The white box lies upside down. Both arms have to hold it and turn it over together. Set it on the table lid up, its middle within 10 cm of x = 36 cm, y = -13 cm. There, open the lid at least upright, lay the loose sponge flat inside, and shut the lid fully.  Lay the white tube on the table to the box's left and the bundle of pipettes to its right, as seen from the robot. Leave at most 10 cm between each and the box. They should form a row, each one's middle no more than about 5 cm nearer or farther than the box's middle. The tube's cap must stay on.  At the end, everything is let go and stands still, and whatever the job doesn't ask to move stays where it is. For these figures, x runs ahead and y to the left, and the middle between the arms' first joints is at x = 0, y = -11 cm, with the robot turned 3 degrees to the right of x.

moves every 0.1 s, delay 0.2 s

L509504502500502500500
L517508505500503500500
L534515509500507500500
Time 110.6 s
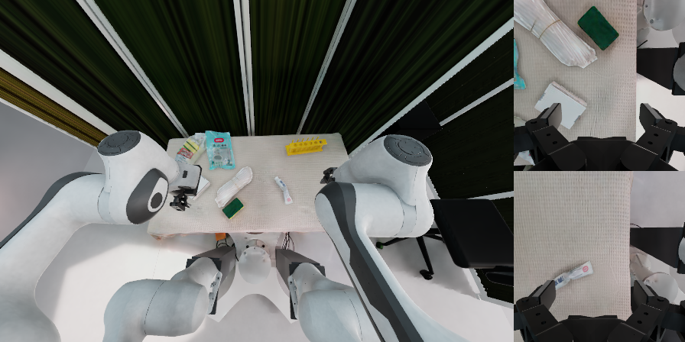C567 R563635284501600502497502400085e559552164 L438639286499600496496496400085e433552171

L549523513500510499500
L564533516499515499500
L572540519498519499500
L577543520497523499500
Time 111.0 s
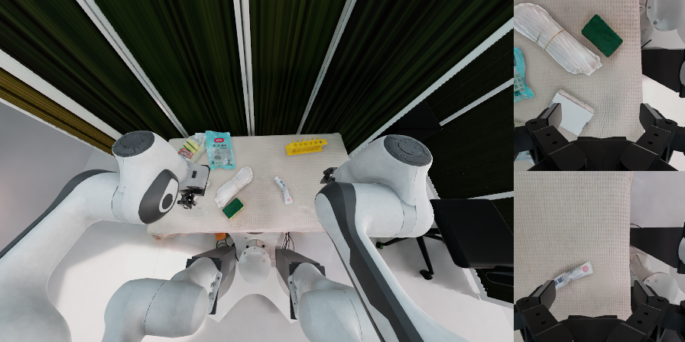C567 R563635284501600502497502400085e559552164 L446641289498600499489499401085e433551174

L578544521497525499500
L579542523497528498493
L579540525497529498493
L579540526497530498490
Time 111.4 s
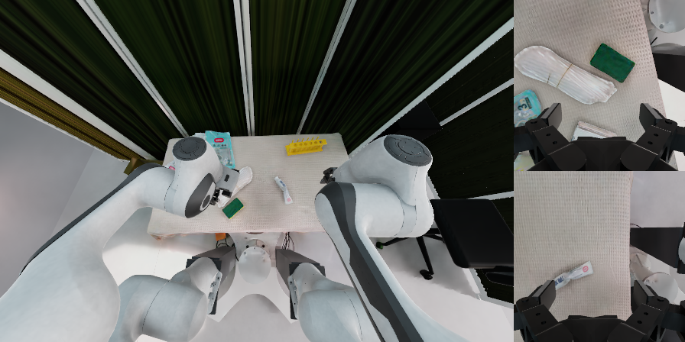C567 R563635284501600502497502400085e559552164 L467651294498600501467500406084e434547187

L579540526497530498500
L580541526497529499493
L579541526497528500500
L579541527498527500495
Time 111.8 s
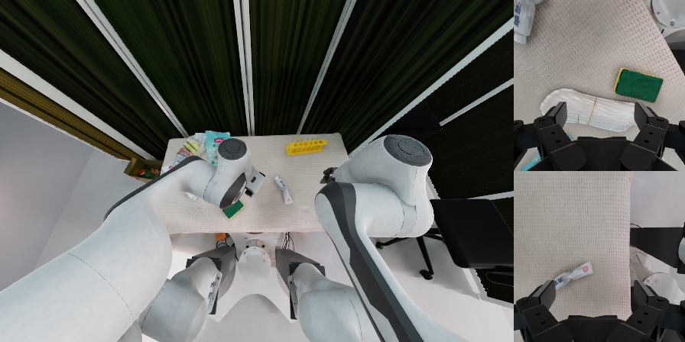C567 R563635284501600502497502400085e559552164 L489661301500600502441501419074e439544206

L578542528498526501500
L574542528499522501500
L570541527499518501500
L560539523499512501500
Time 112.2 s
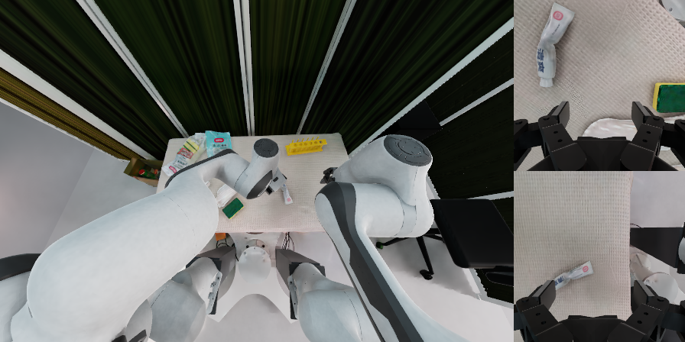C567 R563635284501600502497502400085e559552164 L511671307501600501423501436068e448548225

L551537520499508501500
L539533517499504501500
L532530514
L524526512
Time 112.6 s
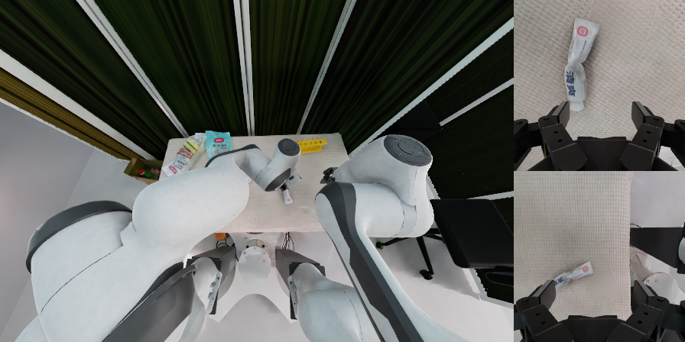C567 R563635284501600502497502400085e559552164 L527680312501600500415501447068e457555239

L520524510
L515521508
L513519507
L510517507
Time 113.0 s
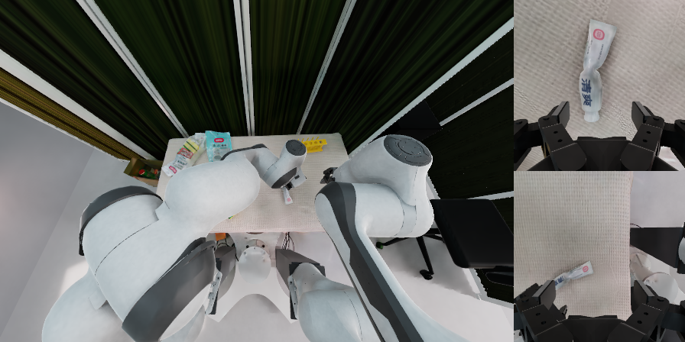C567 R563635284501600502497502400085e559552164 L534686314501600499415500447068e461560246

L509515506
L507513506
L505510505
L504509504
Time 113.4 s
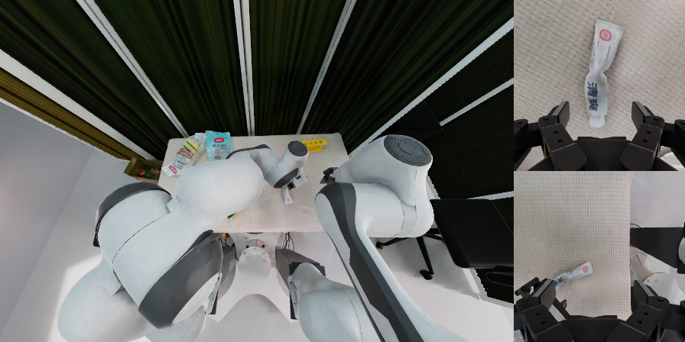C567 R563635284501600502497502400085e559552164 L537689315501600499415500447068e463562248

L503508504
L503507504
L503507504
L503507503
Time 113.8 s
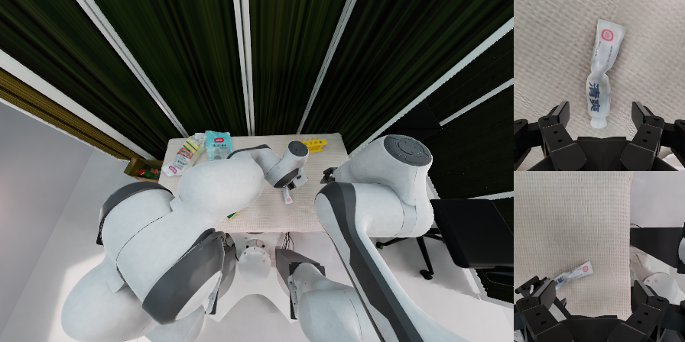C567 R563635284501600502497502400085e559552164 L537690316501600499415500447068e464562249

L503506502
L501504501
hold
hold
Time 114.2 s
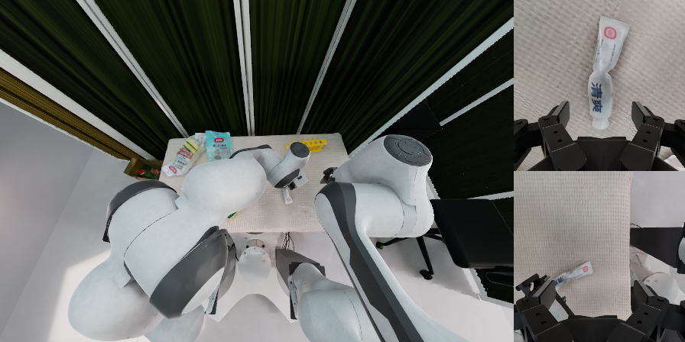C567 R563635284501600502497502400085e559552164 L538692316500600500415500447068e465564250

L499497500
L499497500
L499498499
L499498498
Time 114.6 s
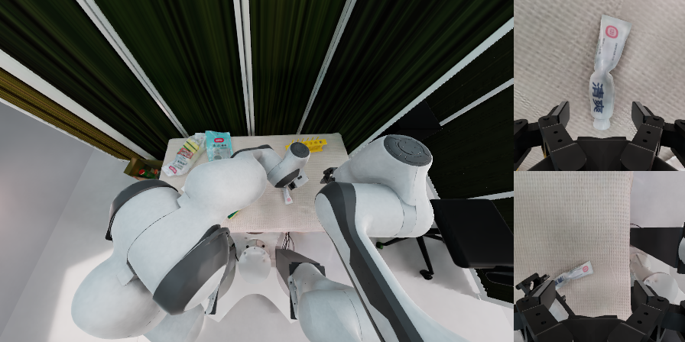C567 R563635284501600502497502400085e559552164 L538692317500600500415500447068e465564251

L499498498
L499498498
L499498498
L499498498
L499507498
L499516498
L499526498
L499534498
L500537499
L500535499
L501529500
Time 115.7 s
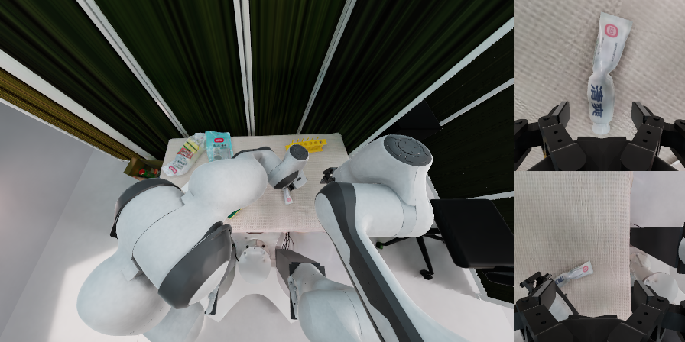C567 R563635284501600502497502400085e559552164 L537696316499600500415500447068e466566252

L501523501
L502517502
L502514502
L502511503
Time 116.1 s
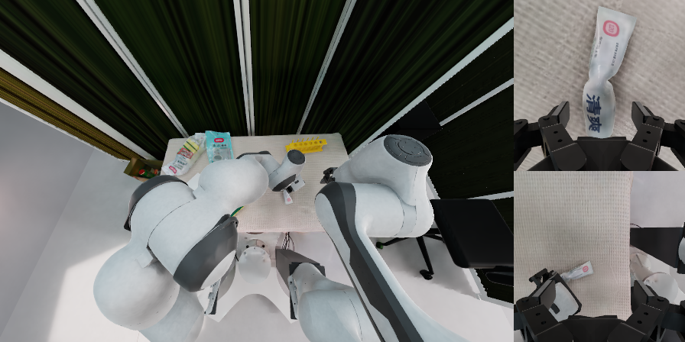C567 R563635284501600502497502400085e559552164 L537704315499600499415499448068e468569255

L502509503
L502507503
L502507503
L502503503
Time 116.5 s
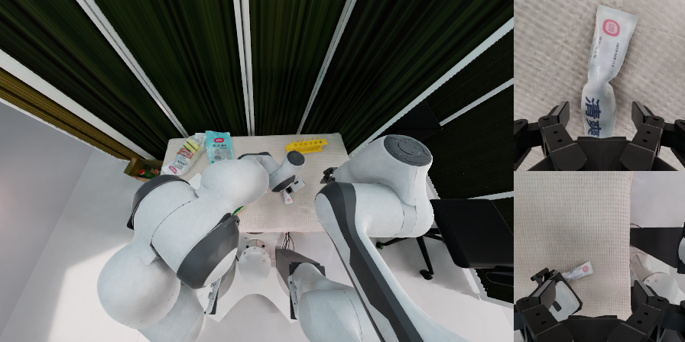C567 R563635284501600502497502400085e559552164 L537705315499600500415499448068e468570255

L502500503
L502499502500500500460
L502499502500500500460
L502499502500500500460
L501500501500500500460
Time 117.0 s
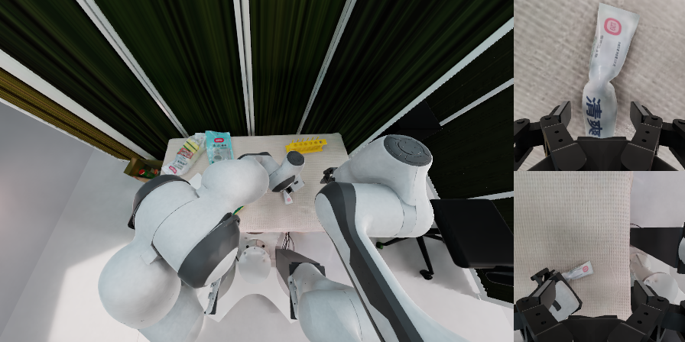C567 R563635284501600502497502400085e559552164 L537706316500600500415500447058e468570255

L501500501500500500466
L500501500500500500469
L500500500500500500469
L500500500500500500469
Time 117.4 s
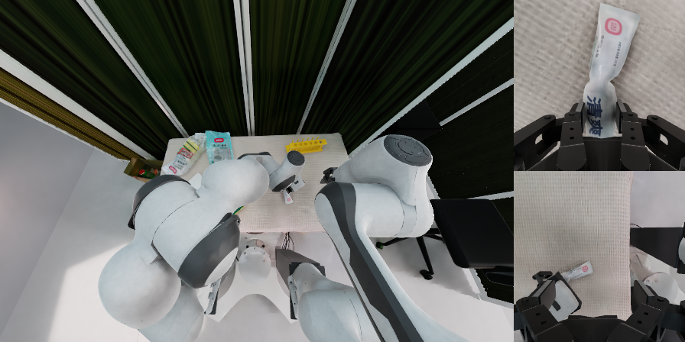C567 R563635284501600502497502400085e559552164 L538705316500600500415500447031e468570255

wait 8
L500490500
L500479500
L499460500
L496441498
L477432492499497500490
L458431485498495499490
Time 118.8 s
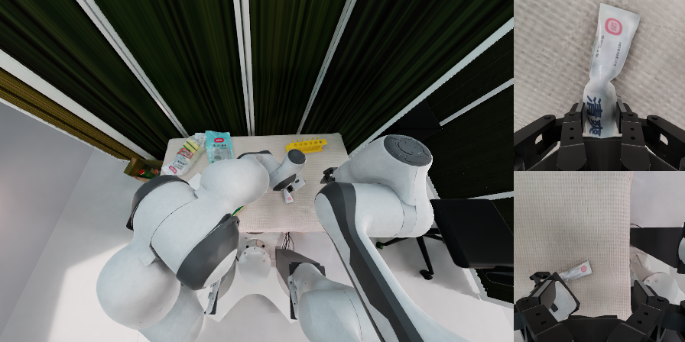C567 R563635284501600502497502400085e559552164 L538702317500600501415500447031e468568254

L434450477498493499490
L415470471498493499490
L404486466497493499490
L403494464498493498490
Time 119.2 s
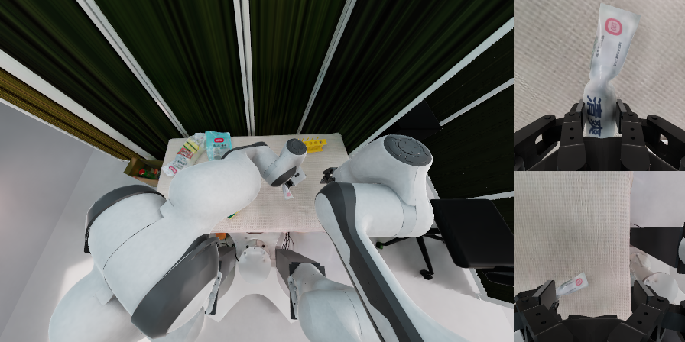C567 R563635284501600502497502400085e559552164 L530685318499600502418500442031e461559245

L405496465499492498490
L407495466500491498490
R492505503500499500500 L409493467500490498490
R484509506499497499500 L410492468500490497490
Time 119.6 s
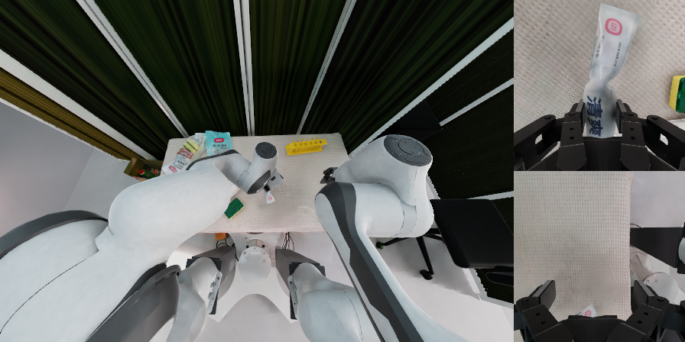C567 R563635284501600502497502400085e559552164 L503684311498600500424498435031e451551235

R469519512498494499500 L410492469501490497490
R455528518497492498500 L411493469501490497490
R441539524495489498500 L412493468501489497490
R433547528493486498500 L413494468501489497490
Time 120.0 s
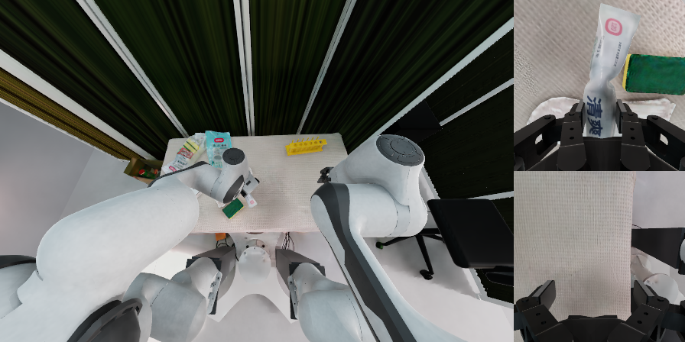C567 R559636285503600502501502400085e559552166 L478684305498600499432498427031e443546224

R428550530492483498500 L414494469502489498490
R427550533491481498500 L415495469502489498490
R426548534490480499500 L416495469502489498490
R426547535489479499500 L415496470502490499490
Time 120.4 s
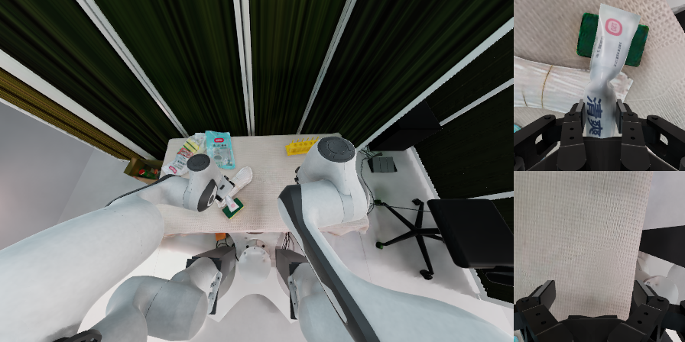C567 R542646291507600500517499401085e559547179 L452684299498600498441498419031e437544213

R427548536488478498500 L415496470503491499490
R428548537488477498500 L416497471502491500490
R429549538489477498500 L417497471502492500490
R429549539489477498500 L419497471502492500490
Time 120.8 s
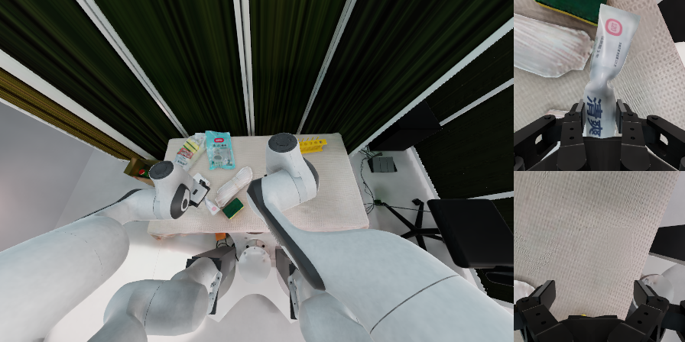C567 R521658298509599493536491407085e555545201 L426683292500600498452498412031e433544206

R429550538490478499500 L420498472502493499490
R429550537490479499500 L421498472502494499490
R434548535491482499500 L425505476502495500490
R438546532492485498500 L429513479501495500490
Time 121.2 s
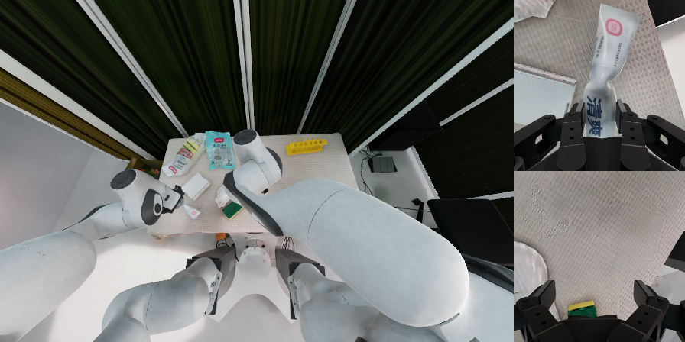C567 R500670306513598488555483418085e547549225 L401683285500600499462499407031e430544203

R448542529494490498500 L448528485500497500490
R455538525495494499500 L463542489499498500490
R466533520497497499500 L481547494
R474529517498499498500 L492548497
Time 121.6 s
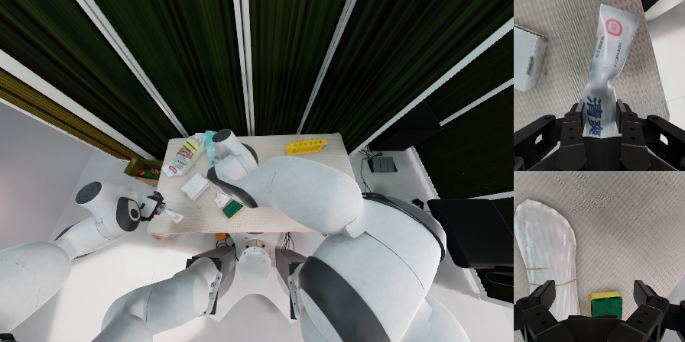C567 R482682313515598484565478427085e539560243 L381685279500600502469502405031e427545205

R481525513 L498541499
R485522511499500497500 L500533501
R488519509 L501525501
R491517508 L501520501
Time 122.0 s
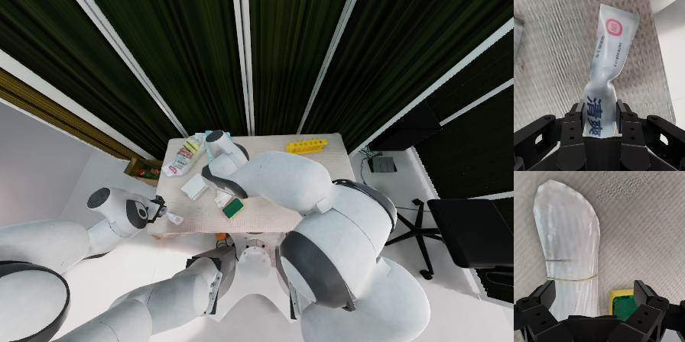C567 R474690317514597483567478429085e535567251 L378697278500600501470501405031e423546220

R493515508 L502516501
R494514507 L502514500
R497512506 L502511500
R498510505 L502508499
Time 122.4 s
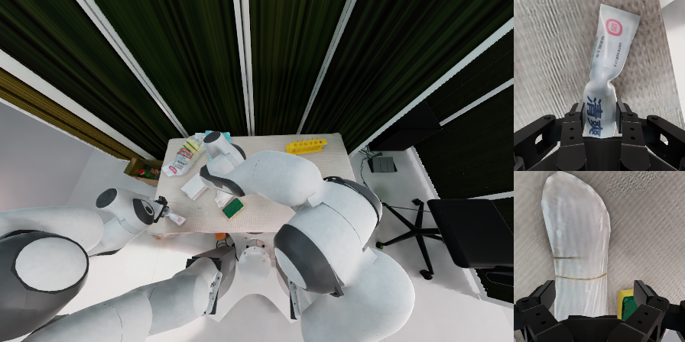C567 R471693318514597482567477429085e533570254 L377702278500600500470500405031e421548228

R500508504 L501505499
R500507504 L501503498
R500506504 L501503498
R500506504 L501503498
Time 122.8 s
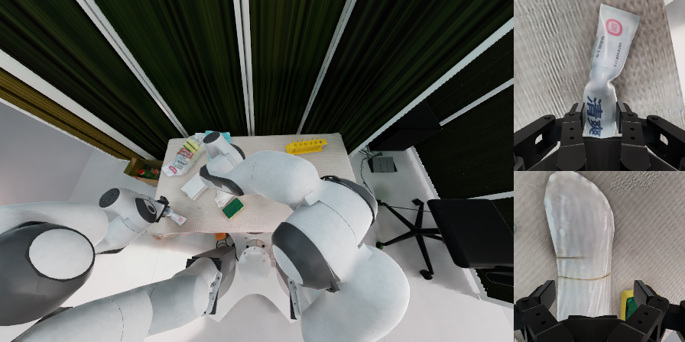C567 R470694318514597482567477429085e532572255 L378704279499600500469500405031e421549231

R500506503 L501503498
R499505502 L500503497
R500503502 L500502497
R500501501 L499501498
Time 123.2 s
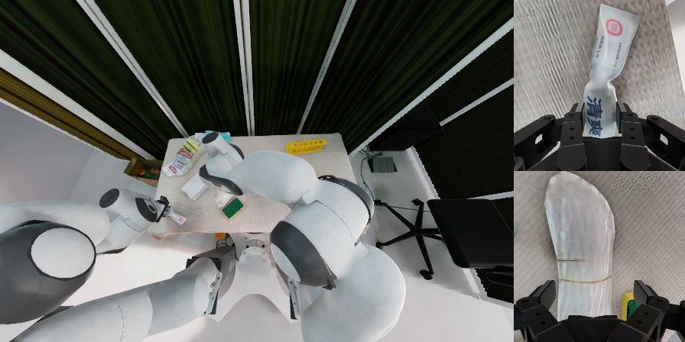C567 R470695319516597482566476429085e531573255 L378704279500600500469500405031e421549231

L500499499
R501498500
R501498499
R501498499
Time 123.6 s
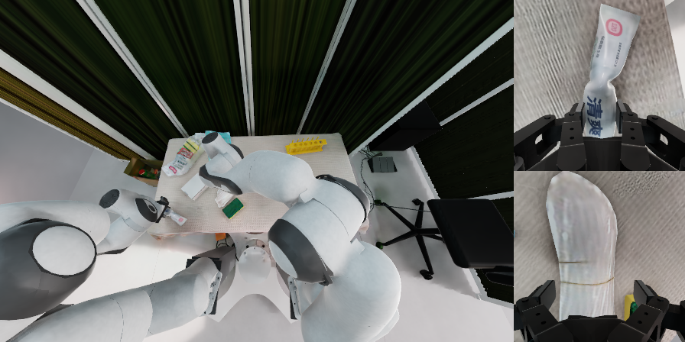C567 R470696320517597482566476429085e531574256 L378705278500600500469500405031e421549232

R501498498
R501498499
R501498498
R501498498
R501498498
R500505500 L501499499500500500524
R499512502 L501499499500500500524
R499520502 L501499499500500500524
R498528502 L501499499500500500515
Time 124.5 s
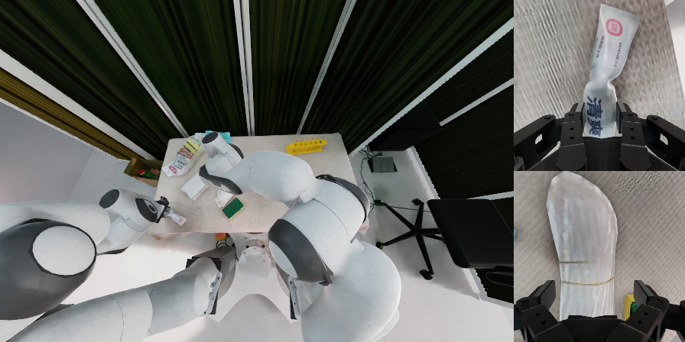C567 R470696320517597482566476429085e531574256 L378705278500600500469500405036e421549232

R499533501502500502500 L501489499
R498534501504500504500 L501479499
R499529499507500506500 L503461500502494498500
R502522497508500507500 L507445502504488495500
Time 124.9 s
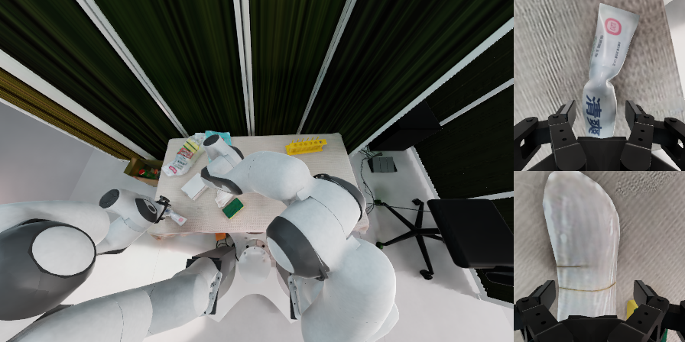C567 R471701320517597482566476429085e530576257 L377704278500600500468500405055e421549230

R503515496509501508500 L516439509510472488486
R505509495509501509500 L523439514516459481486
R507504495510501509500 L531453519517449474478
R508500495510501508500 L538467523516445468490
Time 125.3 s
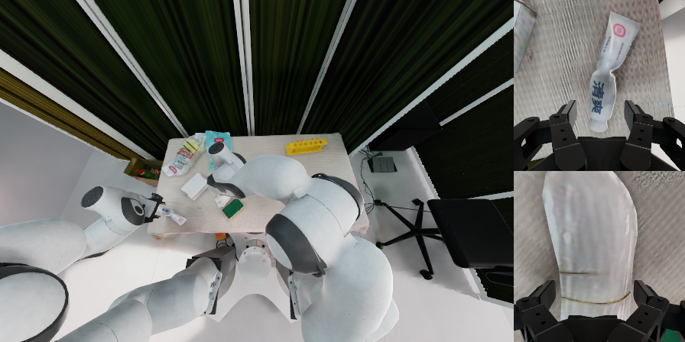C567 R469709320509599490568486428085e530576258 L377689281506600507489508401041e423546214

R509498496510501508500 L541484526512447465484
R508499496509500509500 L541496529508450464493
R508500496509500509500 L536507528504458466491
R507501496508501508500 L530515526501465469500
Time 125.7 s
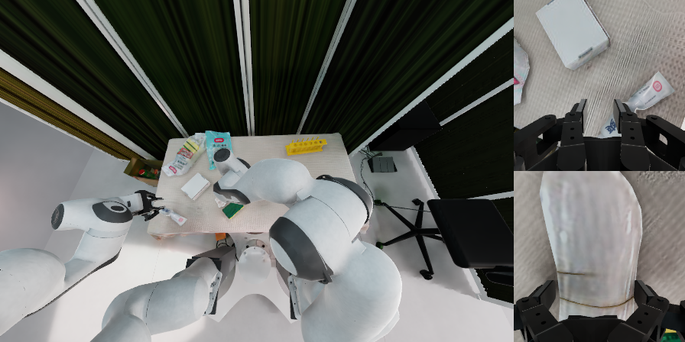C567 R469710320503600498568497427085e532573256 L385681286524592531539520410027e424545202

R507501497507501507500 L520523520499474476500
R506499497506501505500 L511529517498482482500
R506497497504501504500 L503530515497490490500
R507496497503501502500 L498530513497496496500
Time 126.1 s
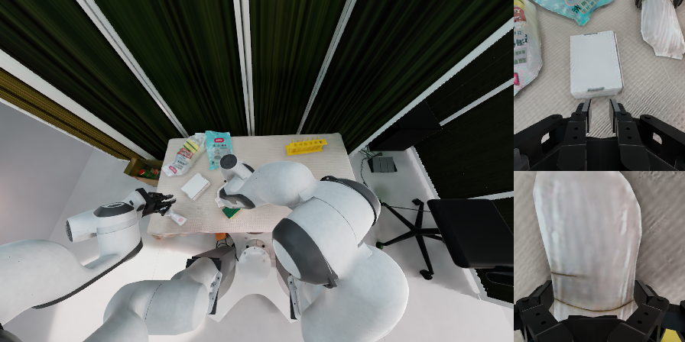C567 R469711319495600505568507427085e533572255 L395684292537580547573506432021e422545207

R507496497 L496526512
R506497498 L496522512
R506495498 L497518511
R506495498 L498515511
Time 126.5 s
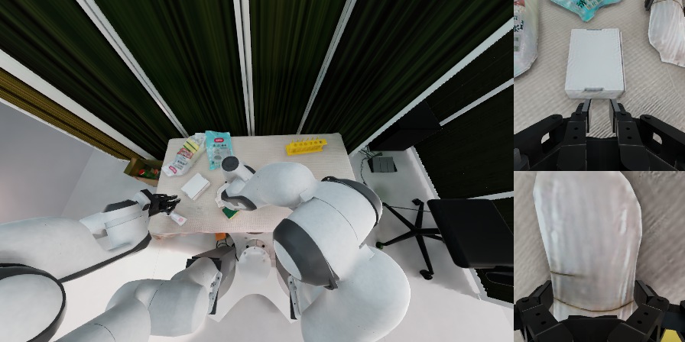C567 R470711319494600507568509428085e533571255 L396691293539579548577500436021e422546219

R505495498500500501460 L499511510
R503496499500500501460 L499508510
R502497500500500501460 L500506510
R502501499500500501460 L500505510
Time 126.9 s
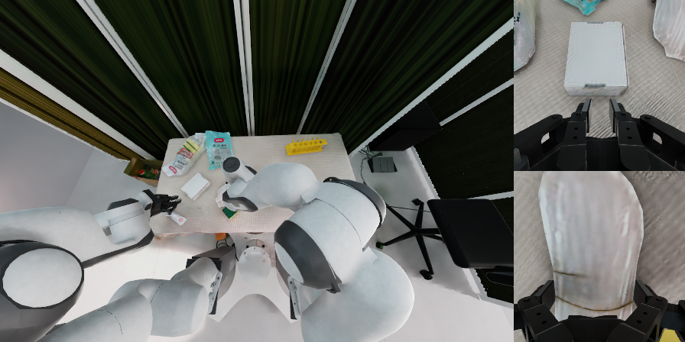C567 R471710319493599508568510427079e534570254 L396694294539579547577500436021e423547225

R501501499500500501460 L500505510
R500500500500500501460 L500505510
L500505508
L500505505
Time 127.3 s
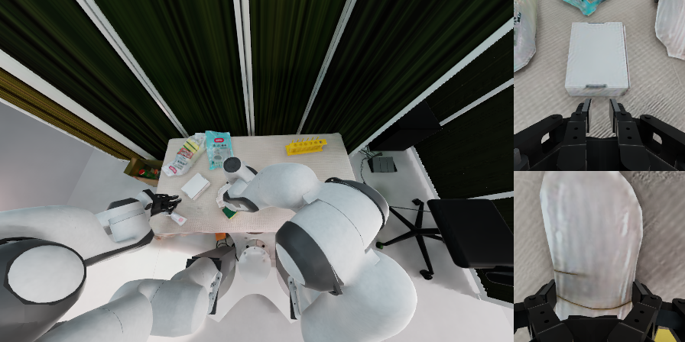C567 R471710319493599508568510427076e534570254 L396694294539579548577500436021e423547226

L500504503
L499501500
L499499499
L500497499
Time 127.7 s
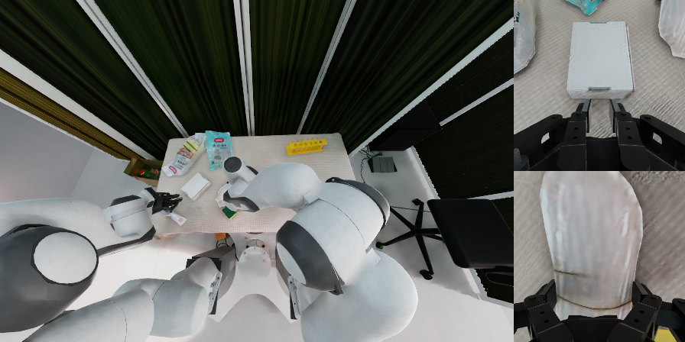C567 R471710319493599508567511427076e535570254 L396695296539579547577500436021e423548230

L500497499
L500497499
L500497499
L500497499
L500497499
L500497499
L500497499
L500497499
L501497499
L501497499
L501498499
L502499498
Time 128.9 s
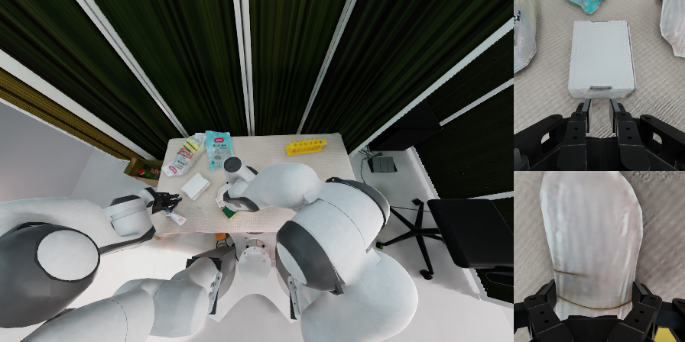C567 R471710319493599508568511427076e535570254 L395695297539579547577500436021e423548230

L502500498
L501501498
hold
hold
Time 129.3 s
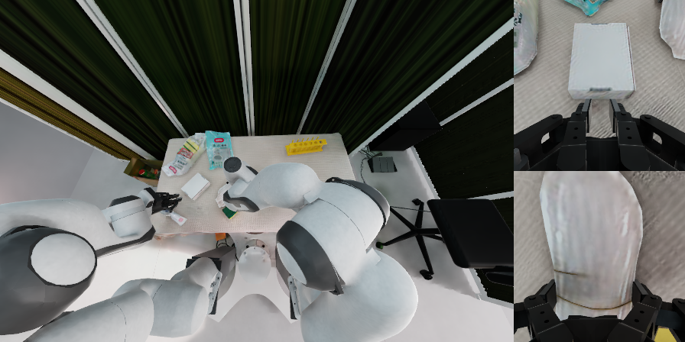C567 R471710319493599508568511427076e535570254 L396695296539579547577500436021e423548229

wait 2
R500491501
R500481501
R500463500
R501447499499499500490
R519438495498494499490
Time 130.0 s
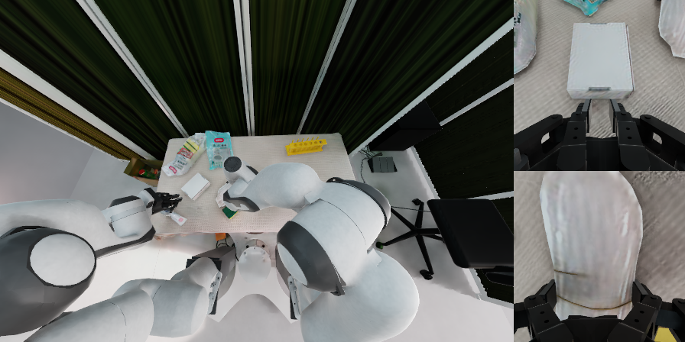C567 R471708319492599508568511428076e535569253 L396695296539579547577500436021e423548229

R536435491498490499490
R559452486498486499490
R576471482498484498490
R585488479498481498490
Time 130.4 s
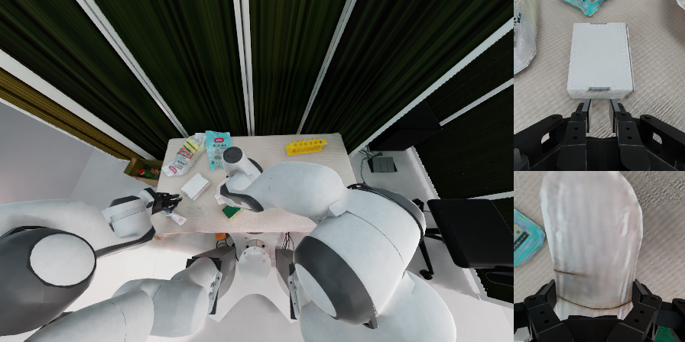C567 R475692322491599509574512433076e541561247 L396695296539579547577500436021e423548229

R585497478497480499490
R582499479498479500490
R578498482499478501490
R576496483500478501490
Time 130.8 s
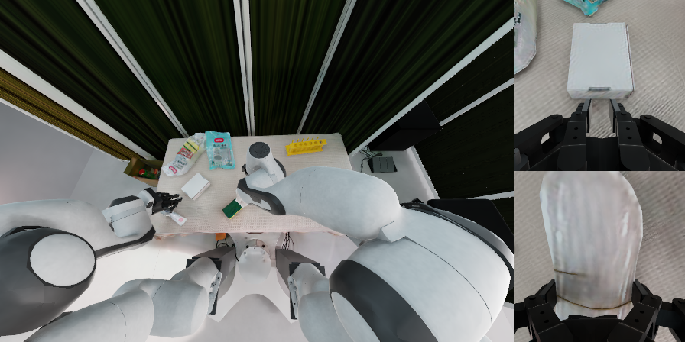C567 R500688319492600505586509450076e551554238 L396695296539579547577500436021e423548229

R575495484500478501490
R575495485500479501490
R575495485500480501490
R566506486500483501490
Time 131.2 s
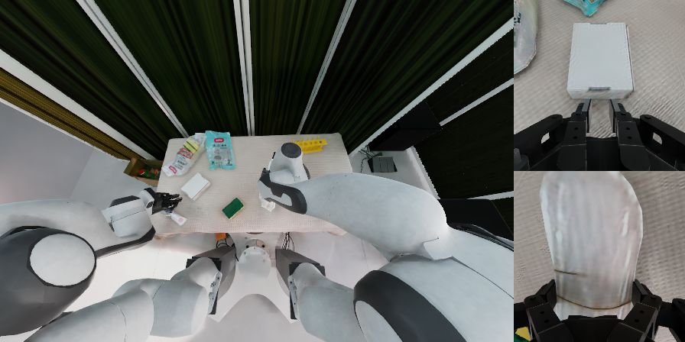C567 R525689317491600503596509473076e557551232 L396695296539579547577500436021e423548229

R557517487500486502490
R535528490499490502490
R518537494500492502490
R503540498499496502490
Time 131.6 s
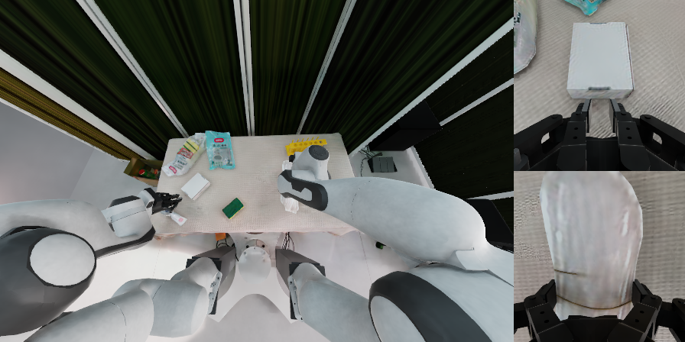C567 R547691314491600501599509492076e561550230 L396695296539579547577500436021e423548229

R496541501499498502490
R495537502
R495532504
R495526505
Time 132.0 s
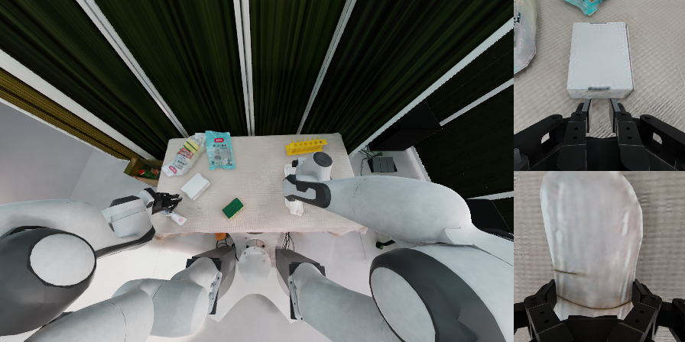C567 R551699312491600501600509497076e564552235 L396695296539579547577500436021e423548229

R495522506
R495518507
R495516508
R495513508
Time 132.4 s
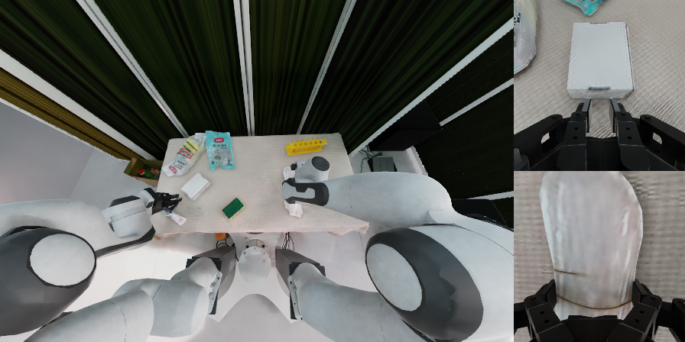C567 R551705311490599501599510499076e566555240 L396695296539579547577500436021e423548229

R495511508
R495509507
R495508507
R496507506
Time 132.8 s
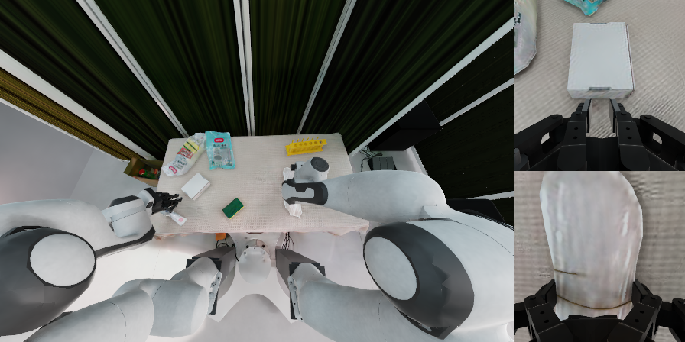C567 R551707312490599501599510499076e567556242 L396695296539579547577500436021e423548229

R497506505
R499503503
hold
hold
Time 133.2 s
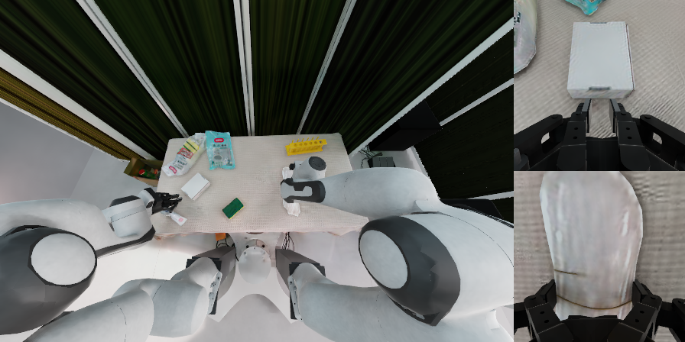C567 R549709313490599500599510497076e566557244 L396695296539579547577500436021e423548229

R501498498
R501498498
R501498498
R500498498
R501498498
R501498498
R501498498
R501498498
R501498498500499500514
R500498498500499500510
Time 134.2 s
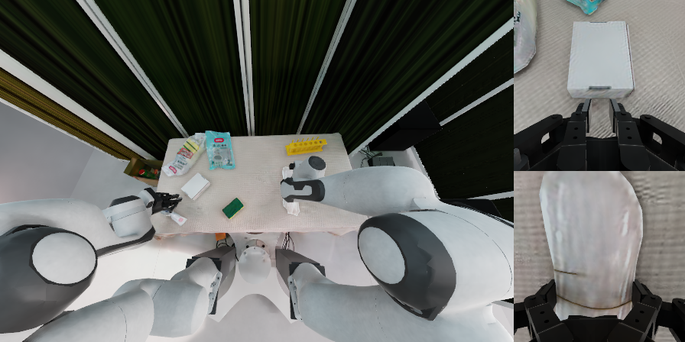C567 R549710314489599500599511497076e567558245 L396695296539579547577500436021e423548229

R501498498500500500510
R501498498500500500505
R501498498
R501498498
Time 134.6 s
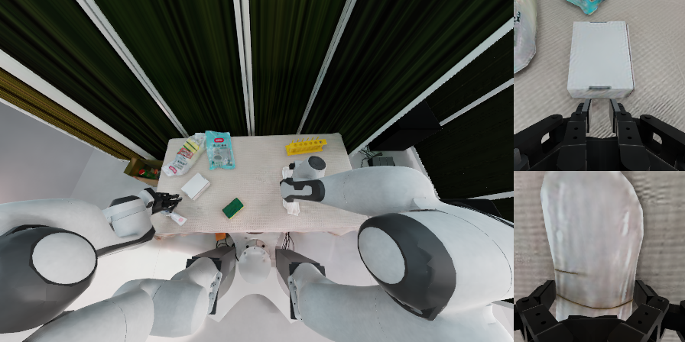C567 R549710314489599500599511497085e567558245 L396695296539579547577500436021e423548229

R501498498
R500498498
R500499498
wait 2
R499490500
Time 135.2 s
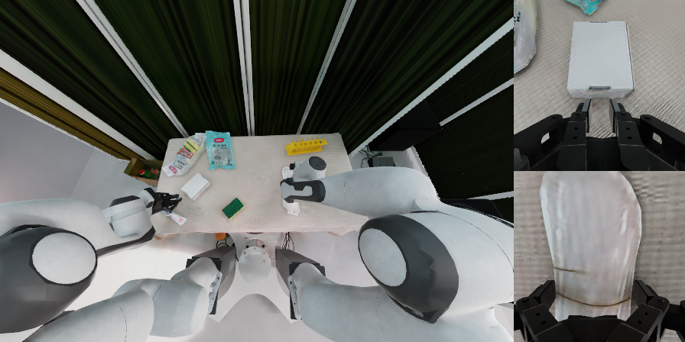C567 R550709313490599500599510497085e567557244 L396695296539579547577500436021e423548229

R499480501
R499462500
R500447499
R488435501499493501500
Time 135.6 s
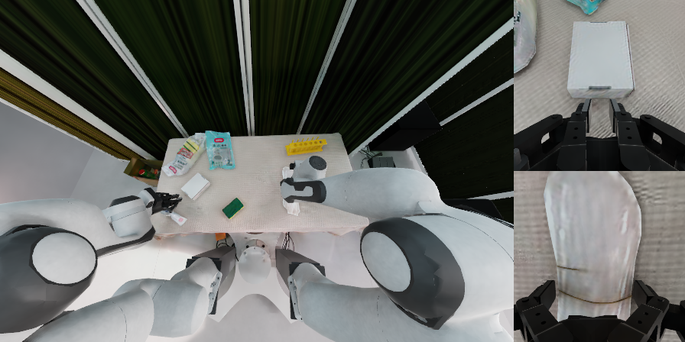C567 R550707314490599501599510497085e566556242 L396695296539579547577500436021e423548229

R477428502499486502500
R454442506499475503500
R435459512499466505500
R420479518499457508487
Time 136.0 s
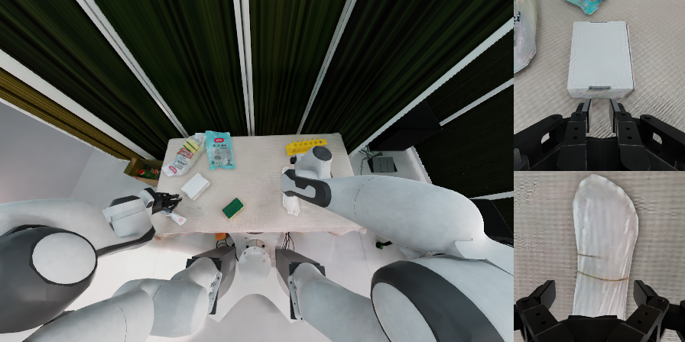C567 R547690314490600499599510504085e562550230 L396695296539579547577500436021e423548229

R411493521498451511487
R408501524498445514478
R407506527497442516489
R407509529497439518479
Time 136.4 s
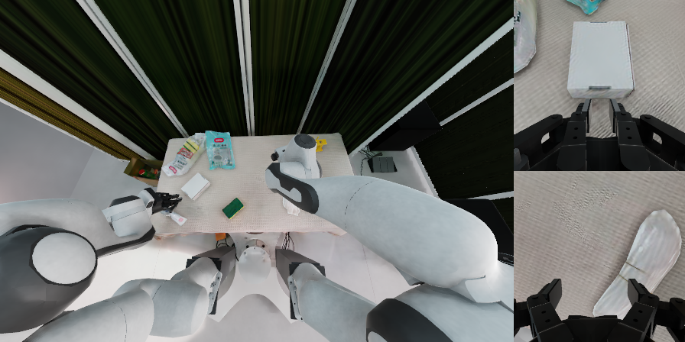C567 R528680315490599495588511546072e557548226 L396695296539579547577500436021e423548229

R408510531498437518488
R408511532499437520479
R408511531500437521489
R407511530500438522480
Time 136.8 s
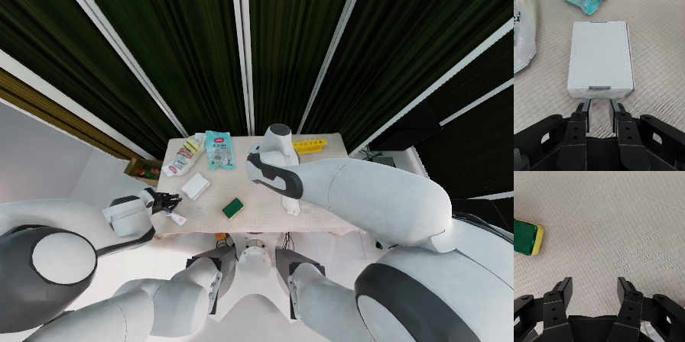C567 R503678320483598486542520589049e557554238 L396695296539579547577500436021e423548229

R407511530501440523490
R406511530501444523484
R406512529502448523493
R407513529501454522493
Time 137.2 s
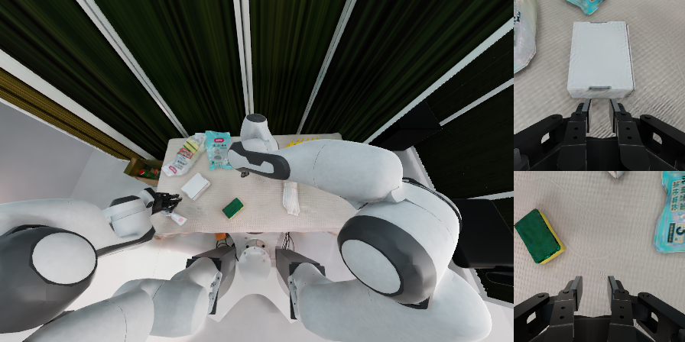C567 R479677325478595477477518596029e557565254 L396695296539579547577500436021e423548229

R407514528501458521500
R412518526500469516500
R416521524499478512500
R430531519498488507500
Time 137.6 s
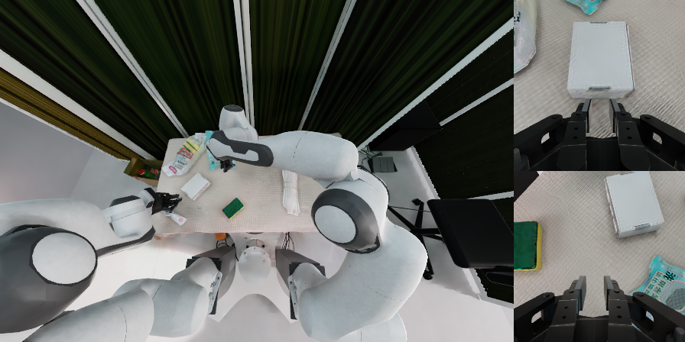C567 R454675330473591469433505574021e550580267 L396695296539579547577500436021e423548229

R441538515497494504500
R459545511497497502500
R472548508498498501500
R482546505
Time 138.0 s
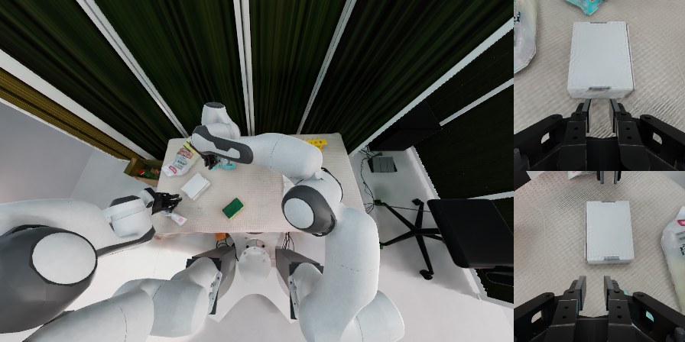C567 R434678334470589466424499565021e538595273 L396695296539579547577500436021e423548229

R488542503
R491537501
R491533501
R490531500
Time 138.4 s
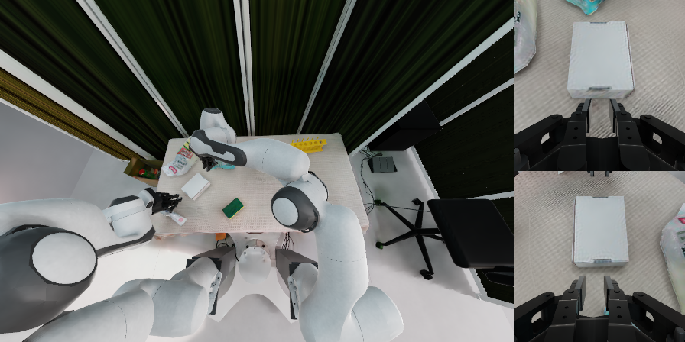C567 R431686335470588464424500565021e533603274 L396695296539579547577500436021e423548229

R490530500
R490528501
R490526501
R491524501
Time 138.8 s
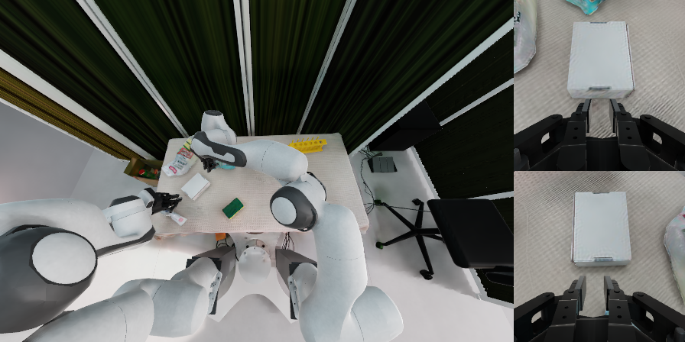C567 R431689335470588464424500565021e532605274 L396695296539579547577500436021e423548229

R491523501
R491522501
R491520502
R493514503
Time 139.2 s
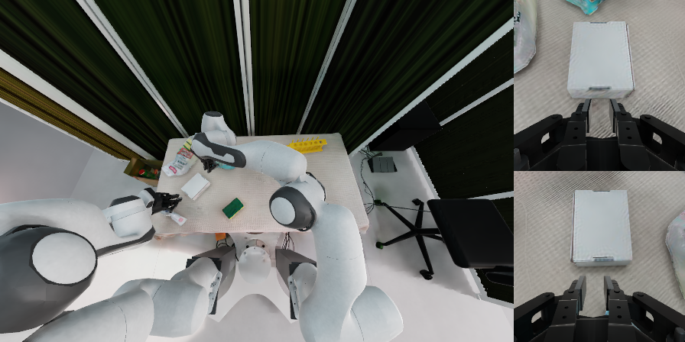C567 R430691334470588464423501564021e532606274 L396695296539579547577500436021e423548229

R496505505
R500498506
R502494505
R503493502
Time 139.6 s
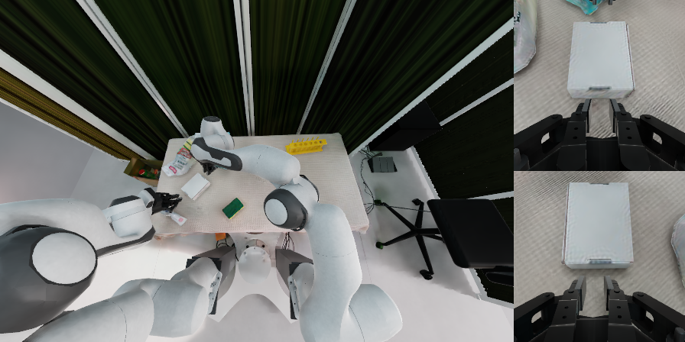C567 R427697334470588464423500564021e529611274 L396695296539579547577500436021e423548229

R503495498
R503497495
R503498494
R502498495
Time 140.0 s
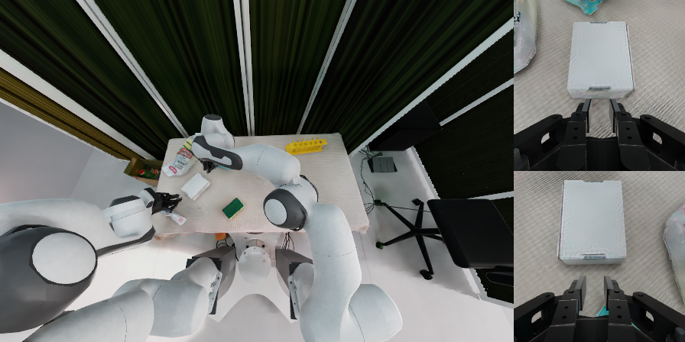C567 R427695336469588465423499564021e528611274 L396695296539579547577500436021e423548229

R502498495
R501498496
R501497497
R502498497
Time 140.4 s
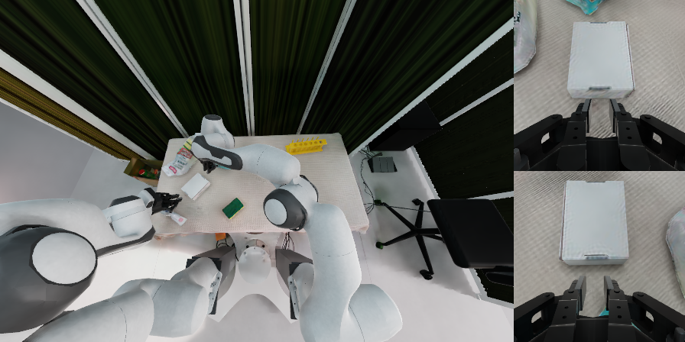C567 R428696335470588464423500564021e528611274 L396695296539579547577500436021e423548229

R502498498
R502499499
R502500500
R502500501
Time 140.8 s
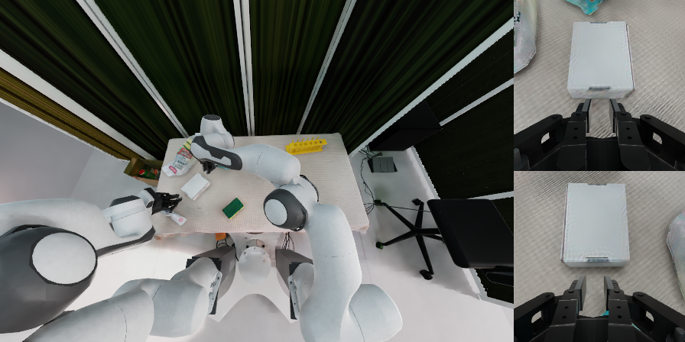C567 R428695335470588464423500563021e529611274 L396695296539579547577500436021e423548229

R502501501
hold
hold
hold
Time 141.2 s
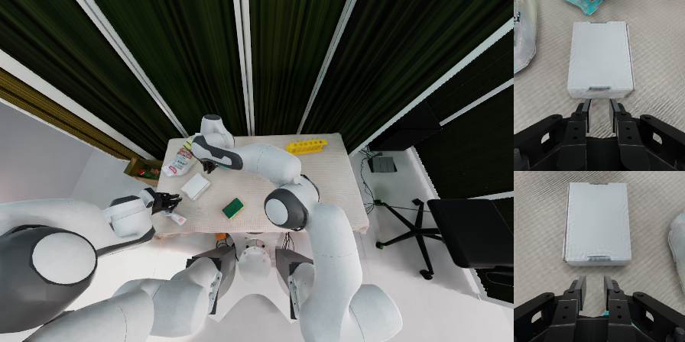C567 R428695335471588464423500563021e529610274 L396695296539579547577500436021e423548229

R498499500
R498499500
R498499500
R498500500
R498500500
hold
R497506500 L499506500
R496512500 L498512500
R496519499 L498518500
R496524500 L497525500
R496526500 L497527501
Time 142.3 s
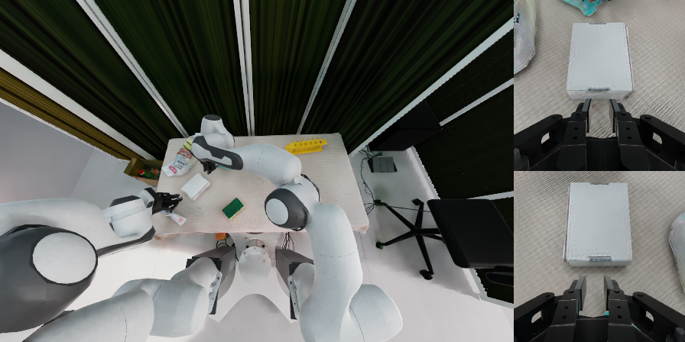C567 R428695334471588464423500563021e529610274 L396695296540579547577499436021e423549230

R495526501 L497527502
R494521501 L497522503
R493517501 L496518504
R493513501 L496513504
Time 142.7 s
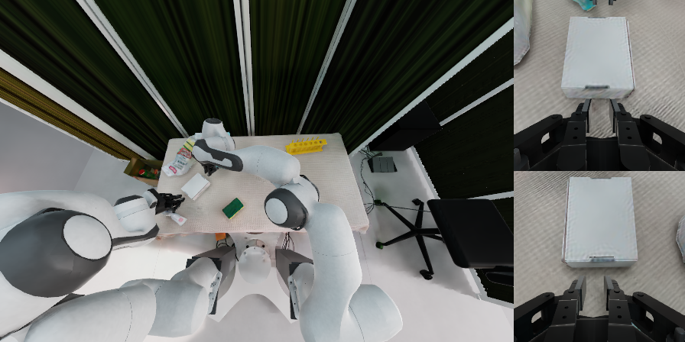C567 R428700333470588463423501564021e529612274 L397700297540579547577498436021e424551236

R494510502 L495509503
R496509503 L495508502
R497509504 L495507501
R497509504 L495507501
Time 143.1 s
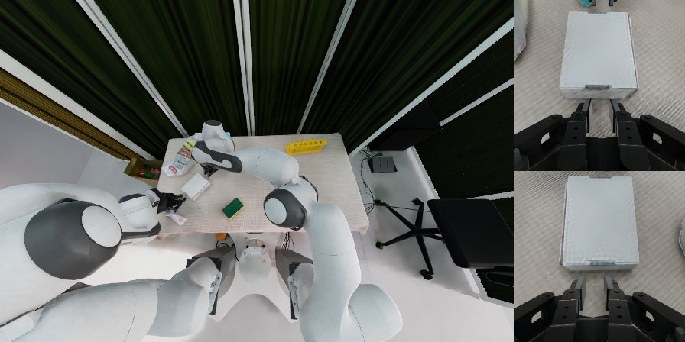C567 R427701332470588463423501564021e529612274 L398702297540579546577498436021e424552239

R497509504 L496507500
R497507503 L496507500
R497504504 L497506500
R498501504 L498504500
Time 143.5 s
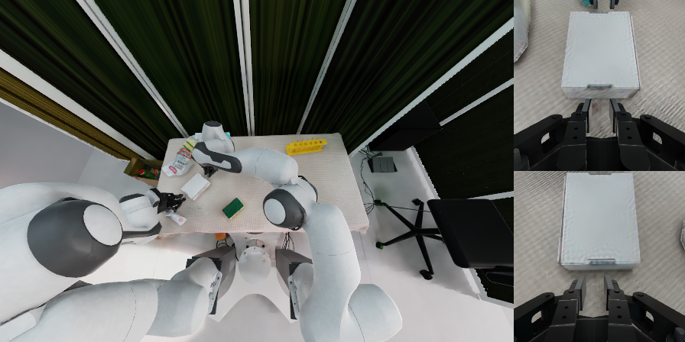C567 R427703332470588463423501564021e528613274 L397702298539579547577499436021e424552240

R499499504
R501499503
L500498500
R502499499 L501498500
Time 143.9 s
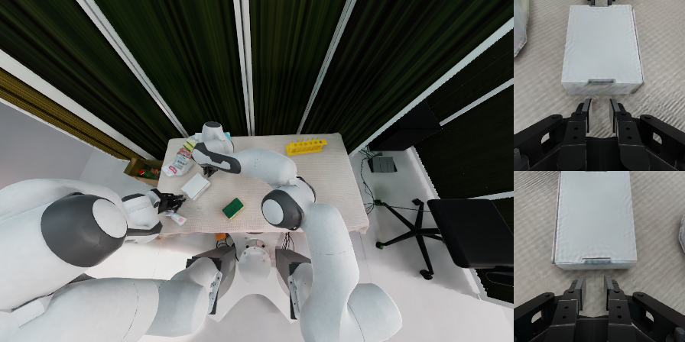C567 R426704333470588464423500564021e527614274 L396704298539579547577500436021e424553242

R501500498 L501498500
R501500497 L501498500
R501499498 L501498500
L501498500
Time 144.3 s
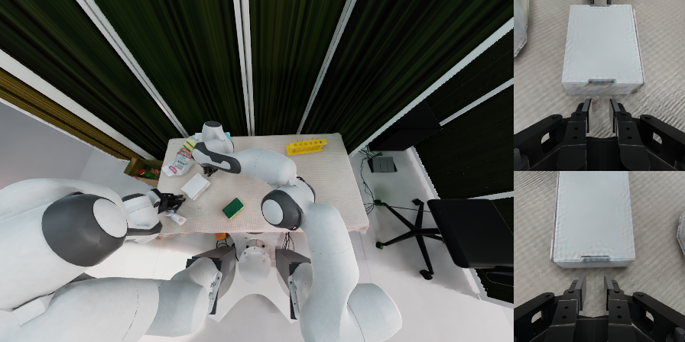C567 R426704334470588465423500564021e527615274 L396704298539579547577500436021e424553243

L501498500
L501498500
L501498500
R499499498 L502498502
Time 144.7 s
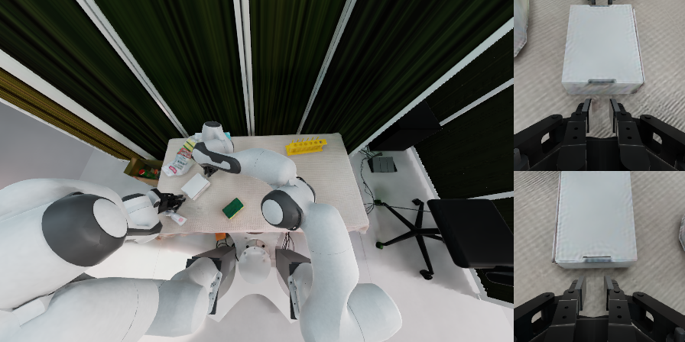C567 R426704333470588464423500564021e527615274 L396704298539579547577500436021e424553243

R497499496 L504498504
R495499494 L506498505
R494499492 L507498507
R493499491 L507498508
R494499491 L506498508
R494499491 L506498508
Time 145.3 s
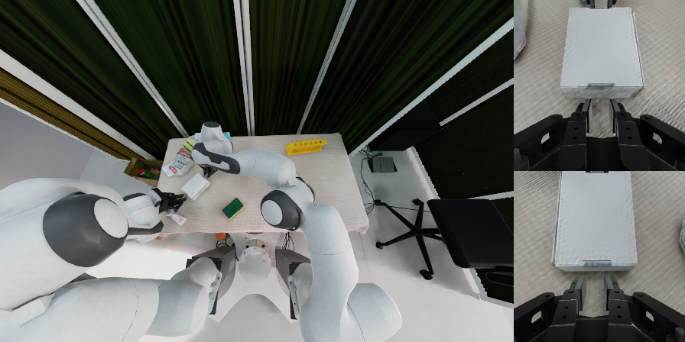C567 R425704332471588464423500563021e527615274 L398704299539579547577500436021e425553243

R494499491 L506498508
R496499493 L505499506
R496499493 L505499505
R496499493 L505499505
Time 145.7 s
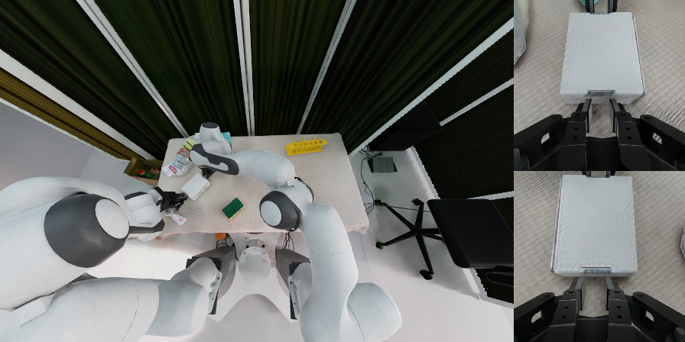C567 R424704331471589464422500563021e526615274 L398704300539579548577500436021e425553243

R496499493 L505499505
R496499493 L505499505
R497499492 L505499505
R497499492 L506498505
R497499492 L506498505
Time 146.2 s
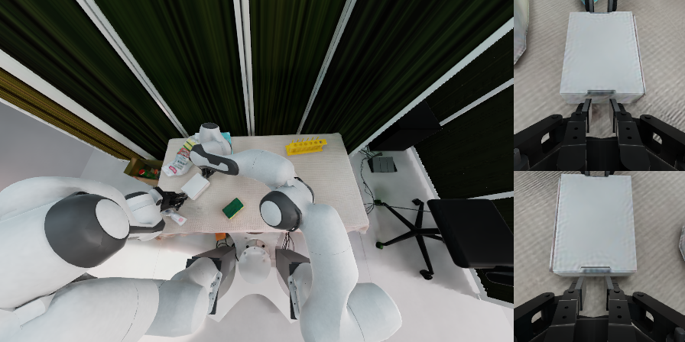C567 R424704331471589465422499563021e526614274 L398704300539579547577501436021e425553243

R497499492 L506498505
R498499492 L506498505
R498499492 L506498505
R498499492 L506498505
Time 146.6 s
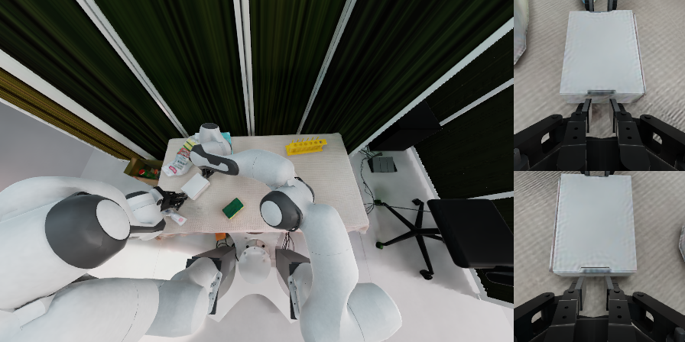C567 R424704331470589465422499563021e526614274 L398704300538580547577501436021e425553243

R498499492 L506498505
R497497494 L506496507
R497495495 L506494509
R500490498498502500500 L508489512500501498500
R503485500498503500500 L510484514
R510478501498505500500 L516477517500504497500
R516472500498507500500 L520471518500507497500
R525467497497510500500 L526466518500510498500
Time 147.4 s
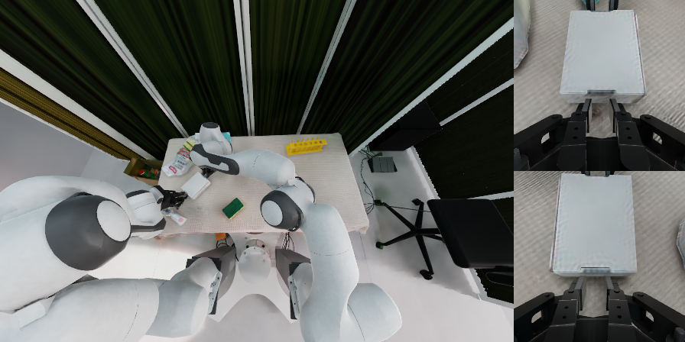C567 R424703333470589466423499564021e527613274 L399703302538580547577502436021e426553242

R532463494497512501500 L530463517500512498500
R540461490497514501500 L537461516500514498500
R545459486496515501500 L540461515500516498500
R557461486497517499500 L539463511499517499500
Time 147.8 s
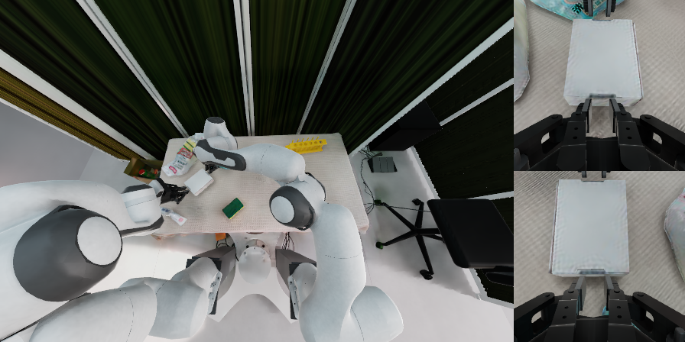C567 R430695336467589469429498571021e534605275 L404695308542579544571501429021e427550236

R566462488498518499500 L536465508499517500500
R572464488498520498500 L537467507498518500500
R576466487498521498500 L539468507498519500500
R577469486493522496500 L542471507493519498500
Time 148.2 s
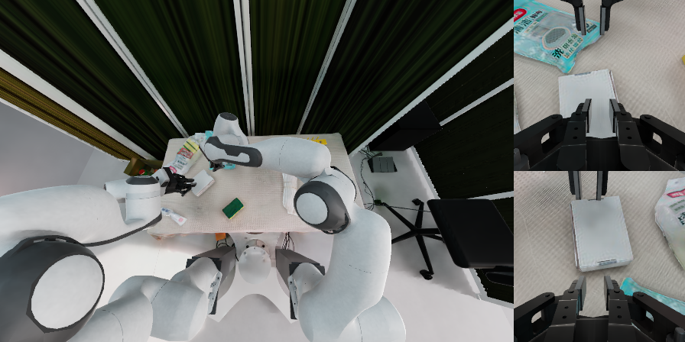C567 R442684335460588473441498581021e548590272 L418684314550578536557501418021e428547227

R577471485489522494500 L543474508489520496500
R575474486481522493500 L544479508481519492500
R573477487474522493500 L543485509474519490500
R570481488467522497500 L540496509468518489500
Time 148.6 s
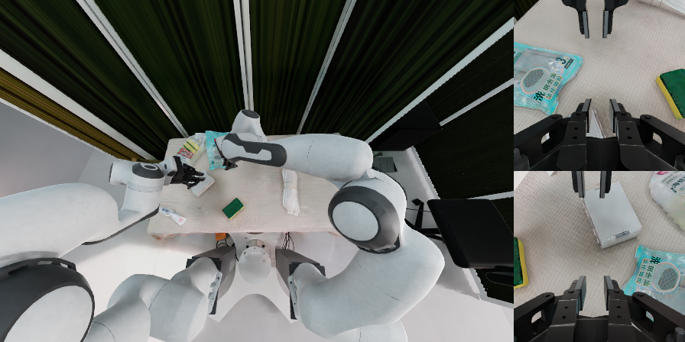C567 R461676333458587476459505591021e561576265 L434673319560577522540496408021e429546224

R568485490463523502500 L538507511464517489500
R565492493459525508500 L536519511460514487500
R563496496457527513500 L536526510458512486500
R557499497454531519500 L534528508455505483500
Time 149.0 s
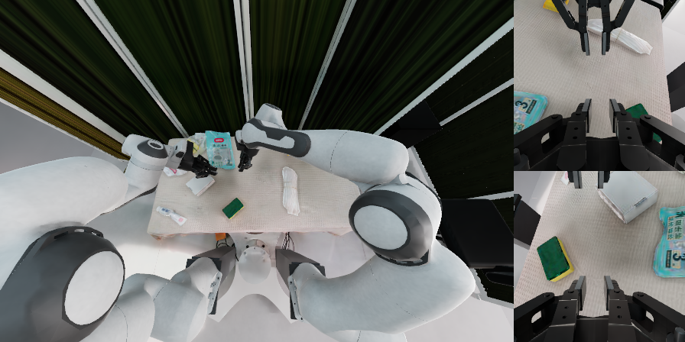C567 R482671328456580459479535591021e570573261 L452664321575566493520467408021e432550235

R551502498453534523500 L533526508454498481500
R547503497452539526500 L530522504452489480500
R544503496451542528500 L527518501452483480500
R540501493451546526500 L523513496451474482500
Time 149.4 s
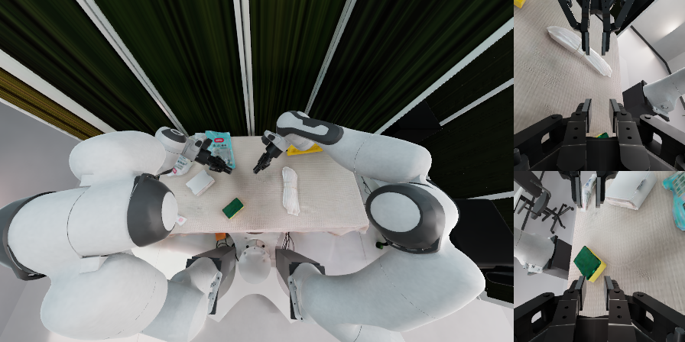C567 R502672325429546448499574567021e586579261 L471669323586536464504426433021e438564259

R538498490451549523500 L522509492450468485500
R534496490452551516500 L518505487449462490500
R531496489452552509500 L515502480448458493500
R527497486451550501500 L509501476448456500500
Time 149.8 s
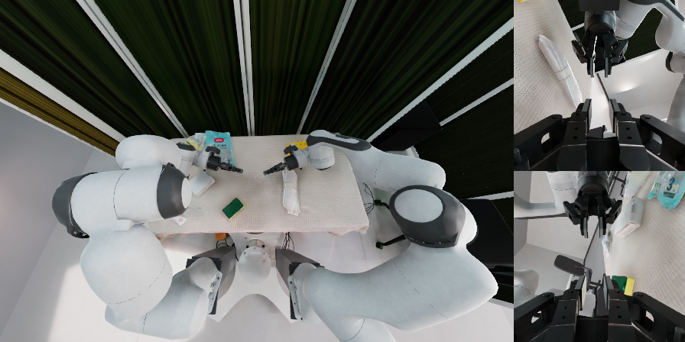C567 R512674322405509471501596528021e601585257 L482672325597508478501405470021e437572268

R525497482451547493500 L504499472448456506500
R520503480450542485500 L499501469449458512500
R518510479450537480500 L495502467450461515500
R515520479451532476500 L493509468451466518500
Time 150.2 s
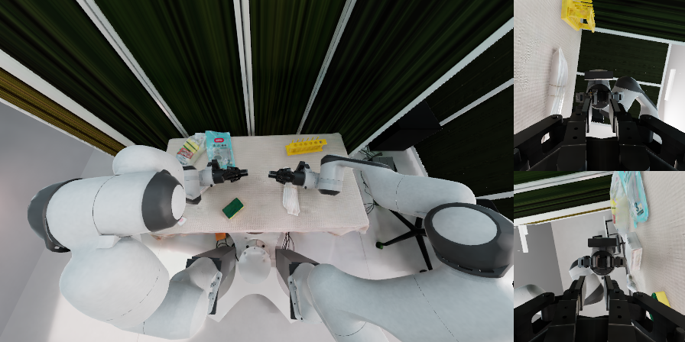C567 R518674321402499520495597478021e607577245 L487676323598505520501402521021e438565260

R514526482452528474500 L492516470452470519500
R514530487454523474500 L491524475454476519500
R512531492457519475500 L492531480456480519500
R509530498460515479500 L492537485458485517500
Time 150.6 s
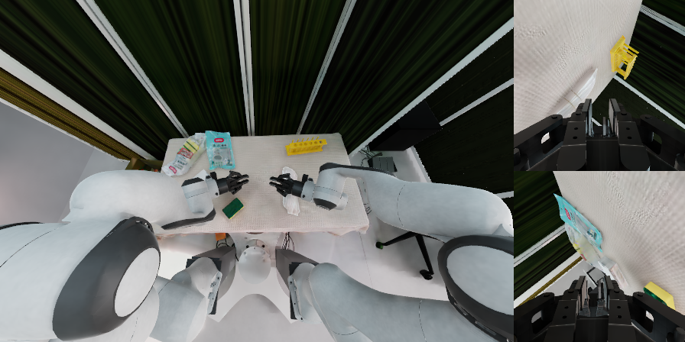C567 R519682313415536539500573432021e590558235 L488681317582540541503426567021e441551239

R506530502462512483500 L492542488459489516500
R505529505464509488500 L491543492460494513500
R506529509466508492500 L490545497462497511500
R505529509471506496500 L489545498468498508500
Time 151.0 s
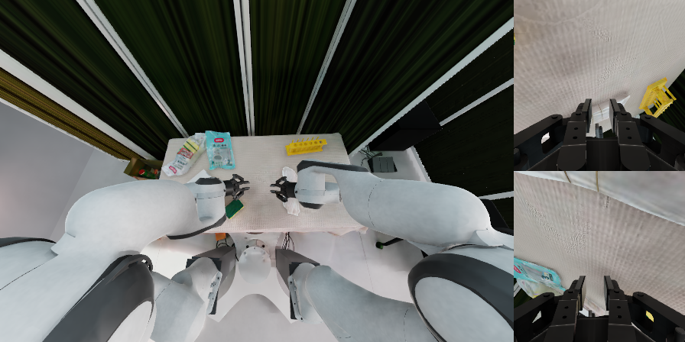C567 R521693307433570523505536407021e575553234 L489689310568567528500461592021e444549233

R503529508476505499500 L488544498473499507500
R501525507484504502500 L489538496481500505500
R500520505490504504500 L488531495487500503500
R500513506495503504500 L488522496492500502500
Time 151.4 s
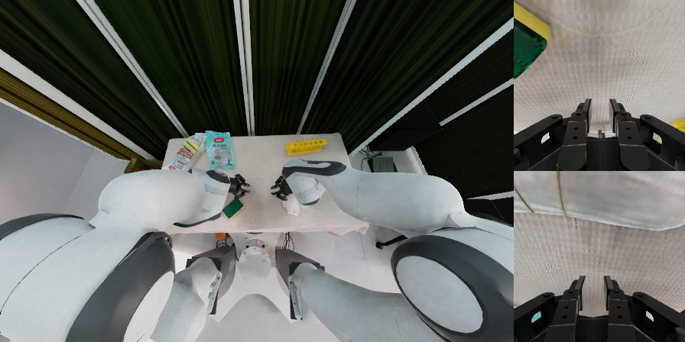C567 R522700306441581503503507400021e574556240 L489697308563577508499491600021e447552240

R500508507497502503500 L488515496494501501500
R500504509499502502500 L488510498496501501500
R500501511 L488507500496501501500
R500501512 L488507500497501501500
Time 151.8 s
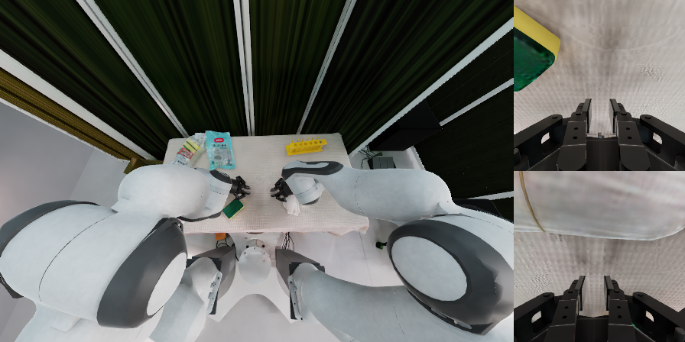C567 R522704304440580499502501400021e576558244 L489702307562578503499497600021e449555244

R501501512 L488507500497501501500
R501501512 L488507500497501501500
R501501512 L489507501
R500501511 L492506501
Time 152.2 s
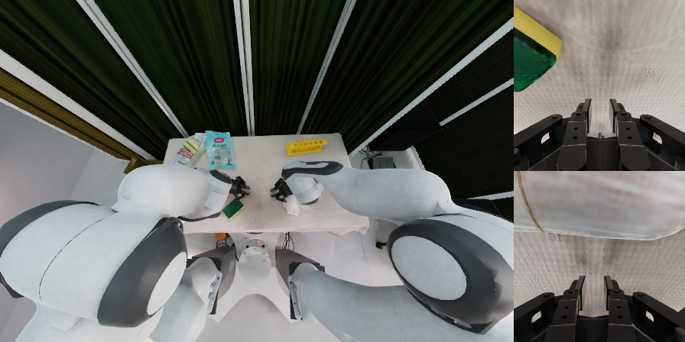C567 R522704304440580499502501400021e576559244 L488702306562579502499498600021e449555245

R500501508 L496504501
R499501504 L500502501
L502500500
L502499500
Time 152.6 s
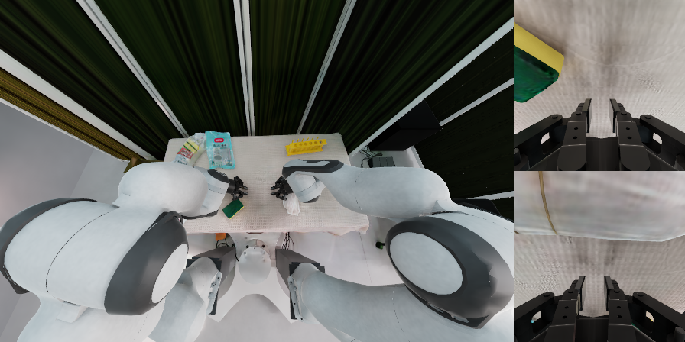C567 R522704307439580501500501400021e576559245 L485704307561579500500500600021e448556246

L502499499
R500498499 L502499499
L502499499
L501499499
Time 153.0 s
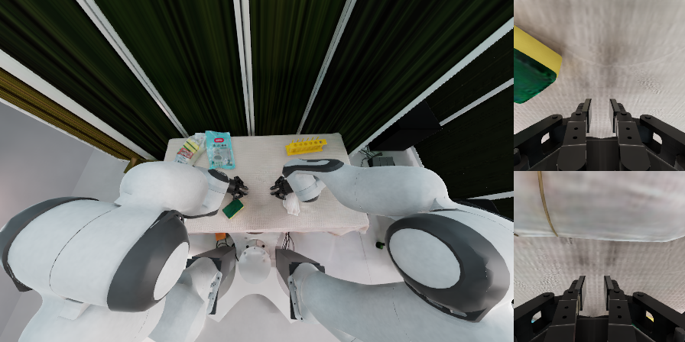C567 R522704307439579500500500400021e577560246 L486704307562579500500500600021e449556247

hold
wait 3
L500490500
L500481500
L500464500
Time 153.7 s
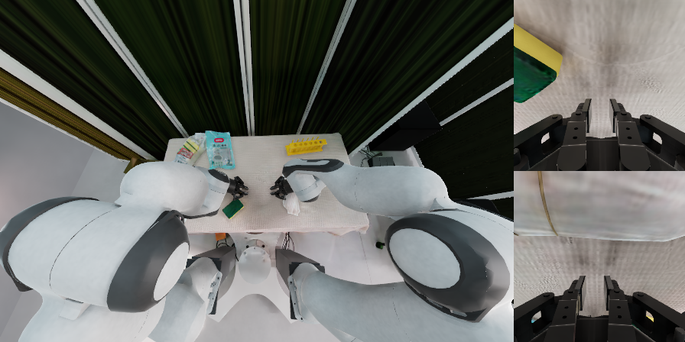C567 R522704307438579500500500400021e577560246 L486704307562579500500501600021e448556246

L500448500
L496432497508508504500
L492421492515517508500
L478419487521529513500
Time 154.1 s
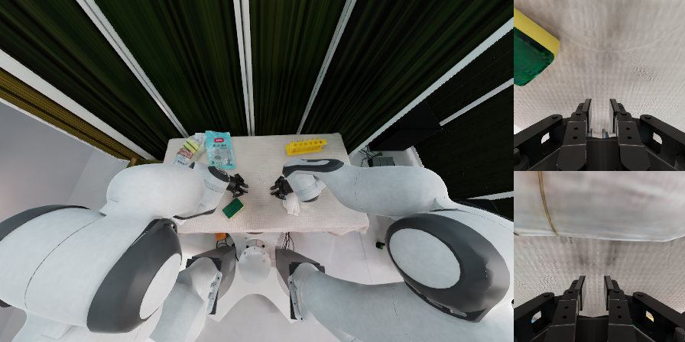C567 R522704307438579500500500400021e577560246 L486697309560580498502501600021e446553241

L466421483526537516500
L451434479526544518500
L441447477525548519500
L433461475521552520500
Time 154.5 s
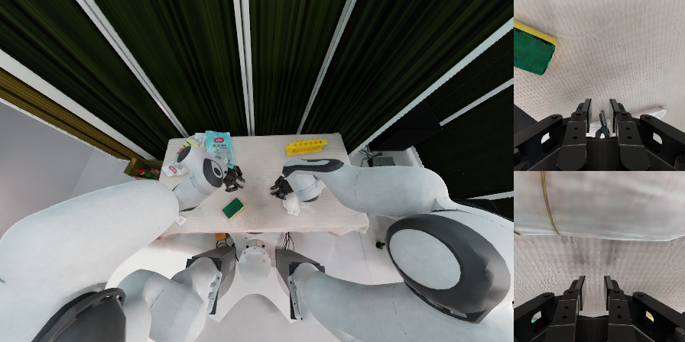C567 R522704307439579500500500400021e577560245 L481675309546589498534485593021e439546221

R500501498 L429469476519556520500
R500501498 L427473476514557520500
R500501498 L427473476511556520500
R500501498 L434475477507548517500
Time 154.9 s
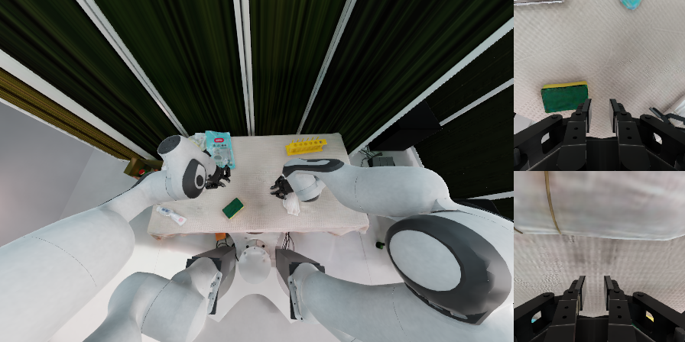C567 R522704307439579500500501400021e577560245 L462662305523597499579482558021e432544203

R500501498 L442477479504540513500
R500501498 L455482480502529508500
L464487482500521505500
L474492484500513502500
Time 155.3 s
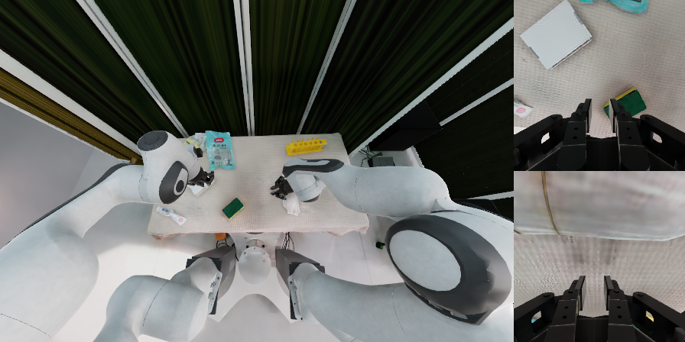C567 R522704307439579500500500400021e577560245 L442655301503600500599497515021e429546192

L480495486500509501500
L485497487500506500500
L487498488499505499500
L491499488499504498500
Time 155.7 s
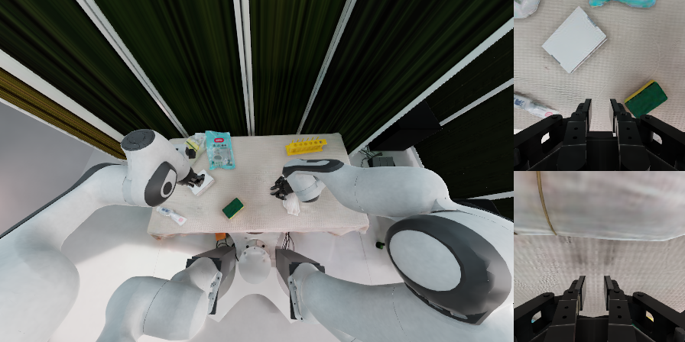C567 R522704307439579500500500400021e577560245 L434651300499600500600501504021e428547187

L494500489499504498500
L496500490500503499500
L498500491500503499500
L498501491500503499500
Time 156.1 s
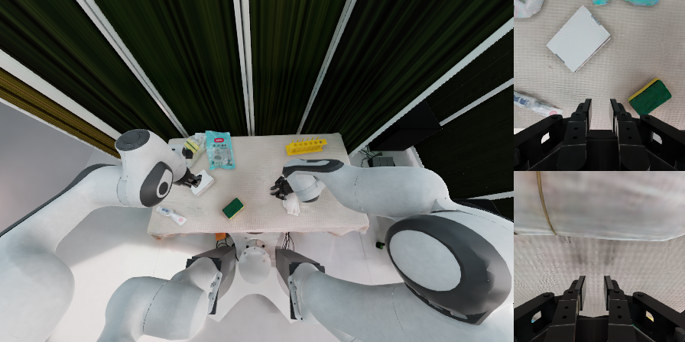C567 R522704307439579500500500400021e577560245 L432651299499600500600501503021e428547186

L498501491500503499500
L498501491500503499500
L499500493
L499500496
hold
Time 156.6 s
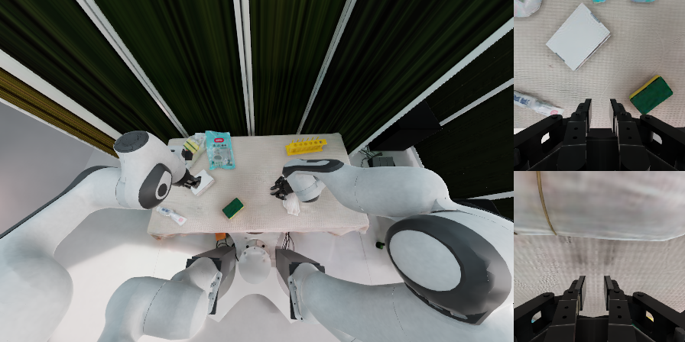C567 R522704307439579500500500400021e577560245 L432651297499600500600501501021e428547185

hold
hold
hold
hold
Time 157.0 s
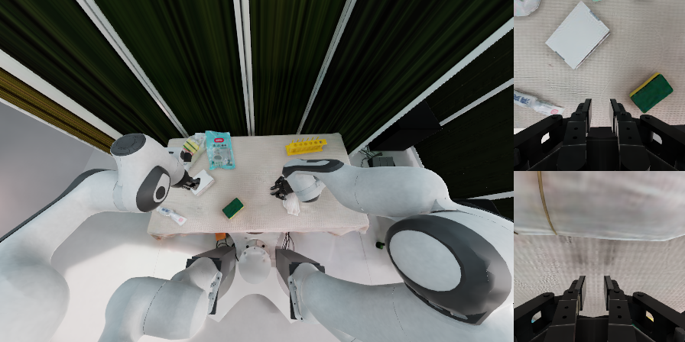C567 R522704307439579500500500400021e576559245 L431651296500600500600500500021e428548183

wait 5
R500490500 L498505506
R500480500 L495509510
R499462500502496501500 L491517518
R498447498504492501500 L487524526
R492437495514476500500 L481532534
R487434492523460498500 L477537541
R479443489530448497500 L474541546
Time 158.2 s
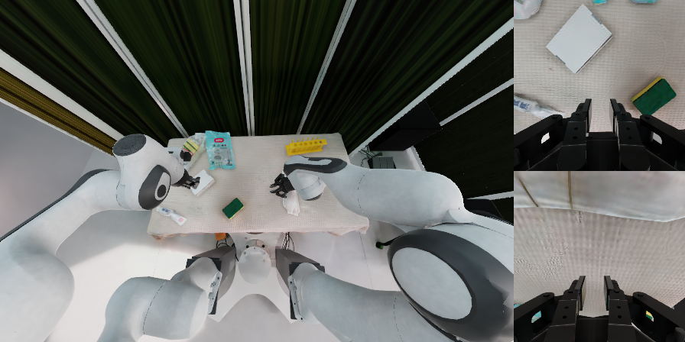C567 R521695308437578500506505400021e572555239 L429654299500600501600500500021e428547188

R474454487533443497500 L473544550
R469466488534440500500 L471546549503507496500
R466474490533439502500 L470548546507513492500
R463481493532438505500 L470541529512519489500
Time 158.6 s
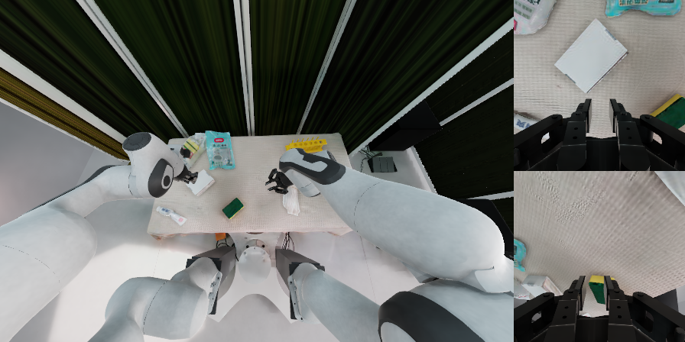C567 R514678306440580494551533421021e560548225 L422665309500600501600500499021e429544205

R472487498522456504500 L474530515512517491500
R471489499522456506500 L479520503513518491500
R481493501514469505500 L486512498513516492500
R475492500518461507500 L489509491516518492500
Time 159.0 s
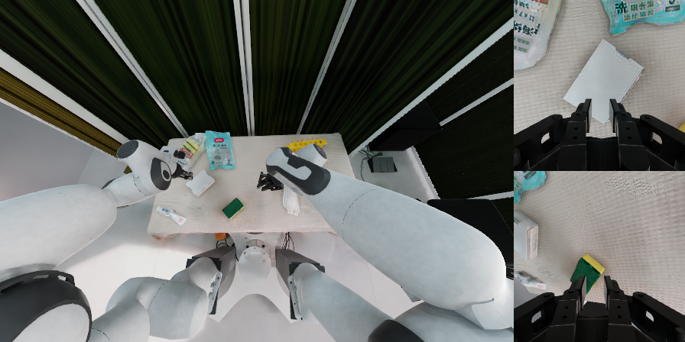C567 R505673303444581486581552472021e555547221 L412678317511599510598491481021e429545220

R481494501512471506500 L492507489515515494500
R472493501516462508500 L489508482519519493500
R466493500520454510500 L490508478521520492500
R459492500524444514500 L489508475524522492500
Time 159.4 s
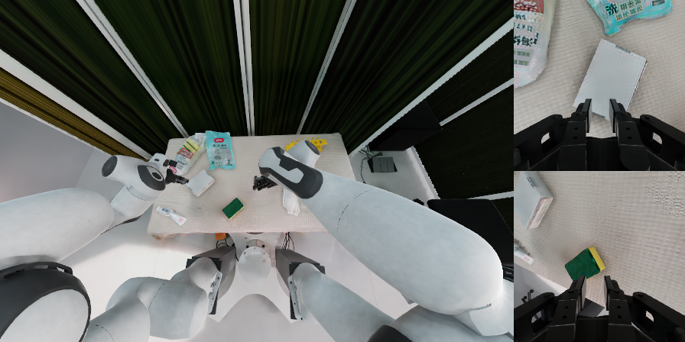C567 R500671302446583483582556510021e555547221 L406681315522595521591487462021e428546221

R454492501525439516500 L490510474524521492500
R452492502525437518500 L492512476523520493500
R451494506524437521500 L494514481519516495500
R450495510523437522500 L495516487515512496500
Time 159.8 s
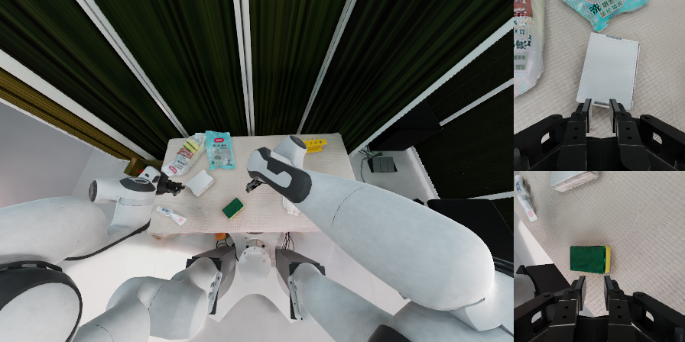C567 R490669300451584476557552564021e555548224 L402684308534588534581492442021e425546221

R448498516522438524500 L497518493509507498500
R447500521521438526500 L499520498506504498500
R444505529520438527500 L500519501503502499500
R443510537519438528500 L500517504
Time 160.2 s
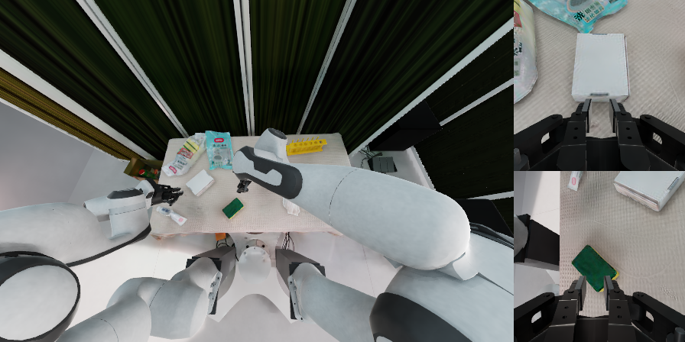C567 R478667300456584469495533594021e559552234 L400688302542580543572500431021e424547223

R441517550513452524500 L499515506
R441525561506465519500 L498512507
R443533569500481512500 L499511507
R445539572497490507500e465597574 L499510507
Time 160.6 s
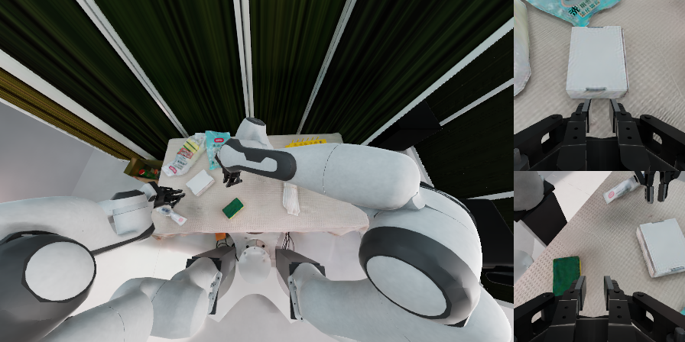C567 R462666308458583462438505579021e561563252 L400692301543579544571501430021e424548228

R450544568496495503500e457597561 L500508507
R454547564496498501500 L500506507
R463550553495500499500 L500504507
R470553544496502498500 L501503507
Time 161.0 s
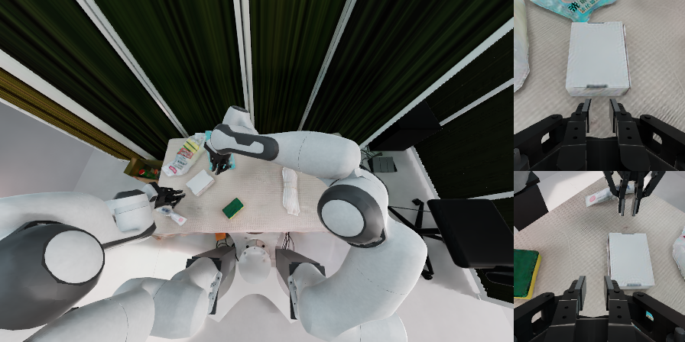C567 R446671325456580459428496569021e554583269 L400694301543579543571501430021e425549231

R480553532496502497500 L501503507
R487551523497502496500 L500503505
R495547515497501496500 L500503503
R499543510498501496500 L499502501
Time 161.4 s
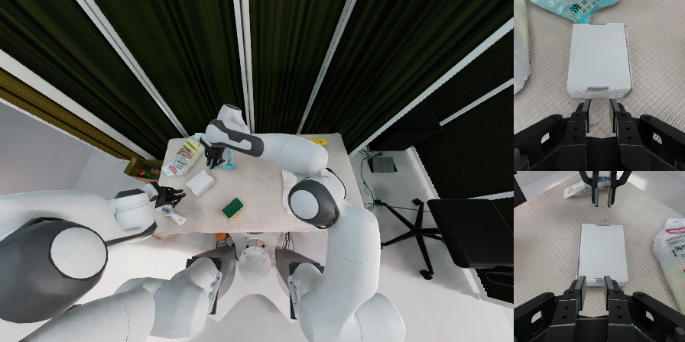C567 R436680336455578457428496569021e543600276 L400694302543579544571501430021e425549232

R502539506498501496500
R503536504498500495500
R503534504499500495500
R503533503499500496500e493527503
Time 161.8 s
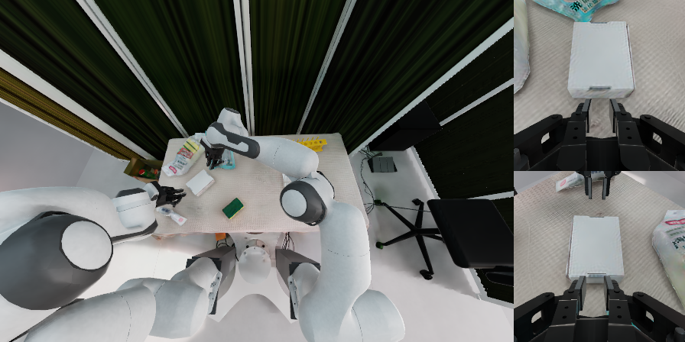C567 R435686338454577456429497570021e540607277 L400695303543579544571500430021e425550234

R503530503499500496500e494525503 L501498500
R502527502499500496500 L501498500
R502524502498501497500 L501498500
R503522502498502497500 L501498500
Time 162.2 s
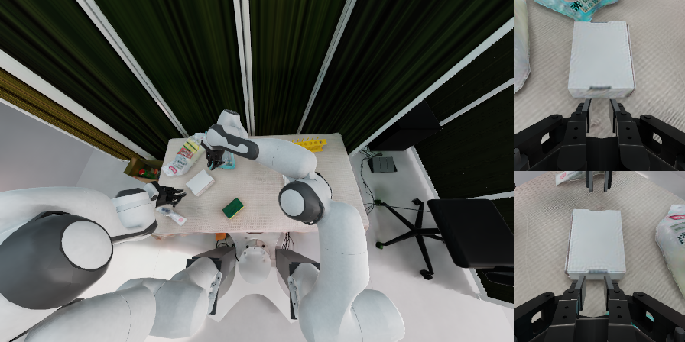C567 R435690338455578457428497569021e539609277 L400695303543579544571500430021e425550234

R503521502498502497500 L501498500
R503521502498502497500 L501498500
R502519501498501498500 L501498500
R501515501 L501498500
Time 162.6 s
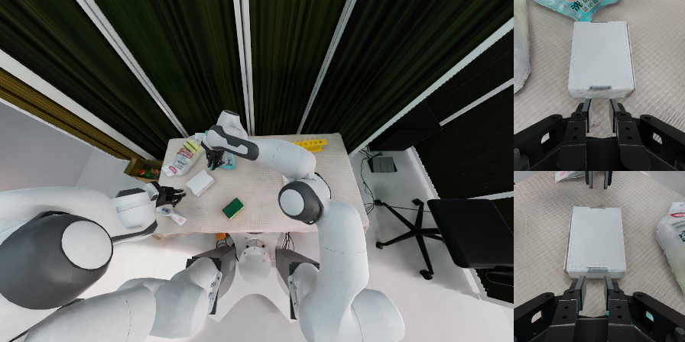C567 R435691339456579457428498569021e539610278 L400695303543579544571500430021e425550234

R500509500 L501498500
R499502500 L501498500
R498497500 L501498500
R498495499
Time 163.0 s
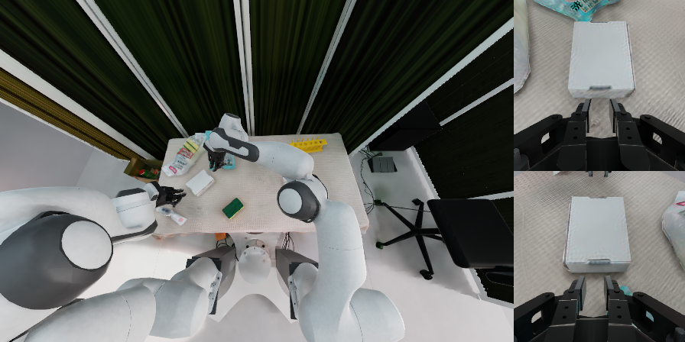C567 R436696339456578456429500570021e538614278 L400695303543579544571500430021e425550234

R499496499
R501498499
R503499499
R504499500
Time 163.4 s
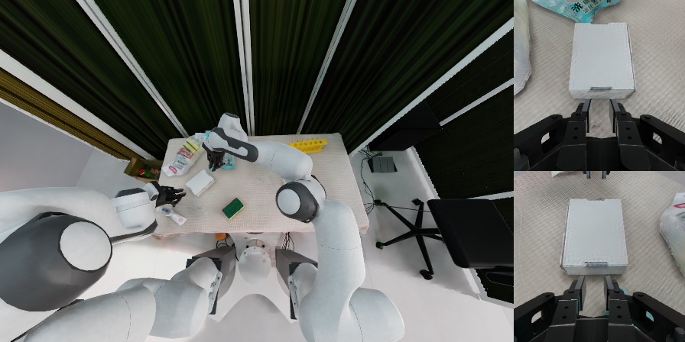C567 R434695339456578456429499570021e537615278 L400695303543579544571501430021e425550234

R504499500
R504499500
R504499500
R503505499 L500506498
R502511499 L499512499
R501518498 L498518500
R499523497 L498524500
R495523496 L499527501
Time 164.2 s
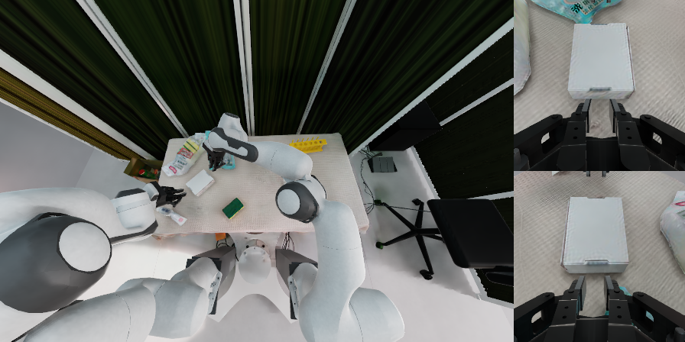C567 R435696339457579456429500570021e537615278 L400695303543578545572501430021e425550234

R492523495 L499528502
R490519496 L498524505497501501500
R489516497 L497519507
R490513499 L495515508
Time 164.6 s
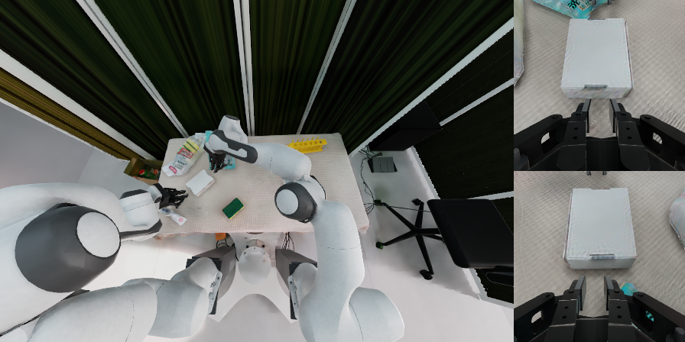C567 R436700338459579455428502570021e537616278 L402699302543578546572501431021e426551238

R490510500 L495512508
R491509500 L494510507
R492509501e501511501 L494510506
R493509501e501511501 L494510505
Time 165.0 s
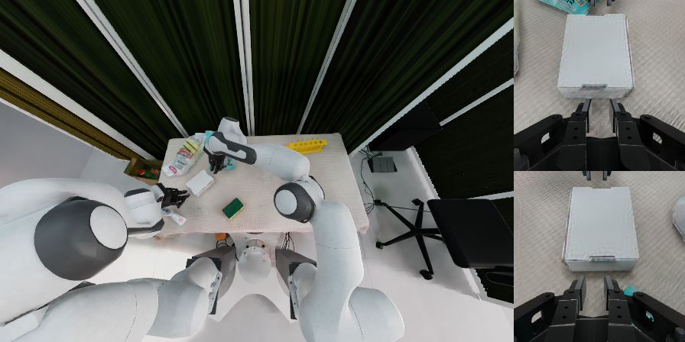C567 R435701337459579455428502569021e537617278 L402701303543578545572500430021e426552241

R492508500500501503500 L494510505
R491506500499502504500 L495510504
R493506501499502503500 L496509503
R496504502499502502500 L497506501
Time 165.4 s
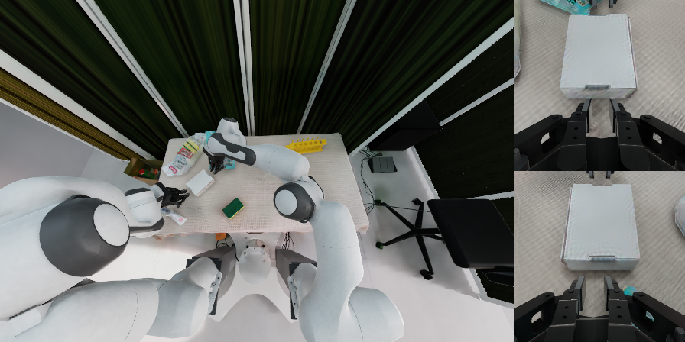C567 R435702337460580456427501569021e536617278 L402701304543578545572501430021e426553242

R498501502 L499503500
R500499503
R500498502 L500497500
R500498501 L501496500
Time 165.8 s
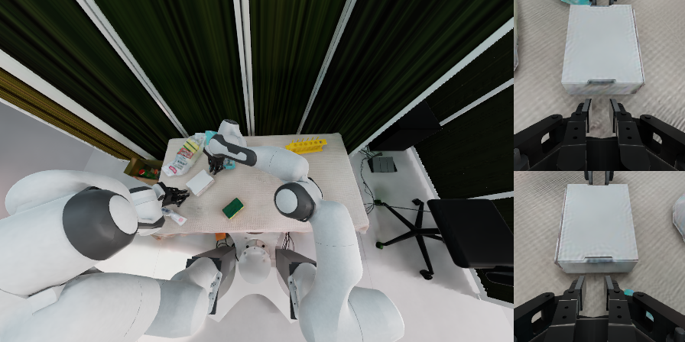C567 R434704337457579456428500570021e537620278 L401704304543580543571500430021e427555246

L501496500
R500500498 L501496500
R500500498 L501496500
R500500498 L501496500
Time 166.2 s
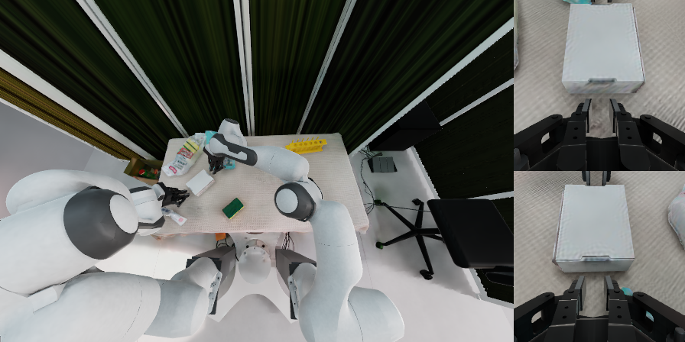C567 R434704338456578456429500570021e537620278 L401704304543580543571500430021e427555246

R500500498 L501496500
R500500498 L501496500
L501496499
L501497499
R499500498 L503499499
R498500497 L505500500
R496500495 L507501502
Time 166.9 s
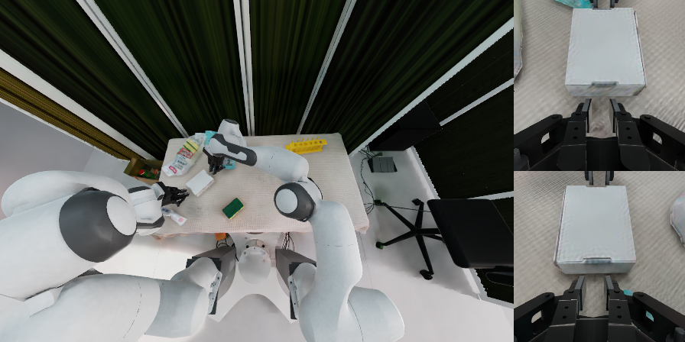C567 R433704337457578455429500570021e536620278 L401703305543579544571501430021e426554245

R494500494 L509501504
R494500493 L510501505
R493500493 L510502506
R494500493 L509502506
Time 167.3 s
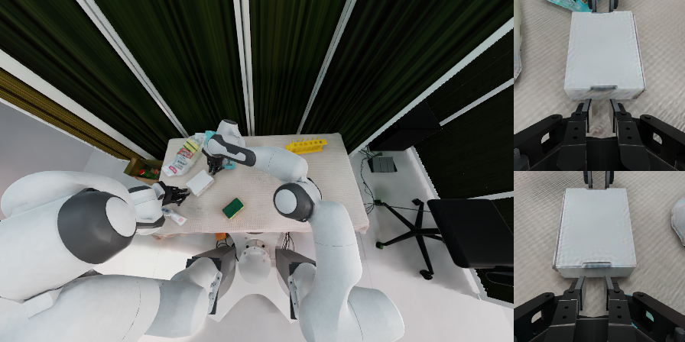C567 R432704336457578455428501570021e536620278 L402703306543579544571501430021e427554245

R494500493 L508502507
R494500493 L508502506
R494500493 L508502506
R494500493 L508502506
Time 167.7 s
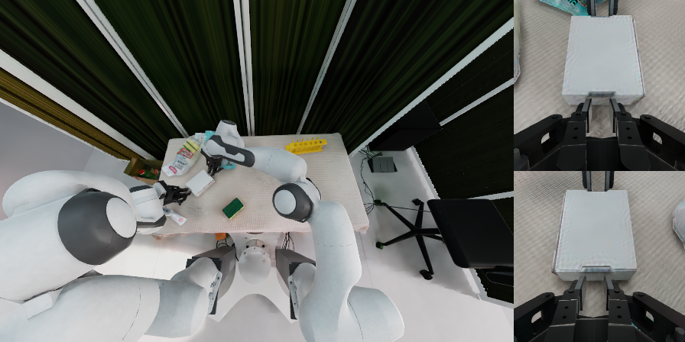C567 R431704335458579455428501570021e535620278 L403703307543578545571501430021e427554245

R494500493 L508502506
R495499493 L509502506
R495499492 L509502506
R495499492 L509501505
R496499491 L509501505
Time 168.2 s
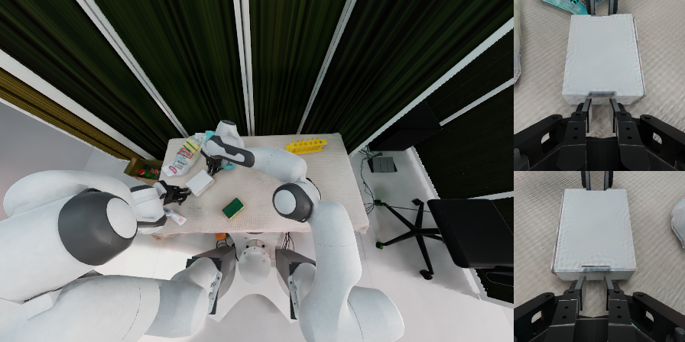C567 R431704335458579456428500570021e535620278 L402703307542579545572501430021e427554245

R496499491 L509501505
R496499491 L509501505
R496499491 L509501505
R496499491 L509501505
R496499491 L509501505
R496498491 L509500505
R495497491 L510499505
R495495491 L510497506
R495492490 L510494506
R496489489 L511491506499501498500
R498485489499502501500 L513487507499502498500
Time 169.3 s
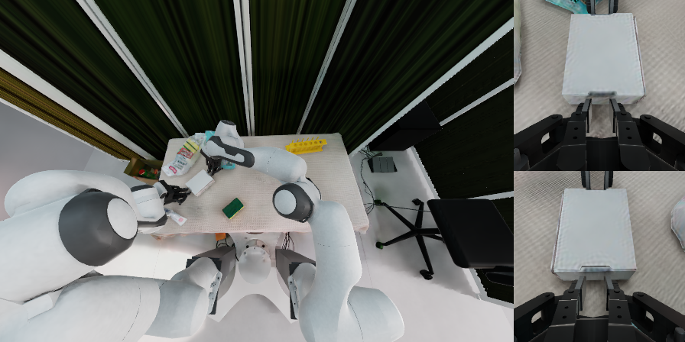C567 R431704336458579456429500570021e535619278 L402703307541579544572502430021e427554245

R503482487499503501500 L517483507499504497500
R507479484498504501500 L522480507499506497500
R513477481497505501500 L527478506499507497500
R518475479497506501500 L531477505499508497500
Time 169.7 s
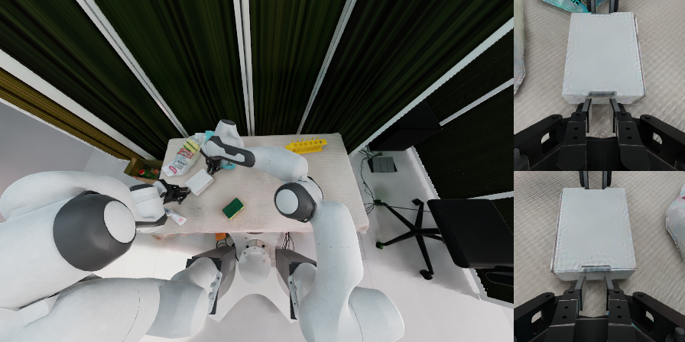C567 R431702336457580459430499572021e537617278 L402701308541580544571502430021e427553243

R524474477497507502500 L537476504499509497500
R528474475496508502500 L540476503499511497500
R533474474496509502500 L544476502499512497500
R536474473496510502500 L547476501499512497500
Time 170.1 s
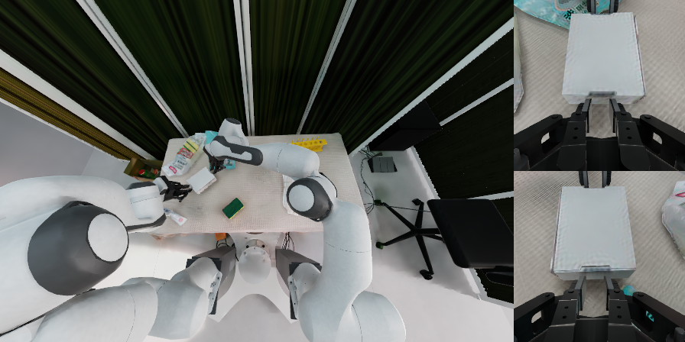C567 R437697336455581463435499576021e546609279 L407696310543580542567503426021e428551238

R539475472496511502500 L549477500498513497500
R542476471496512502500 L551478499498514497500
R545477471496513502500 L553480498498514497500
R546478471496513502500 L555481498498515498500
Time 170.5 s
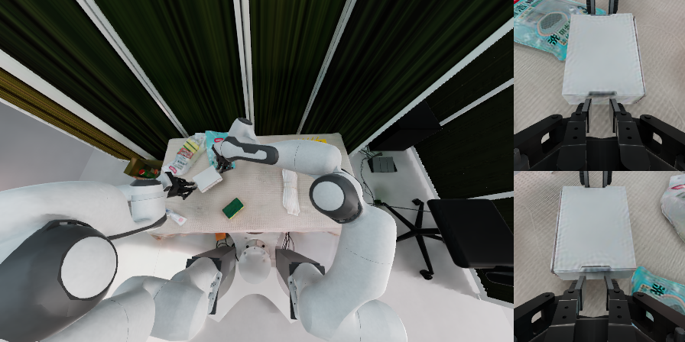C567 R451691334451581468443498582021e561597276 L418690312549579537557503418021e429548231

R548480471496513502500 L556484498498515498500
R548482472497514502500 L557485498497515499500
R548485472497515502500 L557488498497515499500
R548487473497515502500 L557491497497515499500
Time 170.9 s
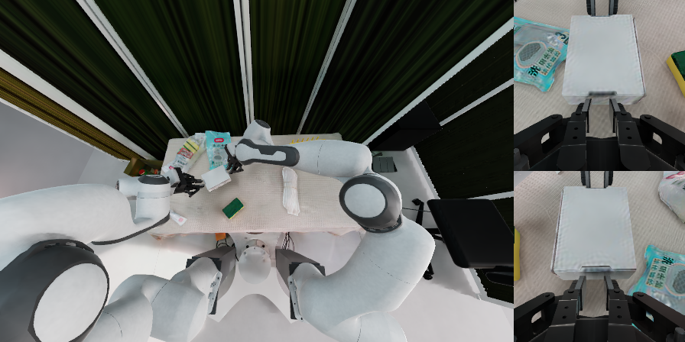C567 R464687332447580473452499588021e573588271 L429686313553579531548503412021e430547227

R547490473497515501500 L557494498497515499500
R546492474497515501500 L557496498497515499500
R545494476498515501500e531475464 L556498500497515499500
R544494477498514501500e530478464 L556499501496515500500
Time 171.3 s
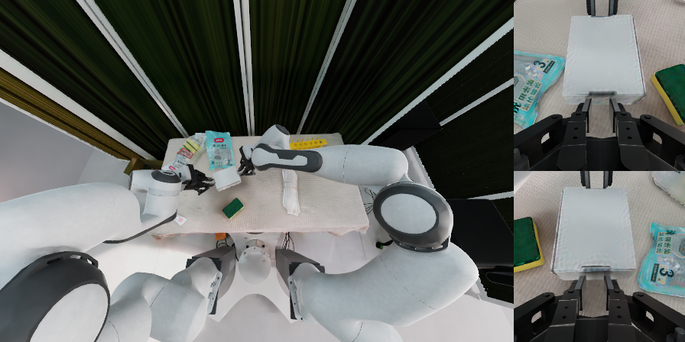C567 R480685328443580479465499593021e585579263 L443684314557579525536503407021e432546226

R542495479498514502500 L554500501496515500500
R540495480498514502500 L553502502496515500500
R537495481498513502500 L551504502495514500500
R534495482498513501500 L548507502495514500500
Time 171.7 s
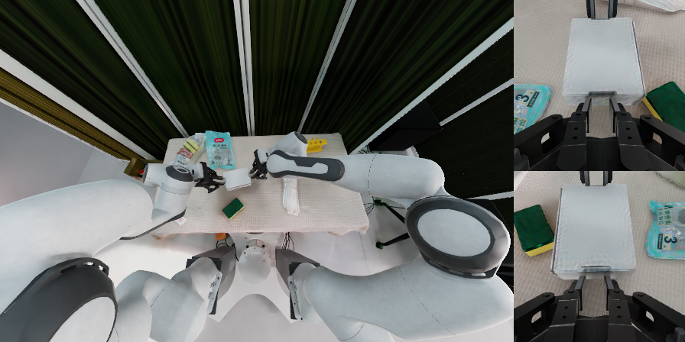C567 R496684324441580487476499597021e594574253 L457682315559578518524504403021e434547226

R531495483499512501500 L545509502494513500500
R528495484499511501500 L543510502494513500500
R525496485499510501500 L540511501494512501500
R522496486499509501500 L537511500494511501500
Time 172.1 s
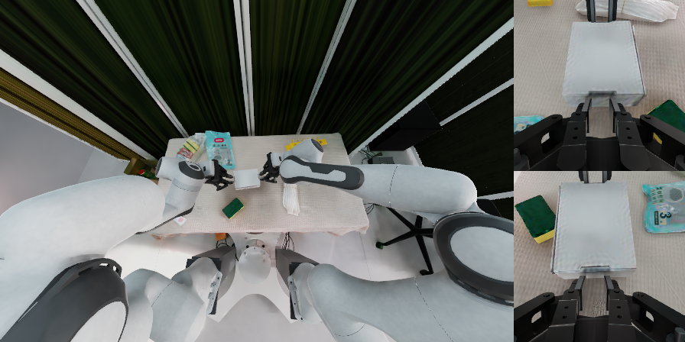C567 R508684321440579493488499599021e601572245 L469681316561578513514505401021e437547228

R517496488499507501500 L533510500494509501500
R513496489499506501500 L529510499494508501500
R507495491499505502500 L523510499494507501500
R502495492500504502500 L519510499495506501500
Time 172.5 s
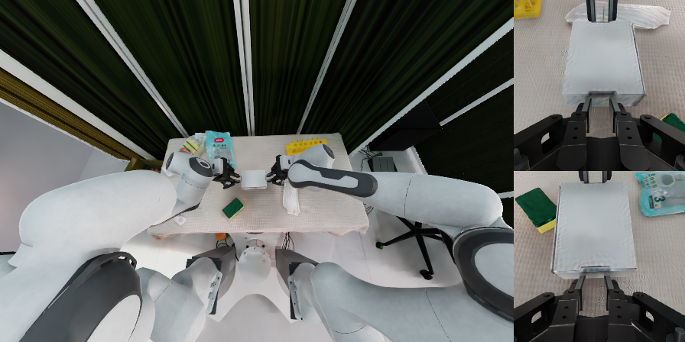C567 R517684319440580498496500600021e605569239 L477681317562578507506505400021e440548231

R497496494500503502500 L515510498495504501500
R495496494 L512510498495504501500
R493496494 L511509497495503501500
R493496495 L510509497495503501500
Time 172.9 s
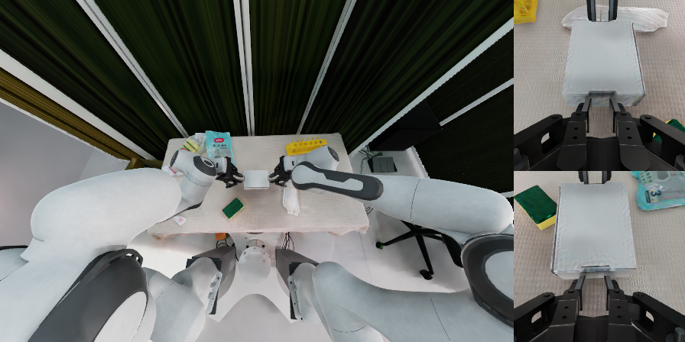C567 R520684318439580500499500600021e606569236 L480681317562578506503505400021e441548232

R493496495 L510509497495503501500
R493496495 L510509497495503501500
R493496495 L510509497495503501500
R493496495 L510509497495503501500
R493496495 L510509497495503501500
R493496495 L510509497495503501500
R493496495 L510509497495503501500
R493496495 L510509497495503501500
R493496495 L510509497495503501500
R493495495 L510508498495503501500
R494493495 L510506498495503501500
R494490496498501502500 L510503499494503501500
R494488497497500502500 L509501500493503501500
R494485498491500502500 L510497501486503500500
R494482500484500502500 L510494502480503499500
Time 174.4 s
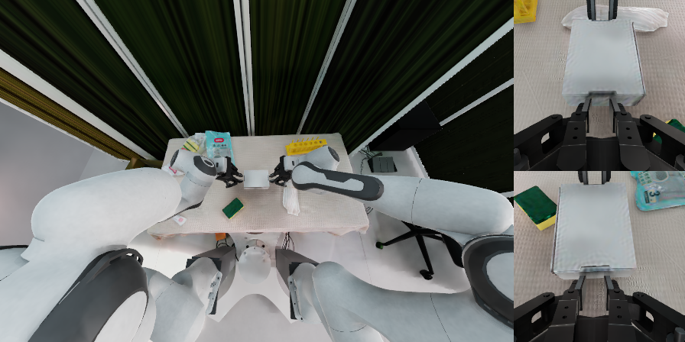C567 R520684318439580500499499600021e606568236 L480681318562579505503504400021e441548232

R493478503478501504500 L509491505475502498500
R491476508475502505500 L508491508473502498500
R488476511473503507500 L506493510470501497500
R486477512472503509500 L505495510469501496500
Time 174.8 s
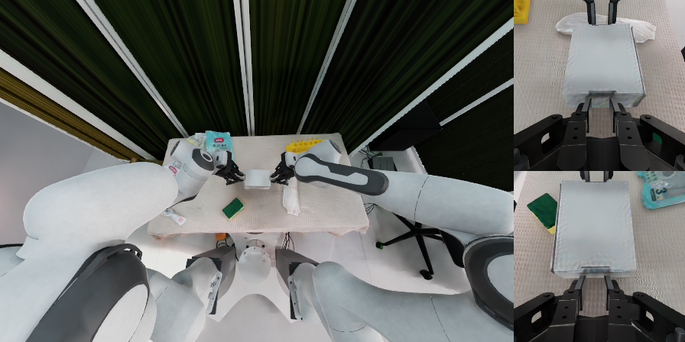C567 R521680318439579489499513599021e605568236 L482676318564577494502490401021e441549234

R484476513470505512500 L505498509467500494500
R483476514469507515500 L504500508465499494500
R482476515468510519500 L503501507464497492500
R481477517466512523500 L503502506463495491500
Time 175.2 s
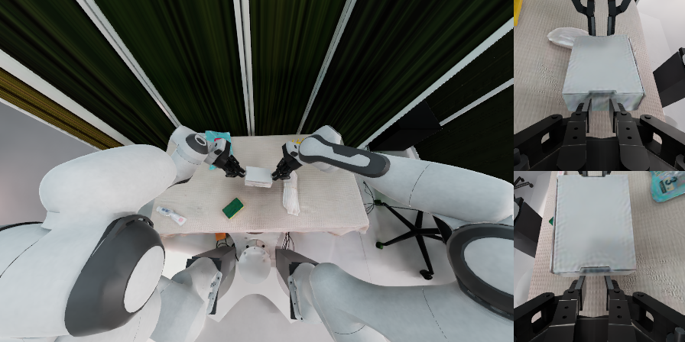C567 R523675318438573470501538592021e602570242 L484669321571567476502464407021e442553242

R482479517465516525500 L503502505462492488500
R484481518464519526500 L504501505461489486500
R485483518464522526500 L505502504461485485500
R487484517463524525500 L505502502460483485500
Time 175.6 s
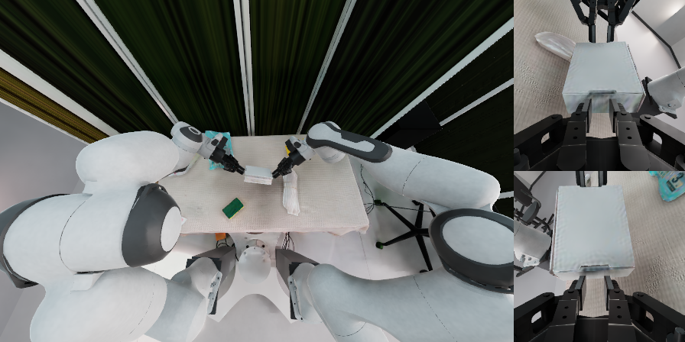C567 R522671319427554457504565576021e605577248 L483666322580548463502436423021e441560254

R489486515463528524500 L506503499460480485500
R491486513463530522500 L507503496459478485500
R492488510463533519500 L509504491459475487500
R493492506463535515500 L510505487459473489500
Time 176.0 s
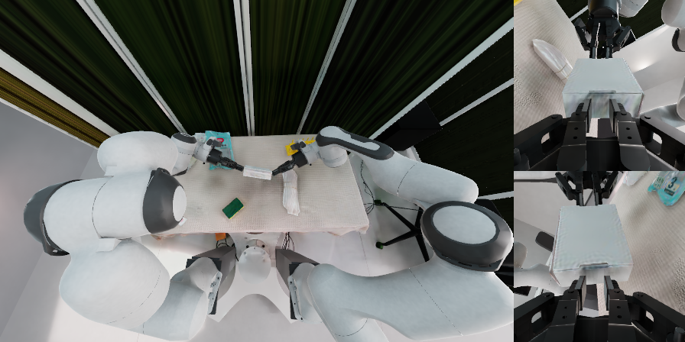C567 R521669321411525462504588547021e612587249 L482665325593521469504413451021e438567262

R493494501463537511500 L509504483459471492500
R493495496463536507500 L509502480459470495500
R494496491463535502500 L507500478459469499500
R496496485462533498500 L506497477460468503500
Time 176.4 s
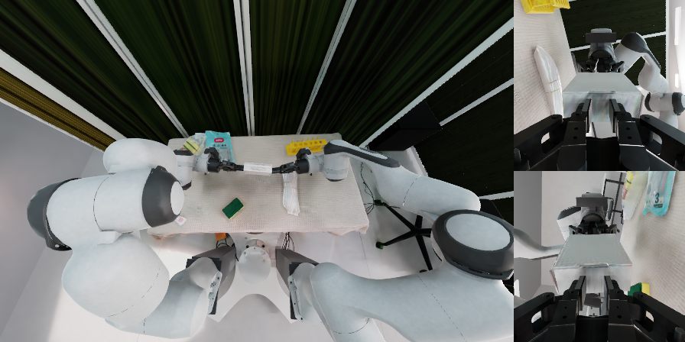C567 R521667324401503490502599510021e619590243 L483667326600502494501401488021e436567263

R497502480462530493500 L506499476460469507500
R498506476462528490500 L507504473460471510500
R499514475462525487500 L509511470461475512500
R500521475462523485500e448435482 L510517469461477512500
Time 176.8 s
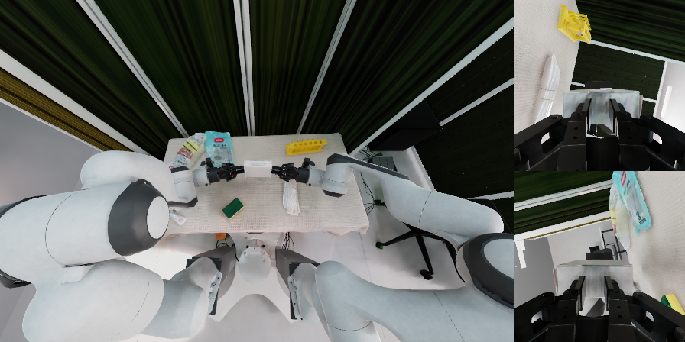C567 R521667324403505525497596473021e622584232 L483668325596508527500404526021e436558252

R500527477462519484500e442440493 L511523470462481513500
R500532478463517483500 L512527472463483513500
R500535481464514483500 L512530475465486513500
R499537483465512483500 L512533479466488512500
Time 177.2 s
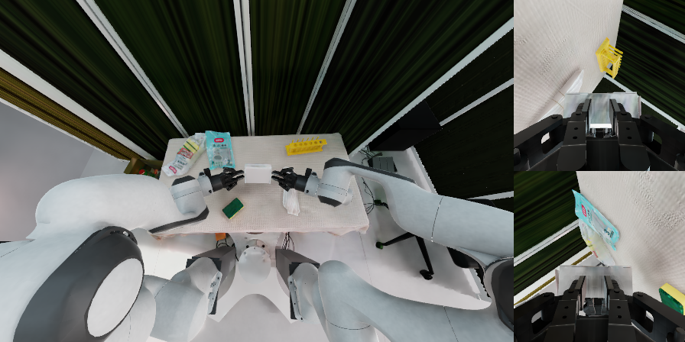C567 R521673319413529541498579439021e613570227 L482674320583535544501421561021e437549235

R497538485467509484500 L511534482467491511500
R496537486468508486500 L510536486467493510500
R496536488470505488500 L511536490468496509500
R497535490471503490500 L512537495469498508500
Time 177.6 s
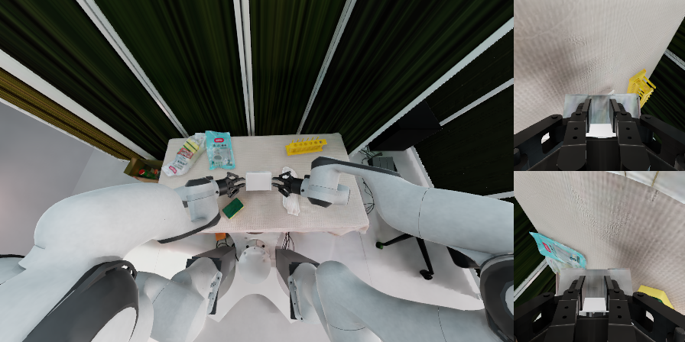C567 R523684314425556535499552415021e601562230 L483683313570560539499447585021e440548229

R496532492472502492500 L513539498470500507500
R496529492473501494500 L513540499470500506500
R494523492476500497500 L512539500473501504500
R492518493479500499500 L512537499476501503500
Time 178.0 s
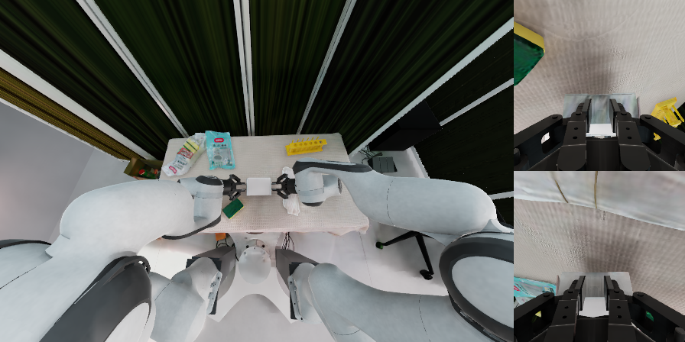C567 R523695310434573518500524403021e590560238 L484691309564574521499474596021e443549233

R492513493485499501500 L513532499482501501500
R490510494490499502500 L513528498487502500500
R489505495494499503500 L511522498491502499500
R489504495496499503500 L511517498493502499500
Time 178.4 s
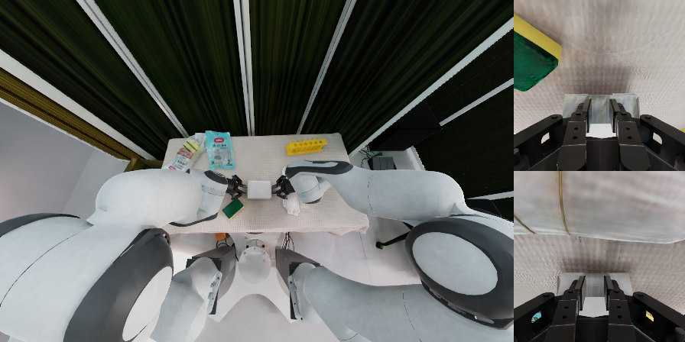C567 R524703308438578504500505400021e584561244 L484699308561579507498493600021e446552240

R491503496497499504500 L510513498494502498500
R493503496497499504500 L509510497494502498500
R493502496497499504500 L509509498494502498500
R492502497497499504500 L509508498495502498500
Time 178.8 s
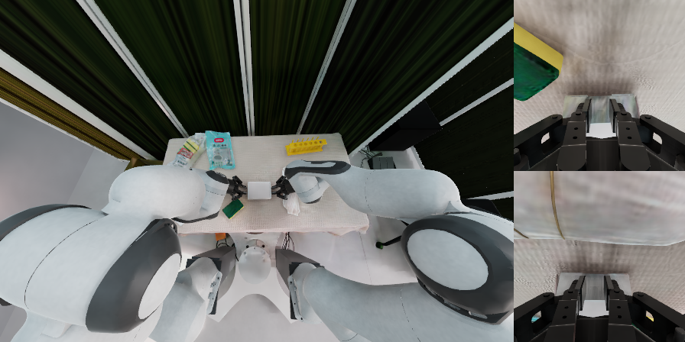C567 R524704308438579502500503400021e583561245 L484702307560580505498495600021e447554243

R492502498498499503500 L509508499495502498500
R492502498498499503500 L508508499495502498500
R492502498498500503500 L508508499495502498500
R492502498498500503500 L508508499495502498500
R491501498498500503500 L508507500496502499500
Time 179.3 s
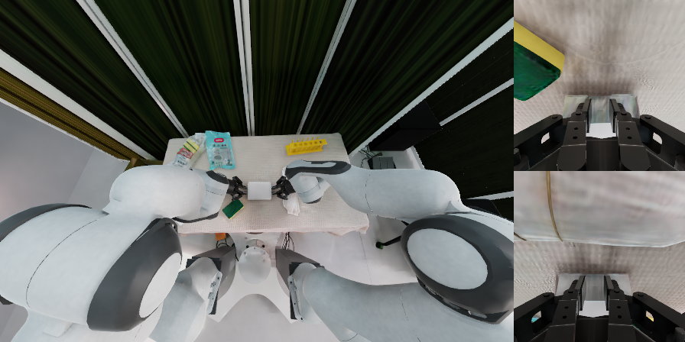C567 R524704307438578502500502400021e583561245 L484702307560580504498496600021e447554244

R491501498498499503500 L508506500496502499500
R491501498498499503500 L508505500497502499500
R491501499498499503500 L508504500497502499500
R492501499498500503500 L508504500497502499500
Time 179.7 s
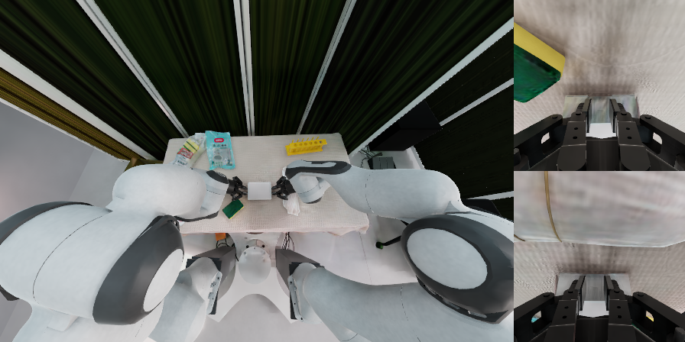C567 R524704307438578501500502400021e583561245 L484703307561579503498498600021e448555245

R492501499498500503500 L508504500497502499500
R492501499 L508504500497502499500
R492501499 L508504500497502499500
R492501499 L508504500497502499500
R492501499 L508504500497502499500
R492501499 L508504500497502499500
R492501499 L508504500497502499500
R495501499 L505504500497502499500
R499501499 L501504500497502499500
R503499499 L497502500497502499500
R506497500 L493500501497502499500
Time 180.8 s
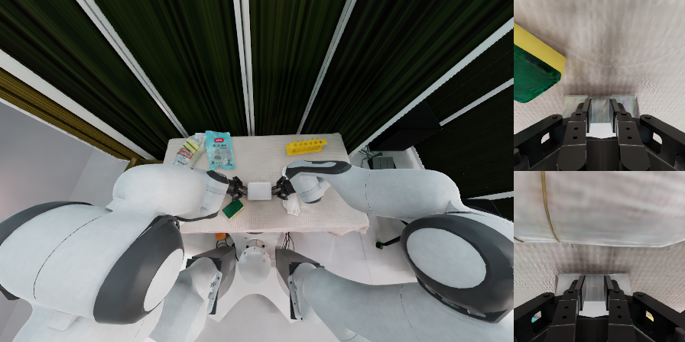C567 R524704307437578501500501400021e583561245 L484703307561579503498498600021e447555245

R512495501 L488498501497502499500
R518492502 L483495502
R519489501 L482490507501504500500
R521486500 L481486511504508501500
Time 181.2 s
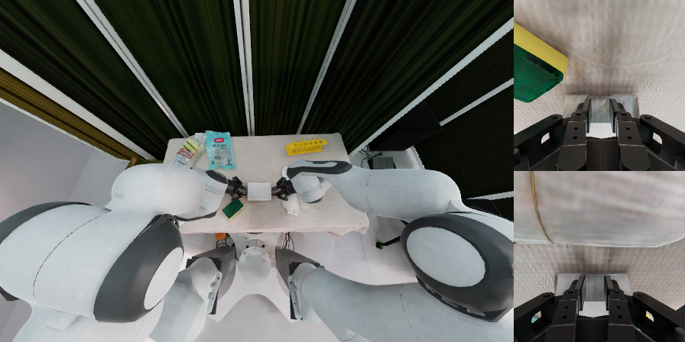C567 R524704306436576499501499400021e583561244 L484703306562579501500499600021e447555245

R522482497499505498500 L481481514512520503500
R523478493496508498500 L482479516518532504500
R521474488491513497495 L484478518525545504505
R520471482488518497495 L485480518529554504505
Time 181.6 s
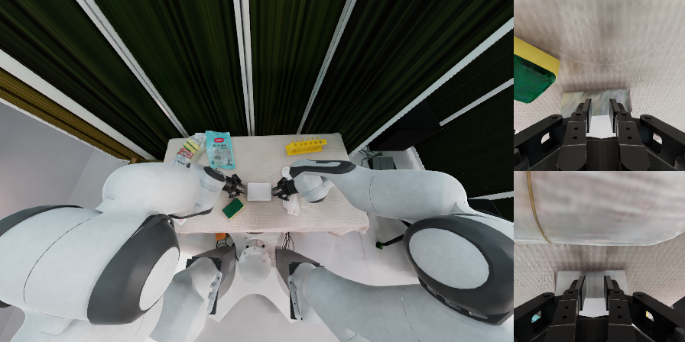C567 R525702305434575498500497400021e583560243 L482700309560580498512494599021e446554244

R515471479484523497493 L488483519531559503505
R512472476482526496500 L491487518531562502500
R506477476479528496494 L494491517529564500500
R501481476478530496500 L497494516528565500500
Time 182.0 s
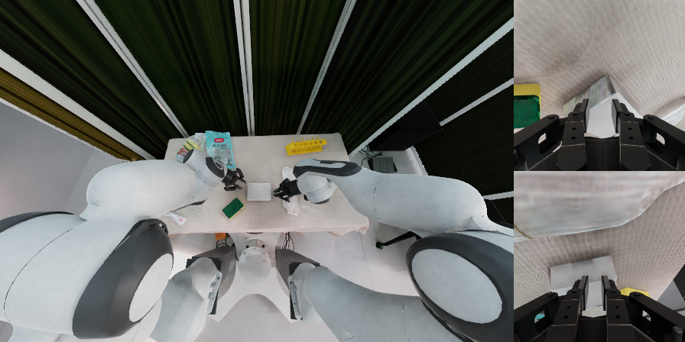C567 R525696301432573497485482403015e578555237 L481693314554584491560469574026e445553242

R496486479477531496494 L500498516526566498500
R494490482477531496500 L501502517524566497500
R492493485477531496494 L502507517522567496505
R490495487477531496500 L501510518521567495505
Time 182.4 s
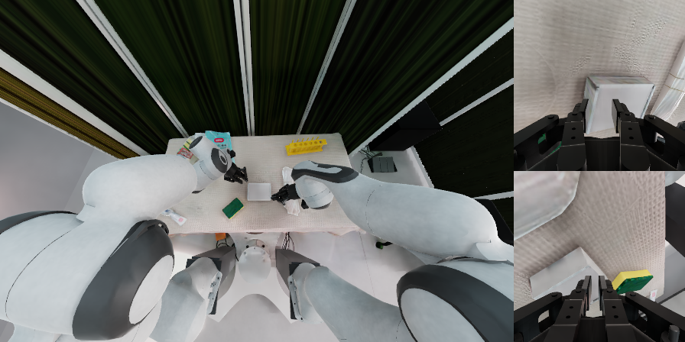C567 R521691294432573496460459418009e569550230 L484689317546587483589455510027e445553242

R488496488477531497495 L501511518519568493506
R488497488478530497500 L501511518517568492500
R489500491480528496500 L501510518515568490500
R491503493482526496500 L501510519514568489500
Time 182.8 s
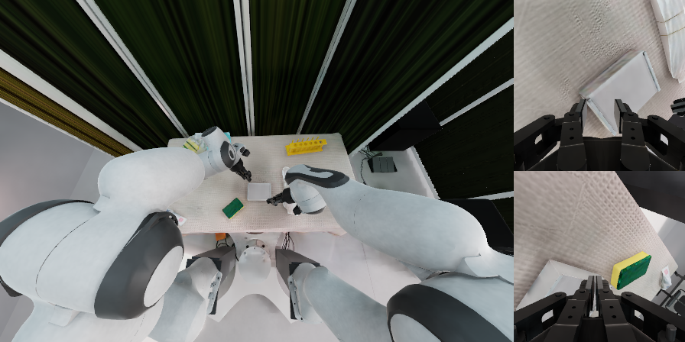C567 R514691289432573495440440447003e564549227 L488688320536590475569456442032e447556246

R493507497484523495500 L502509520512569487500
R495511501486522496500 L502509521510569486500
R496515504489520496498 L503510521508568485500
R496518507490518498498e515510524 L503511522507568484500
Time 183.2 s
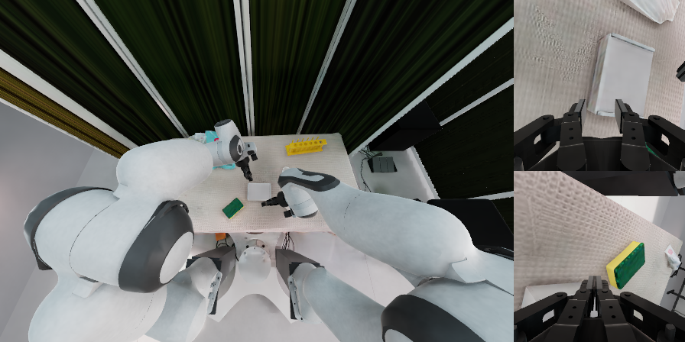C567 R508691286432573495430433476002e562548227 L492688323527590466508463407033e449560252

R497520508492514499498 L504513522505568482505
R498520511494511500498 L505515521503568481505
R499518515498509501498 L505518519501565481500
R500517517500507501498 L505522518499561481500
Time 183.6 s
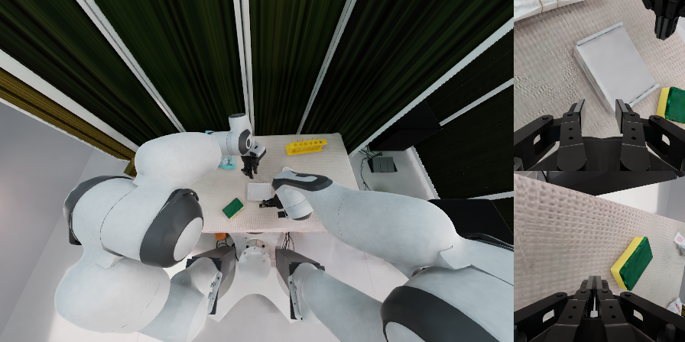C567 R506695284434575495425434492002e563550230 L497689326516590459440475424036e451565259

R501515517501506501498 L503525515498553483500
R502514517502505501498 L501526513497546485500
R503513516502504501498 L498528509498533489500
R504512516503503500498 L497528506498523492500
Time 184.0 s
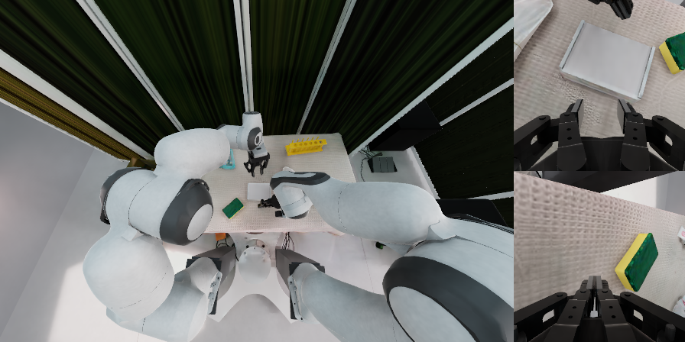C567 R504699285434575495425433497002e567553237 L502692327506588452404492472038e452573266

R505511515503503500498 L495527504499513496500
R506511515504503500498 L493526504499508499500
R506510514504502499498 L492523505500505500500
R506510514504502499498 L492522507501503500500
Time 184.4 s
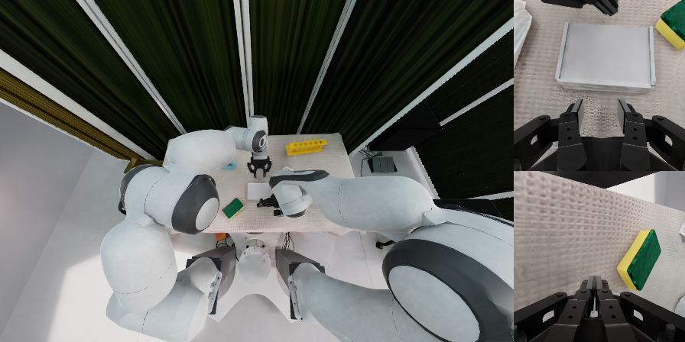C567 R503701286433574495426433499002e570556241 L505698326503586449400500494038e454578270

R506509514504502499498 L492520507502503500500
R506509514504502500498 L492518507502503500500
R507508513504502500498 L491515508502503501500
R508507513503503500498 L490513508502503501500
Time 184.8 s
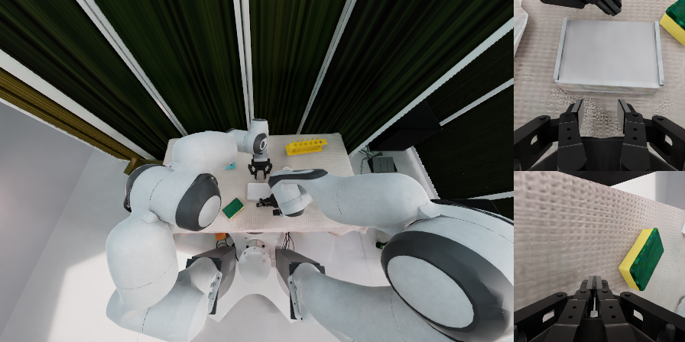C567 R502703287433574495426433499002e571557243 L506702325503586449400501496038e454580271

R509506512503503499498 L489511508502502501500
R509505512504503499498 L489510509502502501500
R509504512504502499498 L489510508502502501500
R508504512504502499498 L488510508502502501500
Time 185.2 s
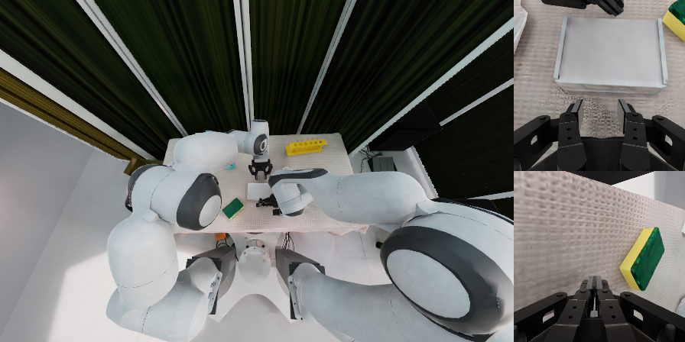C567 R502704287433574495426433499002e571558245 L506703325503586449400501496038e454581272

R507504510503502499498 L490509507
R504503507 L492507505
R502502503 L495504504
L498501503
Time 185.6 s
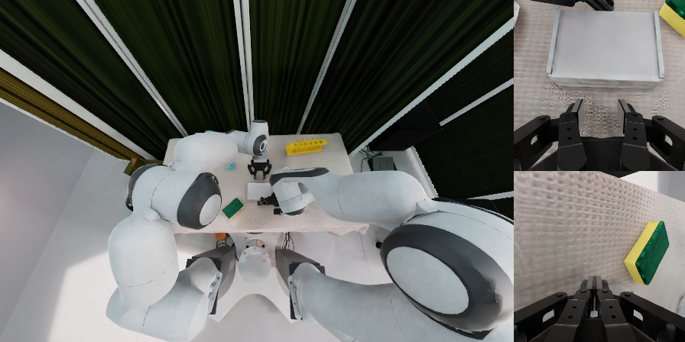C567 R504704290433575498425433499002e572559245 L505705326501587450400500497038e454581272

hold
L501498501
hold
hold
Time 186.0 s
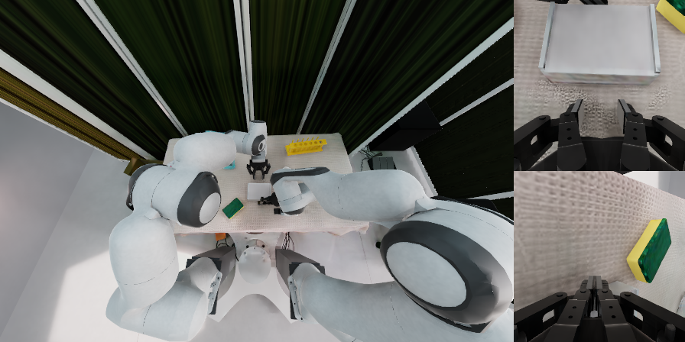C567 R504705290433575499426433499002e573559246 L503706327502587450400500497038e454582273

L500499498
L500499498
L500499498
L500499498
L500499498
L500499498
R500499501 L500498491499501501500
R499499502500501500498 L500496485499502500500
R499499503500502500498 L500496480
R499499504 L500496475500503500500
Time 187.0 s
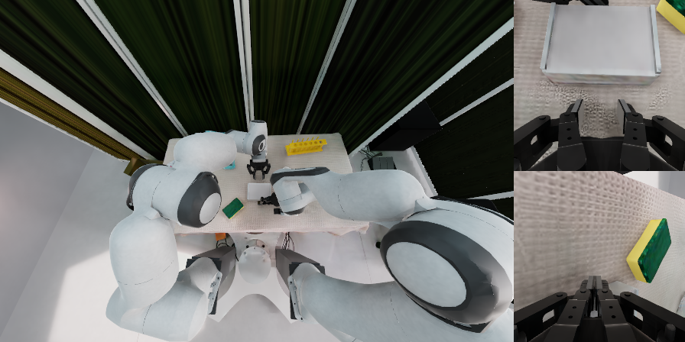C567 R504705290433574499426433499002e573559246 L504706327501586450400500498038e454582272

R498499504500503500498 L498495473
R498500504 L497494472502503500500
R498500503 L497494479
R498500502 L496495485
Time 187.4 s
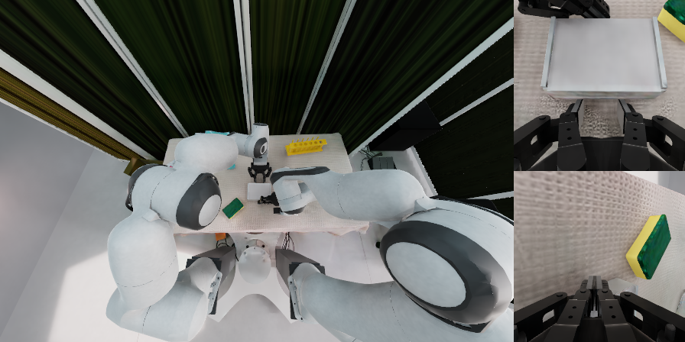C567 R504705291433575500425433501002e572559246 L505706321500586448400500501038e454581272

R499500503 L496488487
R500500503 L497483488
R500500503 L497476487
R500500503 L497471485
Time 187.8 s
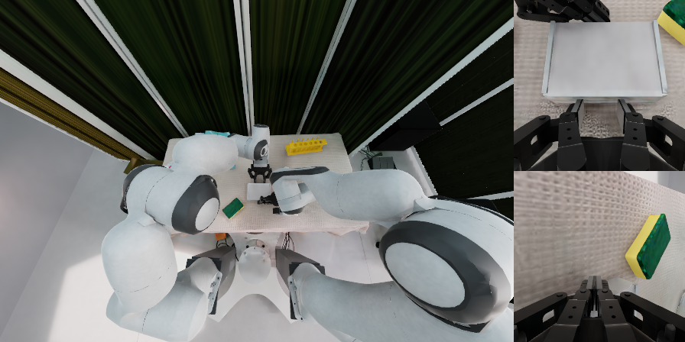C567 R503705291433575500425433501002e572559246 L505705321499587450400500502038e454578270

R499500503 L497468482
R499500503 L496467480500499500500
R499500502 L496468477502499500500
R499500502 L496470474503498499500
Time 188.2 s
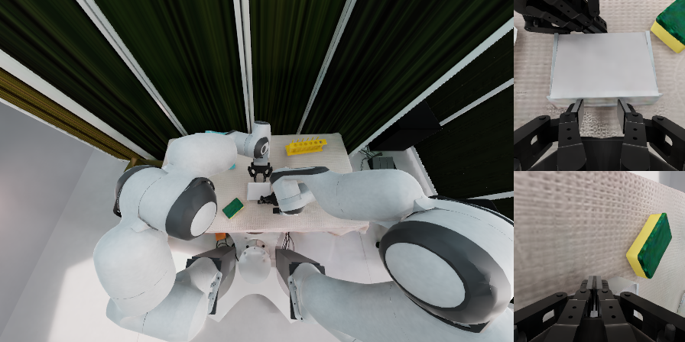C567 R504705291434575501425434501002e572559246 L505699320498587451400500503038e454575267

L496472471504498499500
L497475469505497499500
L497478466505496499500
L497480464505496499500
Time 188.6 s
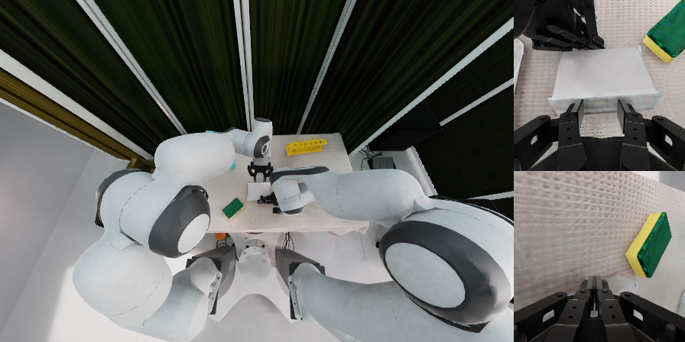C567 R503705292434575501425434501002e572559246 L505690318497589455400499505038e453568261

R500500499 L497480472503495499500
R500499497 L497480482501495499500
R500499495 L497479492500495499500
R501500491 L498477500499494499500
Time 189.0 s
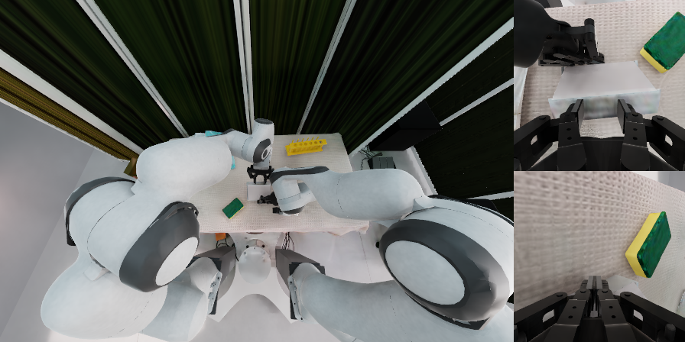C567 R503705292433574501426433501002e573560247 L505684313496592460400499507038e452561254

R501501488 L499478507497494499500
R502501485 L501479513496494498500
R502502485 L502487518495494498500
R503502485 L504495520493495498500
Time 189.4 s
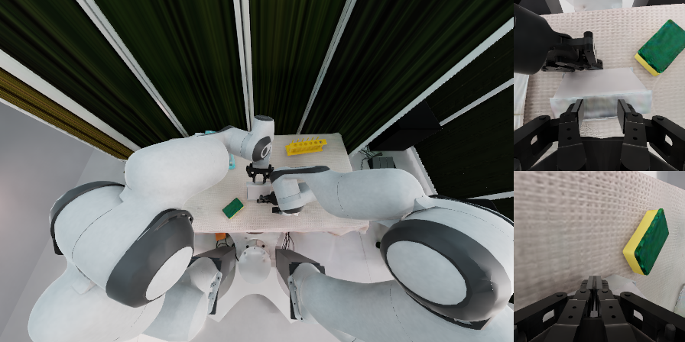C567 R502704293433574502426433502002e573560247 L504679313496592460400498507038e451560251

R504503486 L505503518493495498500
R505503486 L506508516493496498500
R505503486 L506509511494496498500
R504503486 L505506506496497498500
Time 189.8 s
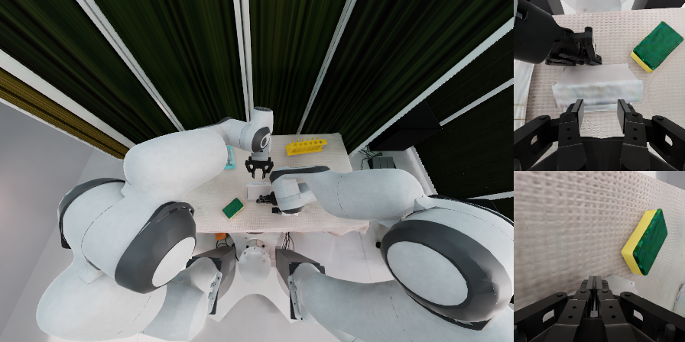C567 R502704292432574502426432502002e573560247 L503675318496590457400498505038e451562254

R504502487 L504502503497497498500
R503500491 L503499502498497498500
R502499496 L502498501498497498500
R502498500 L502498501498497498500
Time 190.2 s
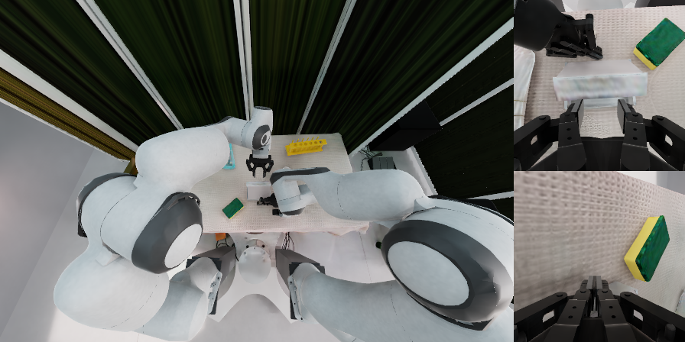C567 R503705289433574501426433502002e573560246 L504678320497589454400499504038e451565258

R501498502 L502499500498497498500
R501497502 L502500500499497498500
R501497502 L502501499
R501497502 L502501499
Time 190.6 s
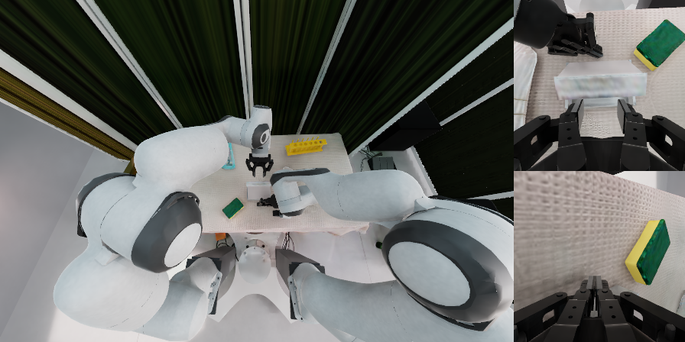C567 R503705288433574500426433502002e573560246 L504677320498589454400499503038e451565258

R501498502 L502501499
R501498501 L502501499
hold
hold
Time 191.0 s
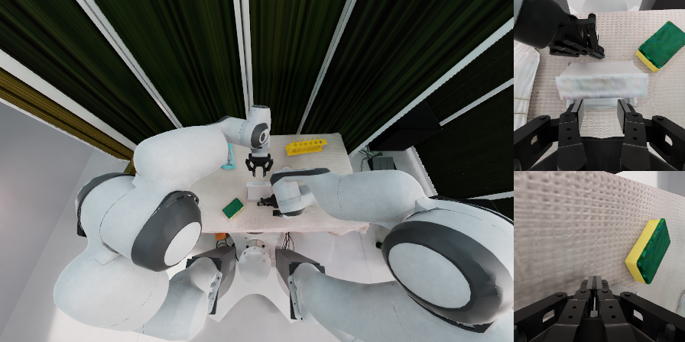C567 R503705289433574501426433501002e573559246 L504677320500588453400500501038e451565258

hold
R499500498
R499500498
R499500498
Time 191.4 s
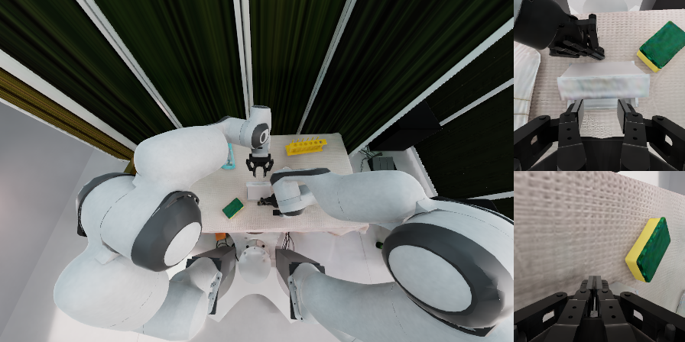C567 R503705289433575501425433501002e573559246 L504677320500588453400501502038e451565258

hold
hold
hold
hold
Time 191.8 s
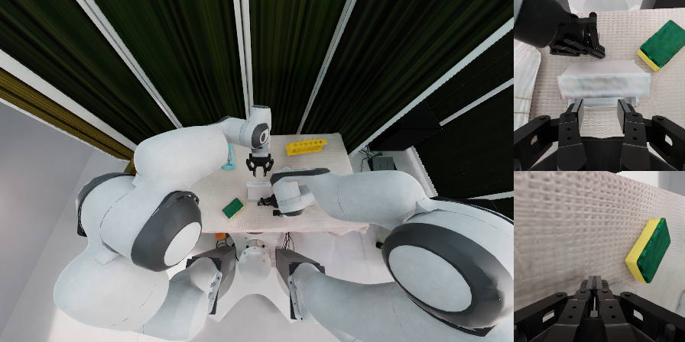C567 R503705289433575501425433501002e573559246 L504677320500588453400501502038e451565258

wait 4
R508498499
R516497498500500501498
R531493497500500504498
R544491497500499506498
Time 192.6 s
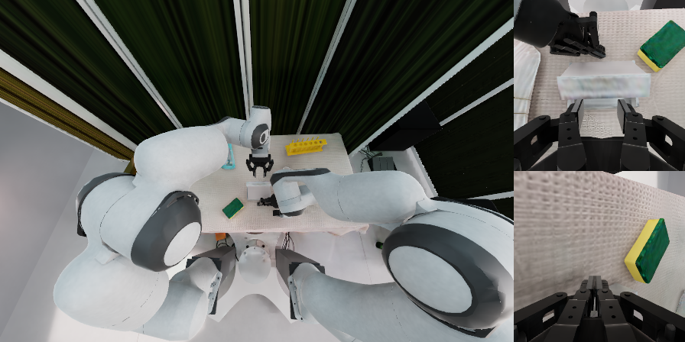C567 R503704289433574501426433501002e573558245 L504677320500588453400501501038e451565258

R555487497501498508498
R561484497501498509498
R559482502501498509498
R556481507501497509498
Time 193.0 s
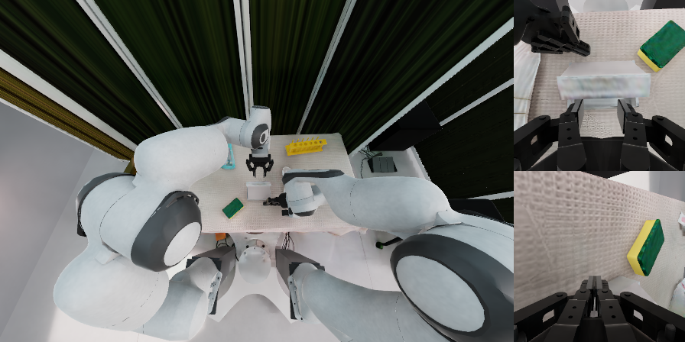C567 R513701289428570501430428502002e574555239 L504677320500588453400501501038e451565258

R538487524501497509498
R521492540500497508498
R506498553500497507498
R496504560500498506498
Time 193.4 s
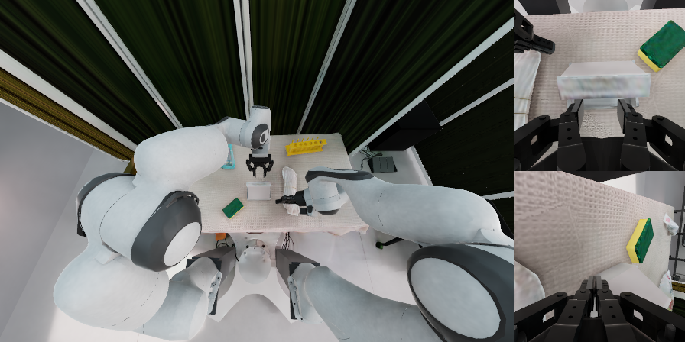C567 R529695291423563501437423501002e577553234 L504677320500588453400501501038e451565258

R492510553500498505498e530532539 L498505501499500501500
R492515545499498505498e527531538 L496510502
R489518529499498504498 L494517504498500501500
R486519518499498503498 L492524505497500501500
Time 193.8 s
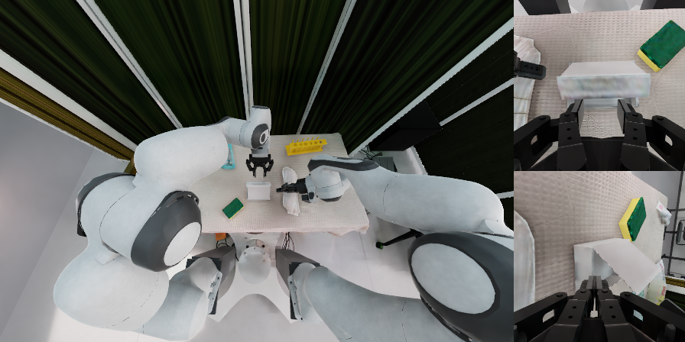C567 R528691306421561501439421499002e581556237 L504678320500588453400501501038e451565259

R482519509 L491529507496499500500
R481519507 L491532509496500500500
R481518508 L491533510496500500500
R481517509 L493531511497501500500
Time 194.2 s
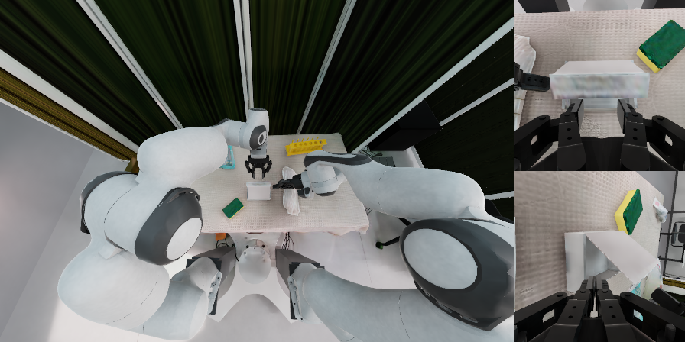C567 R523692309420559499441420498002e581559242 L502683320501587451400500499038e450567261

R485517510 L494528508497501500500
R490518510 L495526505497502500500
R495518510 L496519498498502500500
R498519511500503502498 L497512491499503499500
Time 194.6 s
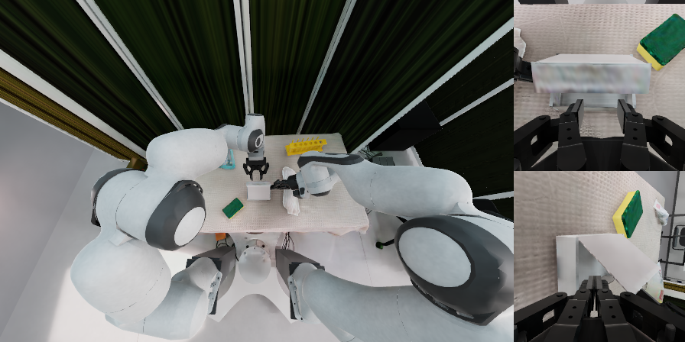C567 R519693309420560498440420498002e581560243 L500689320501585448400500497038e450570264

R498518511500503502498 L498501485500503499500
R498516511 L498491479501503499500
R498515511 L498481475507503499500
R499514511 L498474472513502499500
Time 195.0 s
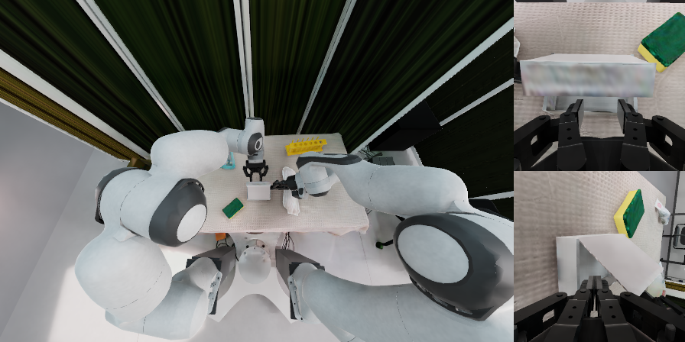C567 R518695309420560498440420499002e581560244 L500693317501585447400499497038e450570264

R499514511 L497472469520502499500
R499514511 L495472464524501500500
R497513508 L493475460526500500500
R496512504 L492479457527500501500
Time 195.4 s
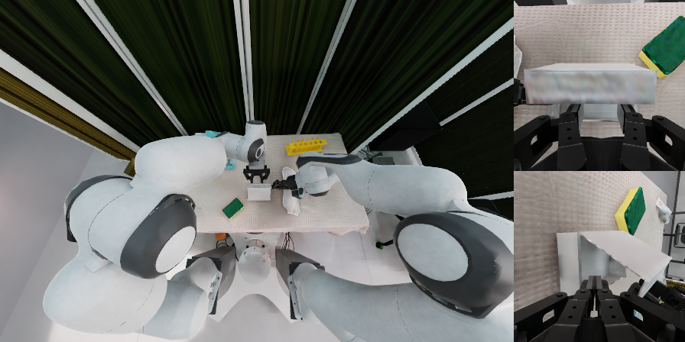C567 R519695310420561499439420499002e582561245 L501687312501591458400501499038e449561254

R495510499 L492485456527500501500
R496507497 L493489456526500501500
R498503496 L493493461520501501500
R501500497 L493496467515501502500
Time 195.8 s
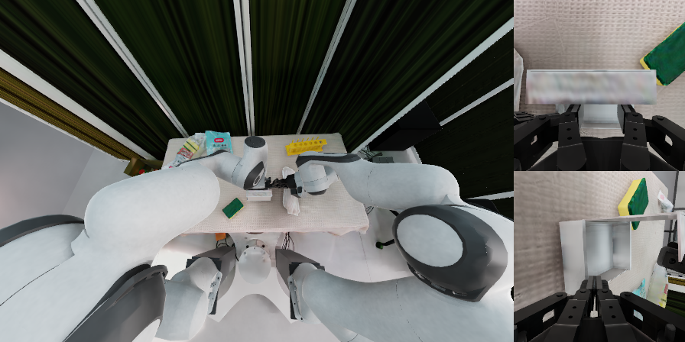C567 R518698312419559500441419500002e584564248 L501682302502599484400501498038e448550233

R501499497 L494497476509502502500
R501499497 L496499483505502501500
R501499497 L499499489503502501500
R501500497 L501499492
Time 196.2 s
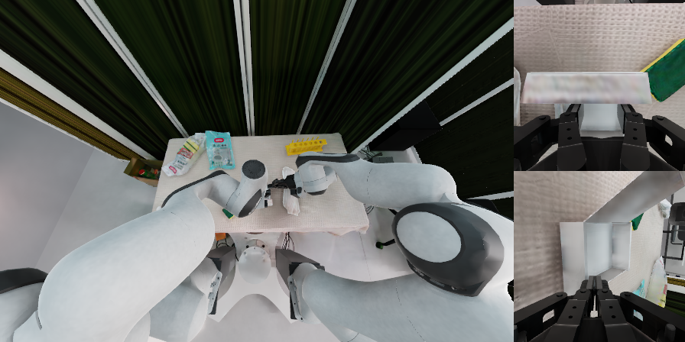C567 R518698312419558500442419500002e585565249 L499682292501600498400501498038e446546219

R501500497 L503499494
R501499497 L503498496
R501500497 L504497498
R501500497 L504496499
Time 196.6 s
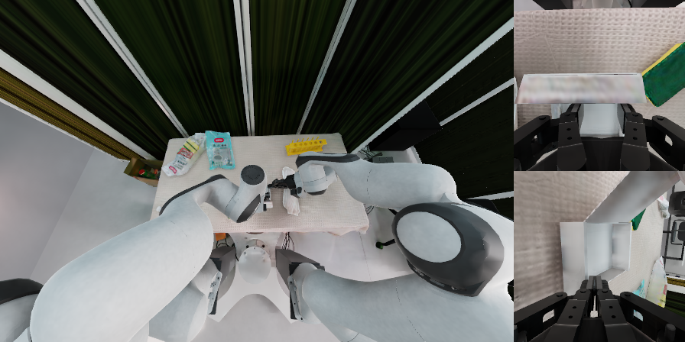C567 R518698312419558500442419500002e585565249 L498683289500600499400500498038e446545216

R501500497 L504496499
R501500497 L504496499
R501499497 L503497499
R501500497 L501498500
R501500497
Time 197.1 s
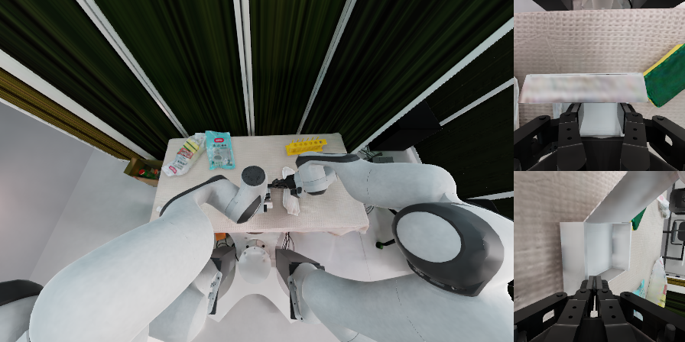C567 R518698312419558500442419500002e585565249 L499682289500600500400500499038e446545216

R501499497 L497500501
R501499497 L497501501
R501499497 L498501500
R501499497
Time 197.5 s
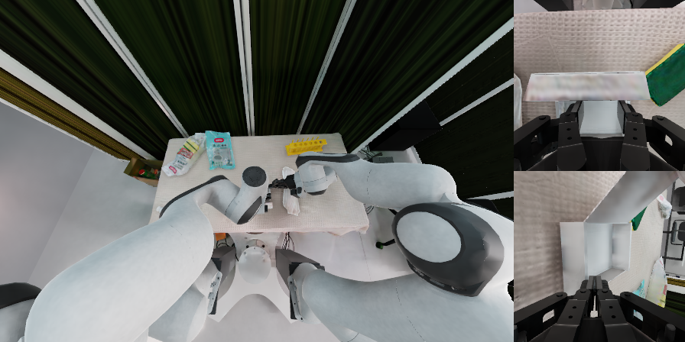C567 R518698312419558500442419500002e585565249 L500682289501600500400501499038e446545215

R501499497
R501500497
R501500498
R501500498
R501499498
R501490498 L496493506
R502480499 L492486512
R513467501 L477478518
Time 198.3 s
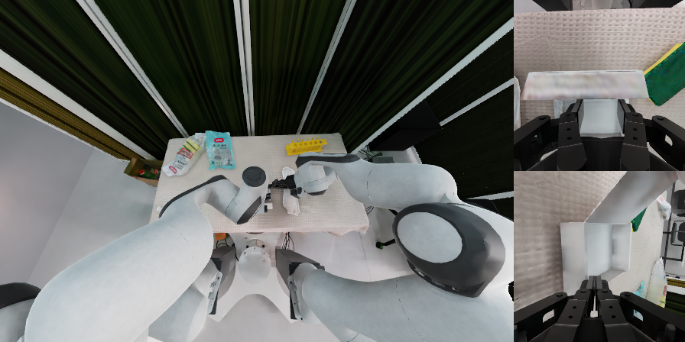C567 R518698312419559500441419499002e585564248 L499682289500600500400500499038e446545215

R524454505501500499498 L464472522
R521443499511493493498 L444476516499496500500
R512436491521485488498 L429484508499490499500
R486438481532473481514 L419494497499482499500
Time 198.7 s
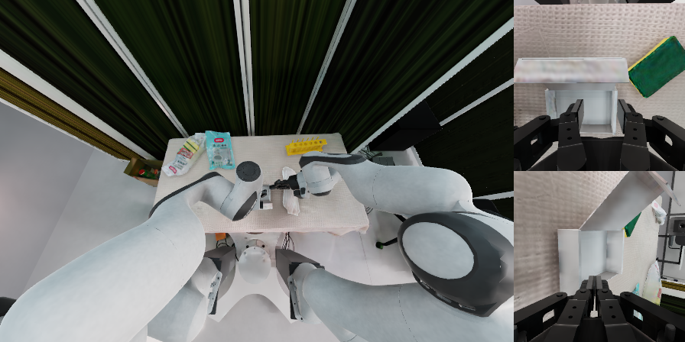C567 R521692310419558498442419497002e581560242 L493677293499600501400499497038e444545212

R464442473539465476514 L414501488499477498500
R451450472542460473527 L415504483500472498510
R445455473542456473516 L417503483500468498510
R444460476540453473529 L419503484501464498515
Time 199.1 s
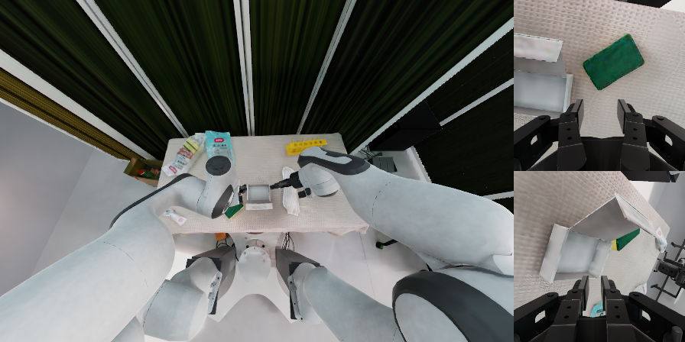C567 R519678304428569496438433459016e564549225 L469675294498600500402498480039e439544204

R443463481538451475517 L420503486502462498507
R441468484535447477529e457511429 L419503487502461498512
R440473485531445478517e473511445 L418504488502461499506
R435477486526442479537 L416504488502462500510
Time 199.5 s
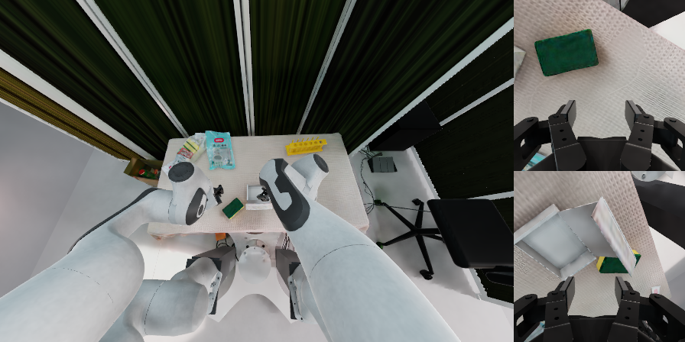C567 R504669294452588495458472414047e539547201 L445677289499600498415499447055e438545195

R429478487522441480525 L415504489502463501505
R423489489517440481521 L415504489501466501507
R419500489513440483509 L415505489501469500500
R431517494508449487500e500496547 L419507490501475500500
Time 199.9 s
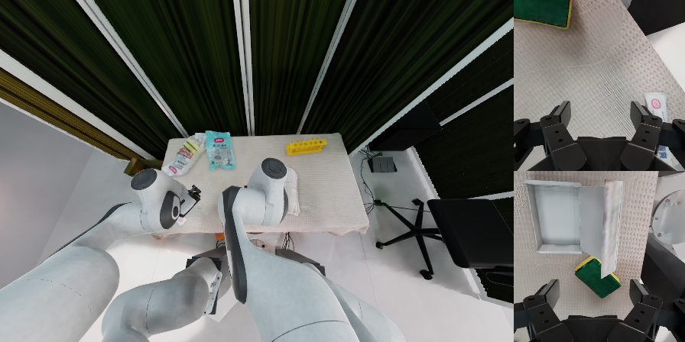C567 R490667286481598497512499401081e531550188 L420678285500600499442500418066e439545193

R445515501503465496500e505494550 L443507495500484500500
R455518507499474502500 L445510497499488500500
R462508510497482506500 L464509503498493500500
R463511510497488508500 L460513503498496500500
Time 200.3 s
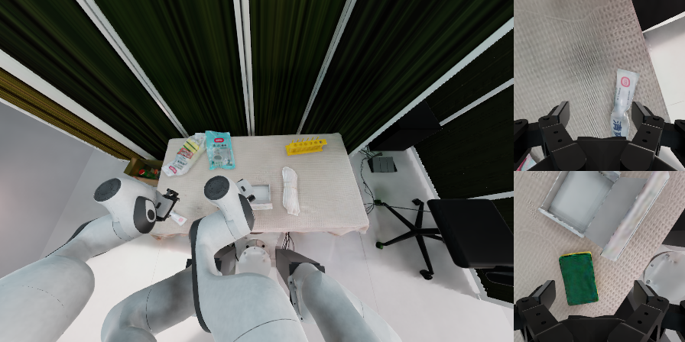C567 R479676281506600503557499418085e525552191 L400679280500600502464502407068e438545194

R463513508498493509500 L457517502
R463514507499496509500 L456521501
R463514506500498509500 L458523500
R465510508502499508500 L464524501
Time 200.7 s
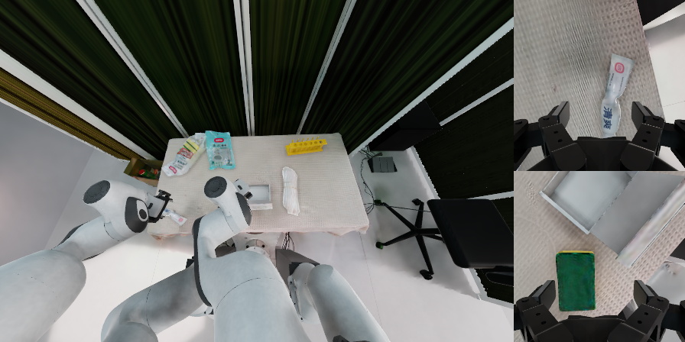C567 R477685282507600500566495425085e522553200 L391681279500600502470502405068e436544199

R467508511503499506500 L470523502498502500500
R468505512503499505500 L475521502498503500500
R468503513504499505500 L478519502498503500500
R468500513504499506500 L480516502
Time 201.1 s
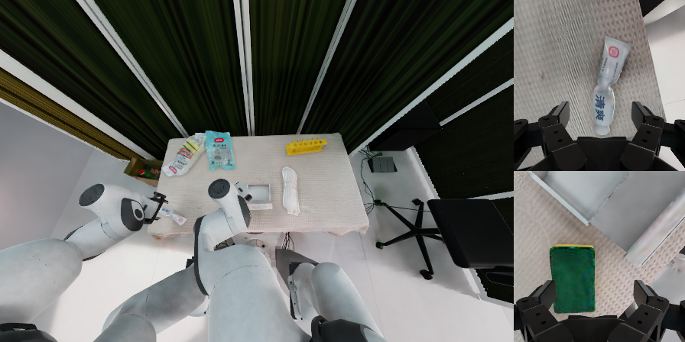C567 R475692280505600497567495426085e518556203 L384686278500600501471501404068e431544206

R468498513504499506500 L481514502
R468495512503499506500 L483511502
R468491512503500506500 L485509502
R467489513503500507500 L486507502
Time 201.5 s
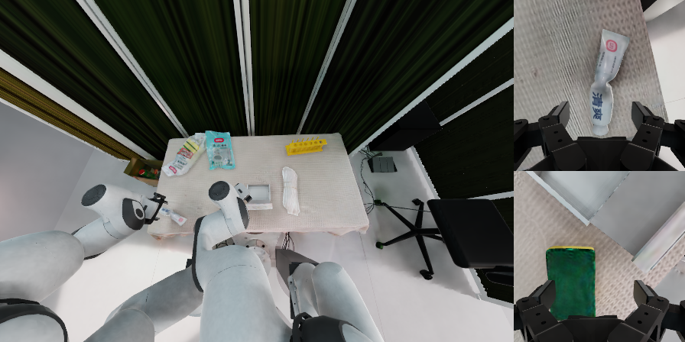C567 R475696280506600498567494426085e515558203 L382689278500600500470500405068e428544210

R467488512503500507500 L487506503
R467488512503500507500 L487505503
R468488511503499507500 L487505502
R472490510503499506500 L489505502
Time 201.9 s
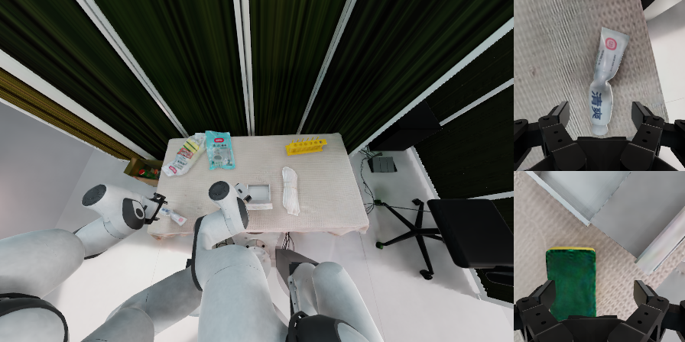C567 R475696281505600498567495426085e514558203 L381689278500600500469500405068e428545212

R481493508502499503500 L493505502
R490497505 L498504502
R498500502 L502502503
L504499502
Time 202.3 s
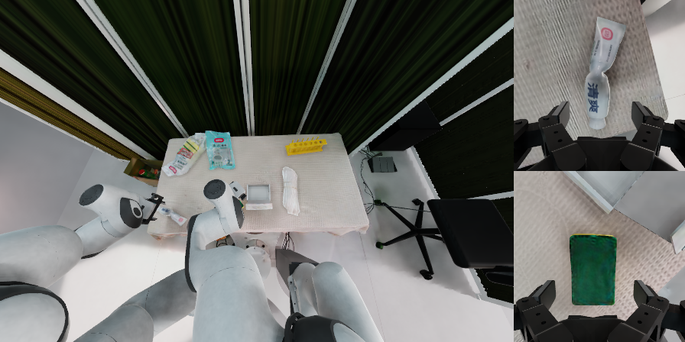C567 R467693283500600500568500426085e513559202 L377691278500600499468499405068e426545214

R503501499 L504498501
R502500498 L503497500
R501499498 L501497499
R500499497 L501497499
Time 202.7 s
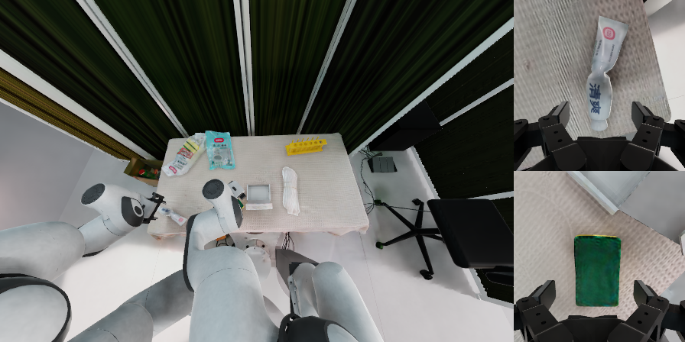C567 R467694284501600501568500426085e512560202 L378692278500600499468499405068e425545216

R500499497 L501497499
R500499497 L501497499
R500499498 L501497499
R500499498 L501497499
R500498498 L501497499
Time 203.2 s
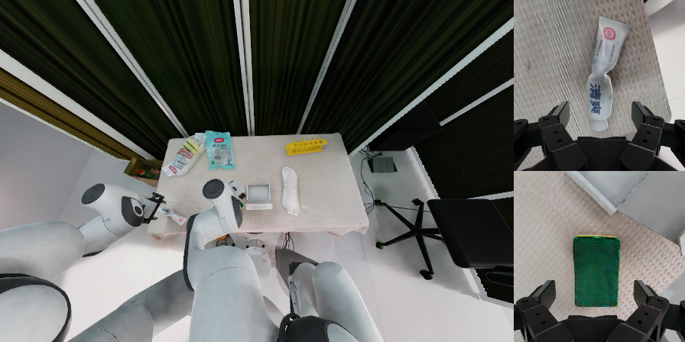C567 R467694284501600501568500426085e512560202 L378691278500600499468499405068e426545216

R500498499 L501498498
R500498499 L502499498
R500498499 L502500497
R500498499 L502501497
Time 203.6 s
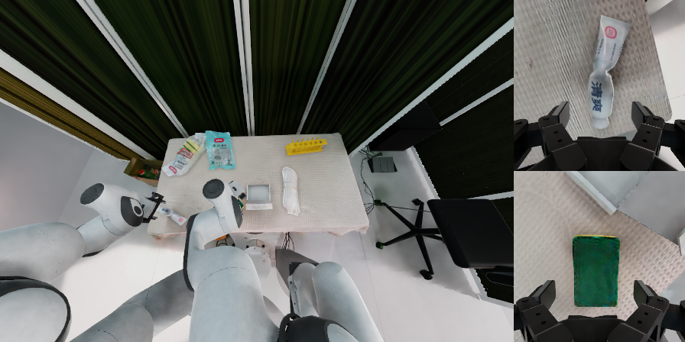C567 R467694284501600500568500426085e512560202 L377691279500600500468500405068e426545215

R500498499 L502501497
R500498499 L501500498
R500498499
R500498499
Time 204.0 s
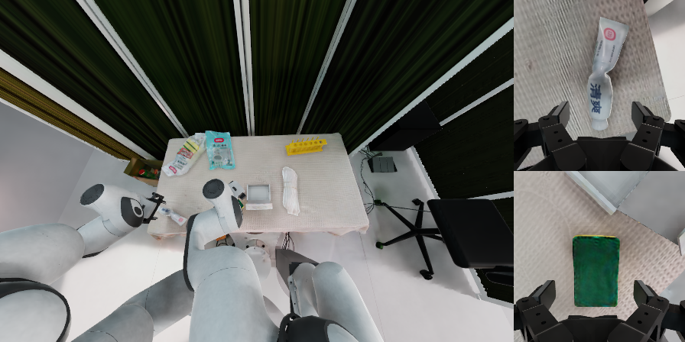C567 R467694284501600500568500426085e512560202 L378691278500600500468500405068e426545215

R500498499
R500499499
hold
hold
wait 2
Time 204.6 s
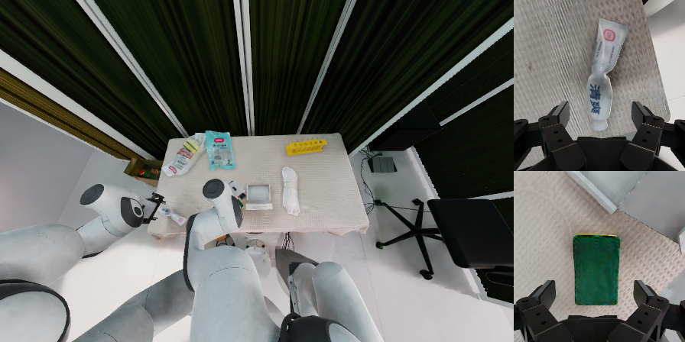C567 R467693284500600500567500426085e512559202 L378691278500600500468500405068e426545214

hold
R501509499 L499510501
R502518500 L499519501
R501527500500501500500 L499529502
R501535502 L499538503
R502536506502502499500 L498540503
R503536509504502498500 L499539504
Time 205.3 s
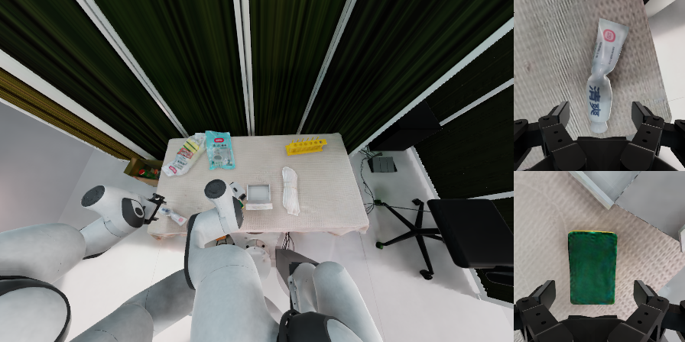C567 R467696282499600498568499426085e512560203 L378693278501600501469501405068e425545216

R503533511504501497500 L499533506499501501500
R502530511504501497500 L500528508
R500526511504501497500 L500523510
R499523511504501497500 L499520511
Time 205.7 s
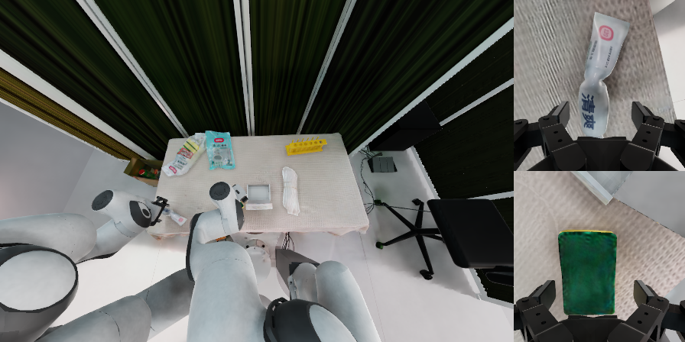C567 R468702281498600497567499426085e509562205 L378701276501600500469500405068e421547224

R497519512504500498500 L498513511
R497516512504500498500 L498507510
R497513512503500498500 L498505510500501501460
R498510511503501498500 L498505509500501501460
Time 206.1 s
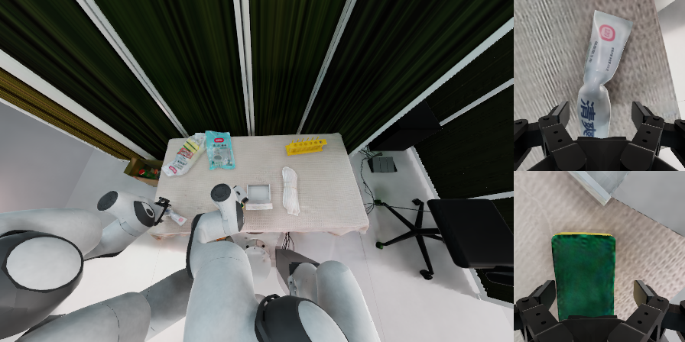C567 R468705281498600497567499426085e507564206 L378704276501600500468500405068e420548228

R498510511503501498460 L499505509500501501460
R498511511503501498460 L499505508500501501460
R498511510503501498460 L499506508500501501466
R498511510503501498460 L499506507499501501469
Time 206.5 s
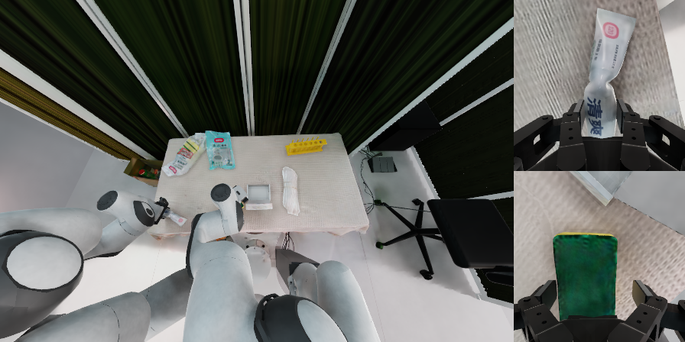C567 R468705281498600497567499426075e506564206 L378704277500600500468501405033e419549228

R499511510503500498460 L499506507499501501469
R500511508503500497460 L499506506499501500469
R501510506502500497460 L499506504
R502508505 L499506501
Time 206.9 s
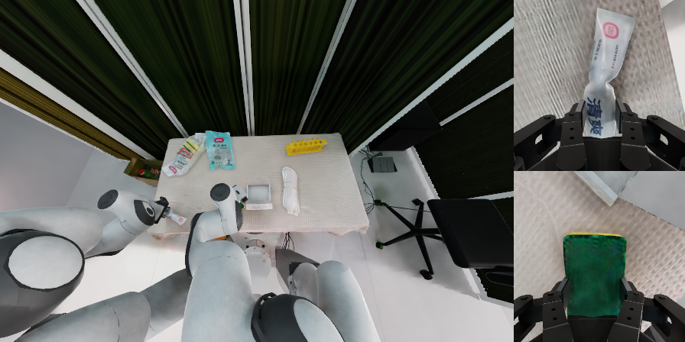C567 R467706282498600498566500425051e506565206 L378703278500600501467501405031e420549228

R502508504 L499506499
R502508504 L500506498
R503508504 L500506498
R503508504 L500506498
R503508504 L500506498
R503508504 L500506498
R503508504 L500506498
R503508504 L500506498
R503508504 L500506498
R503508504 L500506498
R503508504 L500506498
R503508504 L500506498
R503508504 L500506498
R503508503 L500506498
R503508503 L500506498
R503508503 L500506498
R503498505 L500506498
R503488507 L500506498
R503469510501506498490 L500506498
R504452510501511498490 L500506498
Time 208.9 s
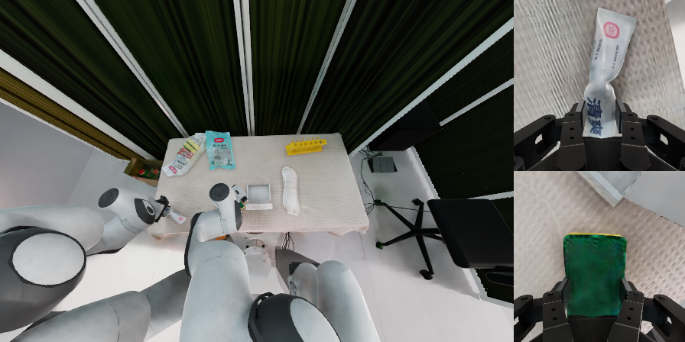C567 R467706283498600499566501425051e505565205 L378704279500600501467501406031e419549229

R510441519500524498490 L500506498
R516436526498535499490 L500506498
R527452538497543501490 L500506498
R537471549496547501490 L500506498
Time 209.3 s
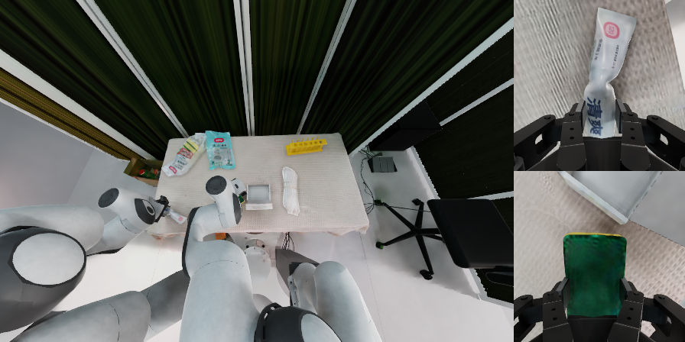C567 R468695291500600503555503417051e506564204 L378704279500600501467501406031e419549229

R550491545496541500490 L500506498
R558504540496535499490 L500506498
R557512521497523499490 L500506498
R552515503497514498490e497504505 L500506498
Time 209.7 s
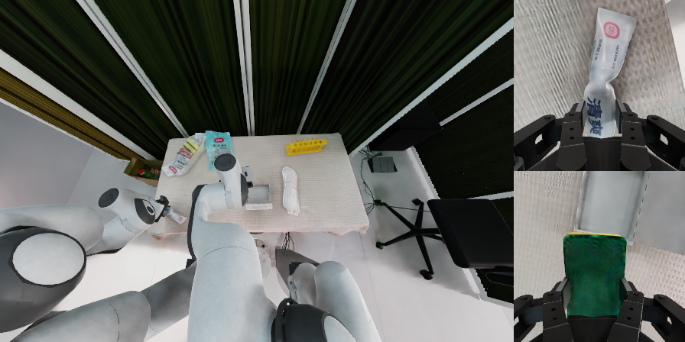C567 R477686307499600503517503402051e508563207 L378704279500600501467501406031e419549229

R542514489498508499490e500499498 L500506498
R536512482498503499490 L500506498
R531509482 L500506498
R527506482 L500506498
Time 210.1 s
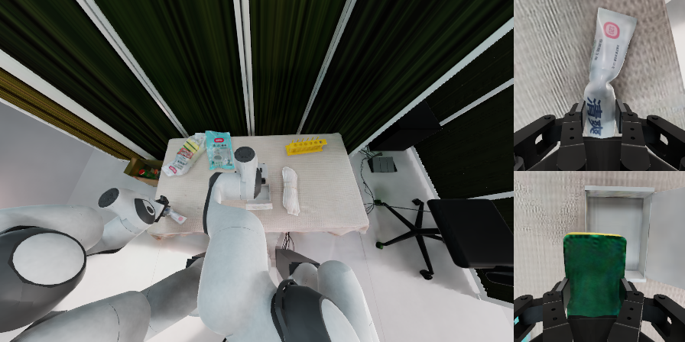C567 R491690312500600501502501400051e507565212 L378704279500600501467501406031e419549229

R522503483 L500506498
R518502483 L500506497
R515501484 L500506497
R513500484 L500506497
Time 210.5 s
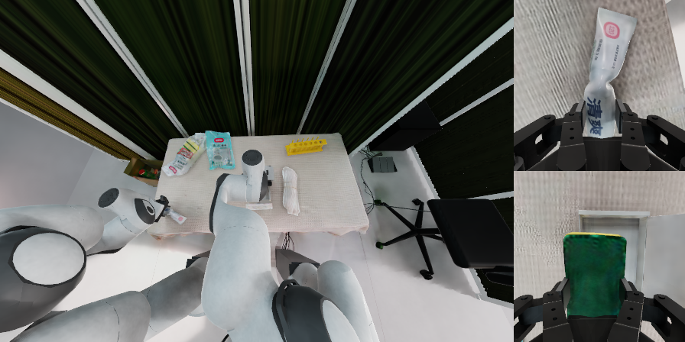C567 R498692311501600501502501400051e507565212 L378704279500600501467501406031e419549229

R509499485 L500506497
R506498485 L500506497
R504498485 L500506497
R503498485 L500506497
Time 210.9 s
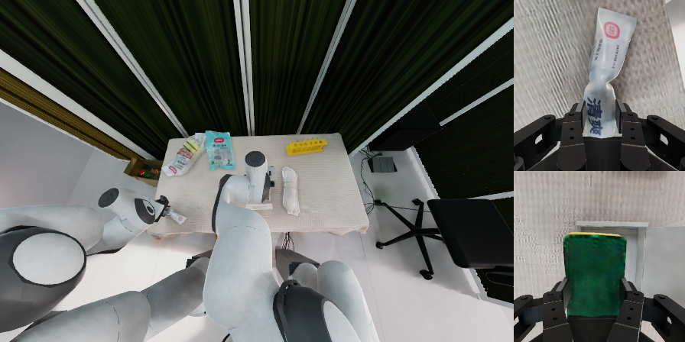C567 R501693310502600501502501400051e507565212 L378704279500600501467501406031e419549229

R503498485 L500506497
R503498486 L500506497
R502497487 L500506497
R500497490499501503490 L500506497
R498497493499501503490 L500506497
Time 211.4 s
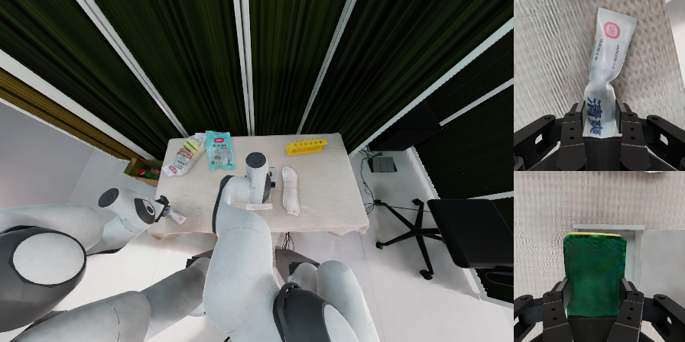C567 R502693309503600501502501400051e507565211 L378704279500600501467501406031e419549229

R498497496 L500506497
R498498499 L500506497
R499499501 L500506497
R500500502 L500506497
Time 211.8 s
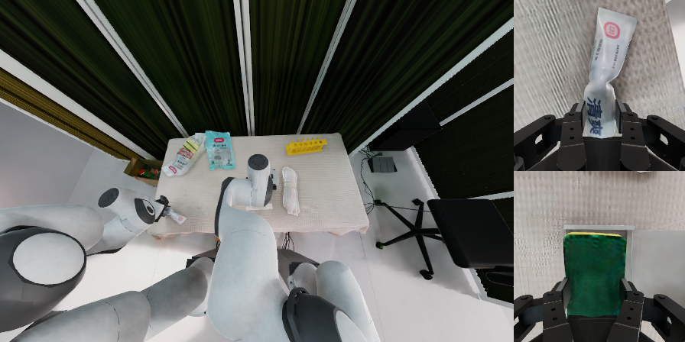C567 R502693306500600500501500400051e509563210 L378704279500600501467501406031e419549229

R501501503 L500506497
R502501503 L500506497
R502501503 L500506497
R502501503 L500506497
R502501503 L500506497
R502501502 L500506497
R502501502 L500506497
R501507500 L500506497
R501513498 L500506497
R501520498 L500506497
R501525498 L500506497
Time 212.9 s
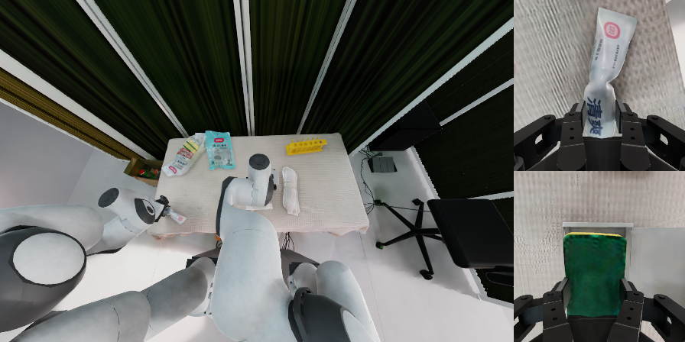C567 R502692306499600500501500400051e510562211 L378704279500600501467501406031e419549229

R502525500 L500506497
R503523501 L500505497
R503520502 L500506497
R501516503 L500506497
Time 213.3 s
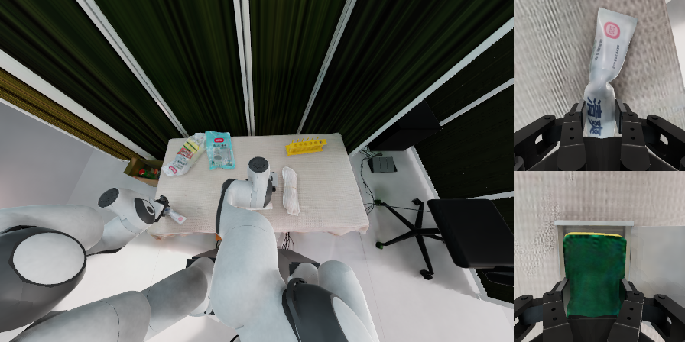C567 R501697305499600499501499400051e509563213 L378704279500600501467501406031e419549229

R500512503 L500506497
R499508504 L500506497
R498506504 L500505497
R498505505 L500505497
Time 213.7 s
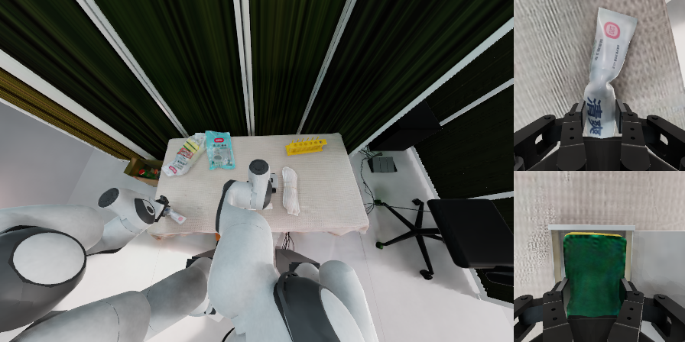C567 R502701304500600499501499400051e507565214 L378704279500600501467501406031e419549229

R498505505 L500506497
R498505504 L500505497
R499504504 L500505497
R499503502 L500506497
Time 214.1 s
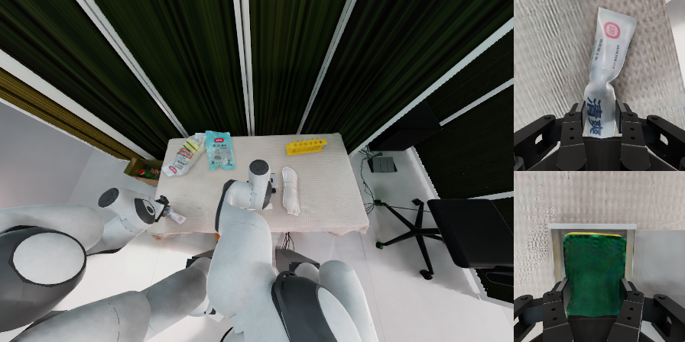C567 R502701305499600500501500400051e506566214 L378704279500600501467501406031e419549229

R500501501 L500506497
L500505497
L500505497
R499498499 L500505497
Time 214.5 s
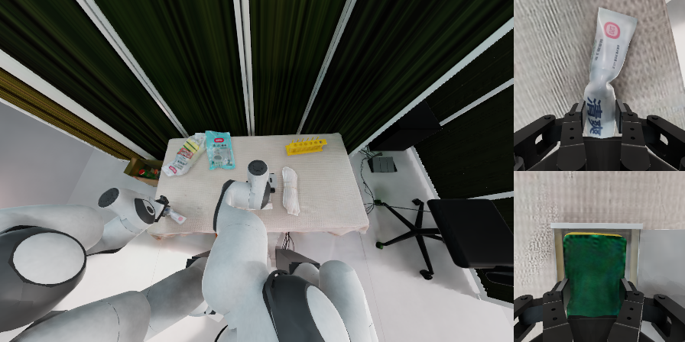C567 R502703306501600501501501400051e504567214 L378704279500600501467501406031e419549229

R499498499 L500505497
R499498499 L500505497
R499498499 L500505497
R499498498 L500506497
R499498498 L500505497
R499498498499501501515 L500505497
R499498498499501501515 L500505497
R499498498499501501515 L500505497
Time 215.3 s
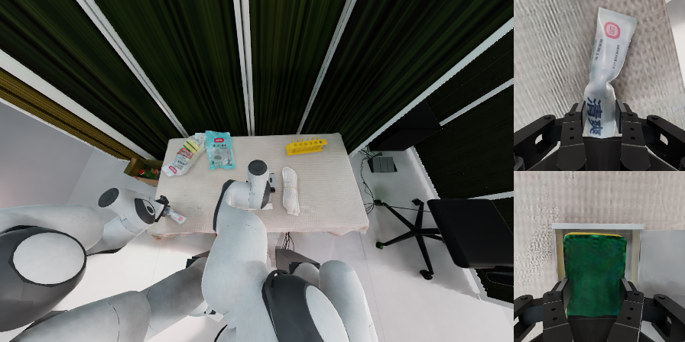C567 R502703306501600501501501400051e504568214 L378704279500600501467501406031e419549229

R499498498499501501509 L500505497
R499498499 L500505497
R499498499 L500505497
R499498499 L500505497
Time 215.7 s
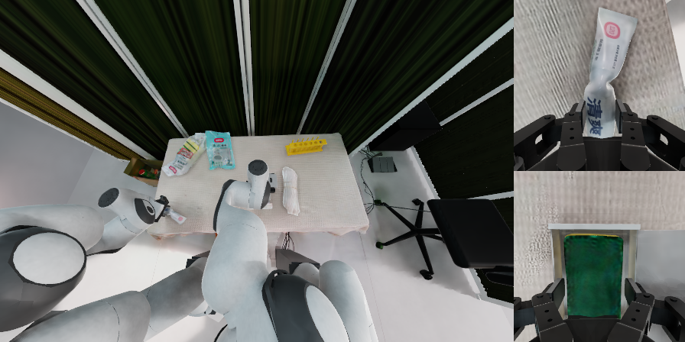C567 R502703306501600500501500400066e504568214 L378704279500600501467501406031e419549229

R498499499 L500505497
R499499499 L500505497
L500505497
L500505497
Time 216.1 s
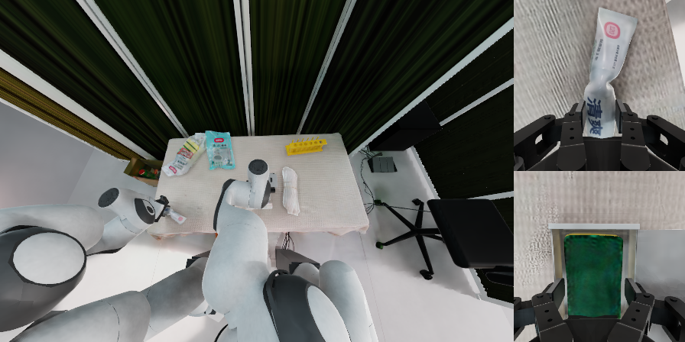C567 R502702306500600500500500400066e505567214 L378704280500600501467501406031e419549229

L500495497
L500485497
R501492500 L501466497499501500490
R501482500 L502447497
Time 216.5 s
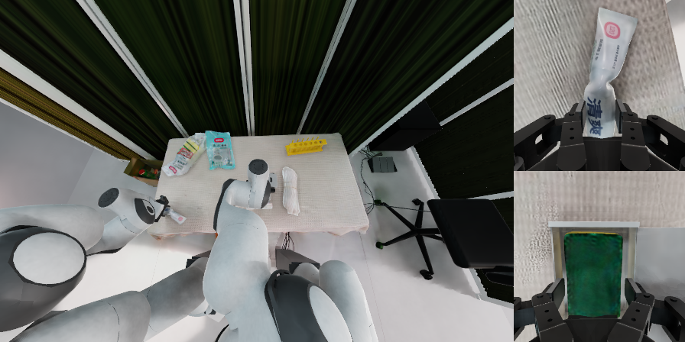C567 R502702306500600500500500400066e505567214 L378704280500600501467501406031e420549228

R502465501 L517432503501506500490
R501450501 L533422507502510500490
R499435498500492499500 L555437513502515501490
R498426495500485500500 L572457516502518501490
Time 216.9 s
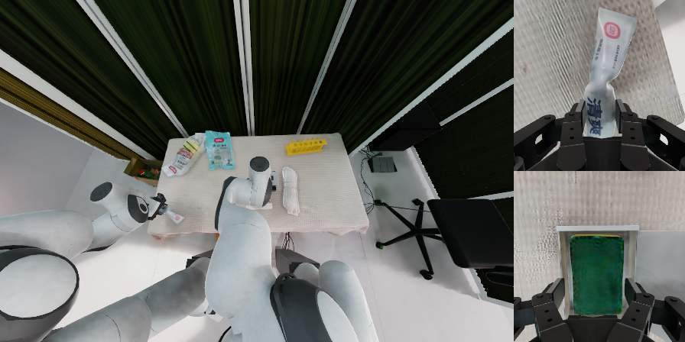C567 R503697307500600500499500400066e507565213 L378694281501600498462499407031e423547221

R498428479500467500493 L582477517501521501490
R497436465500455501493 L585491515500523501490
R497460464499460501494 L560496506499515501490
R496481450499452500487 L557496507500516500490
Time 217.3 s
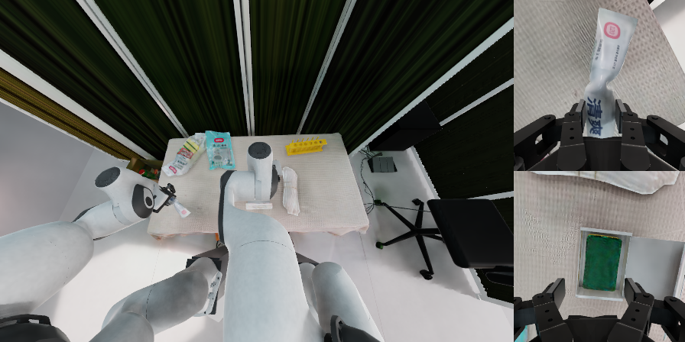C567 R503672307500600501522501402059e519556203 L400682291500600500441500419031e432544208

R498493443500444499488 L558495510500517500490
R500497435502435498481 L567494515500522499490
R501497431504431498492 L576495521500525499490
R503502431506432498493 L578495525500527499490
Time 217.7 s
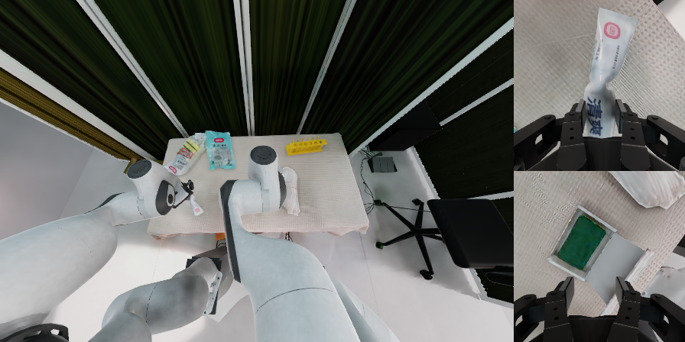C567 R502668294497600497561499421046e529551193 L416682296499600500429499430031e434544209

R504507432508434498500 L577497527500526499490
R505521452509450498500e519506454 L575498528499525499490
R506533472510464498500e513499487 L573500529499524499490
R505538493509480499500 L566509528498521499490
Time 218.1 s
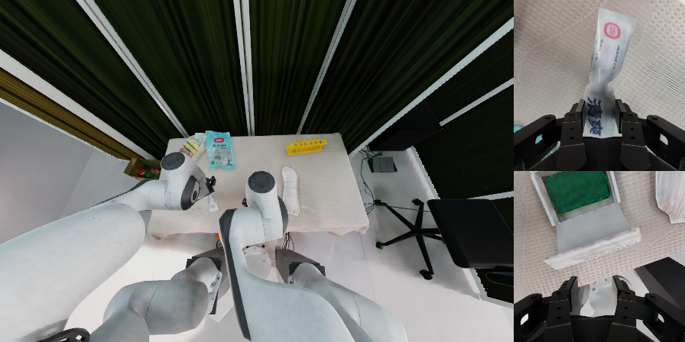C567 R501673270499600492598500482039e537550181 L444681304499600502411500455031e437545214

R502540504506489501500 L560518526498518500490
R496536509503493502500 L541530519498514500490
R493533511501495503500 L524538515499511500490
R492526512501496503500 L506539510499507501490
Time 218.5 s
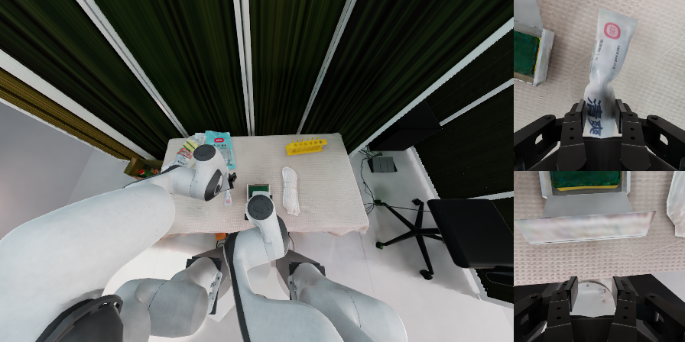C567 R505683266502600499600498496039e539549181 L463684311501600501404501472031e440546224

R492522512501497502500 L496535507500505501490
R492517510502498502500 L492526505500503502490
R491513509502498501500 L491519505
R490509509503498501500 L491512505
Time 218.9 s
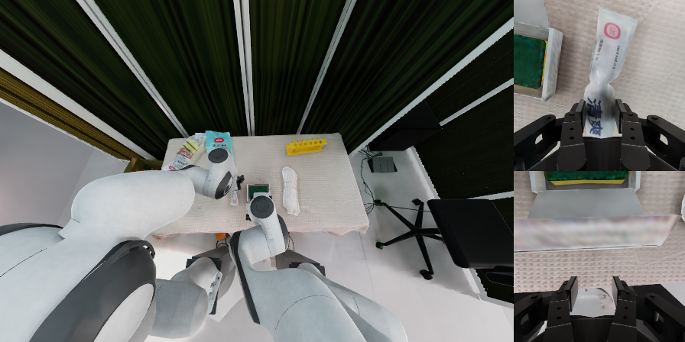C567 R505692267501600498600499498039e539547195 L469697313501600499402501479031e442551237

R491507509503499501500 L492508506
R491503509503499502500 L493505505
R491500509503499502500 L493503505
R492498508503499502500 L493500505
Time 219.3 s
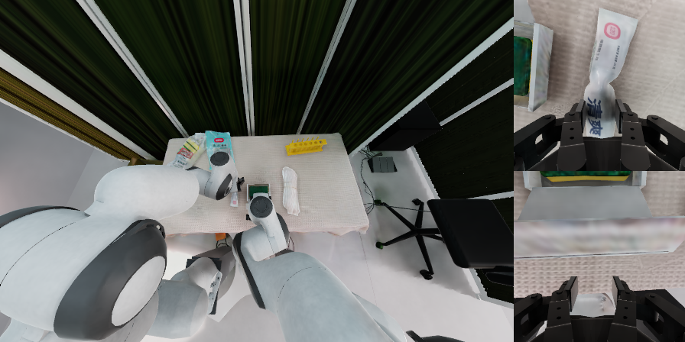C567 R505696268501600497600499499039e540547203 L468703313501600498402501481031e443553243

R492497508503498501500 L494498504
R492497509504498501500 L494498503
R492497509504498501500 L494498503
R493498507 L494498503
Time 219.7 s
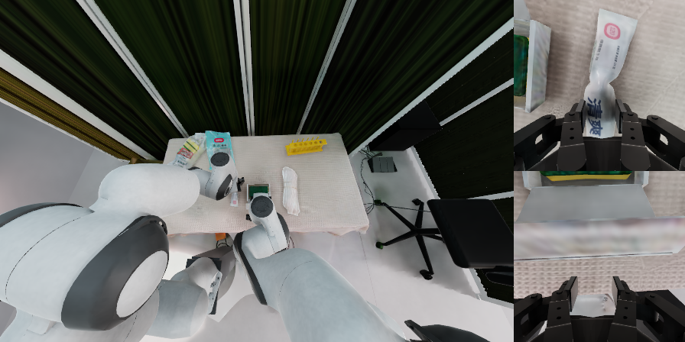C567 R505696268500600497600500499039e541546205 L468704313501600499402501481031e443554244

R495499504 L494498503
R498500502 L494498503
L495498502
L497498501
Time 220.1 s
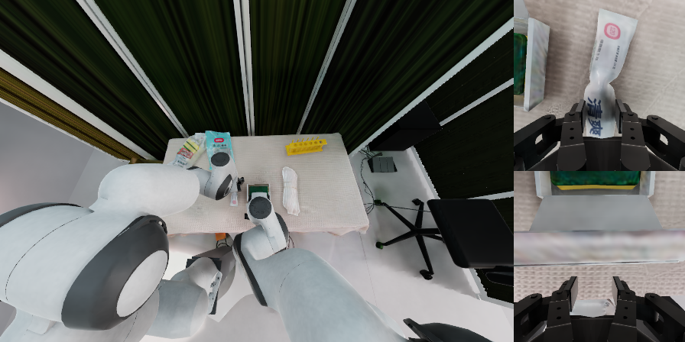C567 R503696270500600501600500500039e541546205 L467704314500600499402500480031e443554244

L499498500
L500498500
L501498500
L501498500
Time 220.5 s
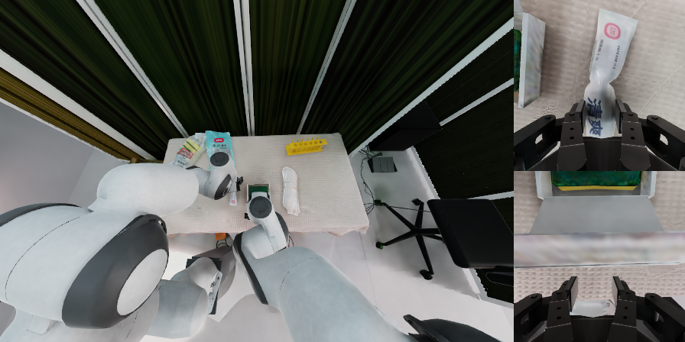C567 R503696270499600500600501500039e541546206 L466704314500600500402500480031e443554244

L501498500
L501498500
L501498500
L500498499
L500498499
L500498499
R502495508500499499500 L500498499500500499525
R503491516500498499500 L500498499500500499525
R504482524 L500498499500500499525
R505474529 L500498499500500500515
R505468533 L499489499
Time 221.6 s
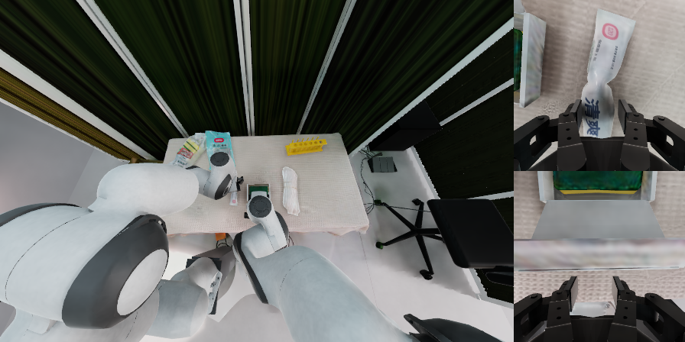C567 R502695271499600501600501501039e541546206 L467704314500600500402500480047e443554244

R505465535500497499500 L499480499
R505466536501497498500 L498464498
R506468537501497497500 L496450497
R507475539501497497500 L484437496
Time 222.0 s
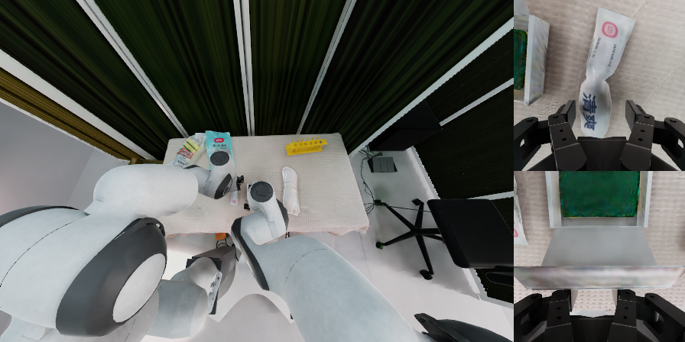C567 R502689280497600499600503500039e542546207 L467701315500600501402500480055e442553242

R507480541501498497500 L473429496
R504489541 L454435495
R498497540 L440444494
R493507537496500503500 L436460493
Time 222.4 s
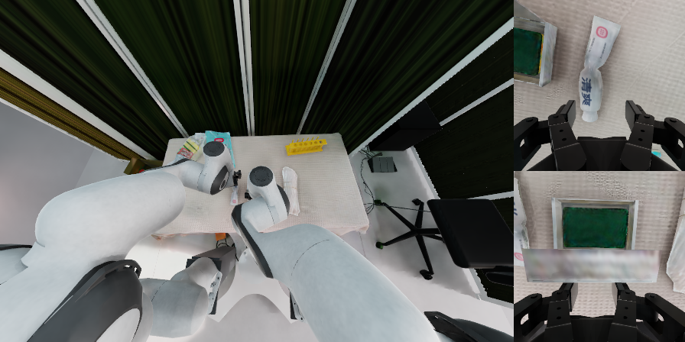C567 R505681294502600503600498503039e545547211 L462681316498600501402499479055e440547227

R490515536495500505500 L438472491
R489524531493501506500 L452482490499501497500
R491531528493501505500 L464488490498501497500
R491535519493500503500 L477492491498501497500
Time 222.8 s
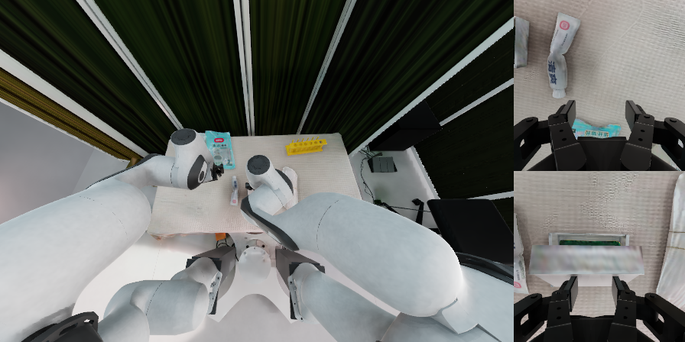C567 R505682305503600506600497503039e554548224 L444670316498600501402498479055e437545216

R492535513495500501500 L484494492498502497500
R492530508496499499500 L489496493499502498500
R494525506 L491497494499502498500
R495519506 L494498494499502498500
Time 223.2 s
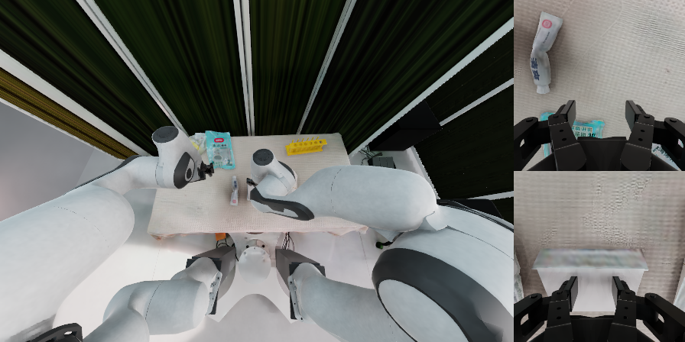C567 R504692311498600501600502502039e564555241 L436667315498600501402498478055e436544212

R496515506 L496499494499502498500
R497512505 L498500494498502498500
R497511505 L499500494498501498500
R498509504 L499501494498501498500
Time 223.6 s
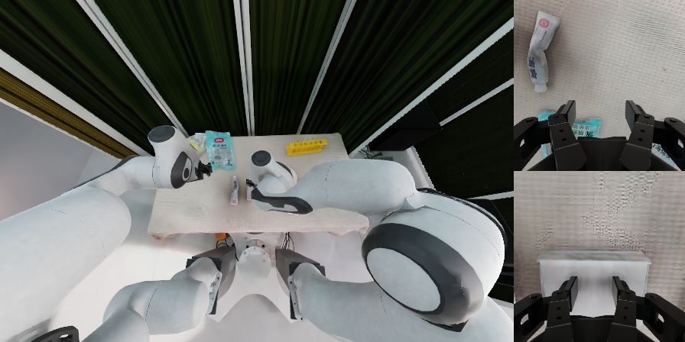C567 R503698312499600499600501502039e565559248 L434666316498600501402498479055e436544211

R498508504 L499500494499501498500
R498506505 L499500495
R497506505 L500500496
R497504505 L500500497
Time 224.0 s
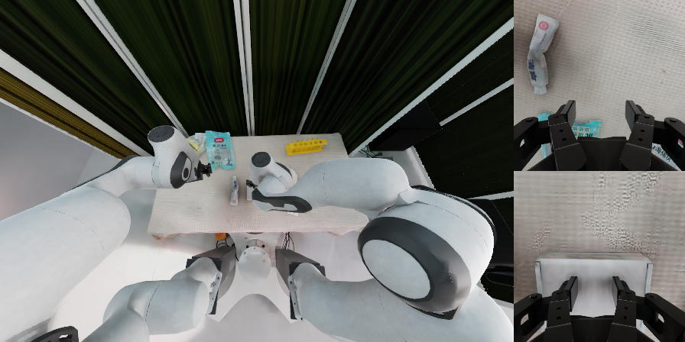C567 R503700312499600499600501502039e565561249 L434666315499600500402499479055e436544211

R497504505 L501501498
R498504504
R498504504
R498504504
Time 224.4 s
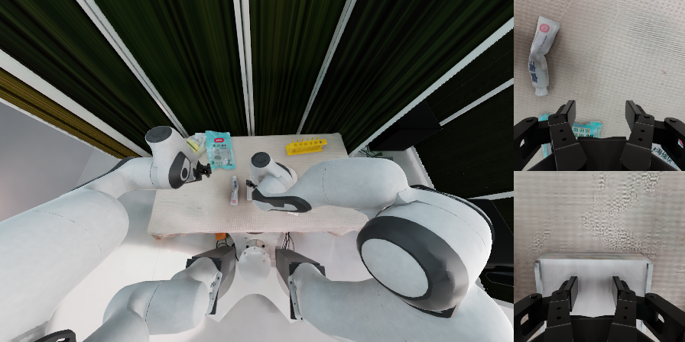C567 R503700312499600500600501502039e565561250 L434666314500600500402500479055e436544211

R498504504
R498504503
R499504503
R499504503
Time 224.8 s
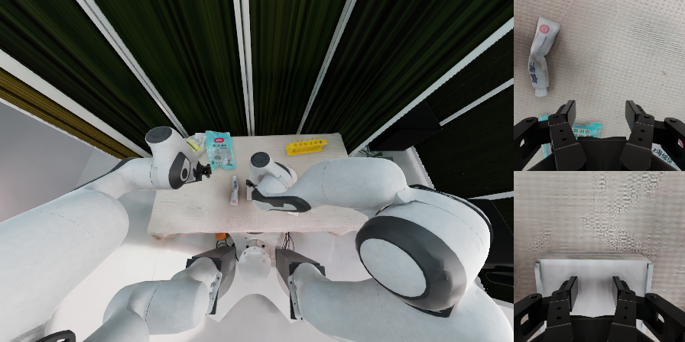C567 R503700312499600500600501502039e565561250 L434666314500600500402500479055e436544211

R499504503
R499504503
R499504503
R499504503
R499504503
R499504503
R499504503
R499504503
R499495503
R499487503
R501471502
R504455500
R520440497
R538430495500499497500
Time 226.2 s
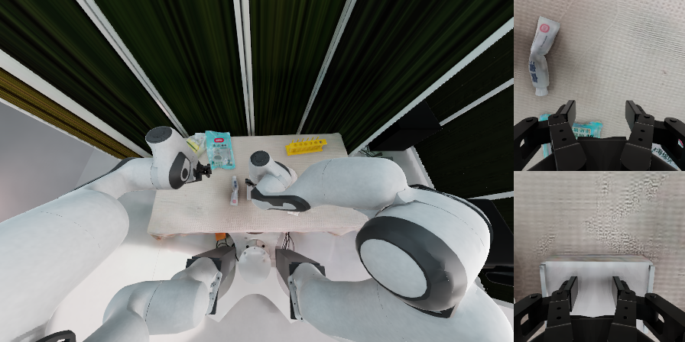C567 R501698313498600500600502502039e565560248 L434666314500600500402500480055e436544211

R559433491501498495500
R573442485502498493500
R575457480502498491500
R571468478502499489500
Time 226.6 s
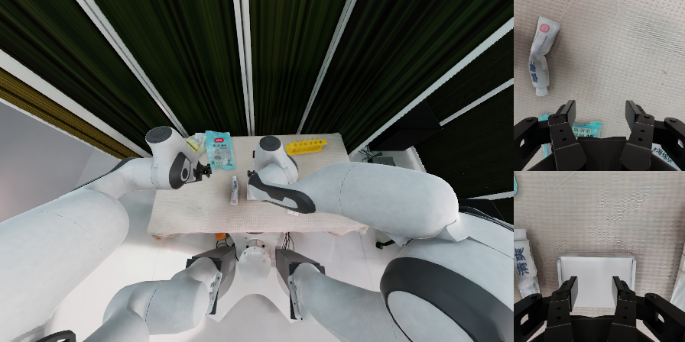C567 R506680316491600498600509501039e564553235 L434666314500600500402500480055e436544211

R557476478502499489500
R544480481501499492500
R532484484501499495500
R524486486500499497500
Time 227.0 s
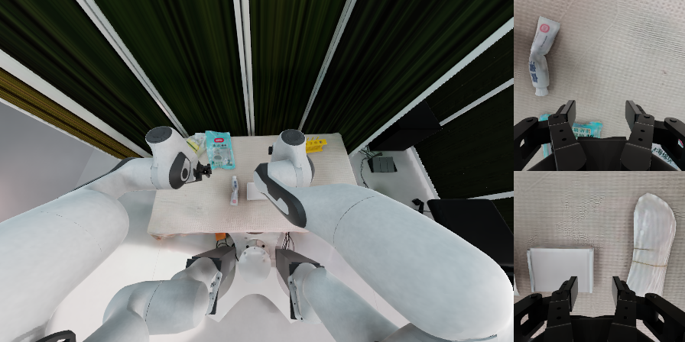C567 R524670314496600499600504502039e551546217 L434666314500600500402500480055e436544211

R516489487
R511491487
R507493487
R504494487
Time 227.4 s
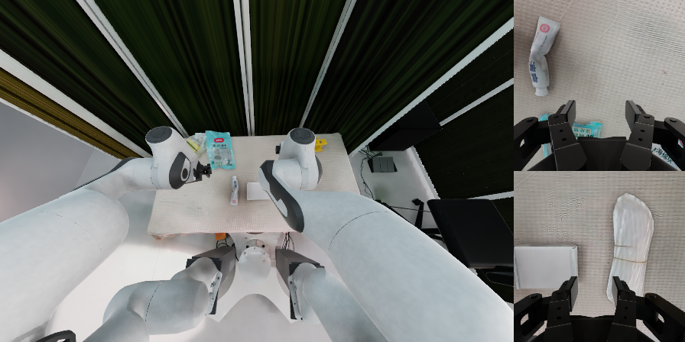C567 R531667314498600500600502501039e546546212 L434666314500600500402500480055e436544211

R503494487
R502494487
R502494487
R503494490
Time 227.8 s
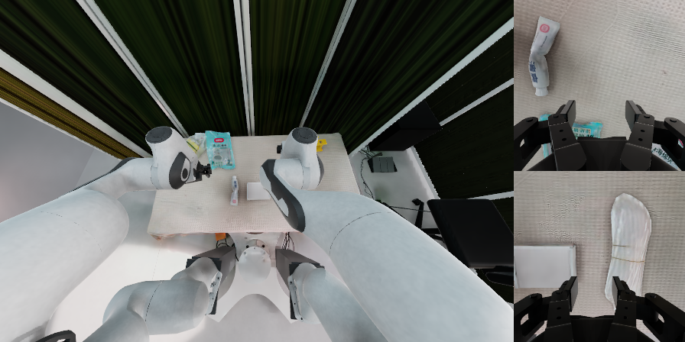C567 R532667313498600499600502501039e546546211 L434666314500600500402500480055e436544211

R503493494502499497500
R503493498502500497500
R502495500
R501497501
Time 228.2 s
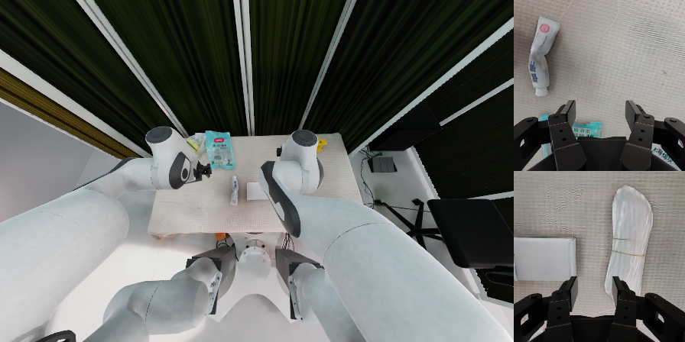C567 R532667310499600499600501503039e543546208 L434666314500600500402500480055e436544211

hold
R499502502
R499503502
R499503502
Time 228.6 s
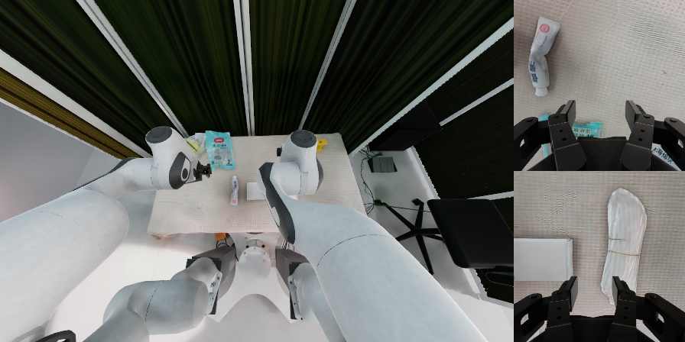C567 R533665310501600500600499502039e540547205 L434666314500600500402500480055e436544211

R499502502
R499502502
R499502502
R499502502
R499502502
R499502502
R499502502
R499501503
R499499503
R499498503
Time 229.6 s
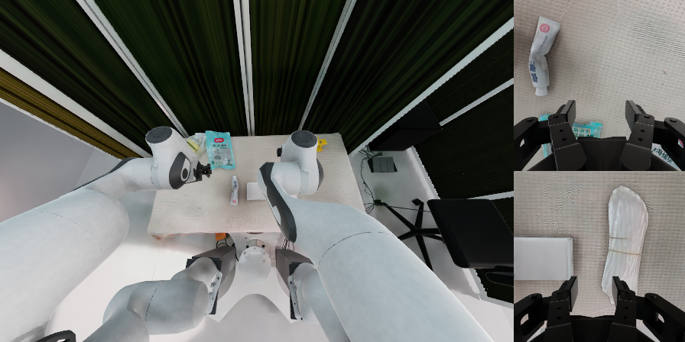C567 R533666310500600499600500502039e541546206 L434666314500600500402500479055e436544211

R499498503
R500499502
R500499501
hold
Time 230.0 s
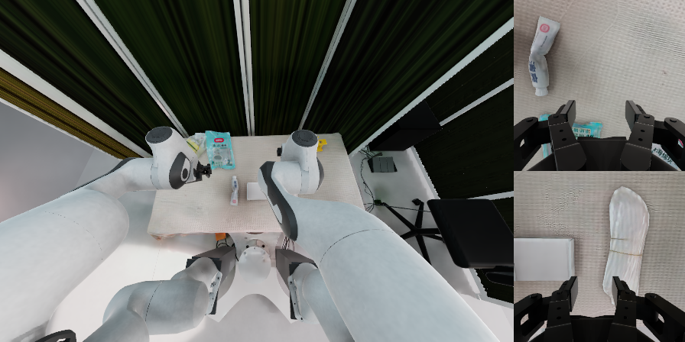C567 R533666310500600499600500502039e542546206 L434666314500600500402500479055e436544211

hold
hold
hold
hold
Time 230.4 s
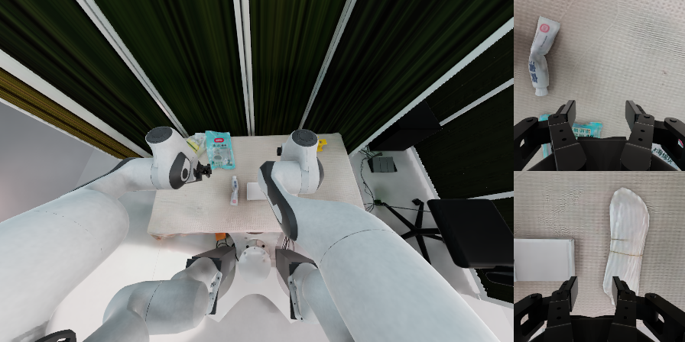C567 R533666310500600500600500502039e542546206 L434666314500600500402500479055e436544211

done
